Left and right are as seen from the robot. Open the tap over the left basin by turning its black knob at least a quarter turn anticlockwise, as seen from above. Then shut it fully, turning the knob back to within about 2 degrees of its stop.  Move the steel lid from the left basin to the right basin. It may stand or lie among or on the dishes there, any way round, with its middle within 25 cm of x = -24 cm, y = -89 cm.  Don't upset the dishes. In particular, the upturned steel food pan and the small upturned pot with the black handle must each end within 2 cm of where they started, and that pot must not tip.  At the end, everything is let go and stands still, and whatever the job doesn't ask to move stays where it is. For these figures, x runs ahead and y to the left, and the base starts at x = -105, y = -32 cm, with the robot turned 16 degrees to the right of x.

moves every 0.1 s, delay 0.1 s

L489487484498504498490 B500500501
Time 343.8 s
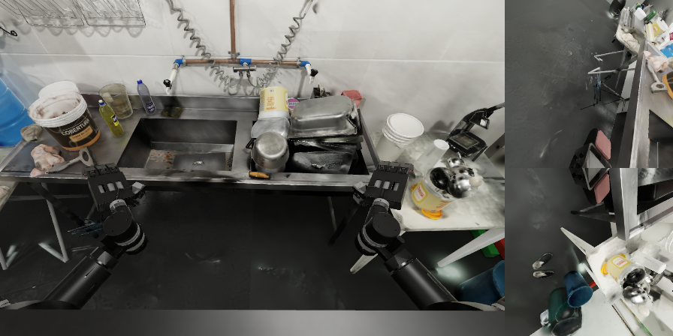C550 R623695379484562576598504518117e623650260 L374695377518564575598493482116e373650256 E500550

L477474469497508497490
L471472464497507496496
L473472464497507496495
L473471465497508496496
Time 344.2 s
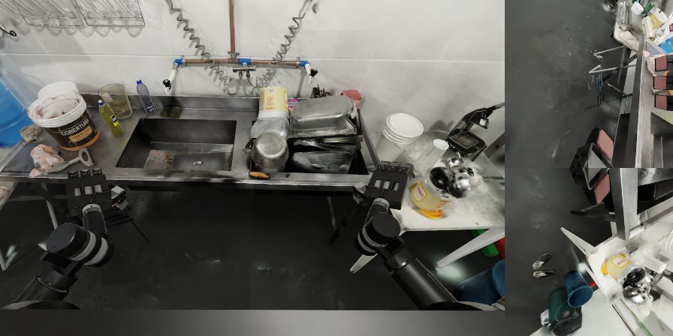C550 R622695380484562576598504518117e623650260 L365684363529566569595487472107e357646243 E500550

L472471465497508497495
L472471465497508497496
L473471465497508497495
L472470465497508497496
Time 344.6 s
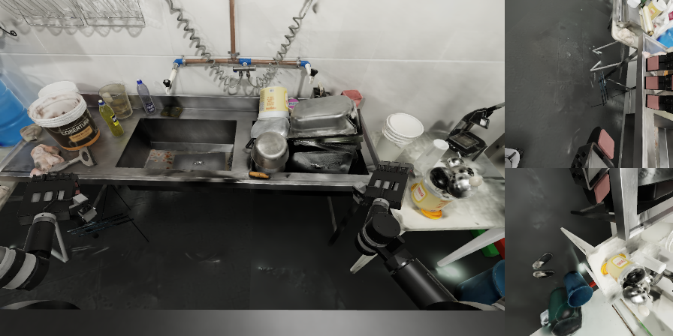C550 R622695380484562576598504518117e623650260 L352670346544567560589479459095e329628227 E500550

L472470465496508497495
L472470465496508498496
L472471465497509498495
L471471464497509498496
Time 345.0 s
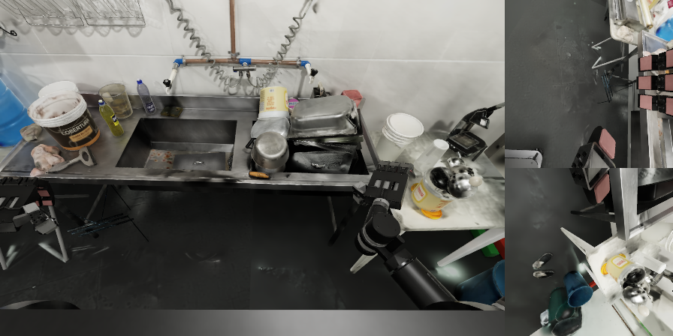C550 R622695380484563576598504518117e623650260 L343658333554566552582472450088e311598218 E500550

L470472463496508499495e468376493
L471472464495509499496e481358522
L470471465495509500495
L473474461494510500496e512383537
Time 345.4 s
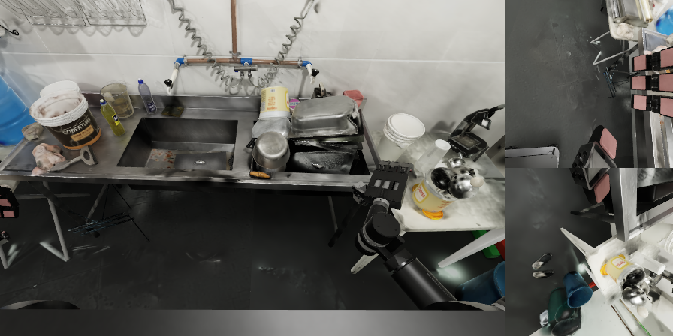C550 R622695379484563576598504518117e623649260 L330643316565564540572464441074e303542221 E500550

R500497500 L471468464496510500495
L473474463495510500500
R500503500 L472473468497508500500
R500503500 L477476473498507499493
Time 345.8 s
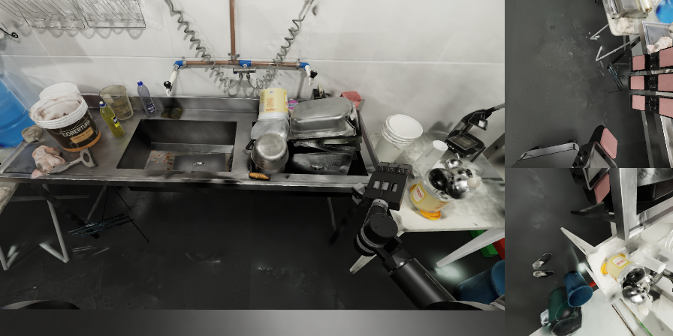C551 R622700374484563576598504518117e622654255 L319637297572563527562457434069e309518223 E500550

L480480476497506500493
L488489487498503501500
L496498497
hold
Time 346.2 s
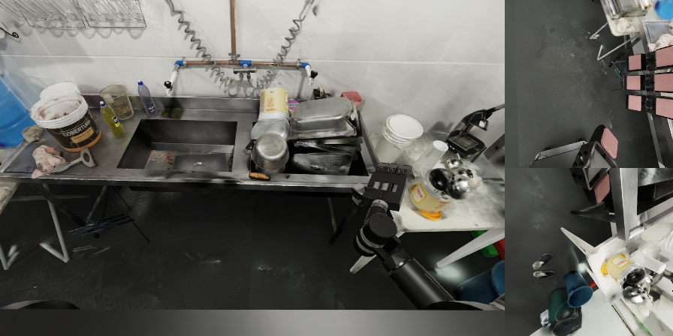C551 R622701374484563576598504518117e622654255 L315634292573564523560456433065e313511222 E500550

hold
B504502495
B508504489
B512507484
B515508481
B517510478
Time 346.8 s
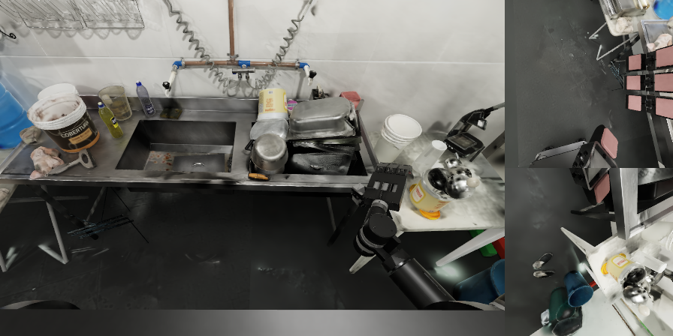C551 R623701374485563577599504516117e621654255 L315633296573564522559456432065e312511226 E500550

B518510477
B518510476
B519510476
B519510476
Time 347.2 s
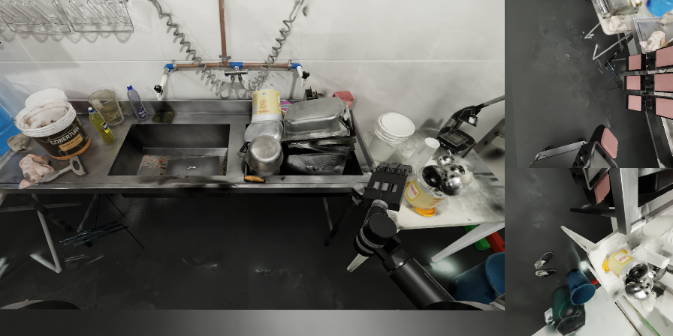C550 R625700380484563576598504517117e623653261 L317633301573564523559456432065e314511230 E500550

B519510475
B518510476
B518510476
B518510475
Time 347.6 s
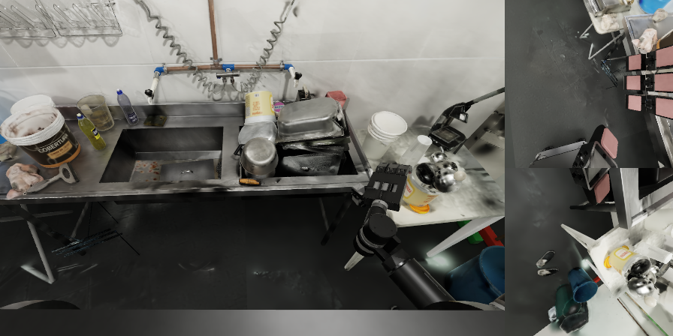C552 R624704370485563577599504516117e621657251 L315637292573564522559456432065e312515222 E500550

B518510475
B518510475
B518510475
B518510476
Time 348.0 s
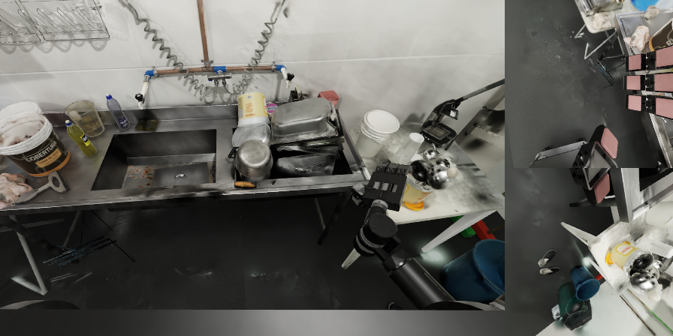C550 R620698375484563576598504517117e619651256 L312631295573564523559456432065e310509224 E500550

B518510476
B518510476
B518510476
B518510476
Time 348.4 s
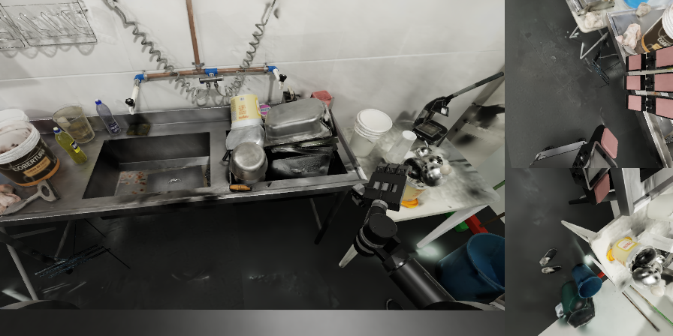C550 R622700379484563576598504518117e621653260 L314633297573564523560456433065e312511226 E500550

B518510475
B518510475
B518510475
B518510475
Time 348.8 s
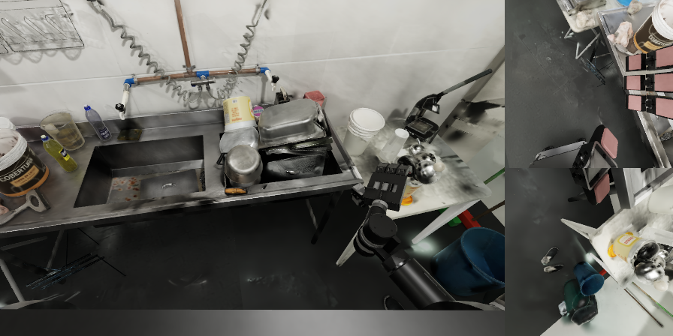C550 R623699377485563577599504516117e620652258 L315631302574564522558456431065e311509231 E500550

B518510475
B518510476
B518510476
B518511476
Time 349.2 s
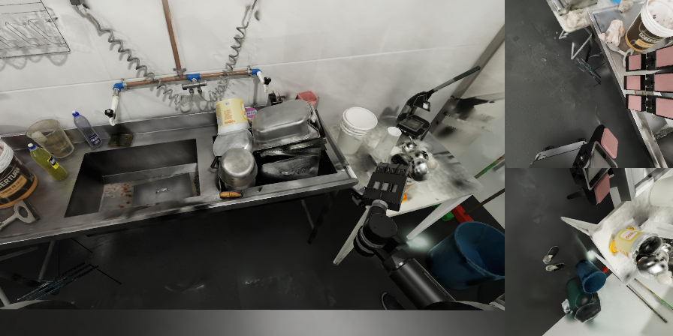C551 R626701374486563577599504515117e622655255 L317634301574564521558456431065e312512231 E500550

B518511476
B517511476
B517510475
B517510475
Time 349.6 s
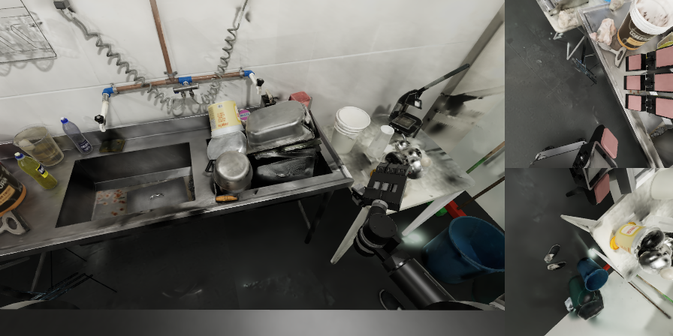C551 R620698378483563576598504518117e621652259 L314631294573564523560456433065e312509224 E500550

B518510475
B518510475
B518510475
B518510476
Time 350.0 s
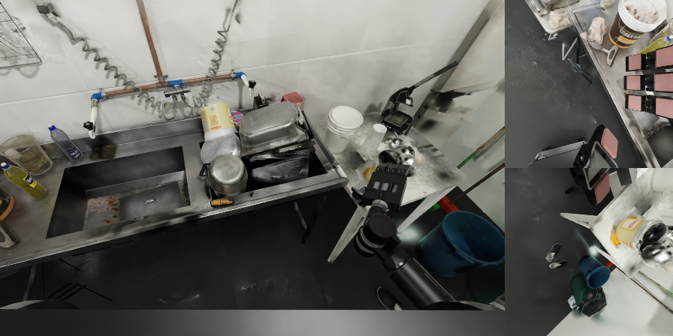C551 R623701378484563576598504517117e621654258 L315634298573564523559456432065e312512227 E500550

B518510476
B518511476
B517511476
B517511476
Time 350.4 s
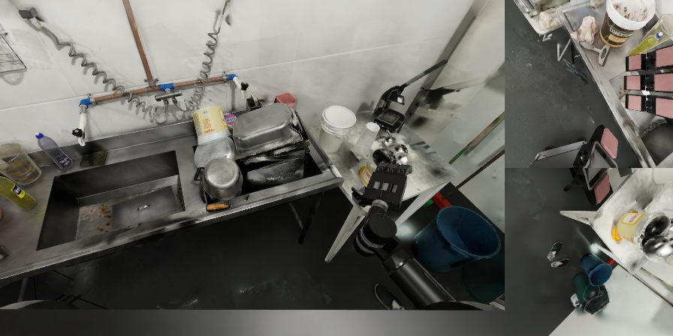C551 R622701376485563577599504517117e620654257 L314633298573564522559456432065e311511227 E500550

B517510475
B517510475
B518510475
B518510475
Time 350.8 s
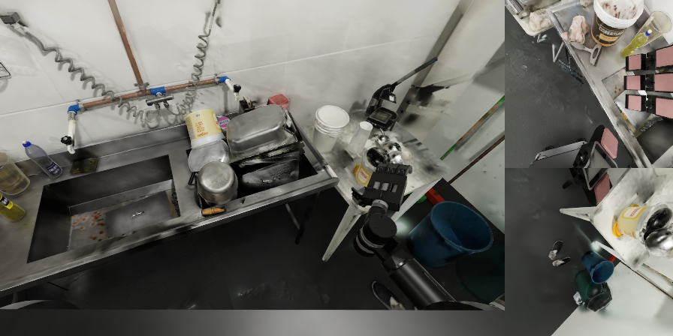C551 R625701374486563577599504515117e622654255 L316634300574564521558456431065e312512229 E500550

B518511476
B518511476
B517511476
B517510476
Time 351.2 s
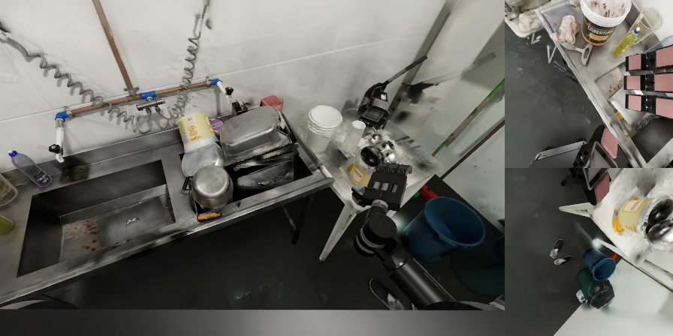C551 R621700375485563576599504517117e619653256 L313633296573564522559456432065e310511225 E500550

B517510475
B517510475
B517510475
B518510475
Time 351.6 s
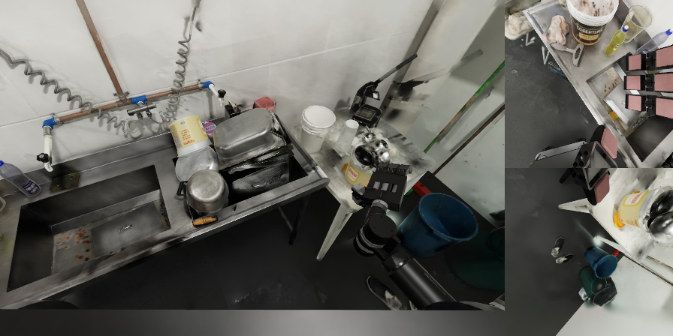C551 R622699374485563577599504516117e620652255 L314631296573564522559456432065e311509226 E500550

B518510476
B518510476
B518510476
B518510476
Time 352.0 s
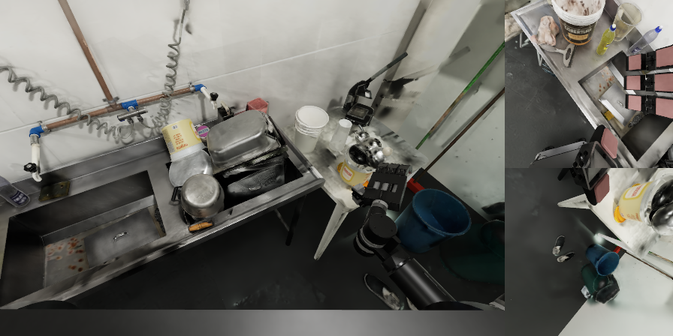C550 R623699378485563577599504516117e621652259 L315632300573564522559456432065e312510229 E500550

B518510475
B518509475
B518509475
B518509475
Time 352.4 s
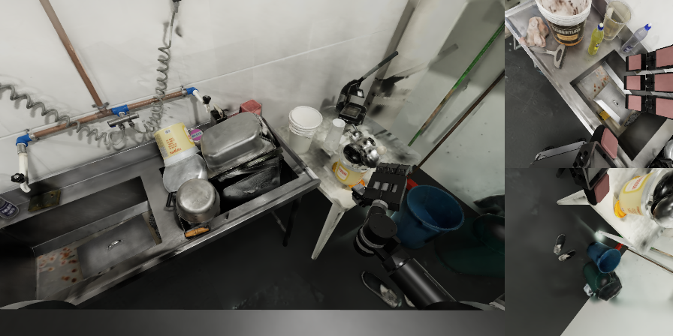C550 R623697377485563577599504516117e621651258 L314630299573564522559456432065e311508228 E500550

B518508476
B518508476
B519508476
B519508476
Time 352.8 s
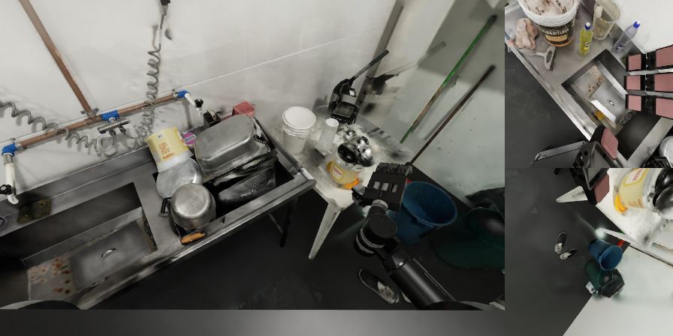C551 R624699378484563576598504517117e623653258 L317632296573564523559456433065e314510226 E500550

B519508475
B519508475
B519508475
B519508475
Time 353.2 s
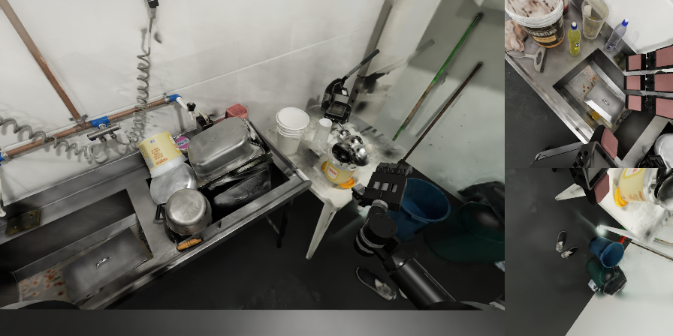C551 R624699377484563576598504518117e623652258 L317632294573564523560456433065e315510223 E500550

B519508475
B519508476
B519508476
B519508476
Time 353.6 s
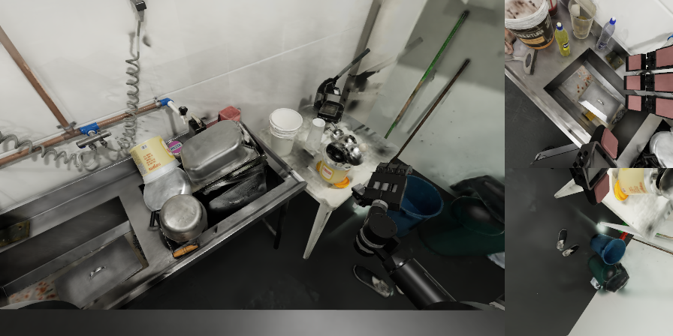C551 R620702375485563576599504517117e618655256 L312634296573564522559456432065e309512226 E500550

B519508476
B519508476
B519508475
B519508475
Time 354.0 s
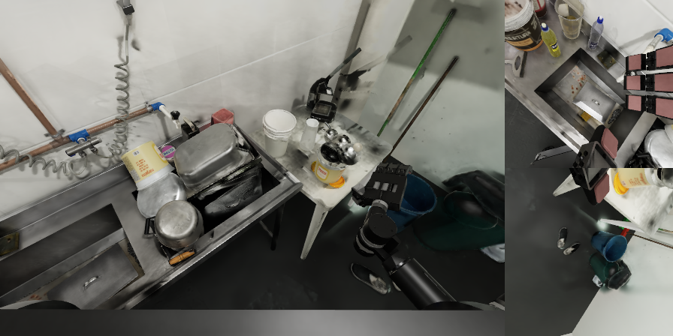C551 R625699375486563577599504515117e622652255 L316632300574564521558456431065e312510229 E500550

B519508475
B515506481
B510504487
B507502492
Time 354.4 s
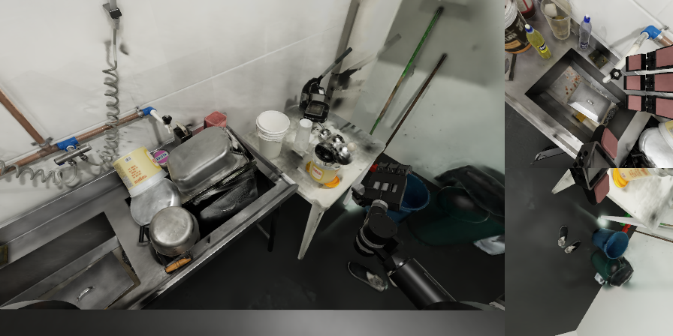C551 R623698377484563576598504517117e622651258 L316631296573564523559456432065e313509225 E500550

hold
hold
hold
hold
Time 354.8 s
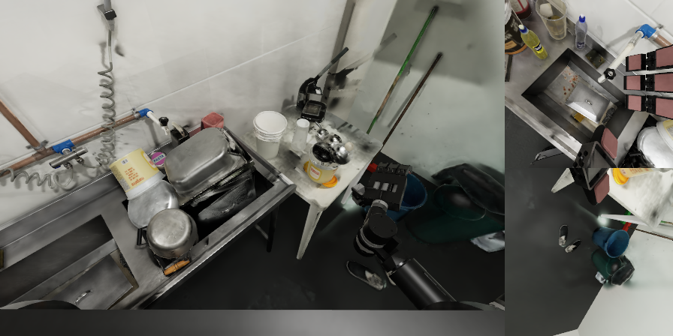C551 R622700375484563576598504518117e621654256 L314633294573564523560456433065e311514222 E500550

hold
L494505504505497505500
L488511508510494510500
L489512508511493510500
L489512508511493510500
L490512508510493509500
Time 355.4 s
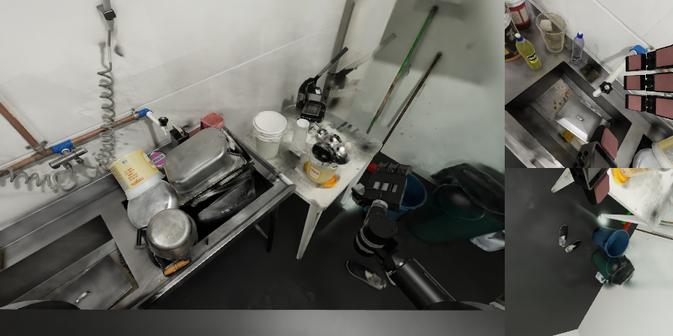C551 R622700375484563576598504518117e621654256 L307639297555572543573483434065e305528215 E500550

L490513508510492509500e485544491
L489513508511492510500
L489514506510493510500
L490513507510493510500
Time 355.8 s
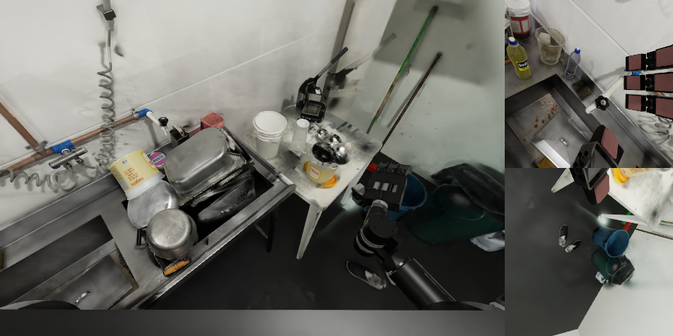C551 R622700375484563576598504518117e621654256 L301644301536571560581507442065e300548210 E500550

L490513508511493510500
L495508504506497504500
L501503500
L500500500
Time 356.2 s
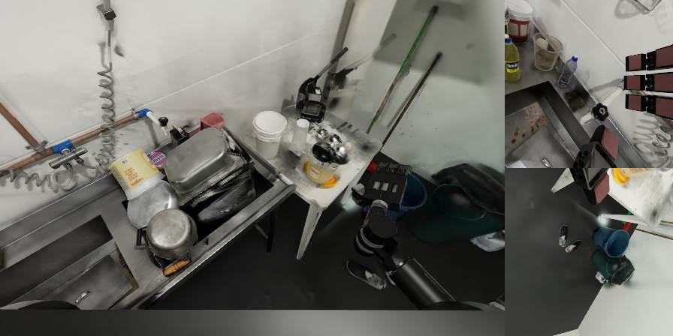C551 R622700375484563576598504518117e621654256 L299647302530569566583516447065e299562207 E500550

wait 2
L494508504500499500494
L489516508500499501494
L491517506
L493517504
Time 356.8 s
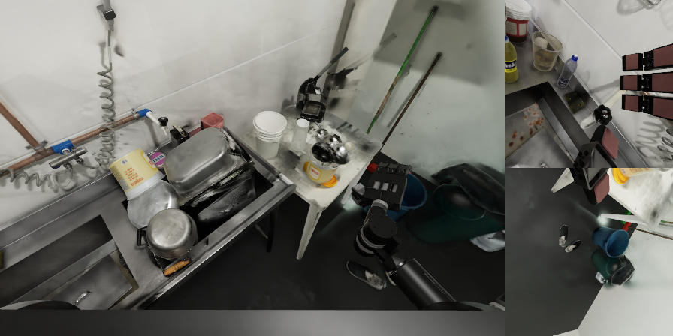C551 R622700375484563576598504518117e621654256 L296652305529569566583517447059e299567206 E500550

L495516502500500500492
L497515501500500500492
L499512501500500500492
L499508500500500500491
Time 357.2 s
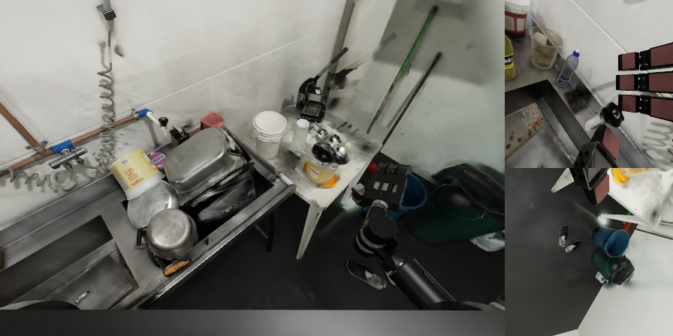C551 R622700375484563576598504518117e621654256 L294658305528569567583517447041e299573205 E500550

L500504500500500499491
L500501500500500500490
hold
hold
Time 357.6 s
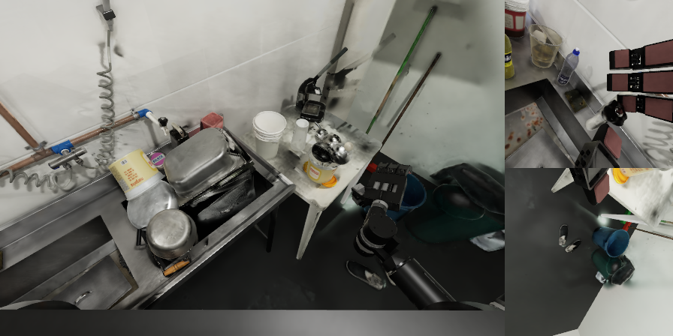C551 R622700375484563576598504518117e621654256 L294660305528569566583517447031e299574205 E500550

hold
hold
L500500500500500499493
L500500500500500499493
hold
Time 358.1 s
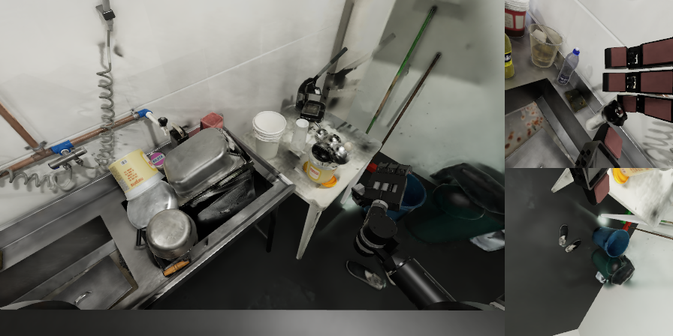C551 R622700375484563576598504517117e621654256 L294660305529569566583516447024e300575205 E500550

hold
hold
L500500500501494500500
L501500500502489500500
L503500500503483498500
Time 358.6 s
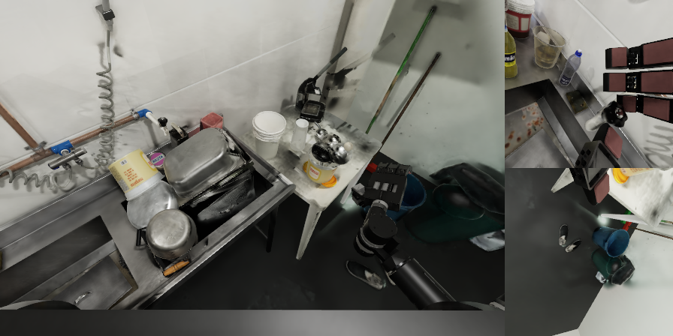C551 R622700375484563576598504518117e621654256 L294660305522568570587518455024e301580205 E500550

L502500500504477498500
L503500502505476498500
L504501503505476497500e523561501
L504501503506476497500e529564505
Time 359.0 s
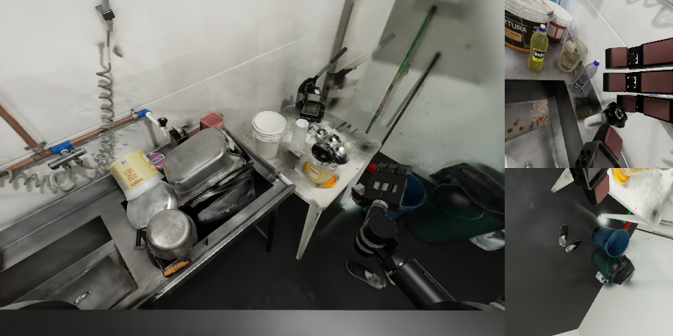C551 R622700375484563576598504518117e621654256 L294659305491563577598518496024e308603209 E500550

L503502500505476497500
L503501503505477498500
L503501503506476498500
L503501503506476498500
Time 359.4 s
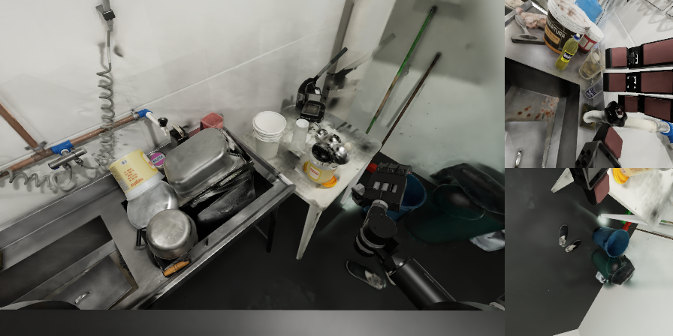C551 R622700375484563576598504518117e621654256 L294659305467559574594516530024e320624217 E500550

L503501504505476498500
L502500504505476498500
L502499504506477498500
L502500503505476498500e534520547
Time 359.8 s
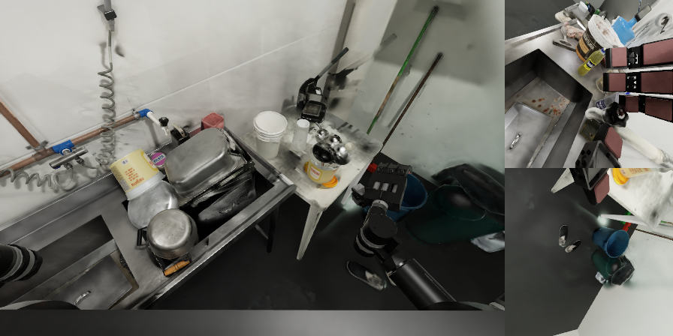C551 R621700375484563576598504518117e621654256 L294659305439554558573510567023e337641238 E500550

L501500504504476499500e532514549
L501500504505476499500
L501500503505476499500
L501499503504476499500
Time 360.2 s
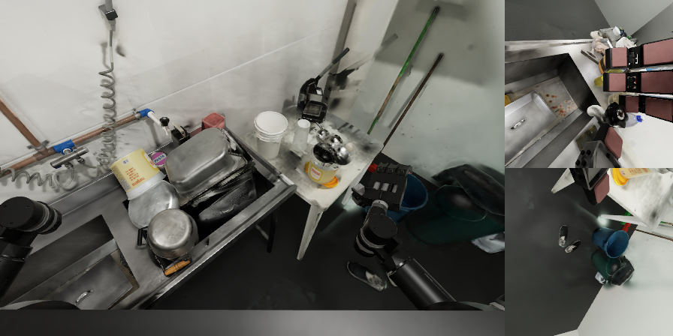C551 R622700375484563576598504518117e621654256 L294660306422552534543504590023e348643259 E500550

L501499504504476498500
L501499504504482499500
L500499503503487499500
L500499502501493499500
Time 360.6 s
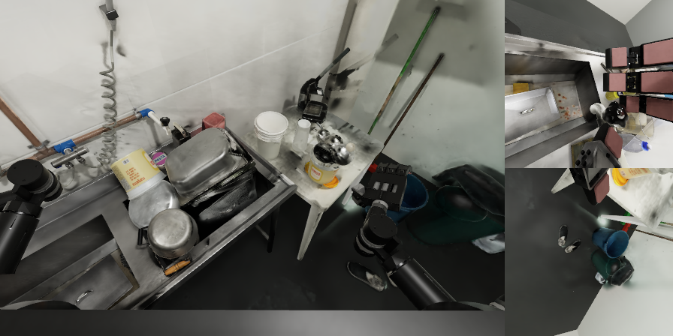C551 R622700375484563576598504518117e621654256 L294660306416552517519499598023e352640273 E500550

L501499502
hold
hold
L501499502500507501500
L502499503499513501500
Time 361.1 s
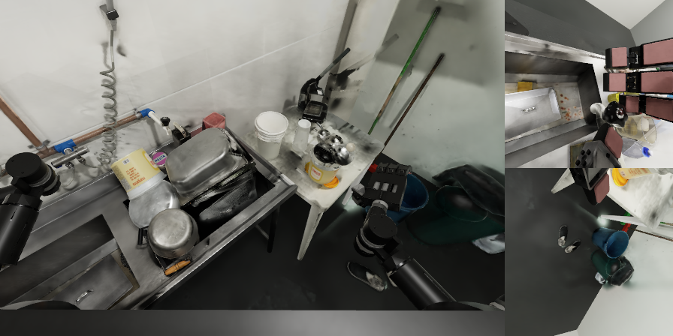C551 R622700375484563576598504518117e621654256 L295659307417552521525500597024e351640270 E500550

L502500501497518501500
L501500500496522501500
L501501500496523501500
L501501499496523501500
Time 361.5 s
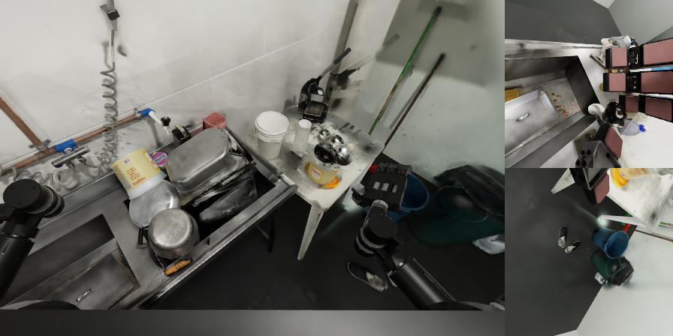C551 R622700375484563576598504518117e621654256 L295659307426553542551505586024e347644256 E500550

L501501499496523501500
L501501499496523501500
L501501499496524501500
L500500499496524502500
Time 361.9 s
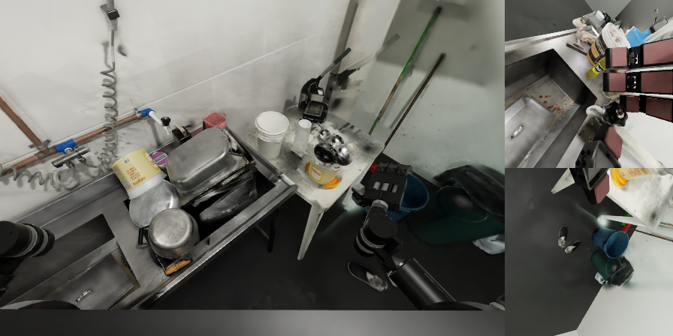C551 R622700375484563576598504517117e621654256 L295659307447555565581510557024e335639232 E500550

L500500498495523502500
L500500498495523501500
L499500498495523501500
L499500498495523502500
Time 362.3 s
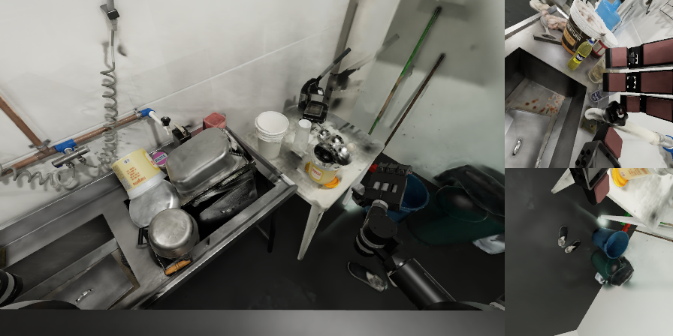C551 R622700375484563576598504517117e621654256 L295659307473558577596514524024e321624214 E500550

L499500498495523502500e471451468
L499500497495523502500e473446473
L499500497495523502500
L498500498495523502500
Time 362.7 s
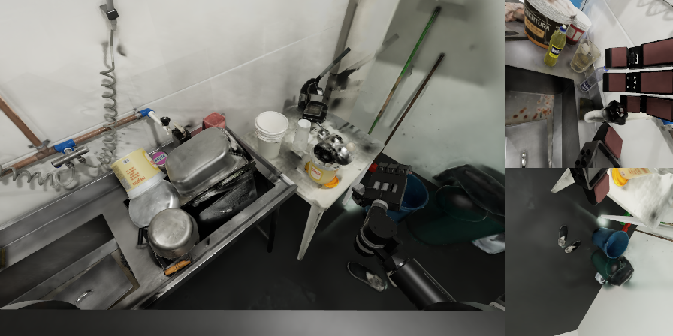C551 R622700375484563576598504517117e621654256 L296659307497562578598516491024e310604205 E500550

L497499498495523502500
L498500498495523503500
L498500498495523503500
L497500497495522502500
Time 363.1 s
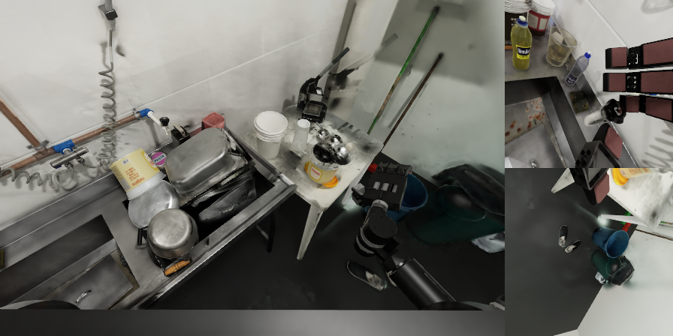C551 R622700375484563576598504517117e621654255 L296659307527567569586516452023e302580204 E500550

L497500498496518502500
L497500499497514503500
L498500499498513502500
L498500498498513501500
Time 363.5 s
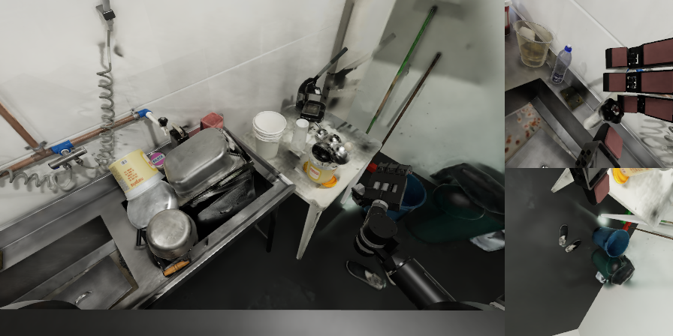C551 R622700375484563576598504517117e621654256 L295659306540570559572515432023e300570205 E500550

L498500499497512502500
L498500499497512502500
L498499499498513501500
L498500499498513501500
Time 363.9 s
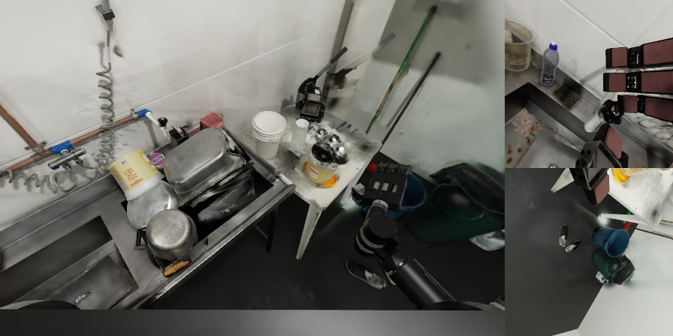C551 R622700375484563576598504517117e621654256 L295659306549573548559513420024e299568205 E500550

L497500499498512502500
L498500499498512502500
L498500500499510501514
L498499500499507501514
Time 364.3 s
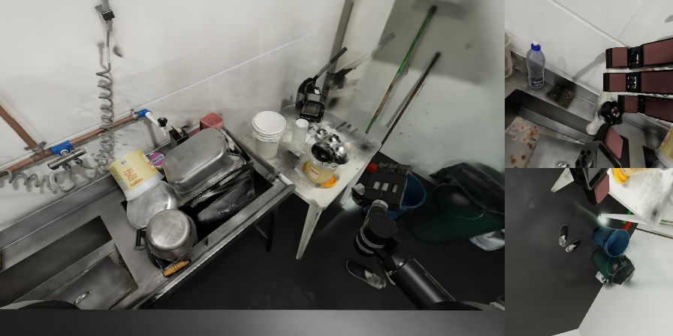C551 R622700375484563576598504518117e621654256 L295659306556575536542511410036e299569205 E500550

L499499499499504501517
L499498499500503500514
L500491499500501500509
L501486499500500501505
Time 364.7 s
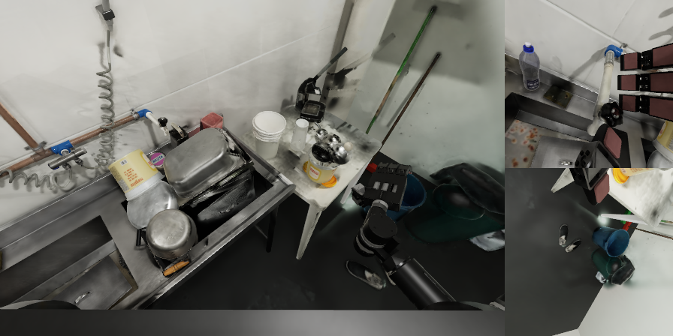C551 R622700375484563576598504518117e621654256 L295657305557575533539511408056e299566205 E500550

L504482497500499500507
L505479495500498500506
L507482492500496499500
L507484491501494499500
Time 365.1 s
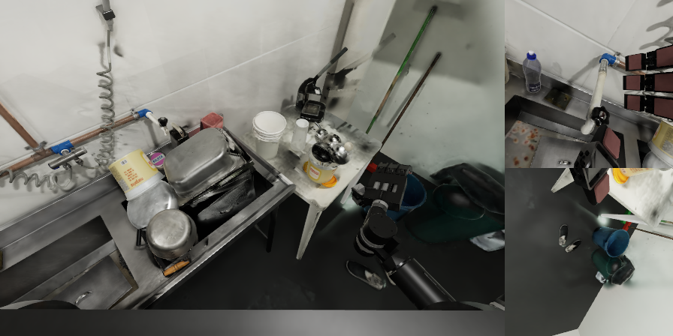C551 R622700375484563576598504517117e621654256 L297648303555575537543512411062e299557207 E500550

L504492494500496499500
L501499497
hold
hold
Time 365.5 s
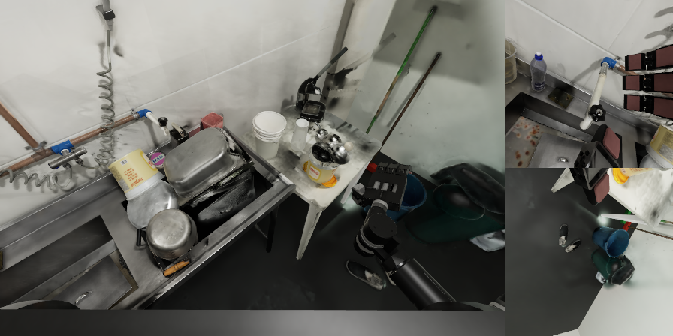C551 R622700375484563576598504517117e621654256 L298647302555574538545511412062e299550209 E500550

hold
L510500489494498497500
L521501478487495494500
L523500475485494493500
L523499475486494492500
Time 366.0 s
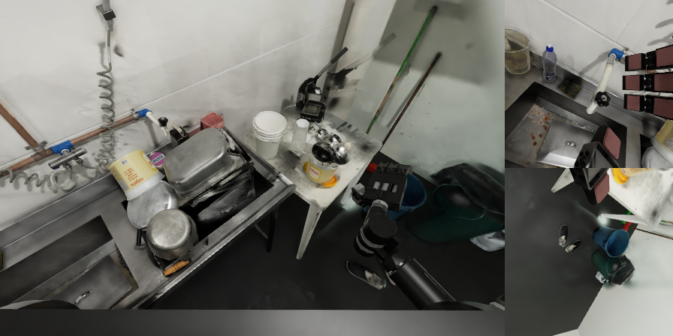C551 R622700375484563576598504517117e621654256 L305647295559575530551494414062e300540213 E500550

L524501475486494492500
L523502475485495493500
L523507478486495493500
L523512481486494492500
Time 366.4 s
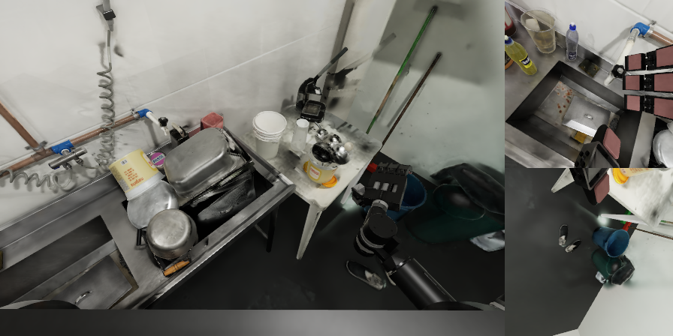C551 R622700375484563576598504517117e621654256 L316649284565573519556469423062e303529219 E500550

L523524486486494492500
L523535490487495493500
L520542498490496494500e489533496
L515546505493496496500e488546488
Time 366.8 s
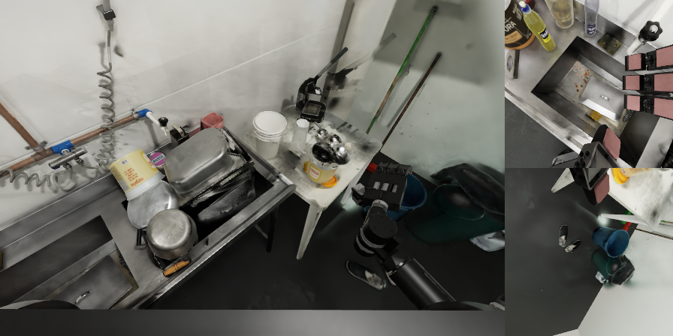C551 R622700375484563576598504518117e621654256 L325664280571569509558450436062e301535219 E500550

L513548506494496496493
L513547509495497496493
L511547511495497496500
L509547512496497496500
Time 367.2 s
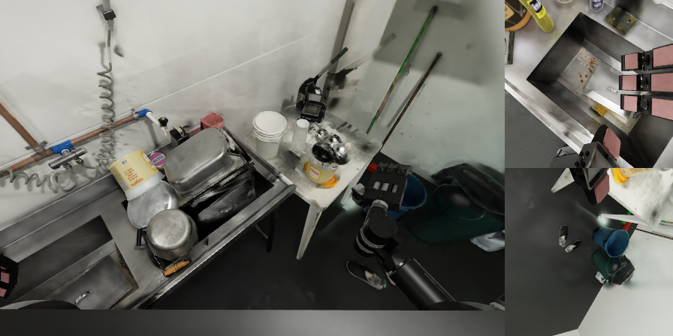C551 R622700375484563576598504517117e621654256 L330689283574567505558440444055e299563210 E500550

L504547515497497496494
L500546518497497496494
L494543524498497497500
L489540528499498497500
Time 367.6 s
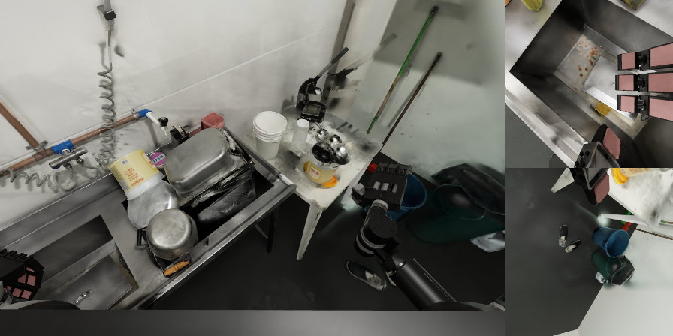C551 R621700375484563576598504518117e621654256 L329707288576565503557436449048e302585207 E500550

L482536531500499498492
L479535530500499500493
L478533529
L479531528
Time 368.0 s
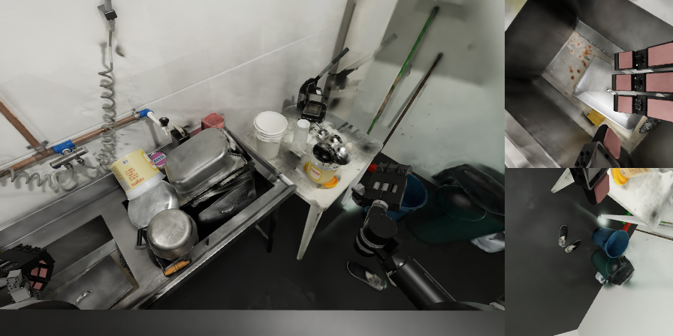C551 R622700375484563576598504517117e621654256 L318725302577564504557435450041e306604217 E500550

L483526522501500500495
L487521517501500500495
L494511508
L500501503
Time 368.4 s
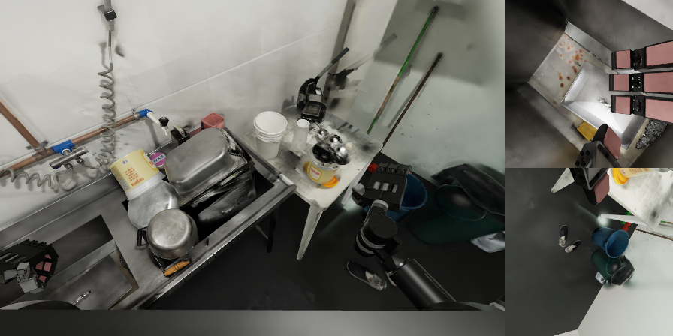C551 R622700375484563576598504517117e621654256 L314732308577564504557435449035e309613221 E500550

hold
hold
R500507500e500507500 L500507500e500507501
R500514500e500514500 L500514500e500514501
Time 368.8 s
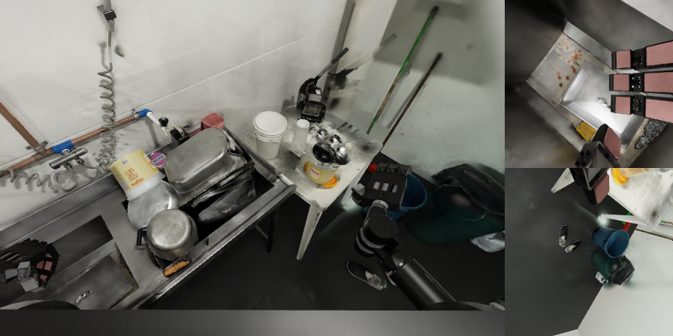C551 R622702375484563576598504517117e621656256 L314734308577564504557435449035e310616222 E500550

R500517500e500517500 L500518500e500518501
R500517500e500517500 L500518500e500518501
R500518500e500518500 L500517501e500518500
R500518500e500518500 L500517501e500518500
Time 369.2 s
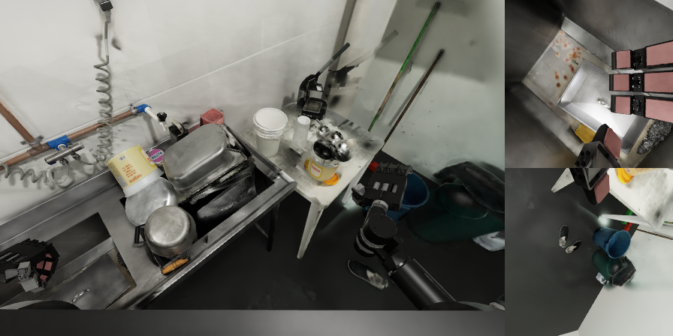C550 R621701377484563576598504518117e620654258 L313733309577564505557435449035e309614222 E500550

R500517500e500517500 L500517500e500517500
R500517500e500517500 L500517500e500517500
R500517500e500517500 L500518500e500517500
R500517500e500517500 L500518500e500517500
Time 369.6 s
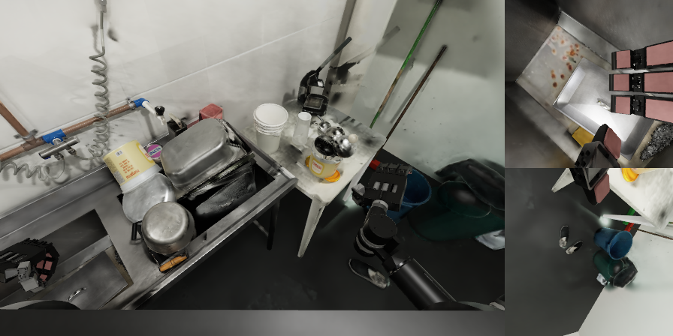C550 R624698379484563576598504517117e623651260 L316730313577564504557435449035e311611227 E500550

R500517500e500517500 L500517500e500517500
R500518500e500518500 L500517500e500517500
R500518500e500518500 L500517500e500517500
R500517500e500517500 L500517500e500518500
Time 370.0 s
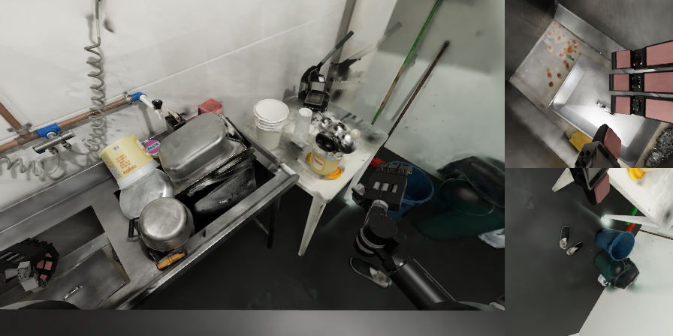C550 R620698378484563576598504518117e620652259 L313730309577564505557435449035e309612223 E500550

R500517500e500517500 L500517500e500518500
R500517500e500518500 L500518500e500517500
R500517500e500518500 L500518500e500518500
R500518500e500517500 L500517500e500517500
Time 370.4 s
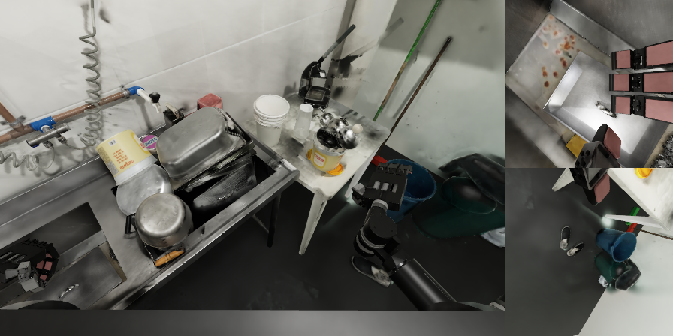C551 R621701376484562576598504518117e621654256 L313733308577564505557435449035e309614221 E500550

R500518500e500517500 L500517500e500517500
R500517500e500517500 L501517500e500517500
R500511500e500511500 L500511500e500511500
R500505500e500505500 L500506500e500506500
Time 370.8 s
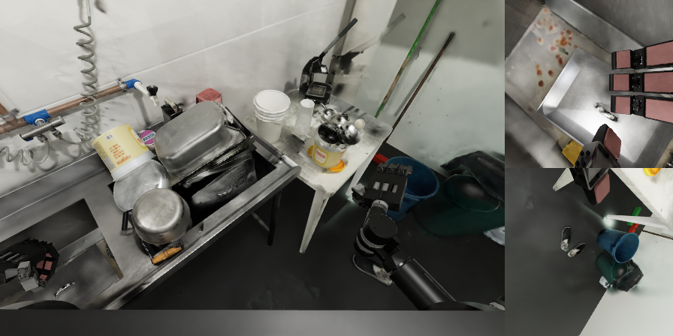C550 R622701378483563576598504518117e622653259 L315732308577564505557435450035e311613221 E500550

R500503500e500504500 L500503500e500503500
R500503500e500505500 L500502500e499503500
R500503500e501506500 L500502500e498503499
R500503500e501504500 L500504500e500504500
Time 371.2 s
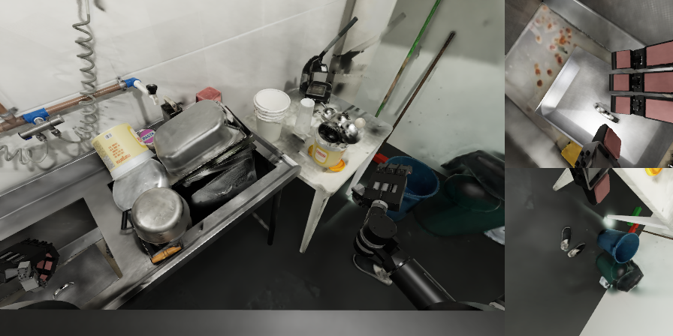C550 R622698379483562576598504519117e622651260 L315729309577564505557435450035e312611222 E500550

R500502500e500503500 L500503500e500503500
R500503500e500504500 L501503500e499503500
R500503500e501505500 L501503500e499503499
R500502500e501506500 L500502500e498503499
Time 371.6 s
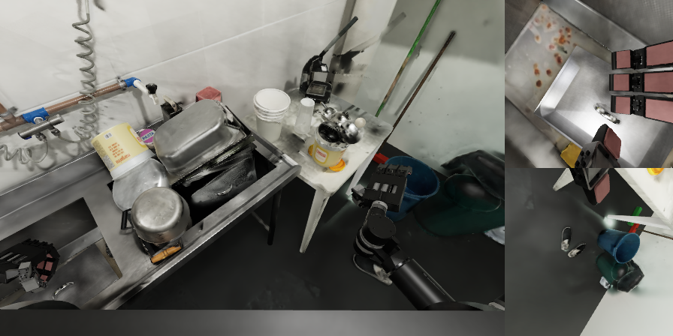C550 R622698379483563576598504519117e622651260 L315730309577564505557435450035e312612223 E500550

R500503500e500505500 L499503500e499503500
R500503500e500504500 L500503500e500503500
R500503500e500505500 L500503500e499503499
R500503500e501506500 L500502500e499503499
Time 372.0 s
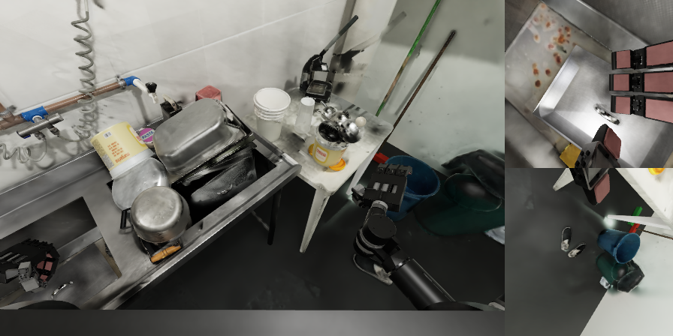C550 R622698379483563576598504519117e622651260 L315730309577564505557435450035e312612223 E500550

R500504500e500504500 L500503500e500504500
R500503500e500503500 L500503500e500503500
R500502500e501504500 L500503500e499503500
R500502500e501505500 L501503500e499503499
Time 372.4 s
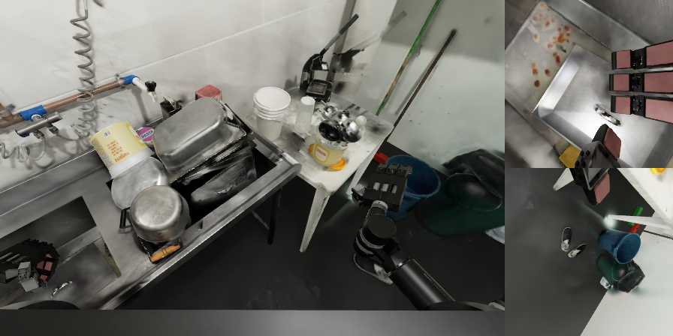C551 R622699376484563576598504517117e621652257 L314731311577564504557435449035e309613224 E500550

R500503500e501506500 L501502500e498503499
R500502500e500503500 L499502500e499502500
Re500501500 Le500501500
Re500501500 Le500501500
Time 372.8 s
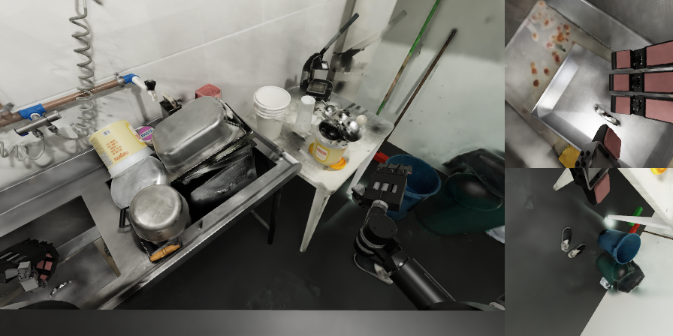C551 R622699376484562576598504517117e621652257 L314730311577564504557435449035e310612224 E500550

Re500501500 Le500501500
Re500501500 Le500501500
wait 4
L502510498500499499500
L504520497499498499500
L506521497
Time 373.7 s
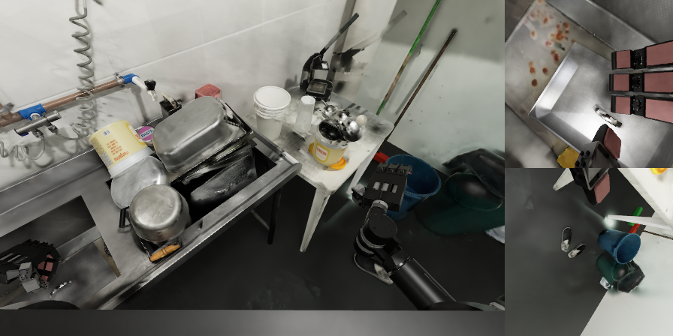C551 R622699376484562576598504517117e621652257 L315735310577563505557435450035e312615225 E500550

L505519497
L504516497
L504513497
L503509498
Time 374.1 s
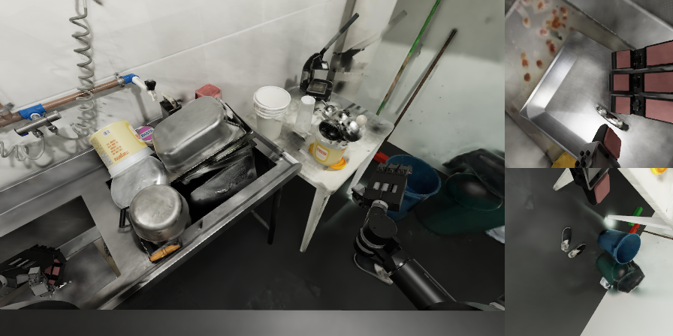C551 R622699376484562576598504517117e621652257 L316742309577564505557435450035e316621226 E500550

L503506498
L503504497
L503502497
L503502498
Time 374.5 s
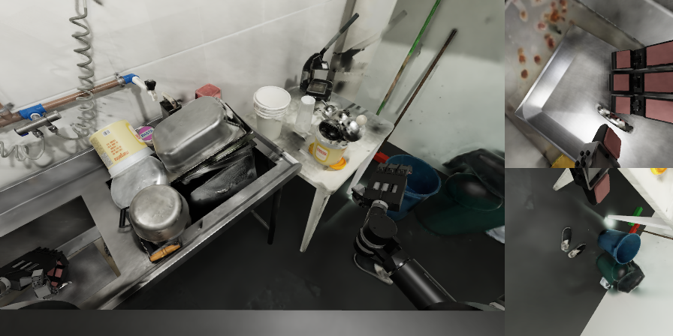C551 R622699376484562576598504517117e621652257 L317743308577563505557434450035e317623225 E500550

L504503498
L504503497
L503502497
L502502498
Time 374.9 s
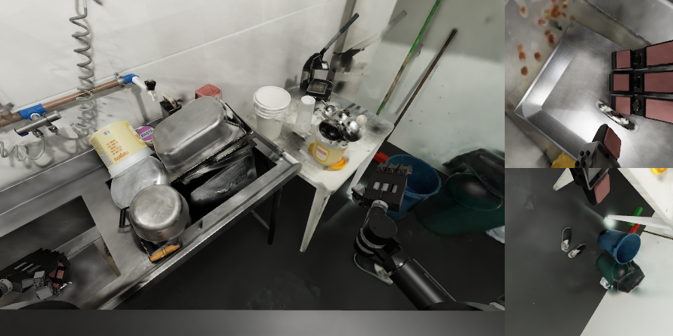C551 R622699376484562576598504517117e621652257 L319744307577563505557435450035e318623225 E500550

L501503499
L500503500
L500503500
hold
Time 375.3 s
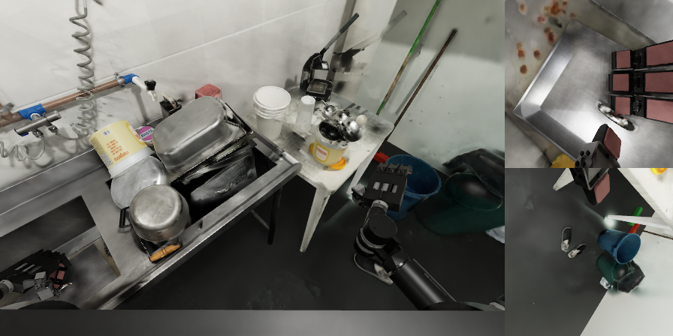C551 R622699376484562576598504517117e621652257 L319745307577563505557434450035e318624225 E500550

hold
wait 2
L499501501
L499503502
L499503502501500500493
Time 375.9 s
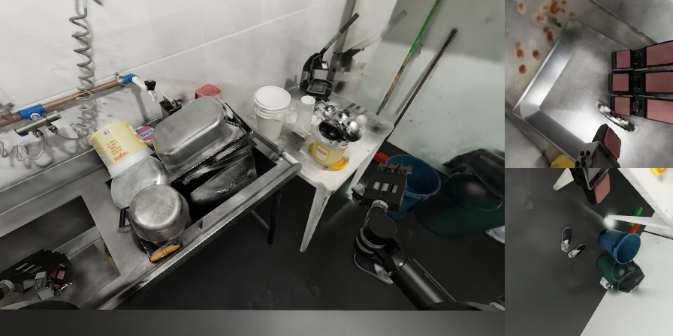C551 R622699376484562576598504517117e621652257 L319746307577563505557435450031e319625226 E500550

L499503502501500500493
L500503503500500500496
L501502504
L500501503500500500496
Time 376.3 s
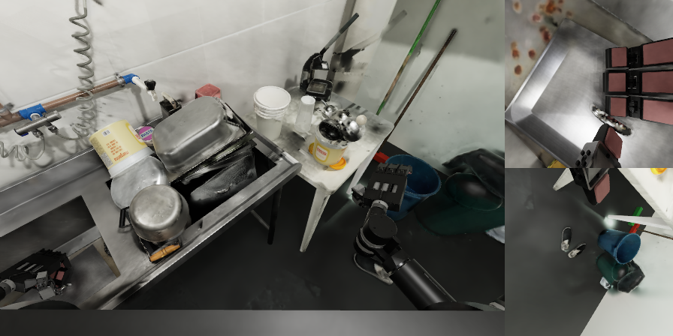C551 R622699376484562576598504517117e621652257 L319747308577563505557435450020e320626227 E500550

L500501503500500500495
L500501503500500500494
L500501503500500500494
L500501502500500500493
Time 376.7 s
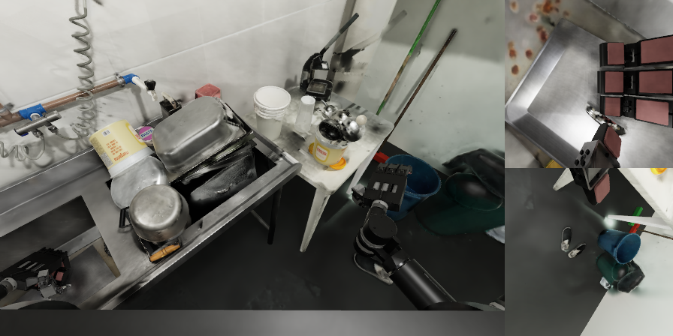C551 R622699376484562576598504517117e621652257 L319747310577563505557435450005e320626228 E500550

L500501501500500500492
hold
L500500500
L500497500
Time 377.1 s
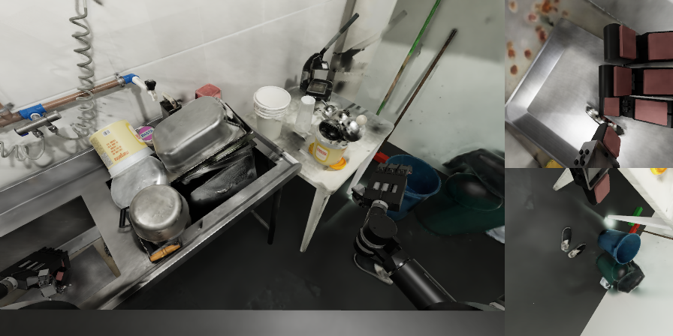C551 R622699376484562576598504517117e621652257 L319747310577563505557435450000e320626228 E500550

L500496500
L499492500
L499488500
L499484499
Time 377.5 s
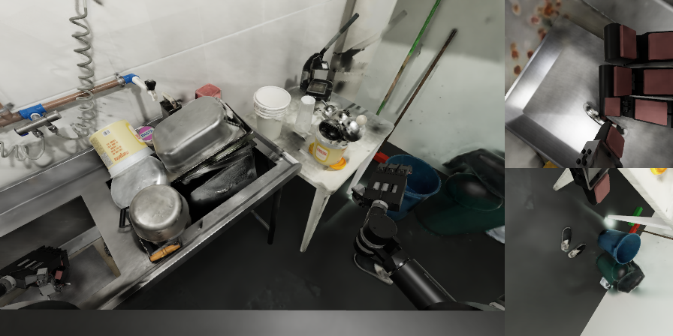C551 R622699376484562576598504517117e621652257 L319743310578563505557435450000e318623226 E500550

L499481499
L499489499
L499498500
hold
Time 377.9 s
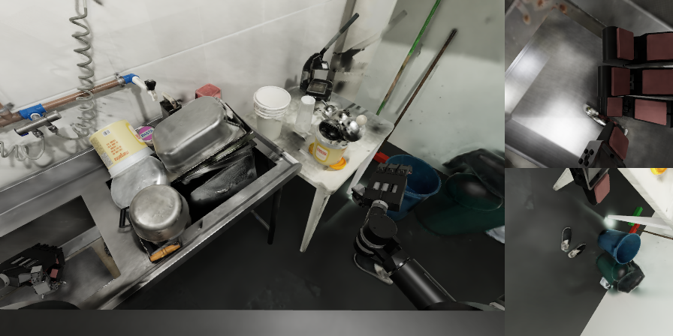C551 R622699376484562576598504517117e621651257 L319739310577563505557435450000e314618225 E500550

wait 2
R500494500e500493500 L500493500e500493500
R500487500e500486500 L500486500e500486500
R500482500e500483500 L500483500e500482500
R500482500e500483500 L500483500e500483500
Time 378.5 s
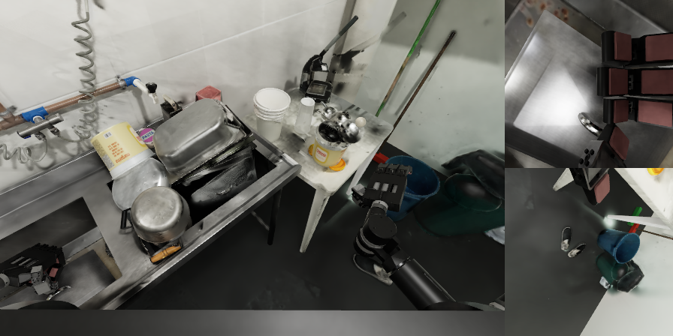C550 R622696379483562576598504519117e623649260 L320736308577563506557435451000e317616223 E500550

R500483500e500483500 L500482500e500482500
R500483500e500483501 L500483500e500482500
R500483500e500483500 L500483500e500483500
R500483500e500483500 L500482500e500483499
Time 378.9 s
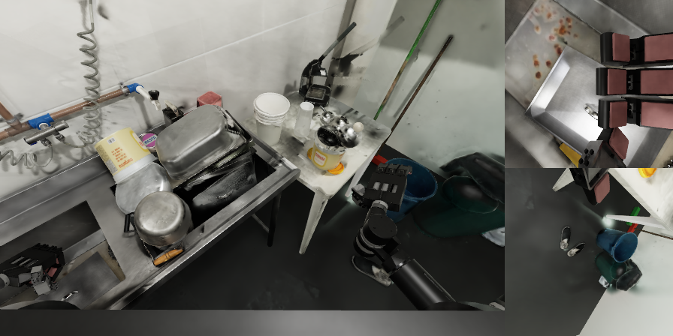C550 R619697377484563576598504518117e619650258 L316737308577563506557435450000e312617223 E500550

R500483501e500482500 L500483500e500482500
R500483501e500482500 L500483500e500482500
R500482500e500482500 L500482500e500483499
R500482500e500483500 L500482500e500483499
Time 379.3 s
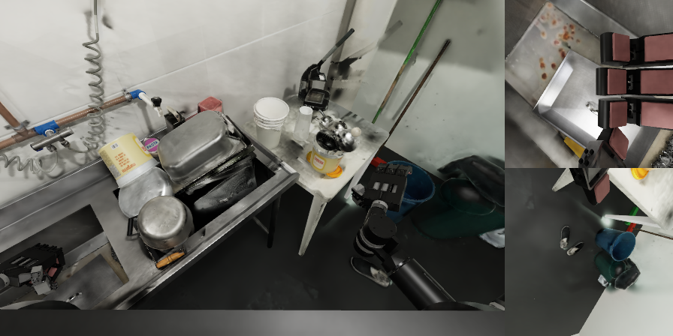C551 R618695377484563576598504518117e618648257 L316735308577563506557435450000e312615223 E500550

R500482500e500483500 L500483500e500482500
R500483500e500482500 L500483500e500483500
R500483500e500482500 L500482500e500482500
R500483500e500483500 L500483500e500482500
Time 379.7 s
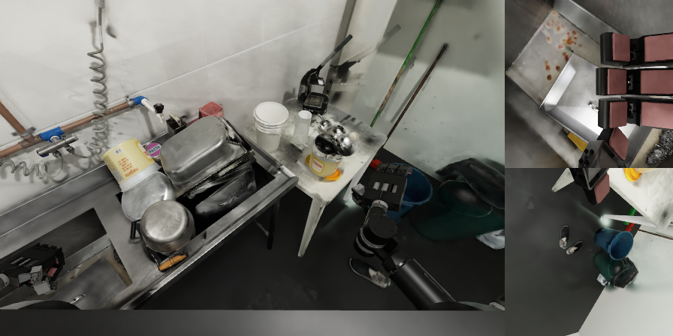C551 R623700372484563576598504518117e622653253 L320740303577563506557435450000e316620218 E500550

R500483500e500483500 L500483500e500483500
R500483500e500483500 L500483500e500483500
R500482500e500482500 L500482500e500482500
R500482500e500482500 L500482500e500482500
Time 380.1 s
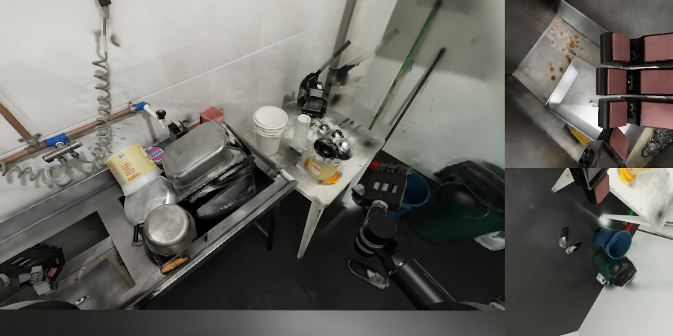C550 R624696382484563576598504518117e623649263 L321736313577563506557435450000e317616228 E500550

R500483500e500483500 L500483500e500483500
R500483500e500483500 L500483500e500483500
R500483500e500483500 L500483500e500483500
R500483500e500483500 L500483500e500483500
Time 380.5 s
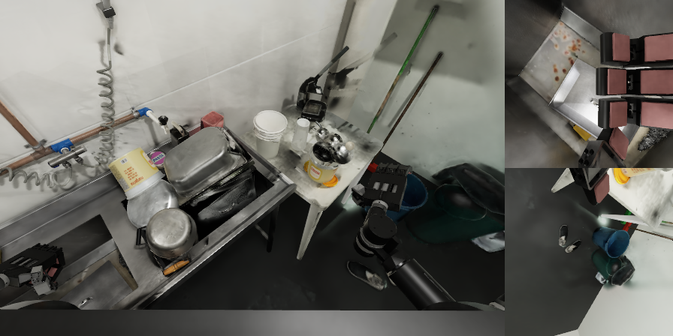C551 R622699375484563576598504517117e621652256 L319739307577563505557435450000e314619222 E500550

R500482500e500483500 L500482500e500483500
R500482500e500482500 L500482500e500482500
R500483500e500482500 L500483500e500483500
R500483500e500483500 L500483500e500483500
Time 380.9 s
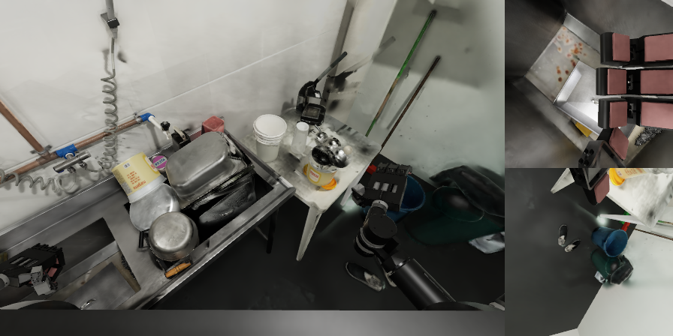C551 R622698380482563576598504520117e625652261 L321738304577563508558435452000e319619218 E500550

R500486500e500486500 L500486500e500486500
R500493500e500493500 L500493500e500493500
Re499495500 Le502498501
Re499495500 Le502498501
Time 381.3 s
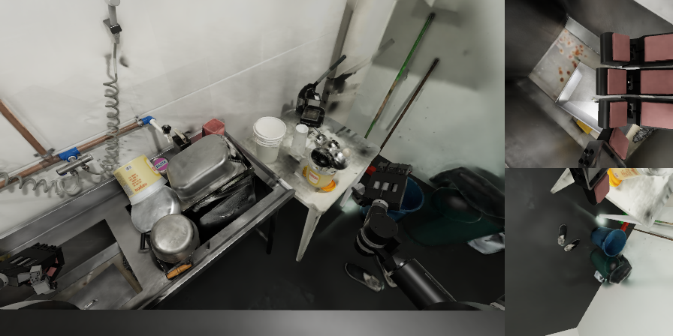C550 R623697380484562577598504517117e622651261 L319737312577563505557435450000e315617228 E500550

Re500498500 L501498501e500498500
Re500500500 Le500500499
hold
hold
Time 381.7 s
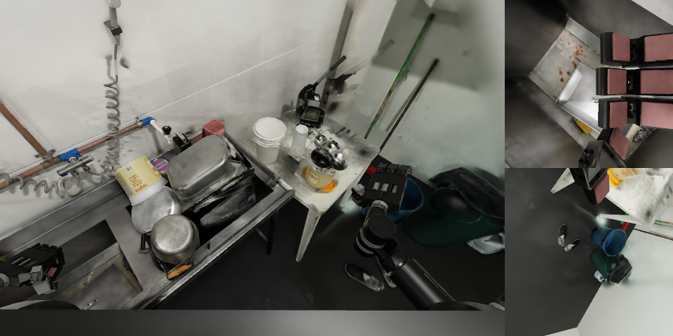C551 R619696379484563576598504518117e618649260 L316736311577563506557435450000e313617225 E500550

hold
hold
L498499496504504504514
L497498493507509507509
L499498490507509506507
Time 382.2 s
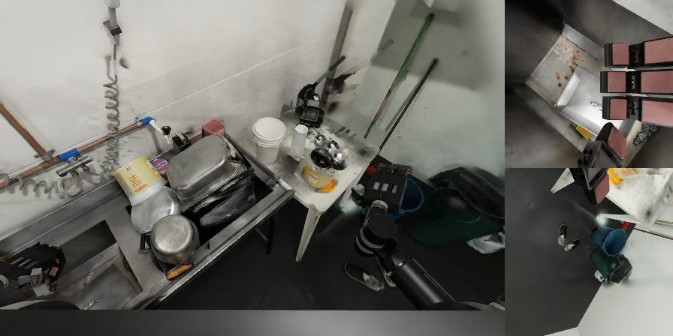C551 R619697379484563576598504517117e618649260 L316736310573568503557442442012e315618222 E500550

L498498491508509506505
L497498491508509506509
L497498491508509506509
L498498491508509506509
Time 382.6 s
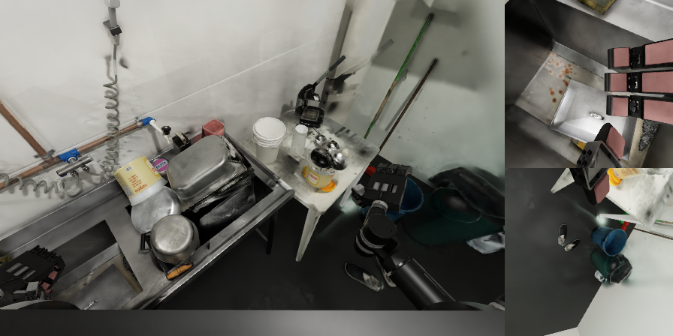C551 R619697379484563576598504518117e618649260 L314734306565576502551459424028e319621216 E500550

L497498491508509507507
L497498491508510507509
L497498491507510506508
L497498491507509506509
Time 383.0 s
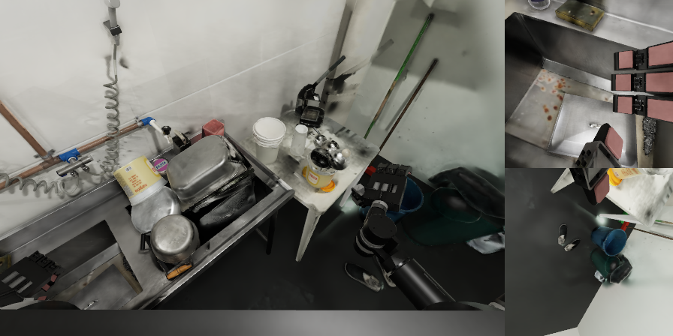C551 R619697379484563576598504518117e618649260 L313733303557582502542472414039e322622213 E500550

L497499492508509507508
L498500495504505503500
hold
hold
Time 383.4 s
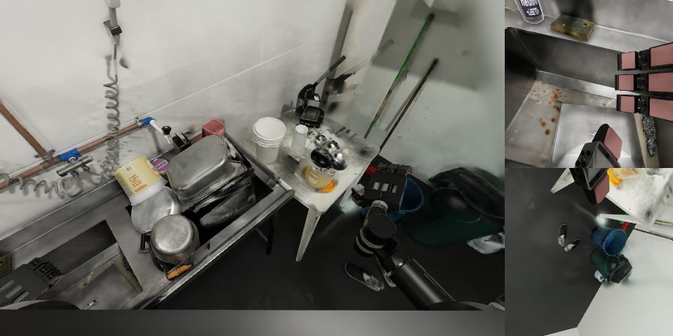C551 R619697379484563576598504518117e618650260 L312733301553585503537481409046e323624213 E500550

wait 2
R500506500e500507500 L500507500e500507499
R500513500e500514500 L500513500e500514499
R500518500e500517500 L500517500e500517499
R500518500e500517500 L500518500e500517500
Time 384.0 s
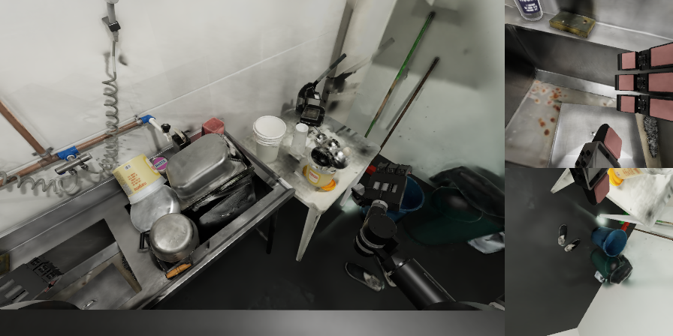C550 R623701380484563576598504517117e621654261 L315737303553585503536480409046e326628215 E500550

R500517500e500517500 L500518500e500517500
R500517500e500517500 L500517500e500517500
R500517500e500517500 L500517500e500517499
R500518500e500517500 L500517500e500517499
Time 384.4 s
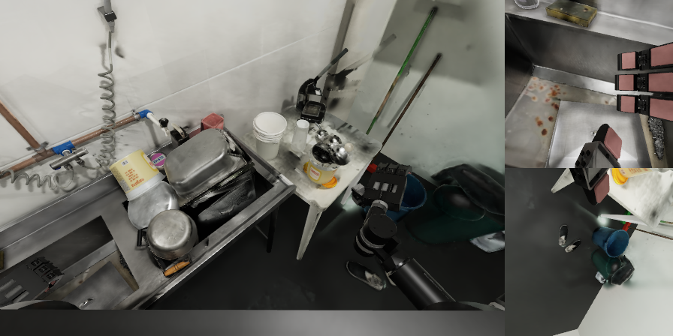C550 R622702377483563576598504518117e623656258 L316739297553585504537480409046e328630209 E500550

R500518500e500517500 L500517499e500517500
R500517500e500517500 L500517499e500517500
R500517500e500517500 L500518500e500517500
R500517500e500517500 L500518500e500518500
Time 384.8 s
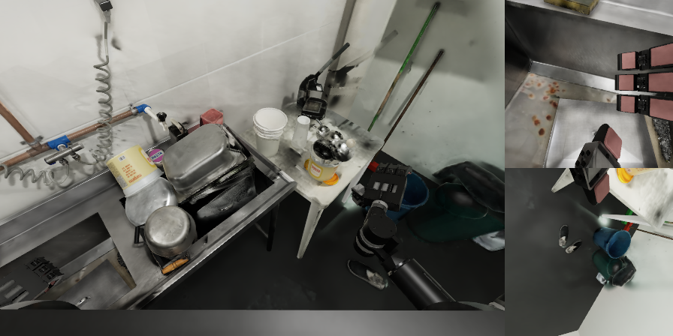C550 R621701377484563576598504518117e620654258 L314738298553585503537480409046e325628210 E500550

R500517500e500517500 L500517500e500517500
R500517500e500517500 L500517500e500517500
R500518500e500518500 L500517500e500517500
R500518500e500518500 L500517500e500518500
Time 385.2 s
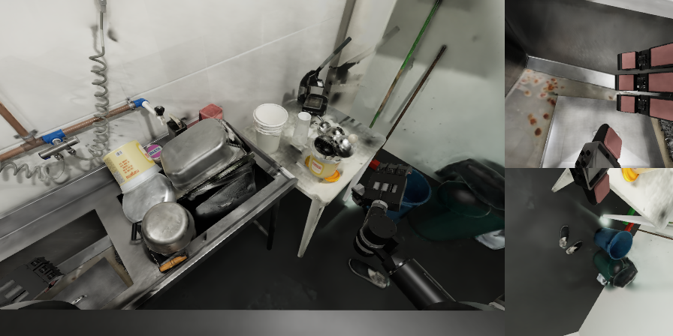C550 R624698379484563576598504517117e623651260 L316735302553585503536480409046e327625214 E500550

R500517500e500517500 L500518500e500518500
R500517500e500517500 L500518500e500517500
R500518500e500517500 L500517500e500517500
R500518500e500517500 L500517500e500517499
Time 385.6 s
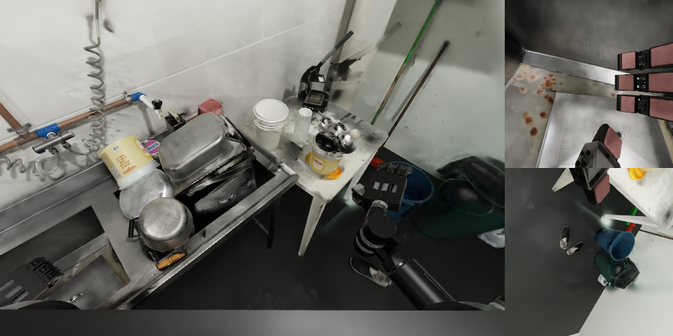C550 R620699378484563576598504518117e620652259 L313735298553585503537480409046e325626211 E500550

R500517500e500518500 L500517500e500517500
R500517500e500517500 L500518500e500517500
R500517500e500517500 L500518500e500517500
R500517500e500517500 L500517500e500517499
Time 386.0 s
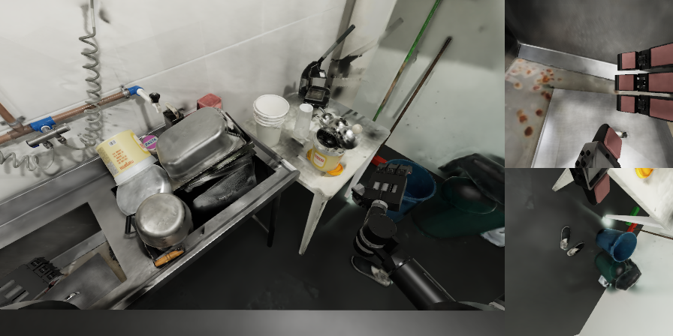C551 R621701376484563576598504518117e620654256 L314738296553585503537480409046e325628209 E500550

R500518500e500517500 L500517500e500517499
R500518499e500517500 L500517500e500517500
R500511499e500511499 L500511500e500511500
R500505500e500505500 L500505500e500505500
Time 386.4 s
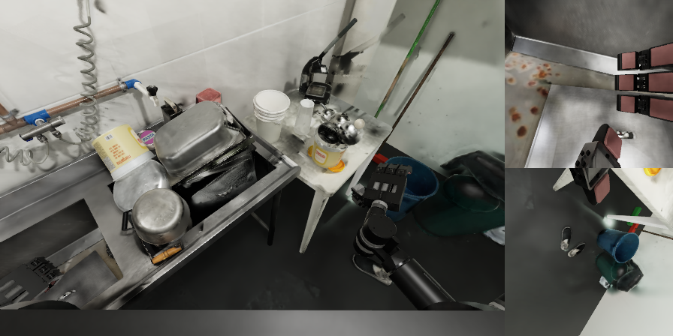C550 R622701378483562576598504519117e622653259 L315737297553585504537480409046e327627209 E500550

R500503500e500504500 L500503500e500503499
R500503500e500505500 L500503500e500504498
R500503500e501506500 L500503500e499503497
R500503500e500504500 L500504500e499503499
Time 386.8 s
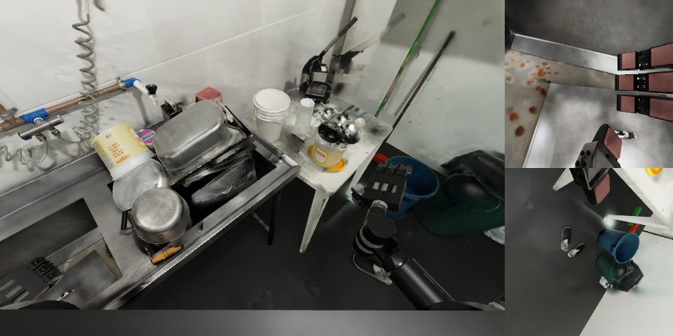C550 R622698379483562576598504519117e622651260 L315735298553585504538480409046e328625211 E500550

R500503500e500503500 L500502501e500502499
R500503500e501504500 L500502500e500503498
R500503500e501505500 L500503500e499503497
R500503500e501506499 L500503500e498503497
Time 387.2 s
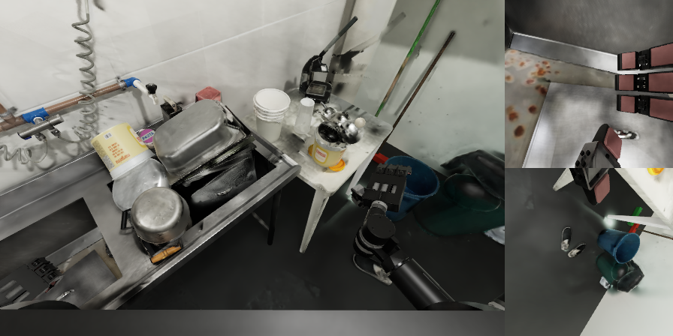C550 R622699379483563576598504519117e622651260 L316736298553585504537480409046e328626211 E500550

R500503500e500504499 L500503499e500503499
R500502500e500503500 L500502500e500503499
R500503500e501504500 L500503500e500503499
R500503499e501505499 L500503500e499503498
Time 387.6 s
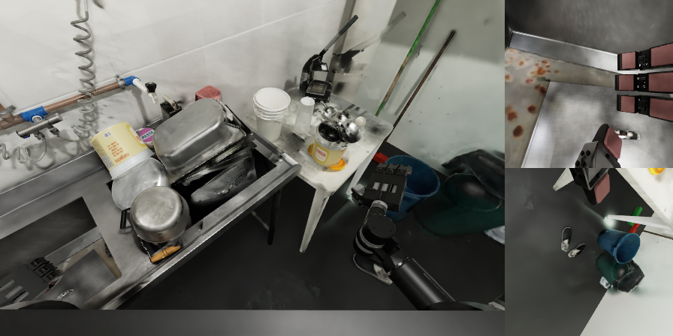C550 R622698379483563576598504519117e622651260 L316735298553585504538480409046e328625210 E500550

R500503500e501506499 L500503500e498503497
R500504500e500504500 L500503500e500503499
R500503500e500503499 L500502501e500503499
R500503500e501504500 L500503500e499503499
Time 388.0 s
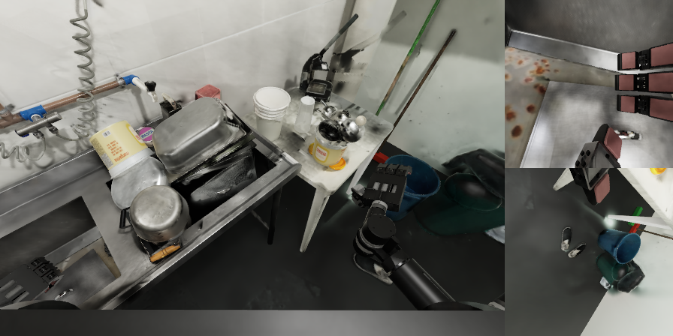C551 R622700376484563576598504517117e620652257 L314736300553585503536480409046e325626212 E500550

Re501504499 Le499502498
Re501504499 Le499502497
Re502504499 Le499501496
Re502504499 Le498501496
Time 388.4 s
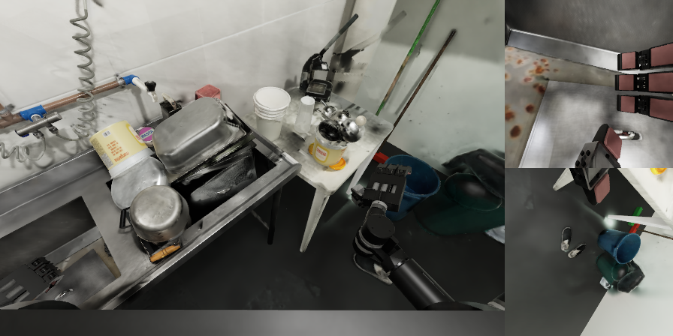C551 R622700376484563576598504517117e620652257 L314736300553585503536481409046e326627213 E500550

Re501504499 Le498501496
hold
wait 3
L503504496500501500507
L505507493500501501507
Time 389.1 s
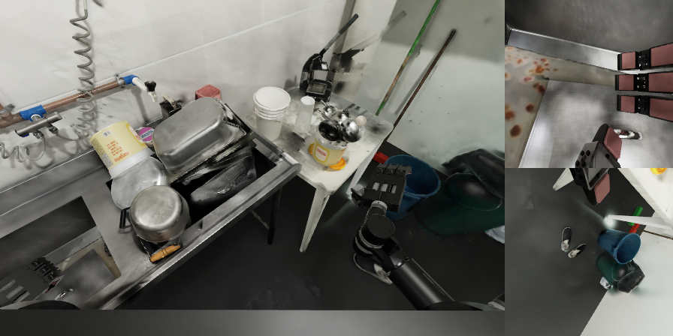C551 R622700376484562576598504517117e620652257 L315737299553585503535481409052e326627213 E500550

L503510496
L501512498
L501510500
L501508501
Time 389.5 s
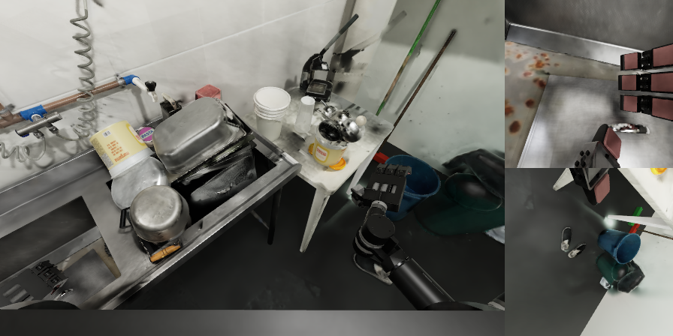C551 R622700376484563576598504517117e620652257 L316741298552585502535481408053e328630215 E500550

L500507501e509510509
L500507500e509509509
L500505500
L500504501
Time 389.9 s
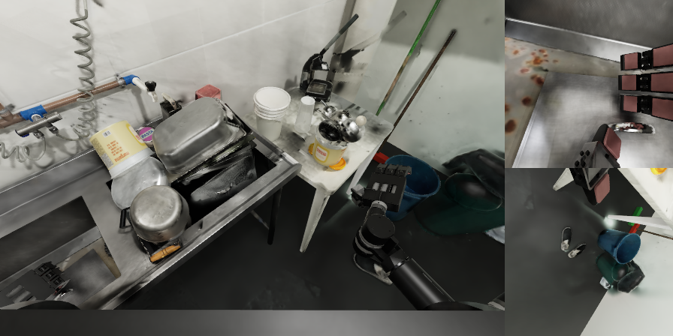C551 R622700376484563576598504517117e620652257 L315744298552585502535481408053e331633218 E500550

L499503503500499500500
L498501505500498499500
L497500507501496500500
L495500510501494500500
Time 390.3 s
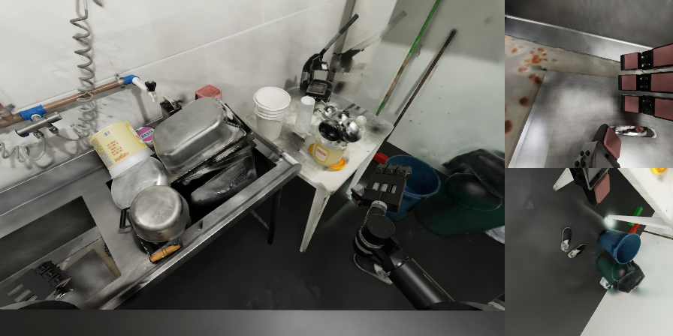C551 R622700376484563576598504517117e620652257 L314745300552585505539481410053e332633219 E500550

L495501511500494499500
L494500512500494500500
L495500512500494500500
L495500511500495500500
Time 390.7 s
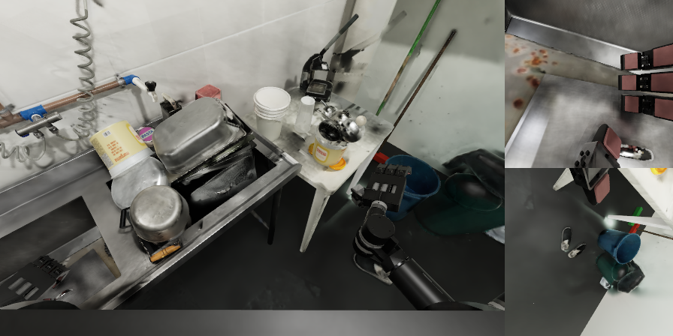C551 R622700376484563576598504517117e620652257 L312745305552585510547481414053e333634220 E500550

L495500511500495500500
L496500510500495500500e508506502
L497500507500497500500e509506501
L497500505500497500500
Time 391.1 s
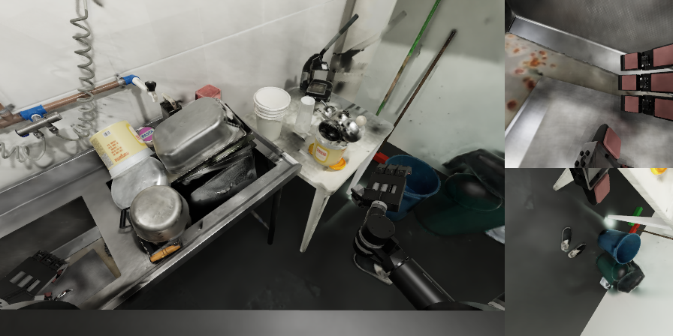C551 R622700376484563576598504517117e620652257 L310745309551585513553481417053e335636220 E500550

L499500503
hold
hold
hold
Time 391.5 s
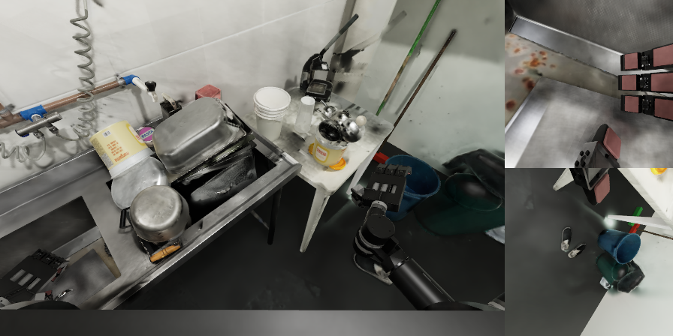C551 R622700376484563576598504517117e620652257 L310744309551585513553481418053e335636220 E500550

L503499494500503500500
L506496489500506500500
L508497483500509500500
L510500479500511500500
L507502482500509500500
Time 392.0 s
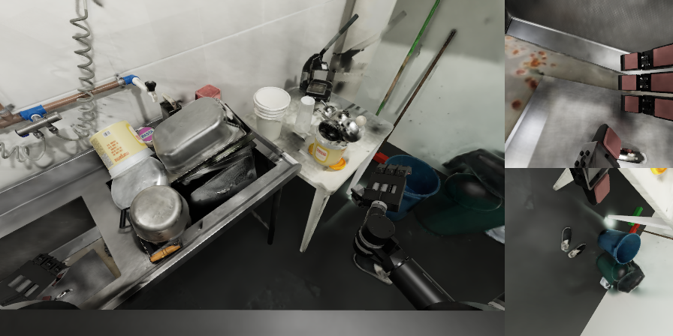C551 R622700376484563576598504517117e620652257 L313743303553585507543481412053e334634219 E500550

L506502486500507500500
L504502491500505500500
L502503494500503500500
L501501498
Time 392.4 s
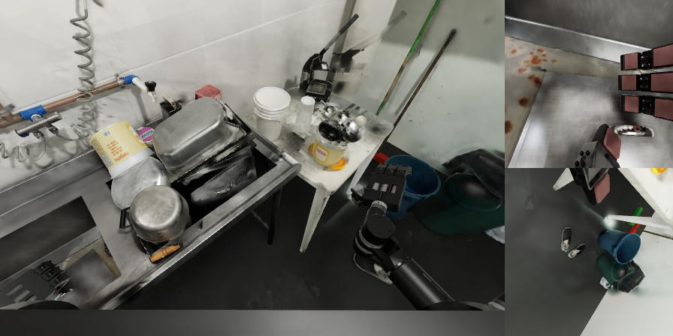C551 R622700376484563576598504517117e620652257 L315744298553585503535481408053e333634219 E500550

hold
hold
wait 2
L500502500
L500503500
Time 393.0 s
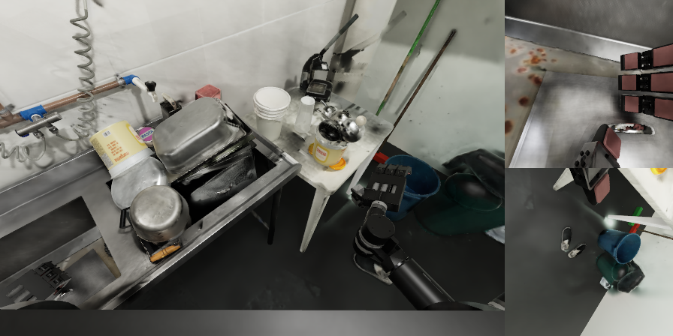C551 R622700376484563576598504517117e620652257 L315744298553585503535481408053e333634220 E500550

L500502500499501500500
L500502500
L500500500
L500500500
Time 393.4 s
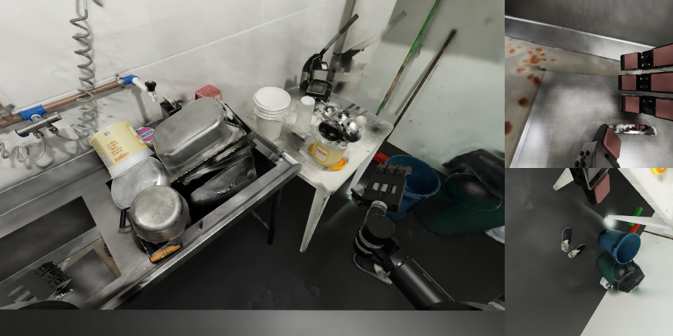C551 R622700376484563576598504517117e620652257 L315745298553585502534480408053e333634221 E500550

hold
L500500500
hold
hold
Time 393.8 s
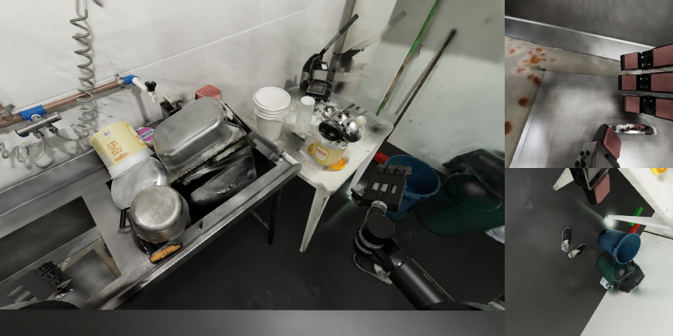C551 R622700376484563576598504517117e620652257 L315745298553585502534480408053e333634221 E500550

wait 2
L500502501
L500504501
L500504501
L501503500
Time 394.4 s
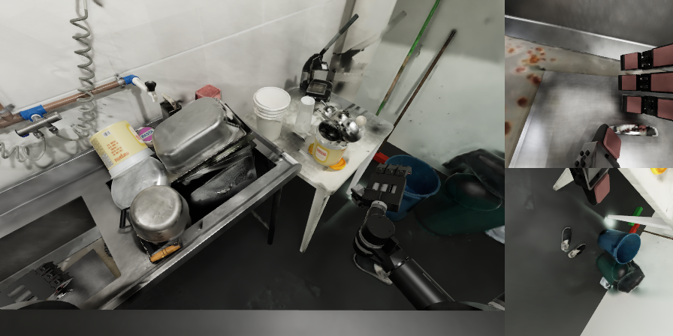C551 R622700376484563576598504517117e620652257 L315746299553585502534481408053e333635222 E500550

L499501502501498500500
L498501504500497500500
L497501508500496500500
L495500510500495500500
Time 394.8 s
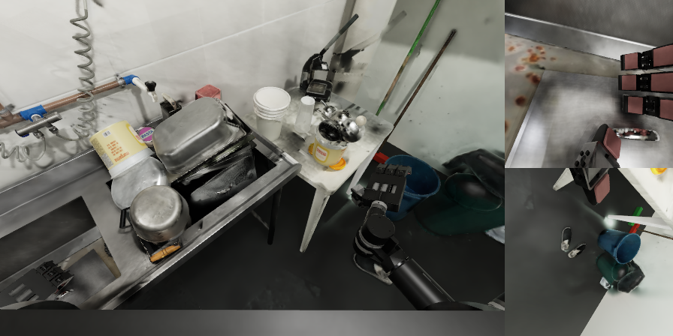C551 R622700376484563576598504517117e620652257 L314746301553585505539481410053e334636223 E500550

L494500511500494500500
L494500512500494500500
L495500512500494500500
L495500512501494500500
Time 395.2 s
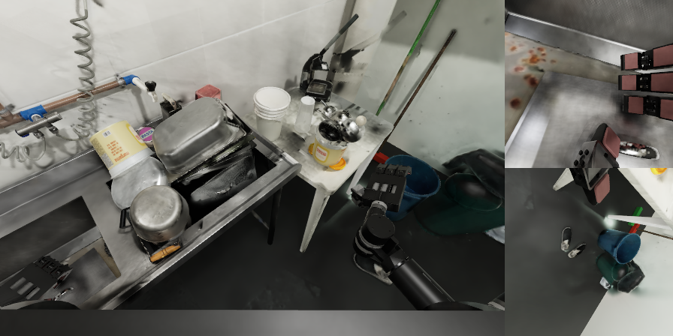C551 R622700376484563576598504517117e620652257 L312746306552585509547481414053e335636223 E500550

L495500510500495500500
L495500509500495500500
L497500507500496500500e507504502
L498500506500497500500
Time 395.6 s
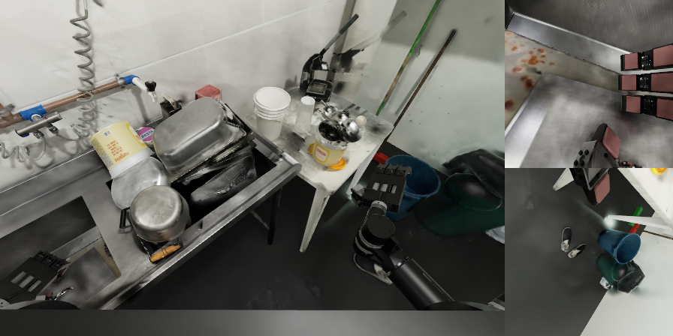C551 R622700376484563576598504517117e620652257 L310746309551585513553480418053e336637223 E500550

L499500503
hold
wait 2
L500494500
L500488500
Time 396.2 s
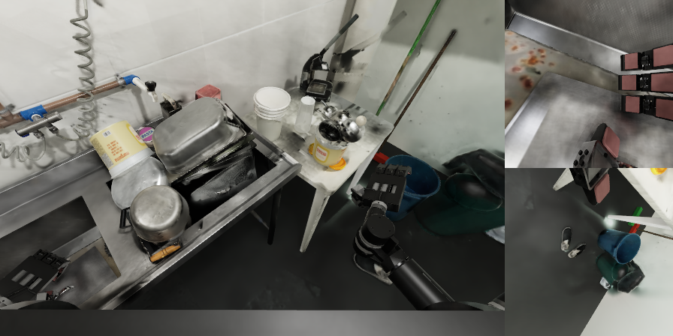C551 R622700376484563576598504517117e620652257 L310744311551585514554481418053e337637221 E500550

L505487498500502500494
L510486498500504500494
L518492496500508499495
L525497495500510499494
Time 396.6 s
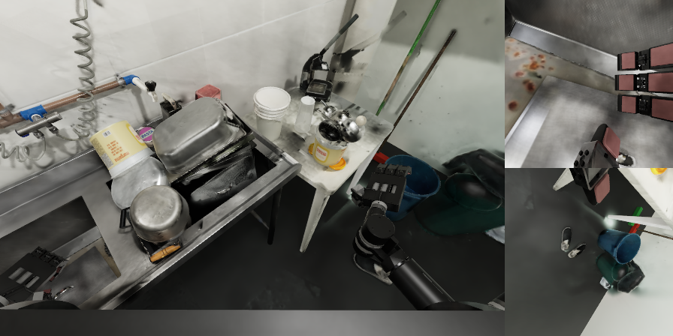C551 R622700376484563576598504517117e620652257 L314740310553584511548481415040e336635216 E500550

L521501497500508499496
L517504497500506499494
L511503499499504500500
L506501499
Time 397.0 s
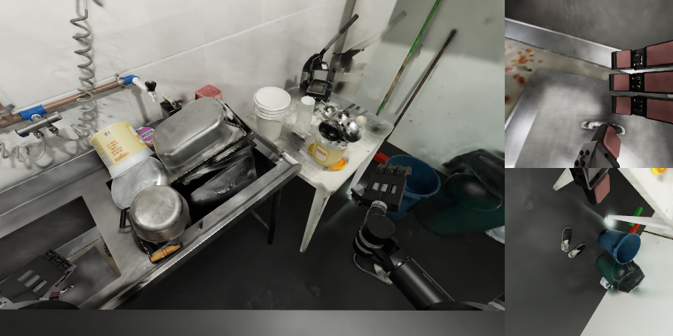C551 R622700376484563576598504517117e620652257 L322740308554584505540479410034e336635215 E500550

L502500500e505503500
Le505503501
hold
hold
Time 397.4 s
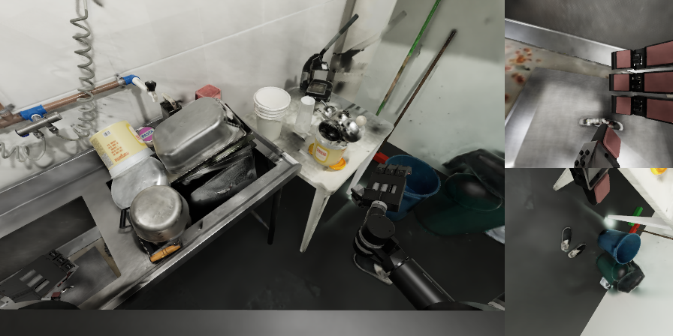C551 R622700376484563576598504517117e620652257 L323740308554584504539479410034e337636215 E500550

hold
L502505498501501499500
L505510497
L503510499
L501510499
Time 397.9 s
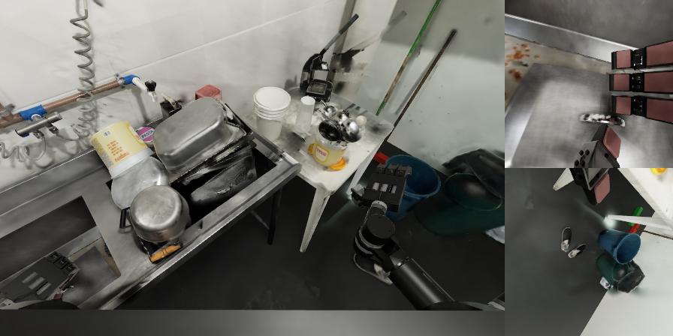C551 R622700376484563576598504517117e620652257 L324743307555583505538480410034e338637218 E500550

L501509500
L501507501
L500506501
L500505501
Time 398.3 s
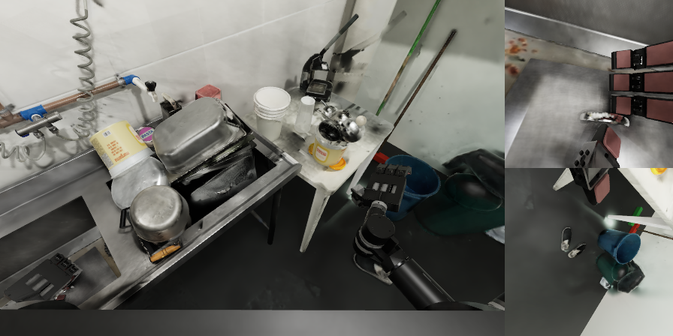C551 R622700376484563576598504517117e620652257 L324747307555583505538480410034e339638222 E500550

L499503502
L497501503
L495500505500498500500
L493500507500497500500
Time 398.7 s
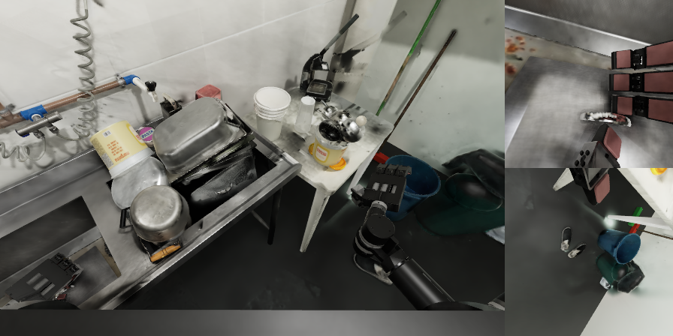C551 R622700376484563576598504517117e620652257 L322747309555583506540480411034e339639224 E500550

L493500508500496500500
L493500508500494500500
L493500507500494500500
L493500507500494500500
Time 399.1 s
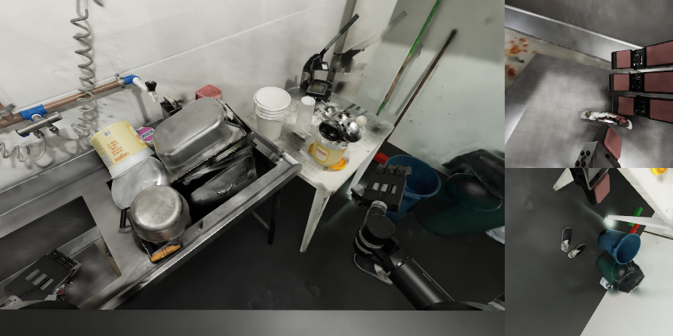C551 R622700376484563576598504517117e620652257 L319747312554583510548480414034e341640225 E500550

L493500507500494500500e509505501
L494500507500494500500e509505501
L495500506500495500500
L496501505500496500500
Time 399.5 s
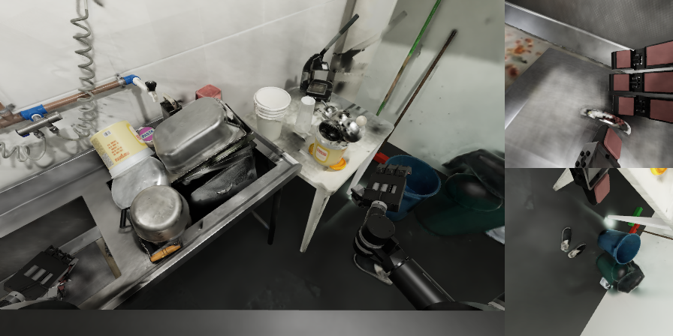C551 R622700376484563576598504517117e620652257 L316747315553583515554479419034e342641225 E500550

L497501503
hold
hold
hold
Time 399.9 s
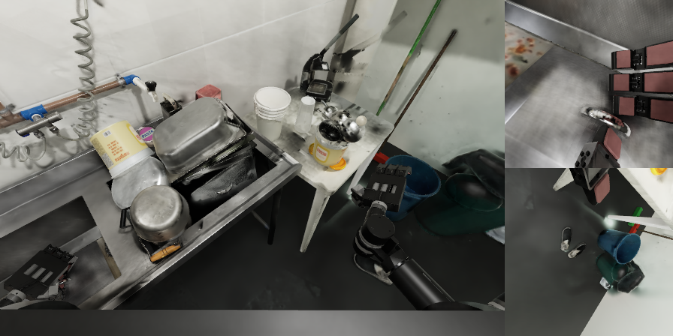C551 R622700376484563576598504517117e620652257 L316748316553583515556479419032e343641225 E500550

L500501501500500500496
L500503501
L500503502500500500495
L501503502500500500494
L501502501500500500494
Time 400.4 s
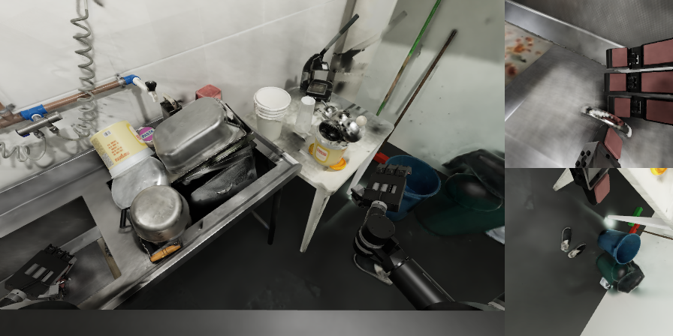C551 R622700376484563576598504517117e620652257 L316749316553583515556480419020e343641227 E500550

L500501501500500500493
L500500500500500500495
L500500500500500500494
L500500500500501500493
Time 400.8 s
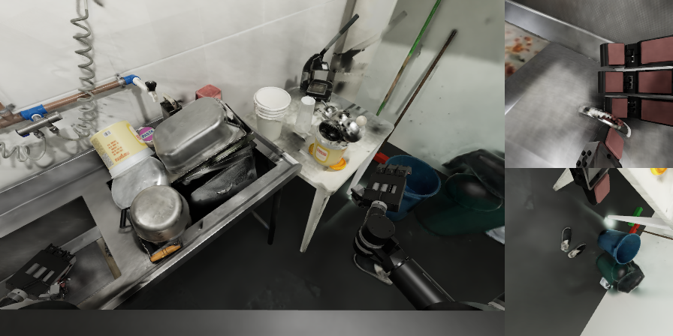C551 R622700376484563576598504517117e620652257 L316748316553583515555480419005e343641227 E500550

L500500500500500500492
hold
L500499500
L500497500
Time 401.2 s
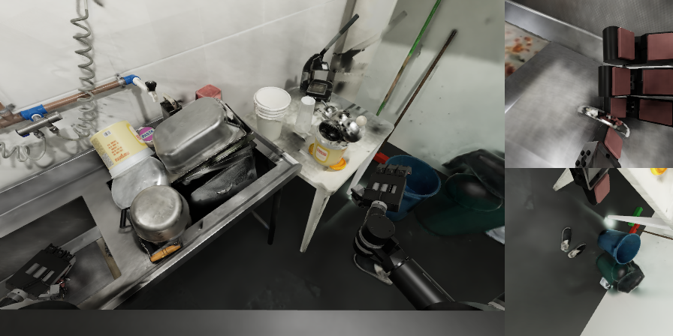C551 R622700376484563576598504517117e620652257 L316748317553583516556480419000e343641226 E500550

L501496499
L501494498
L502493498
L501497498e505502495
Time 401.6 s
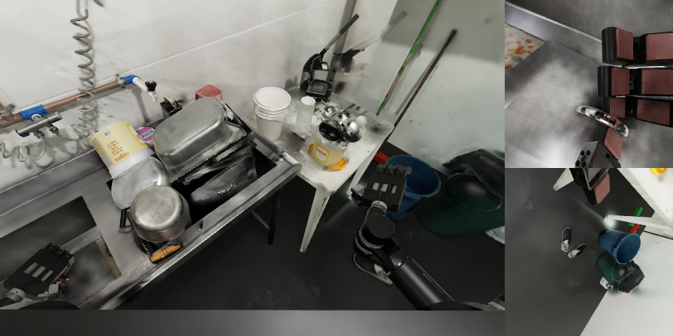C551 R622700376484563576598504517117e620652257 L317746316553583516556480419000e343641224 E500550

Le505503501
hold
hold
hold
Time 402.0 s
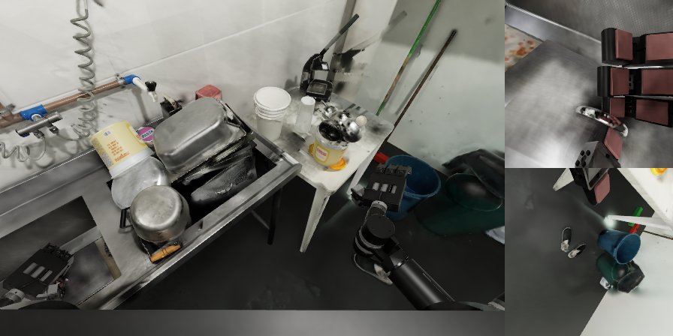C551 R622700376484563576598504517117e620652257 L317745316553583516556480419000e344641221 E500550

L501496499
L502493498
L502491496
L503489496
L503489497
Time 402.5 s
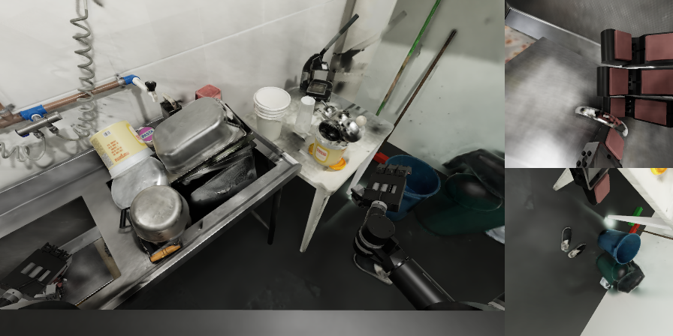C551 R622700376484563576598504517117e620652257 L318742315553583516556480420000e344640217 E500550

L503490497
L502493497
L501495498
L500497500
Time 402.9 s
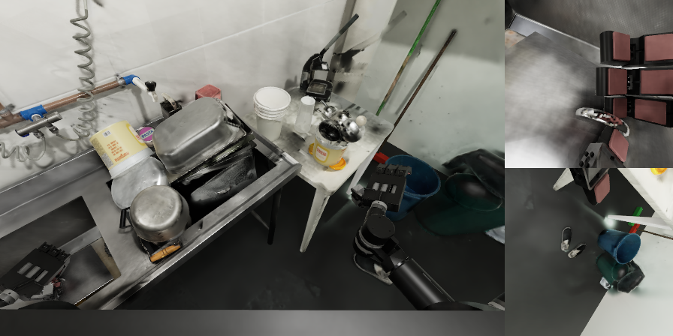C551 R622700376484563576598504517117e620651257 L318738314553583515556480419000e344638213 E500550

hold
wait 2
R500493500e500493500 L500493500e500493500
R500486500e500486500 L500486500e500486500
R500482500e500483500 L500482500e500482500
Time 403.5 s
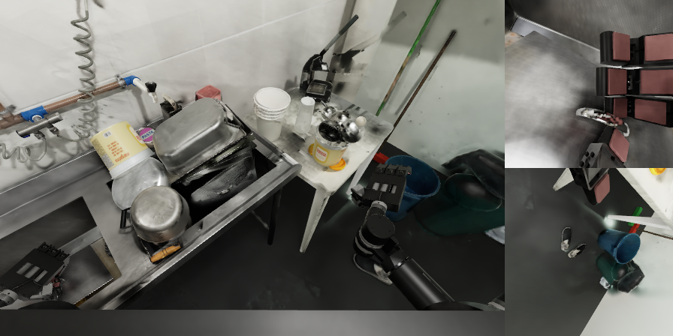C551 R622697376484562576598504517117e620649257 L318735314553583515556480420000e344636212 E500550

R500483500e500483500 L500482500e500483500
R500483500e500483500 L500482500e500483500
R500483500e500483500 L500483500e499483500
R500482500e500483500 L500483500e499483500
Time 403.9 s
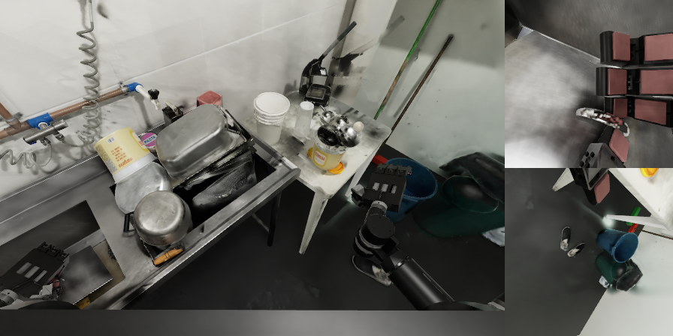C550 R621701377484563576598504518117e621653258 L318739312553583516556480420000e344640211 E500550

R500482500e500483500 L500483500e500483500
R500483500e500482500 L500483500e500483501
R500483500e500482500 L500482500e500483500
R500483500e500483500 L500482501e500483500
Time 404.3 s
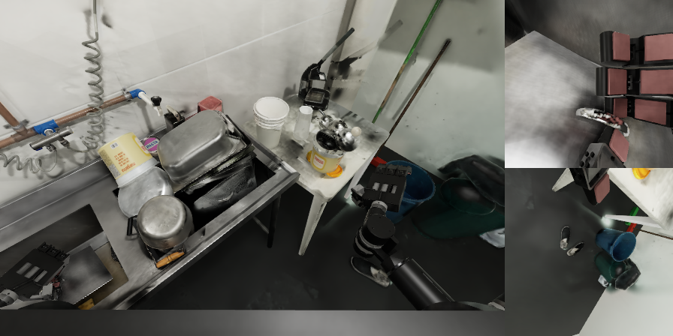C551 R618696377484563576598504518117e617648257 L315734311553583516556480420000e341635210 E500550

R500483500e500483500 L500483500e500483500
R500482500e500482500 L500483500e500482500
R500482500e500482500 L500483500e500482500
R500483500e500483500 L500482500e500483500
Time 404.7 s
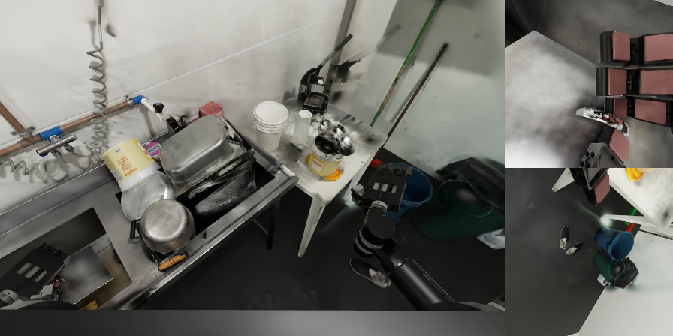C551 R623700372484562576598504518117e622652253 L319738307553583516556480420000e345639206 E500550

R500483500e500483500 L500482500e500483500
R500483500e500483500 L500483500e500483500
R500482500e500483500 L500483500e500483500
R500482500e500482500 L500482500e500482500
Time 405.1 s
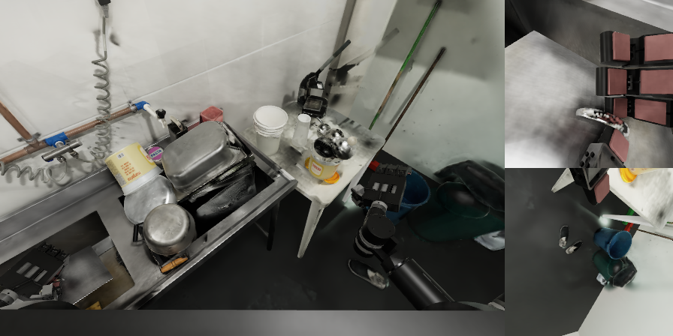C550 R624696382484562576598504518117e623649263 L321735317553583516556480420000e346635216 E500550

R500483500e500482500 L500482500e500482500
R500483500e500483500 L500483500e500483500
R500483500e500483500 L500483500e500483500
R500482500e500483500 L500483500e500483500
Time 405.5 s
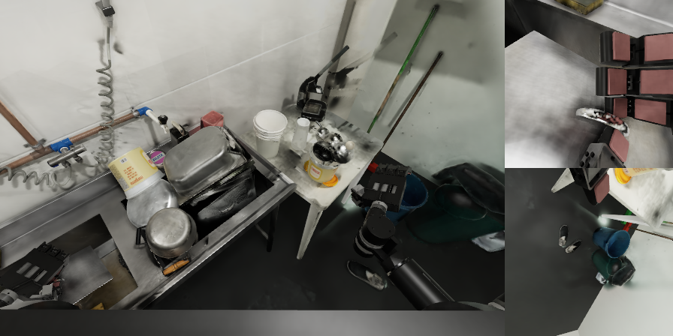C551 R622699375484563576598504518117e621651255 L319737310553583516556480420000e345637209 E500550

R500482500e500482500 L500482500e500483500
R500488500e500487501 L500487500e500487500
R500495500e500494501 L500495500e500495500
Re500498501 Le500498501
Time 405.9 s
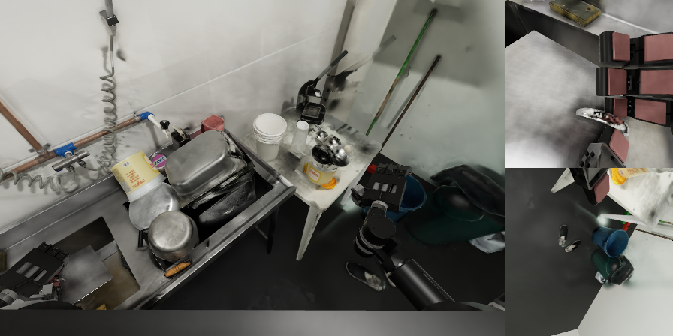C551 R620700374483563576598504518117e620653255 L317738308553583516557480420000e344639207 E500550

Re499498501 Le500498501
Re499498500 Le500499501
Re499498500 Le501499501
hold
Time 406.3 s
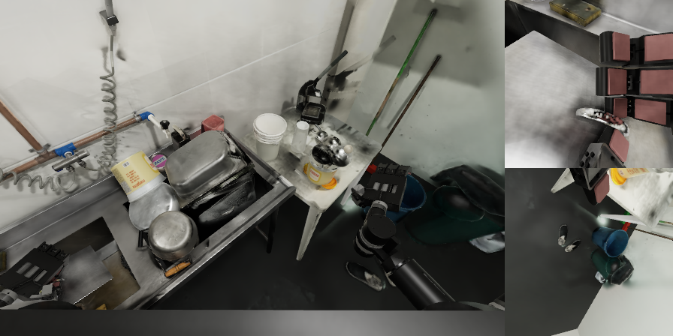C551 R620700374483562576598504518117e620653255 L317738308553583516557480420000e343639207 E500550

hold
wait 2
L505492499500501500500
L509486499501502500500
L512482498502503500500
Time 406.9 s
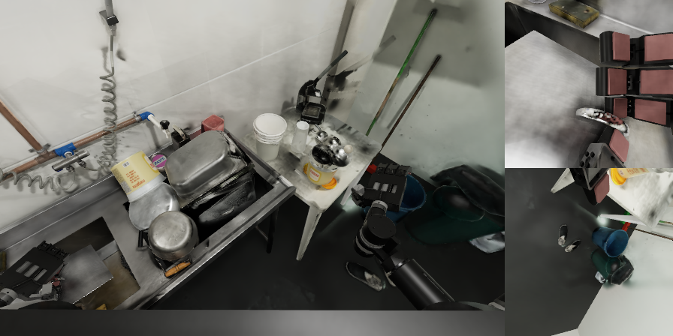C551 R620700374483562576598504518117e620653255 L320734308553583516555480419000e343637203 E500550

L515477498502503499500
L518472497502504499500
L521468496502505499500
L523466496502506499500
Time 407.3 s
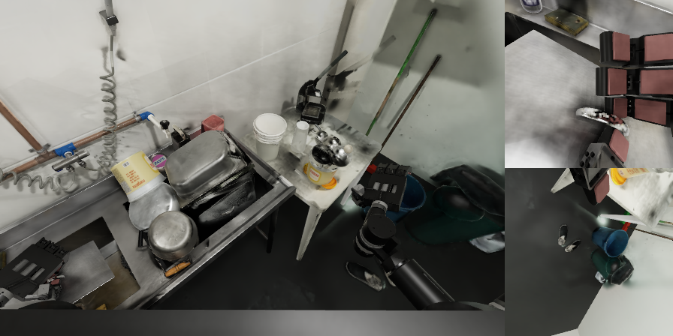C551 R620700374483562576598504518117e620653255 L327723308556582516550482415000e341632196 E500550

L524466497503506499500
L523466498503506499500
L523465499503506499500
L524465501503506499500
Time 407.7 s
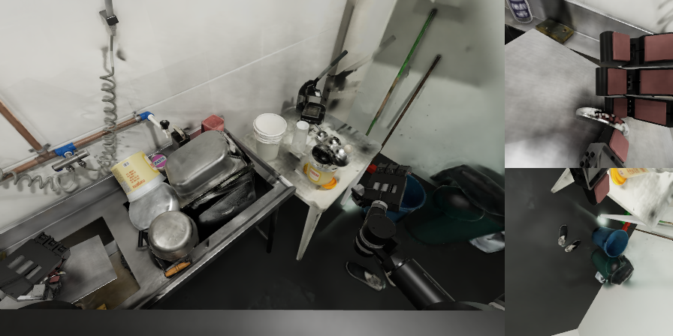C551 R620700374483562576598504518117e620653255 L340705308559579514540486410000e337624187 E500550

L524466501503506499500
L524466503503507500500
L524466504502507500500
L526468506503507500500
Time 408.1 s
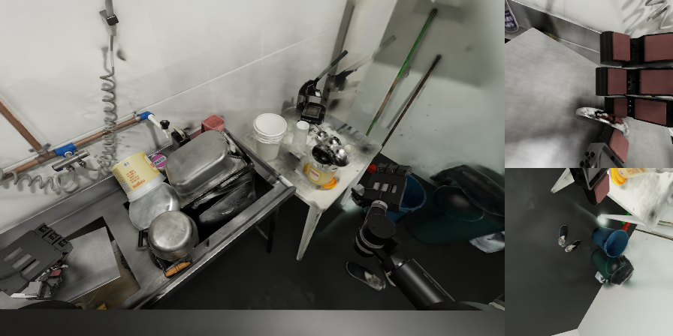C551 R620700374483562576598504518117e620653255 L351690309561578511531489405000e332618185 E500550

L528470508503508500500
L531474511503508500500
L533478514503508500500
L536484516503508500500
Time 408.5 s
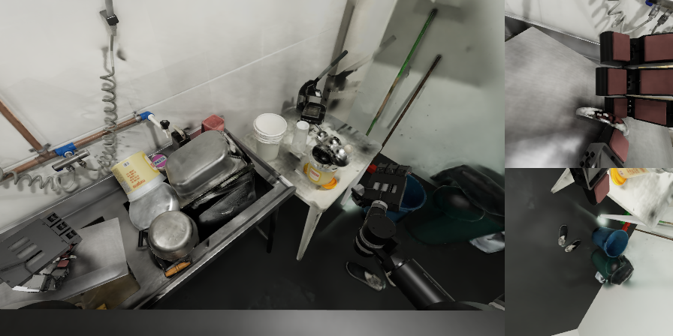C551 R620700375483562576598504518117e620653255 L363681314563577507521492402000e327616189 E500550

L537488517504508502500
L538492518503507502500
L538495519503507501500
L538496520504507501500
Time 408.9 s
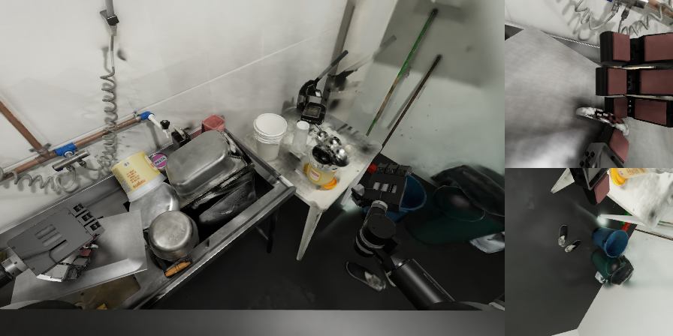C551 R620700374483562576598504518117e620653255 L380677321562578504509497400000e323620199 E500550

L538498520503507502500e495514534
L538499520503507502500e496514537
L538499521504507502500
L539499521503507502500
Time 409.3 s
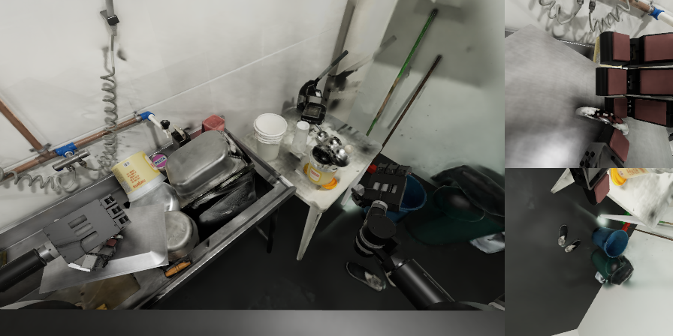C551 R620700374483562576598504518117e620653255 L397678329561579500499501400000e324627213 E500550

L539498521503507502500
L538499521504507502500
L538501521503506501500
L538503520503506501500
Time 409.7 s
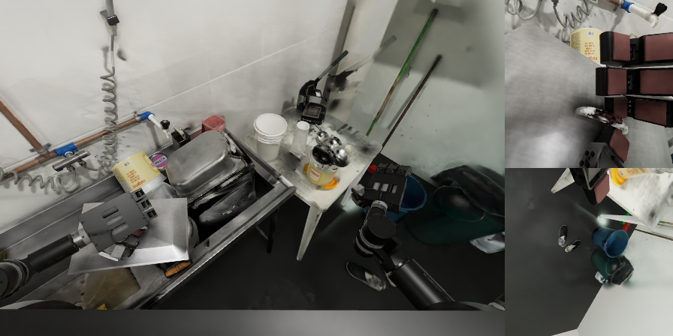C551 R620700374483562576598504518117e620653255 L416679339558581497487505401000e333638227 E500550

L537505520503506501500
L532508518502504500500
L527510515502504501500
L521513511502503501500
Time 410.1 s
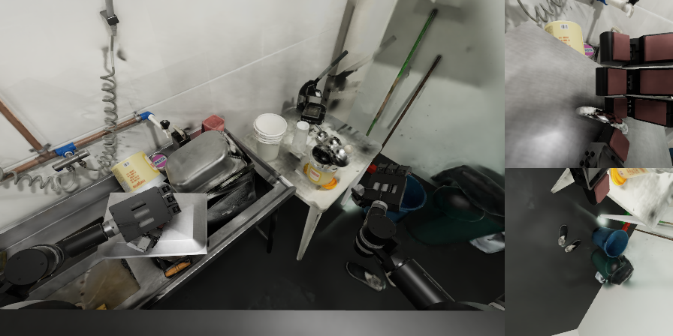C551 R620700374483562576598504518117e620653255 L428683345557582496481508402000e341644236 E500550

L516514510
L513513508500501500500
L511511507501502500500
L506505504
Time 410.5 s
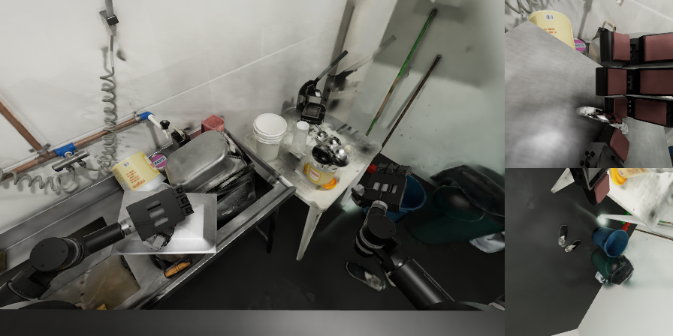C551 R620700374483562576598504518117e620653255 L434688349556583496478510403000e346646240 E500550

hold
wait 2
L500500500
L500502500500500499500
L500502501
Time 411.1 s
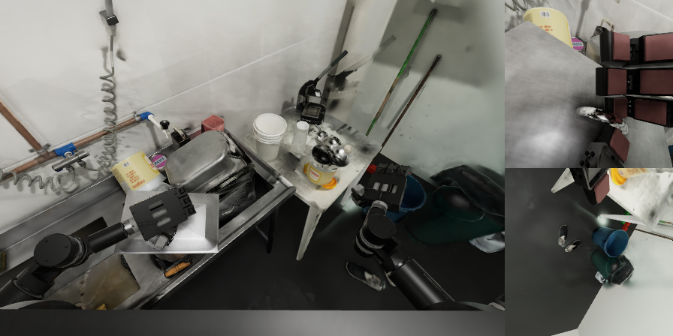C551 R620700374483562576598504518117e620653255 L435689349557582496478510403000e347646241 E500550

L499502500500501499500
L499502500
L500502501500500498500
hold
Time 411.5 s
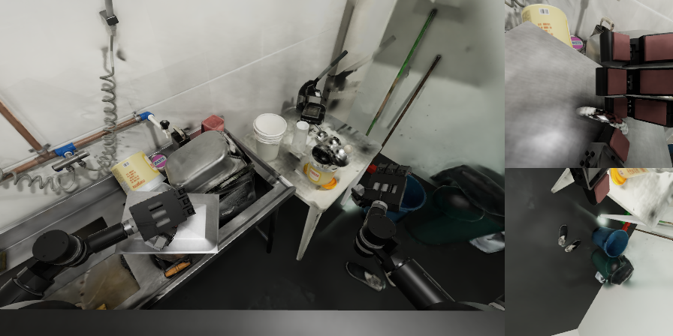C551 R620700374483562576598504518117e620653255 L434690350558581496477512403000e347646241 E500550

L500502500
L499502500500501499500
L499502500
L500502500499500499500
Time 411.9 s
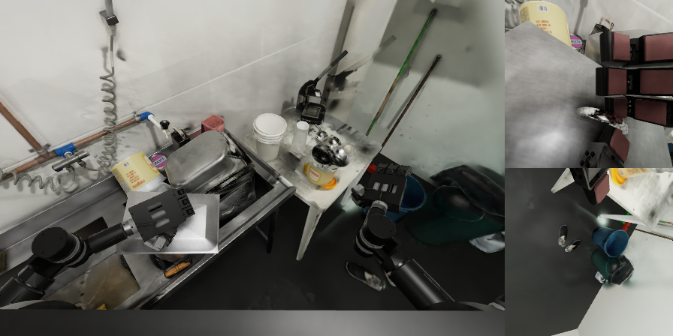C551 R620700374483562576598504518117e620653255 L434691350559581496477512403000e348647241 E500550

L500502500500500498500
L500502501
hold
L500501500500501499500
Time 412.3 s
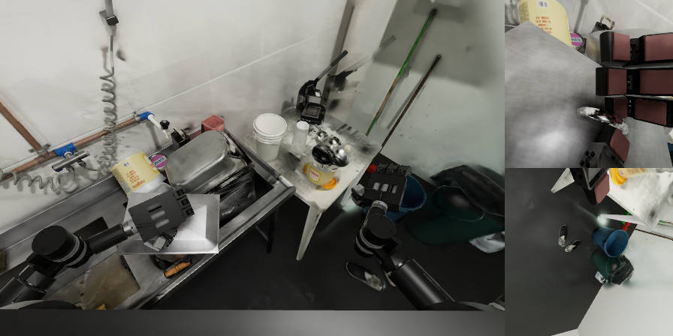C551 R620700374483562576598504518117e620653255 L434692350561579495477512404000e349647240 E500550

L499501500
L499502500500500499500
L500502500500501499500
L500500500500500500500
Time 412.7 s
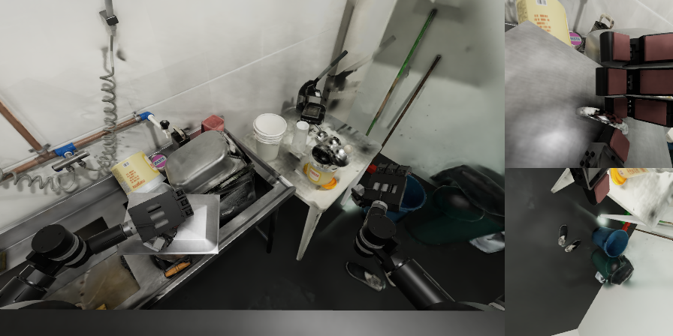C551 R620700374483562576598504518117e620653255 L434693350562579494476512404000e350647240 E500550

L500500500500500500500
hold
hold
hold
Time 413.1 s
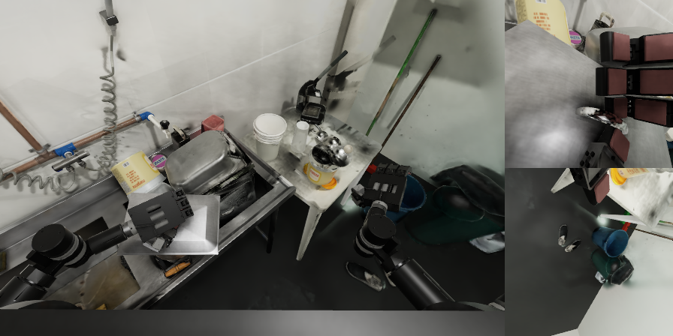C551 R620700374483562576598504518117e620653255 L434693350562579494476512404000e350648240 E500550

hold
L500501500
L500502500500501499500
L500502501
L500502501
L500500500
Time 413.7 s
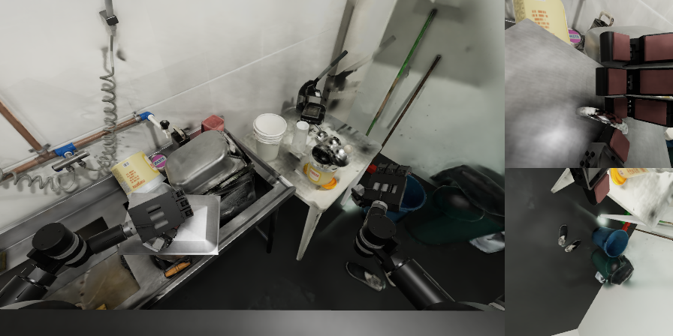C551 R620700374483562576598504518117e620653255 L434694350562578494475513404000e350648241 E500550

L500500500
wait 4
L500500499
L501500497
L501500497
L501500497
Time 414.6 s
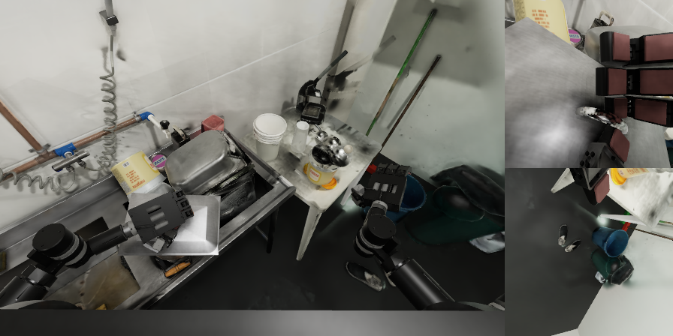C551 R620700374483562576598504518117e620653255 L435694349562578494475513404000e350648240 E500550

L501500497
L500500497
L500500498
L501500498
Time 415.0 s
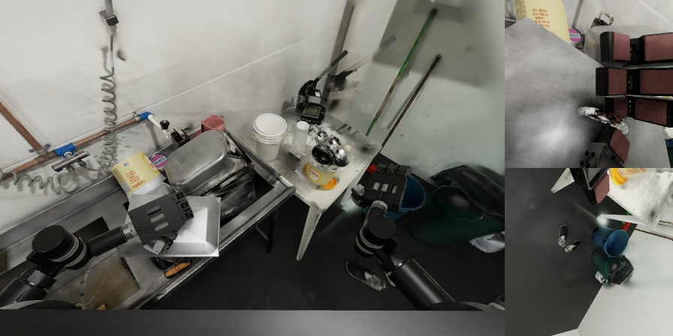C551 R620700374483562576598504518117e620653255 L435694348562578494475513404000e350648239 E500550

L502500498
L502500498
L501501498
L501501498
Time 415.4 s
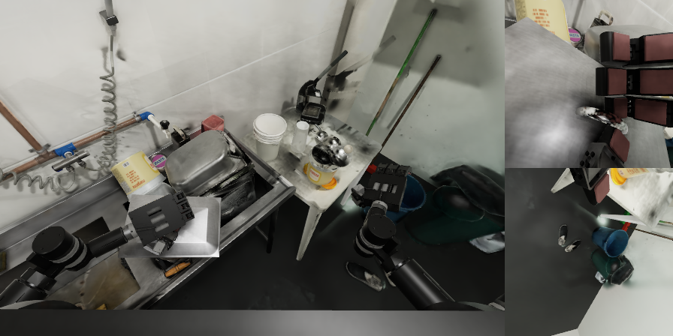C551 R620700374483562576598504518117e620653255 L435694347562578494475513404000e350648239 E500550

L502500498
L502500499
hold
hold
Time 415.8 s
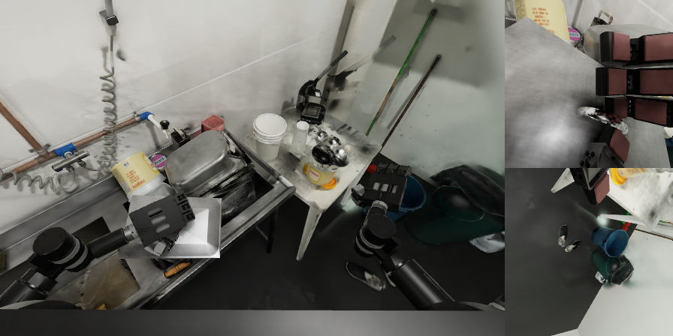C551 R620700374483562576598504518117e620653255 L436694347562578494475513404000e351648238 E500550

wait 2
L500501499500499499500
L500502499
hold
L500501500
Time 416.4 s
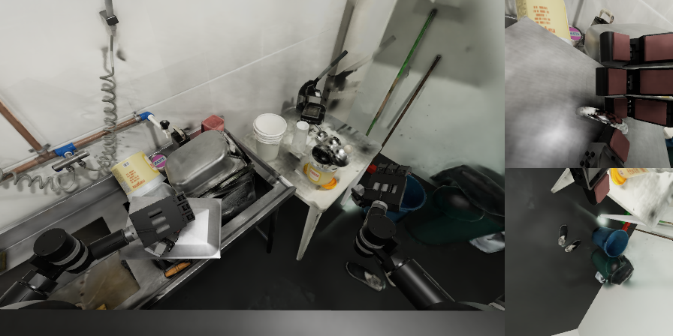C551 R620700374483562576598504518117e620653255 L436695347563578494476513404000e351648238 E500550

L500502500
hold
L500501500
L500502500
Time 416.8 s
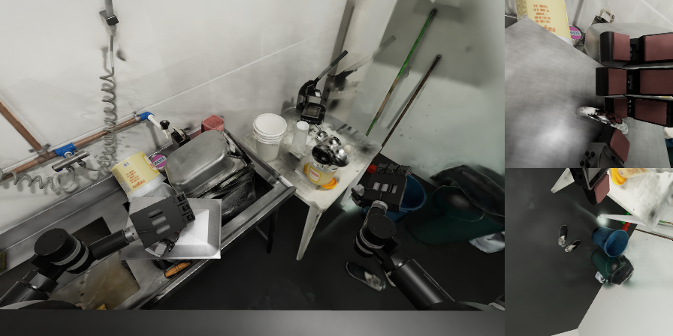C551 R620700374483562576598504518117e620653255 L436696347563578494476513404000e352649238 E500550

hold
L500501500
L500502500
L500502500
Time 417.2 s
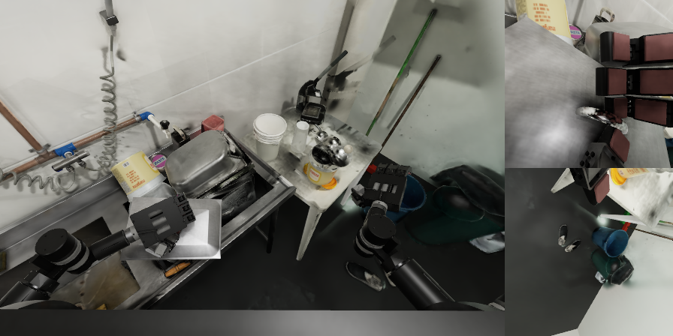C551 R620700374483562576598504518117e620653255 L436696347563578494476513404000e352649238 E500550

L500502500
hold
L500501500
L500502500
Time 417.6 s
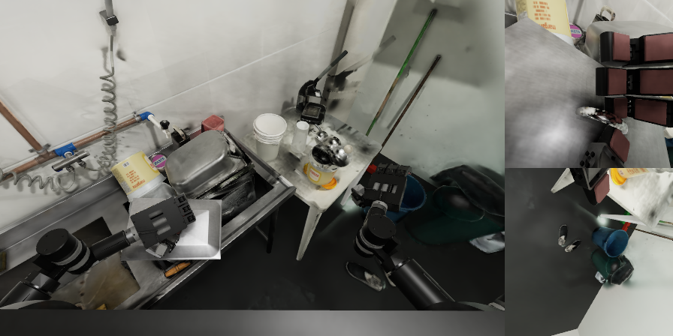C551 R620700374483562576598504518117e620653255 L436697347563578494476513404000e353649238 E500550

L500502500
hold
L500501500
L500502500
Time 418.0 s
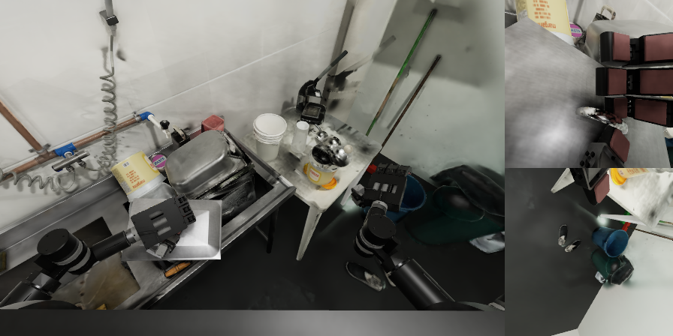C551 R620700374483562576598504518117e620653255 L436698347563578494476513404000e353649238 E500550

L500502500
L500502500
hold
L500501500
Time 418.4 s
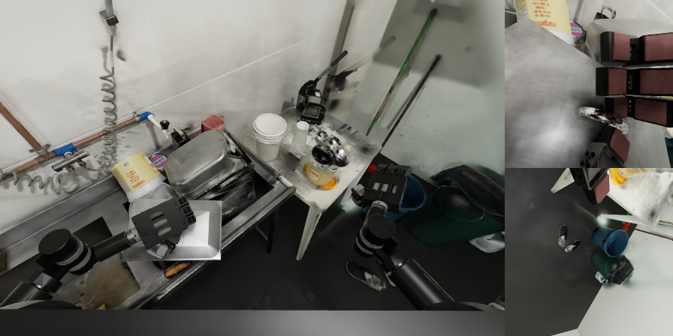C551 R620700374483562576598504518117e620653255 L436699347563578494476513404000e354649238 E500550

L500502500
L500502500
hold
hold
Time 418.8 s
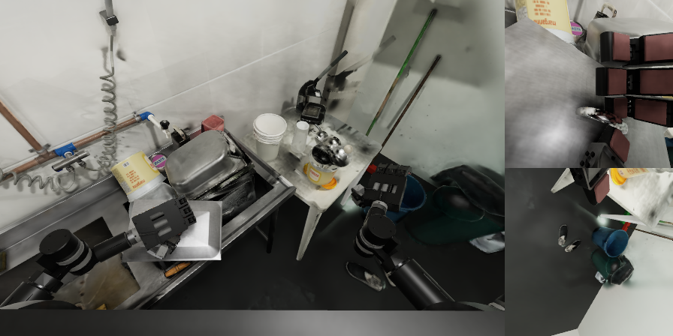C551 R620700374483562576598504518117e620653255 L436700347563578494476513404000e354649238 E500550

hold
hold
hold
L500501500
L500502501
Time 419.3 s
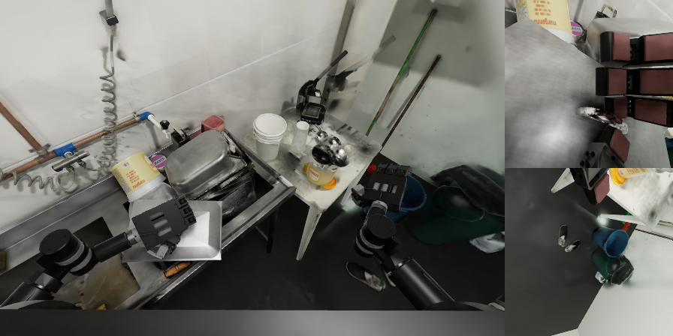C551 R620700374483562576598504518117e620653255 L436700347563577495476513404000e354649238 E500550

hold
hold
hold
L500499500
L500498499
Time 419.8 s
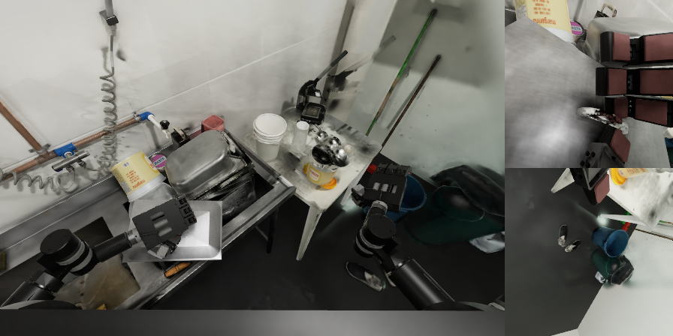C551 R620700374483562576598504518117e620653255 L436700347563577494476513404000e354650238 E500550

hold
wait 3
L500500500
L500501500
L500502500
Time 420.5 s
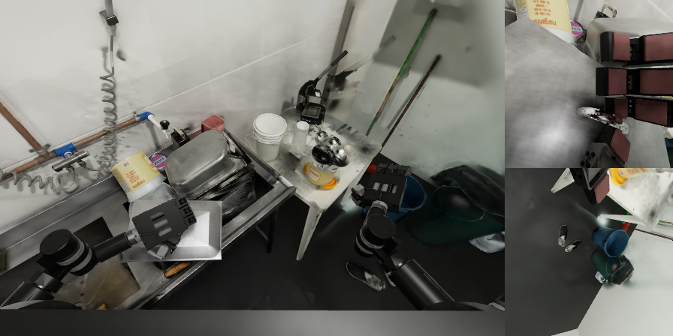C551 R620700374483562576598504518117e620653255 L436700347563578495476513404000e354650238 E500550

hold
hold
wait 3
L500500500500500500514
L501499500500500500509
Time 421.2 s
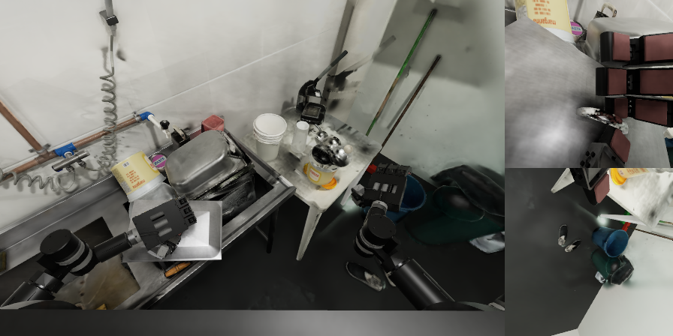C551 R620700374483562576598504518117e620653255 L436700347563577495476513404010e354650238 E500550

L500498500500500500508
L500497499500500500506
L500497499500500500508
L500497499500500500505
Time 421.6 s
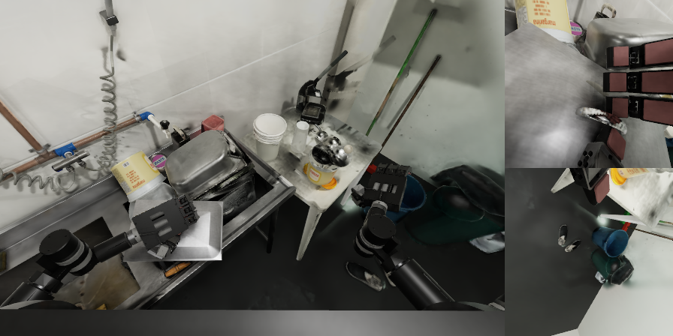C551 R620700374483562576598504518117e620653255 L436699347563577494476513404022e354649238 E500550

hold
hold
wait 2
L500500498500500500507
L501499497500500500507
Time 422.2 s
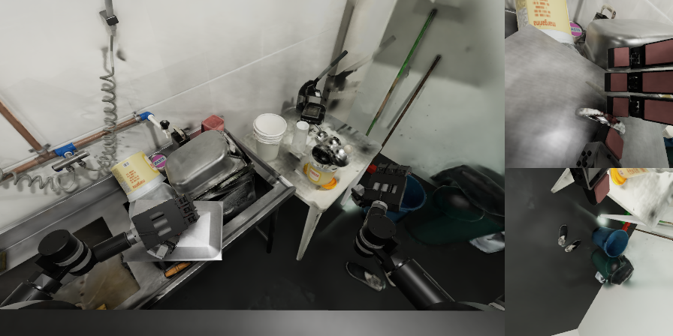C551 R620700374483562576598504518117e620653255 L436698346563577494476513404028e354649237 E500550

L501499497
hold
L500498498500500501508
L500496496500500501507
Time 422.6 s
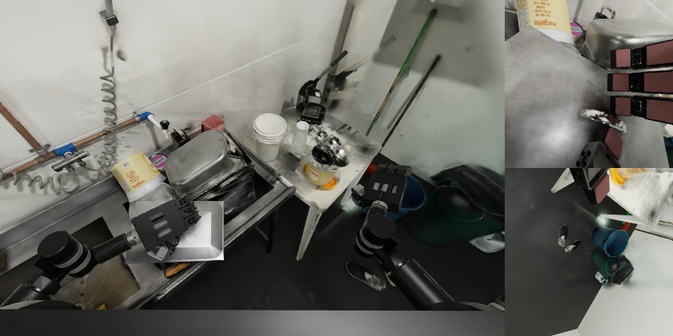C551 R620700374483562576598504518117e620653255 L437697345563578494476513404035e353649236 E500550

L501496495500500500508
L501496496500500500508
L500497498
hold
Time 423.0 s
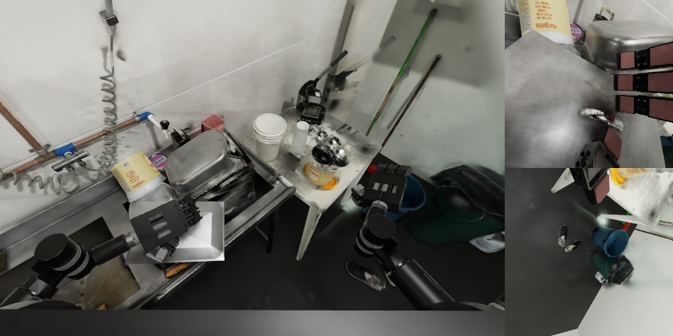C551 R620700374483562576598504518117e620653255 L437696344563578495476513404042e352649235 E500550

hold
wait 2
L501499498
L501498497501500499500
L501498497501500499506
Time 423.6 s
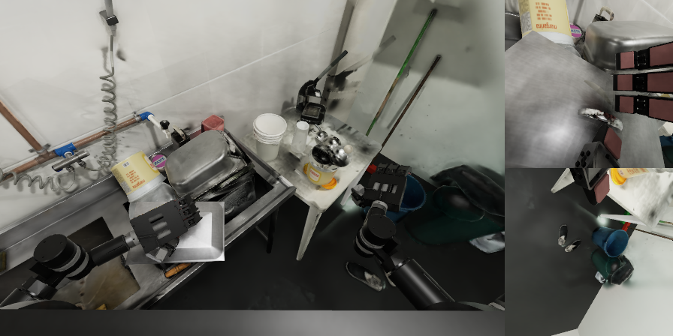C551 R620700374483562576598504518117e620653255 L437696343563577495476514404045e352649234 E500550

L501499498499500499506
L500498498
hold
hold
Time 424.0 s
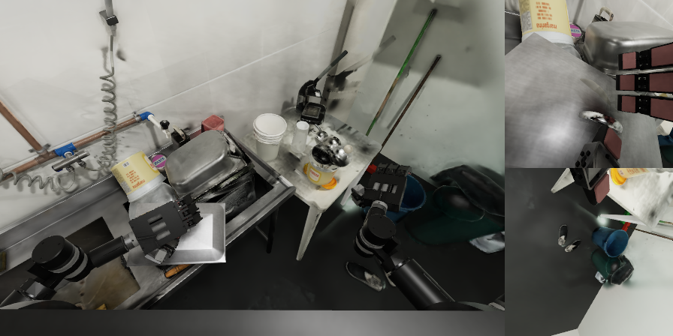C551 R620700374483562576598504518117e620653255 L437695342564577495476513404048e352649234 E500550

hold
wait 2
L500501502
L500502504
L500502505500500500492
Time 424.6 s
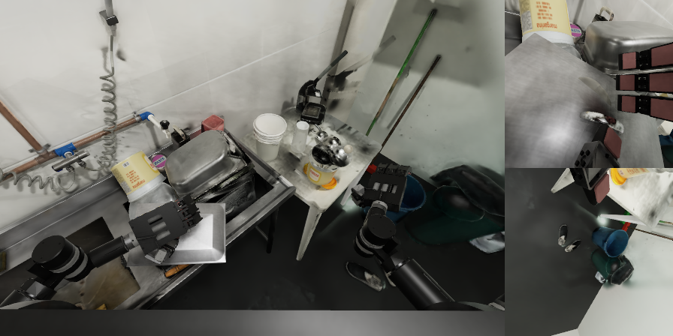C551 R620700374483562576598504518117e620653255 L437696343564577494476513404048e352649234 E500550

L499502505500500500492
L501502504500500500496
L503503504501500500495
L503503503501500500496
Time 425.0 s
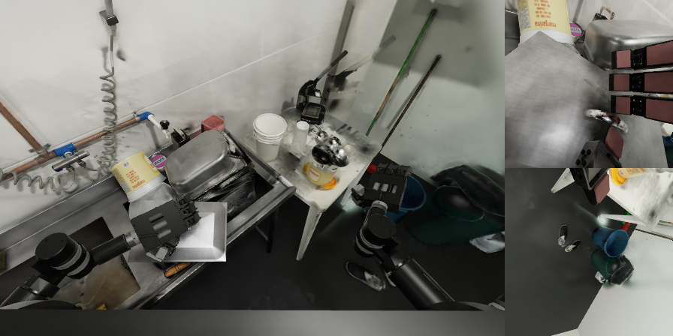C551 R620700374483562576598504518117e620653255 L438697345563577495476514404035e353649236 E500550

L503503502499500500494
L502502501
hold
hold
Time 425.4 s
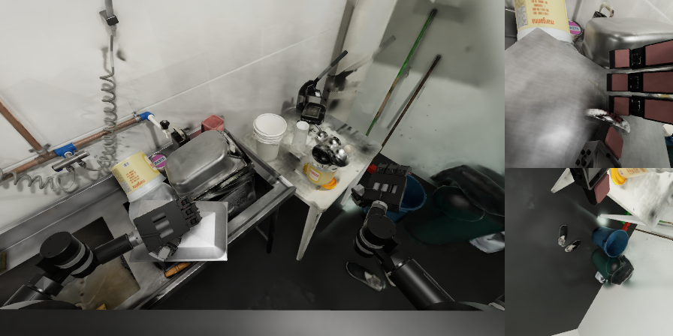C551 R620700374483562576598504518117e620653255 L438698345563577495476513404025e354650237 E500550

hold
L500501501501500500494
L500502502501500500494
L500502502499500500496
L500502502500500500495
L500502502500500500494
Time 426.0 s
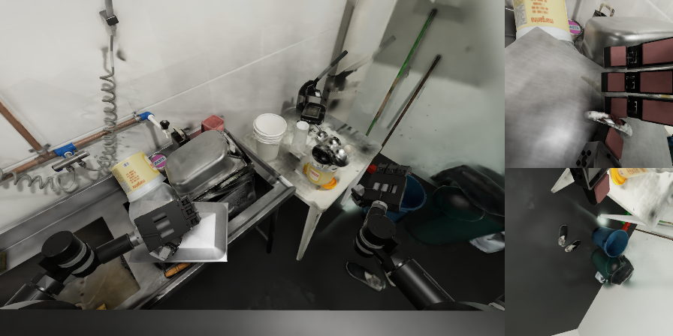C551 R620700374483562576598504518117e620653255 L438699346563577495476514404017e355650237 E500550

L500501501499500500493
L500500501500500500493
L500500501501500500493
hold
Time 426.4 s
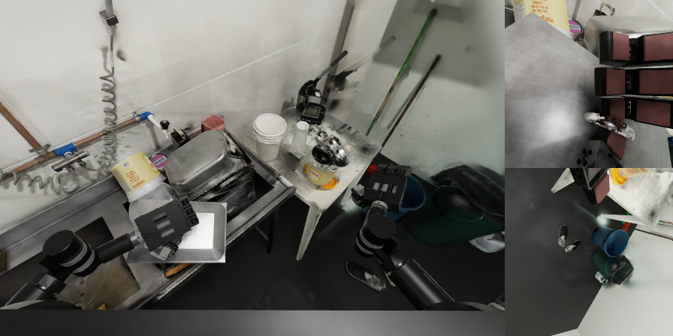C551 R620700374483562576598504518117e620653255 L438700346563577495476514404000e355650237 E500550

hold
hold
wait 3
L503494498500501501500
L506488497501502502500
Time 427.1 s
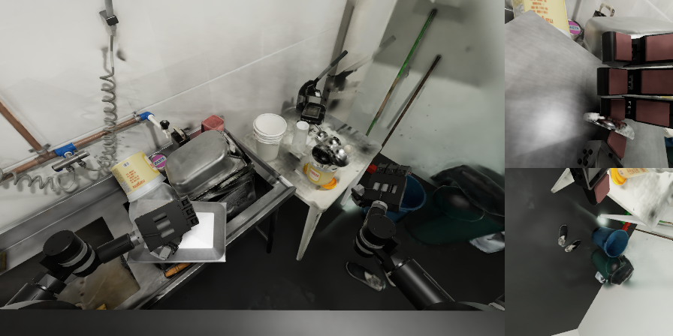C551 R620700374483562576598504518117e620653255 L439699346563578494475513404000e355650238 E500550

L509482498503503503500
L511479497503504504500
L515479500503506507500
L520480505504509509500
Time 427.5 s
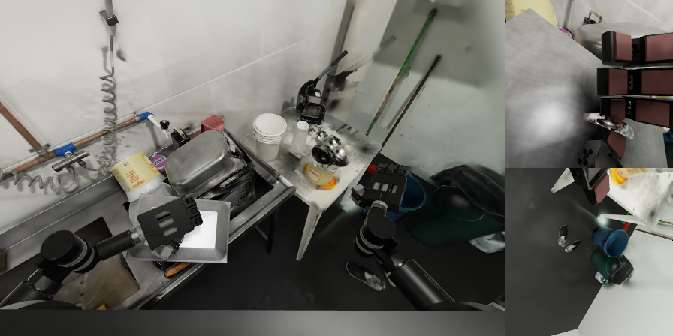C551 R620700375483562576598504518117e620653255 L445690345555583492466514407000e352648244 E500550

L521483509504510510500
L520488510503509510500
L521489511504510510500
L521491511504510510500
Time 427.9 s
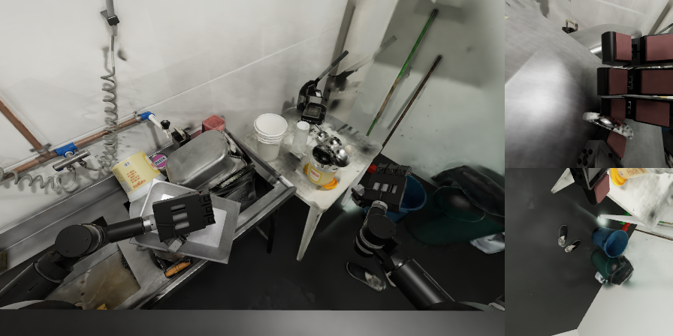C551 R620700374483562576598504518117e620653255 L453686348542590488452511413000e353646256 E500550

L520491513503509510500
L520492512502509510500
L520493513503509510500
L520494514503509510500
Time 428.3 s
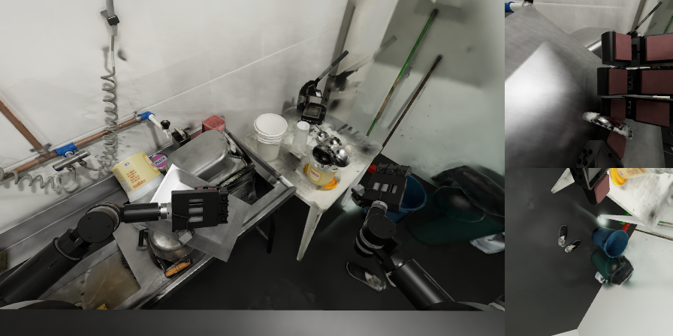C551 R620700374483562576598504518117e620653255 L462683353526596487439506421000e360643271 E500550

L519495514502508510500
L518495514502508511500
L518496515503508511500
L517497516503507511500
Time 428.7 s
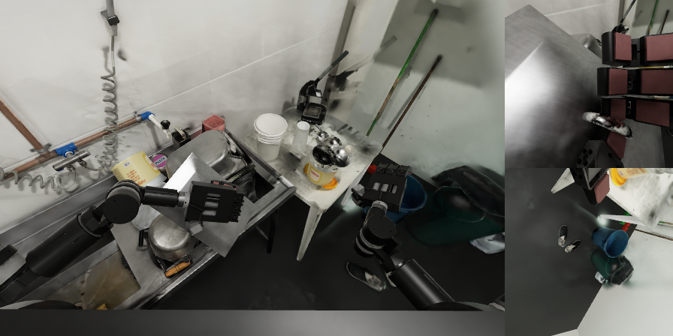C551 R620700374483563576598504518117e620653255 L470682359508599487429497430000e370637286 E500550

L516499515502507512500
L516499516502507512500
L515500517502506512500
L514502516502506512500e541487515
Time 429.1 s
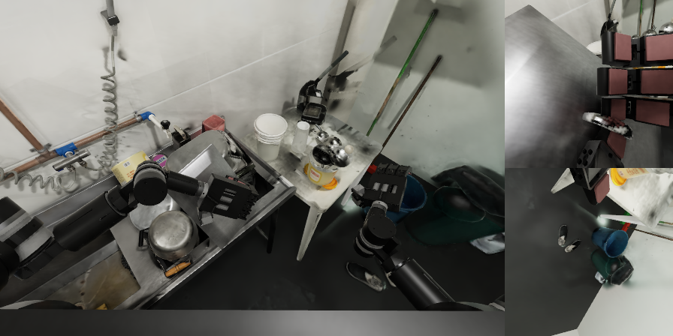C551 R620700374483563576598504518117e620653255 L476683365488599490424484437000e383629297 E500550

L513504516502506512500e544489509
L513506514502505512500
L508511514503503511500
L503515512504502510500
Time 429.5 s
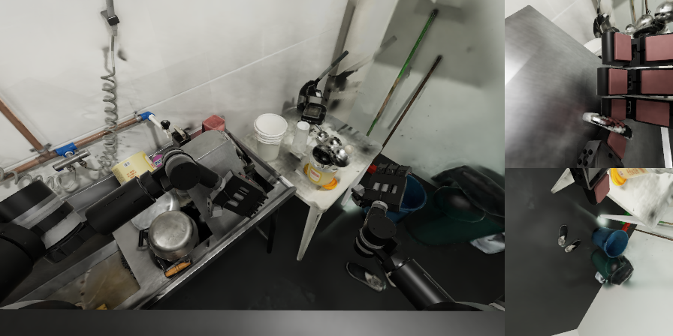C551 R620700374484563576598504518117e620653255 L480688373467594496424471442000e400624301 E500550

L500514508504501508500e527503491
L498513506503500505500e525507487
L500509500
hold
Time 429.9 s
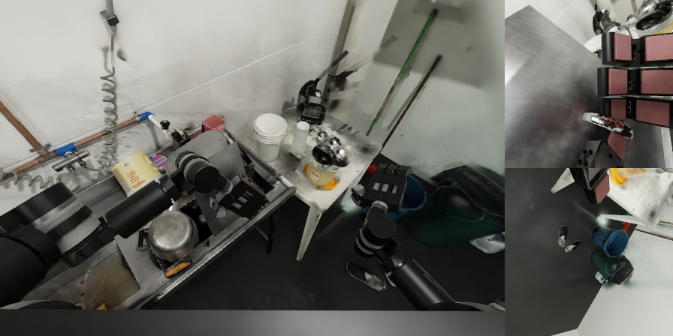C551 R620700374483563576598504518117e620653255 L480692375461592500426468441000e407624299 E500550

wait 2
L500500500
L500501500
L499502500
L499502500499499500500e507502495
L500503500e508502494
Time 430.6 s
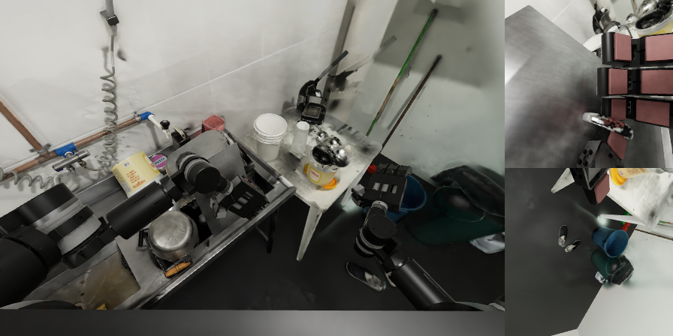C551 R620700374483563576598504518117e620653255 L480693375461592499426468441000e408625299 E500550

L501503498
L499502499
L499502500499500499500
L499502500
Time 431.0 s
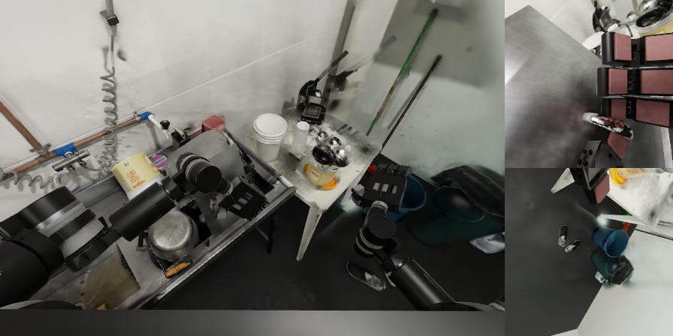C551 R620700374483563576598504518117e620653255 L480694375462592498426468441000e409625298 E500550

L499502500
L500502500
L500503500
L500503500
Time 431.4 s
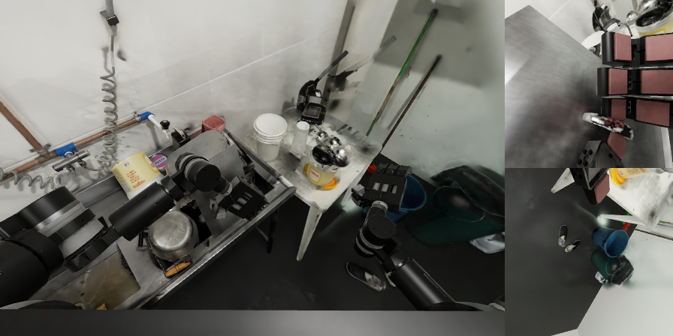C551 R620700374483563576598504518117e620653255 L479695375462592498426468441000e409625298 E500550

L500502500499500499500
L500502500
L500502500e505501497
L500502500e506501497
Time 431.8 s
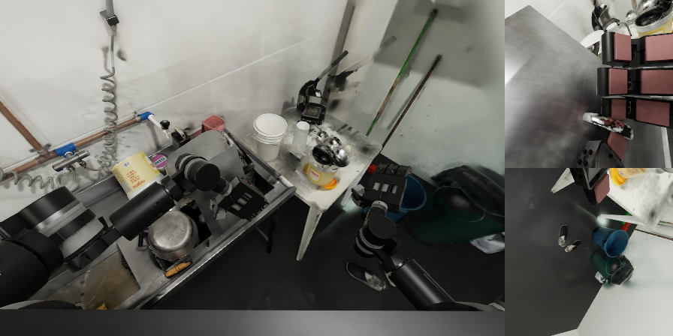C551 R620700374483563576598504518117e620653255 L479696375463593497426468441000e410625297 E500550

L501503499
L500502500499500500500
hold
L500501500
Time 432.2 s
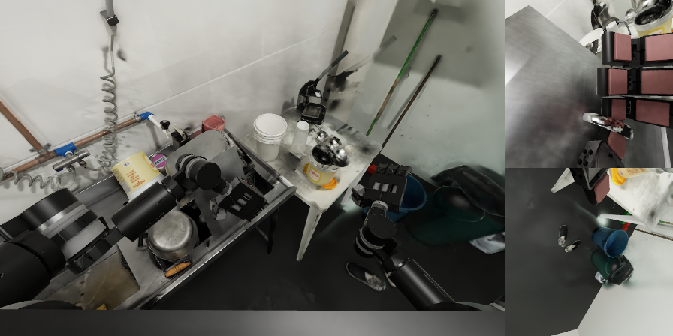C551 R620700374483563576598504518117e620653255 L479697375463593496426468441000e411625297 E500550

L500502500
L500502500499500499500
L500503500
L500502500
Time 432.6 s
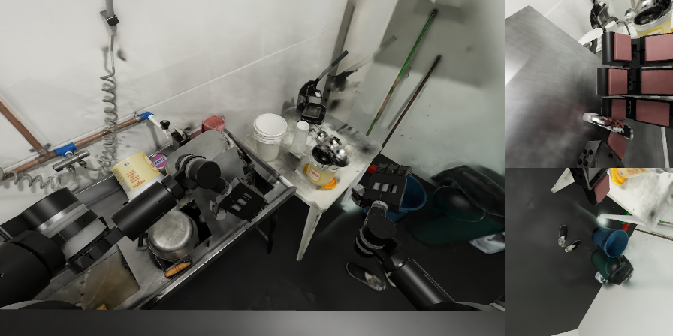C551 R620700374483563576598504518117e620653255 L479698375464593496425468442000e411625297 E500550

L500502500
L500502500
L500502500499500499500
L500503500
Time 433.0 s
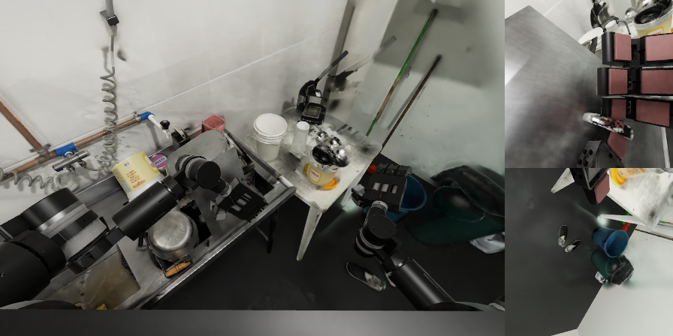C551 R620700374483563576598504518117e620653255 L479699375464593495425468442000e411625297 E500550

hold
hold
L500502500
L500503500
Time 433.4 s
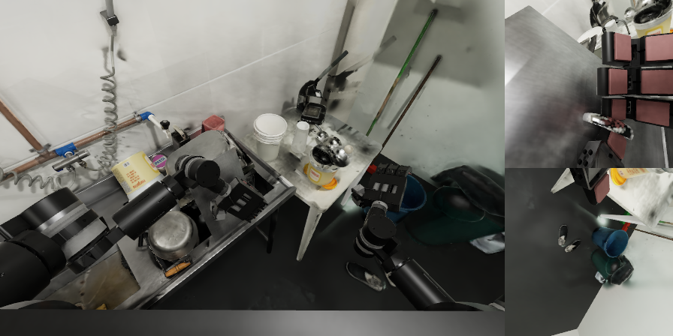C551 R620700374483563576598504518117e620653255 L479699375464593495425468442000e412625297 E500550

L500502500
L500502500499500499500
hold
L500501500
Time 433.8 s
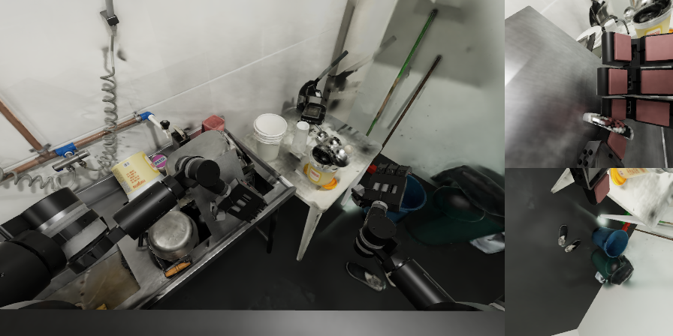C551 R620700374483563576598504518117e620653255 L479700375465594494425468442000e412625297 E500550

L500502500
L500502500
hold
hold
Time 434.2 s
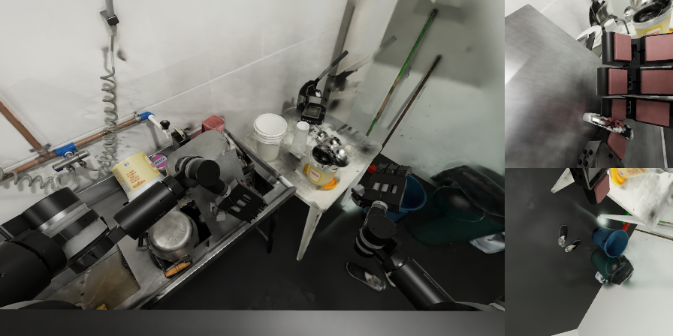C551 R620700374483563576598504518117e620653255 L479701375465594494425468442000e412625297 E500550

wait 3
L501501499
hold
L501501499
L501502499
L500502499
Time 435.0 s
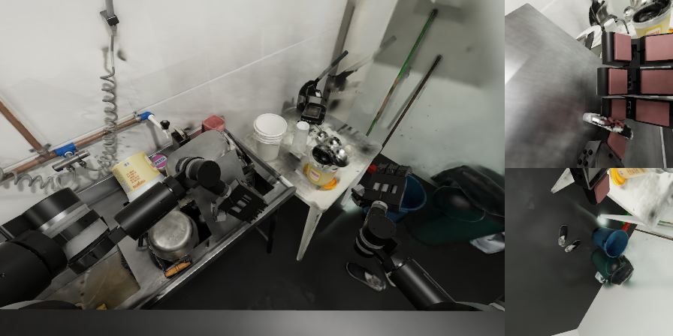C551 R620700374483563576598504518117e620653255 L480702375465594494425468442000e412625297 E500550

L500502499
L500500500
L500500500
hold
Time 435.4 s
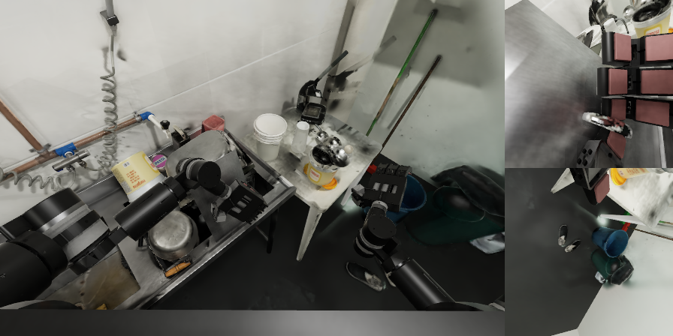C551 R620700374483563576598504518117e620653255 L480702374465594494425468442000e412625296 E500550

hold
L499500500500500500514
L498501500500500500509
L498500498500500500506
L499499496
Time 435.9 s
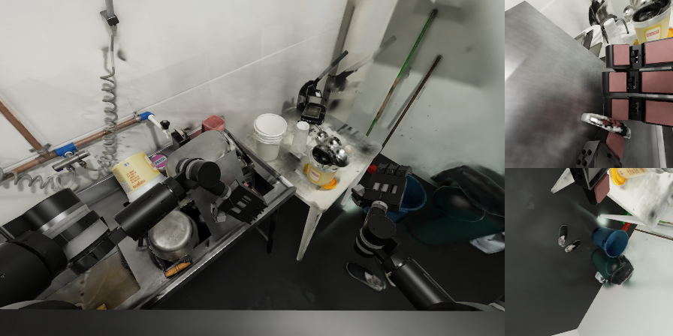C551 R620700374483563576598504518117e620653255 L479702374465594494425468442013e412626296 E500550

L501498495500500500508
L501498494500500500507
L500498494500500500508
L500498495500500500507
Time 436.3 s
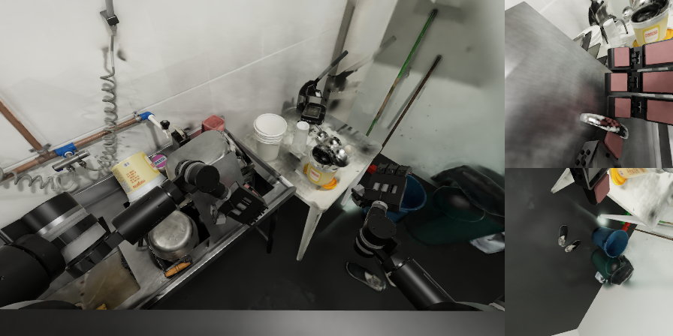C551 R620700374483563576598504518117e620653255 L480701372465594494425468442027e410627295 E500550

L500498494500500500510
L500498493500500500509
L501498494500500500510
L501498495500500500508
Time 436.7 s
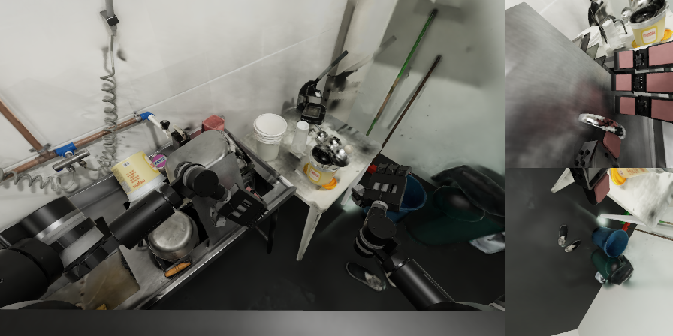C551 R620700374483563576598504518117e620653255 L480700369465594494425468442044e409629294 E500550

L500499497
hold
hold
hold
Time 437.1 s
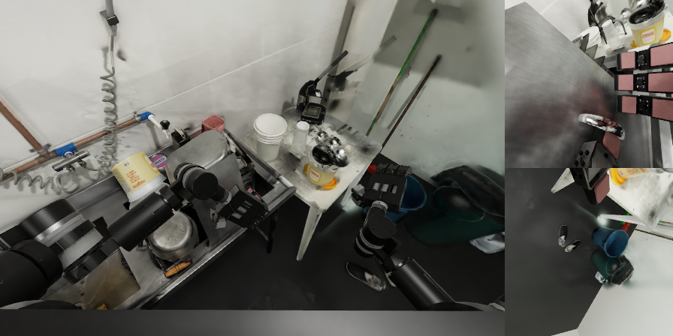C551 R620700374483563576598504518117e620653255 L480700368465594494425468442044e409630293 E500550

hold
L501500502500501499509
L502500503499501499509
L502500503499501498514
L503500503499502497512
L502501504498502497515
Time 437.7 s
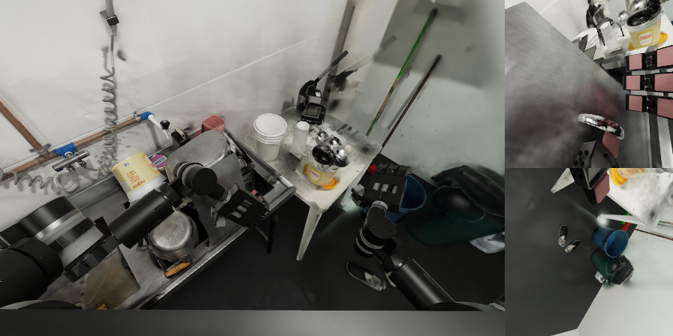C551 R620700374483563576598504518117e620653255 L481701370469595493422470445071e409628295 E500550

L502501504499501497512
L503500504499501498512
L503500504498502498509
L502500503499501498507
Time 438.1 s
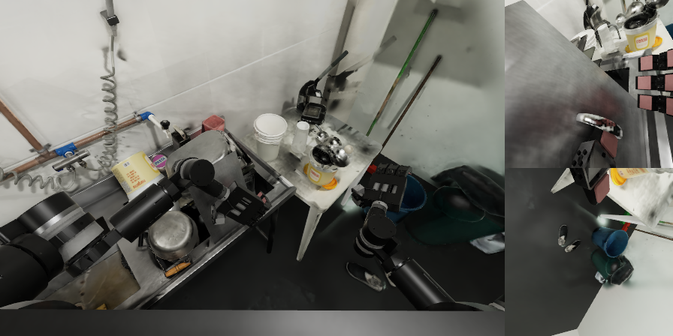C551 R620700374483563576598504518117e620653255 L482701371472596492420472447088e410626296 E500550

L501500503499501498505
hold
hold
hold
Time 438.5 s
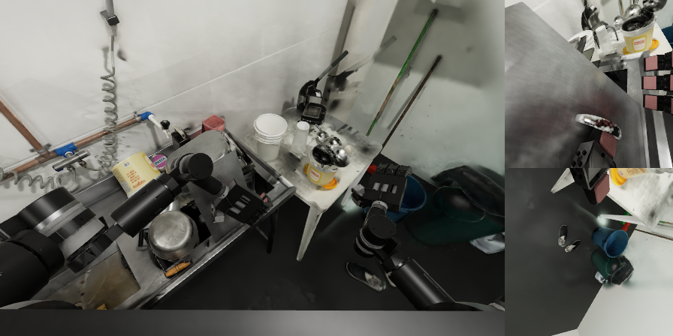C551 R620700374483563576598504518117e620653255 L482701372473596492419473448092e411625297 E500550

hold
L500500499
L500501499
L500502499
L500502498
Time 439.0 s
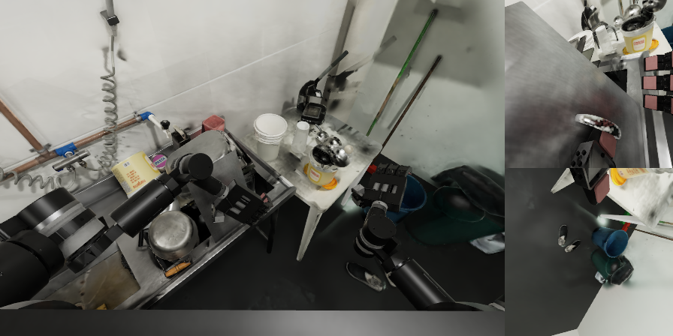C551 R620700374483563576598504518117e620653255 L483701372473596492419473448092e411625297 E500550

L500502498
L499502499
L499501499
L499501499
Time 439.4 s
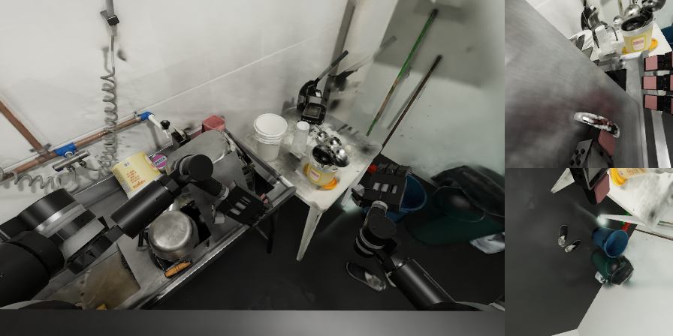C551 R620700374483563576598504518117e620653255 L483702371473596492419473449092e410626297 E500550

L499502498
L499502498
L499501498
L499501498
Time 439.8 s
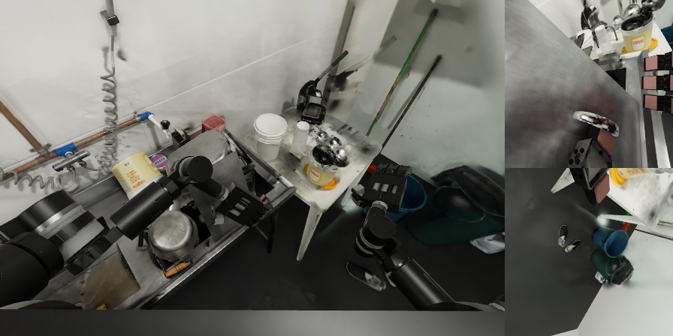C551 R620700374483563576598504518117e620653255 L482703370473596492419473448092e410626296 E500550

L499502498
L499502499
L499501499
L499501498
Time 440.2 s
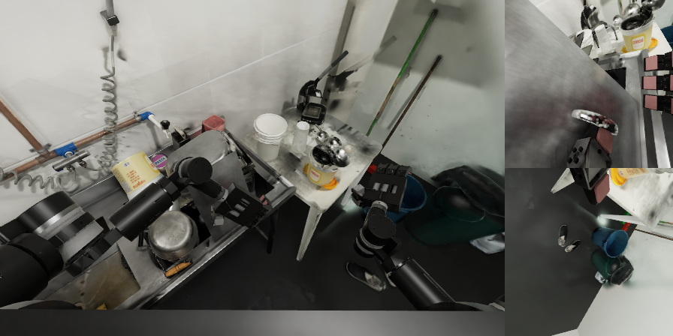C551 R620700374483563576598504518117e620653255 L482703370473596492419473448092e409627296 E500550

L499502498
hold
hold
hold
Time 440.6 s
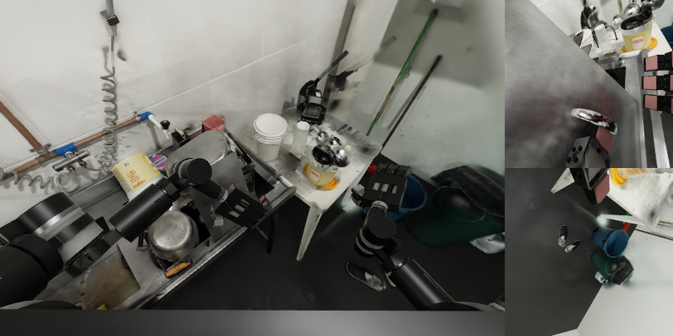C551 R620700374483563576598504518117e620653255 L482704370473596491420473447095e410627296 E500550

hold
L499500500499496501506
L499499501498492502506
L501499501498495502500
L501499502498496502506
L500499502498493502507
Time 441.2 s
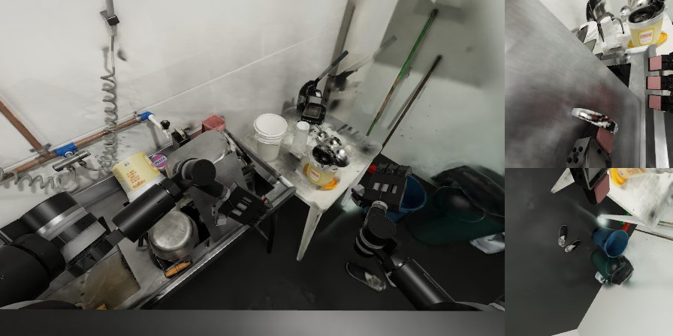C551 R620700374483563576598504518117e620653255 L481703370471595485426468441104e412626296 E500550

L499500502498492502500
L500500501499495502500
L500499501499495502500
L499499502498492503500
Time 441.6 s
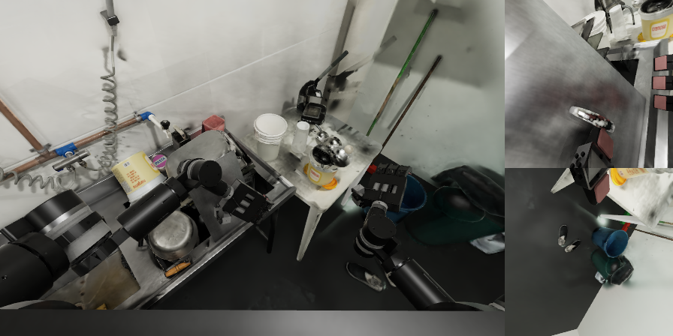C551 R620700374483563576598504518117e620653255 L481704371470593480433464435105e415625296 E500550

L499499503498492503500
L500499501499495501500
L499499501499495502506
L498500501497492503506
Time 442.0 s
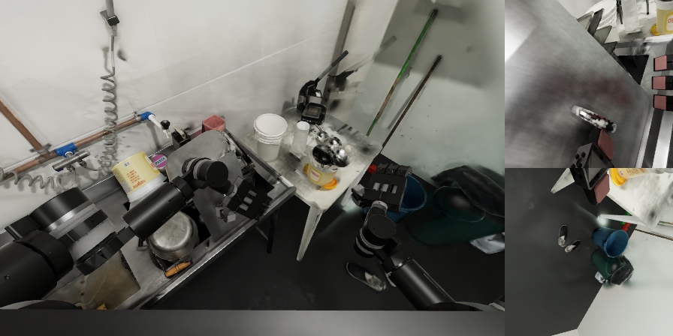C551 R620700374483562576598504518117e620653255 L480704371470591473442460429109e419623296 E500550

L500499502498492503500
L500499501499496501500
hold
hold
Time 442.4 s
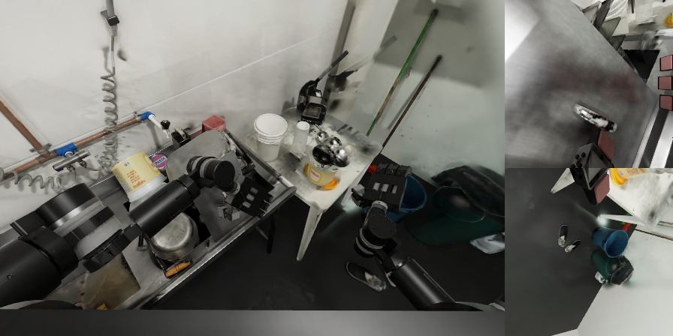C551 R620700374483562576598504518117e620653255 L480703372470590469448457426110e422621296 E500550

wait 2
L499499498
L498499497
L498499495
L499497493
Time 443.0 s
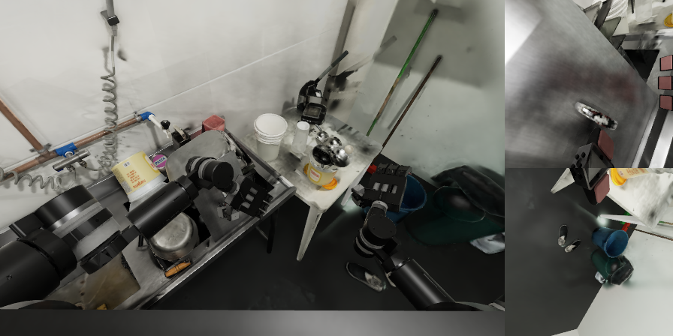C551 R620700374483563576598504518117e620653255 L480703370470590469448457426110e420622295 E500550

L503494490
L505492488
L507489484
L510486481
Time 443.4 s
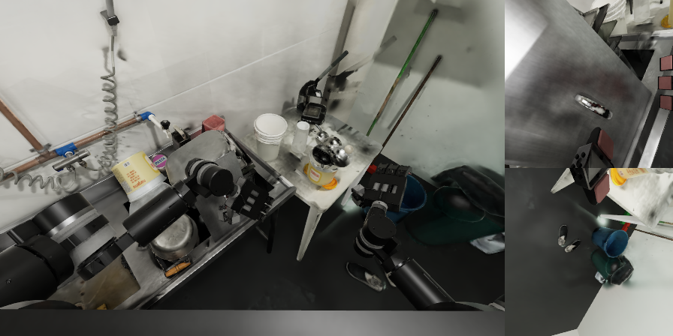C551 R620700374483563576598504518117e620653255 L482699365470590469448457426110e417626293 E500550

L511482476
L510478472e489510495
L508476471e488509496
L504474472
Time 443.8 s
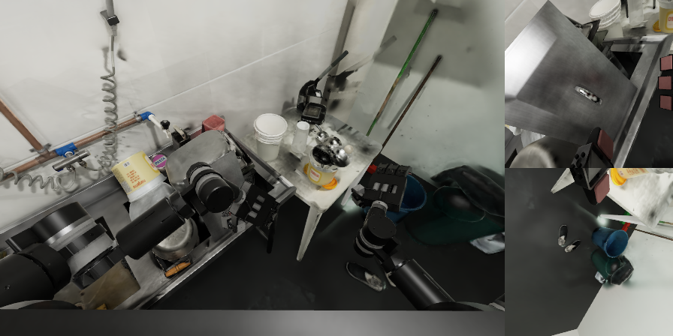C551 R620700374483563576598504518117e620653255 L486688351470590469448457426110e414631289 E500550

L501476474
L498479476
L497485483
L497489489e491501503
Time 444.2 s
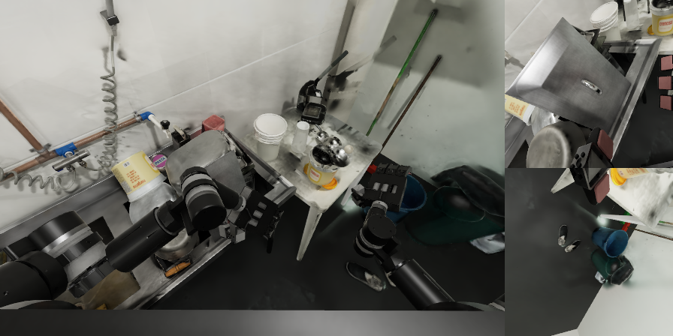C551 R620700374483563576598504518117e620653255 L486681342470590469448457426110e412633287 E500550

L498494495e493499505
hold
hold
hold
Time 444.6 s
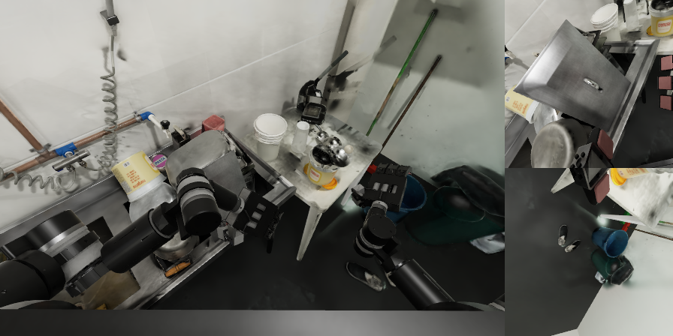C551 R620700374483563576598504518117e620653255 L485679341470590469448457426110e410634288 E500550

hold
hold
hold
hold
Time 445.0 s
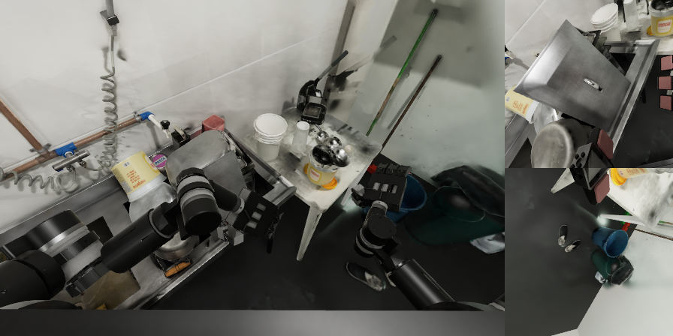C551 R620700374483563576598504518117e620653255 L485679341470590469448457426110e410634288 E500550

hold
hold
hold
hold
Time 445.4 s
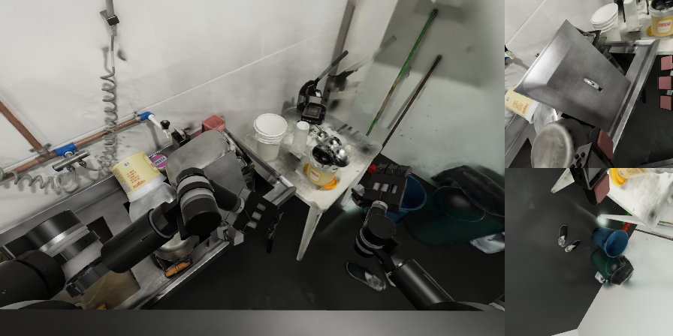C551 R620700374483563576598504518117e620653255 L485679341470590469448457426110e410634288 E500550

hold
hold
hold
hold
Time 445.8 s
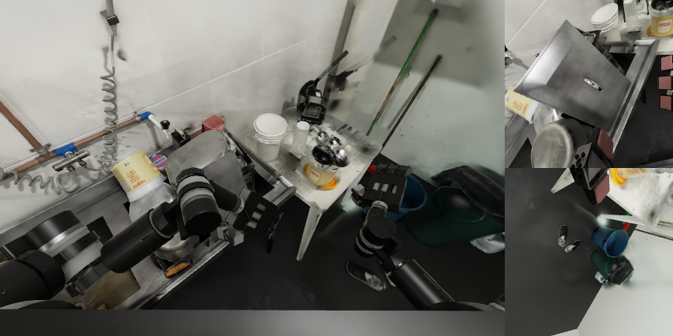C551 R620700374483563576598504518117e620653255 L485679341470590469448457426110e410634288 E500550

done
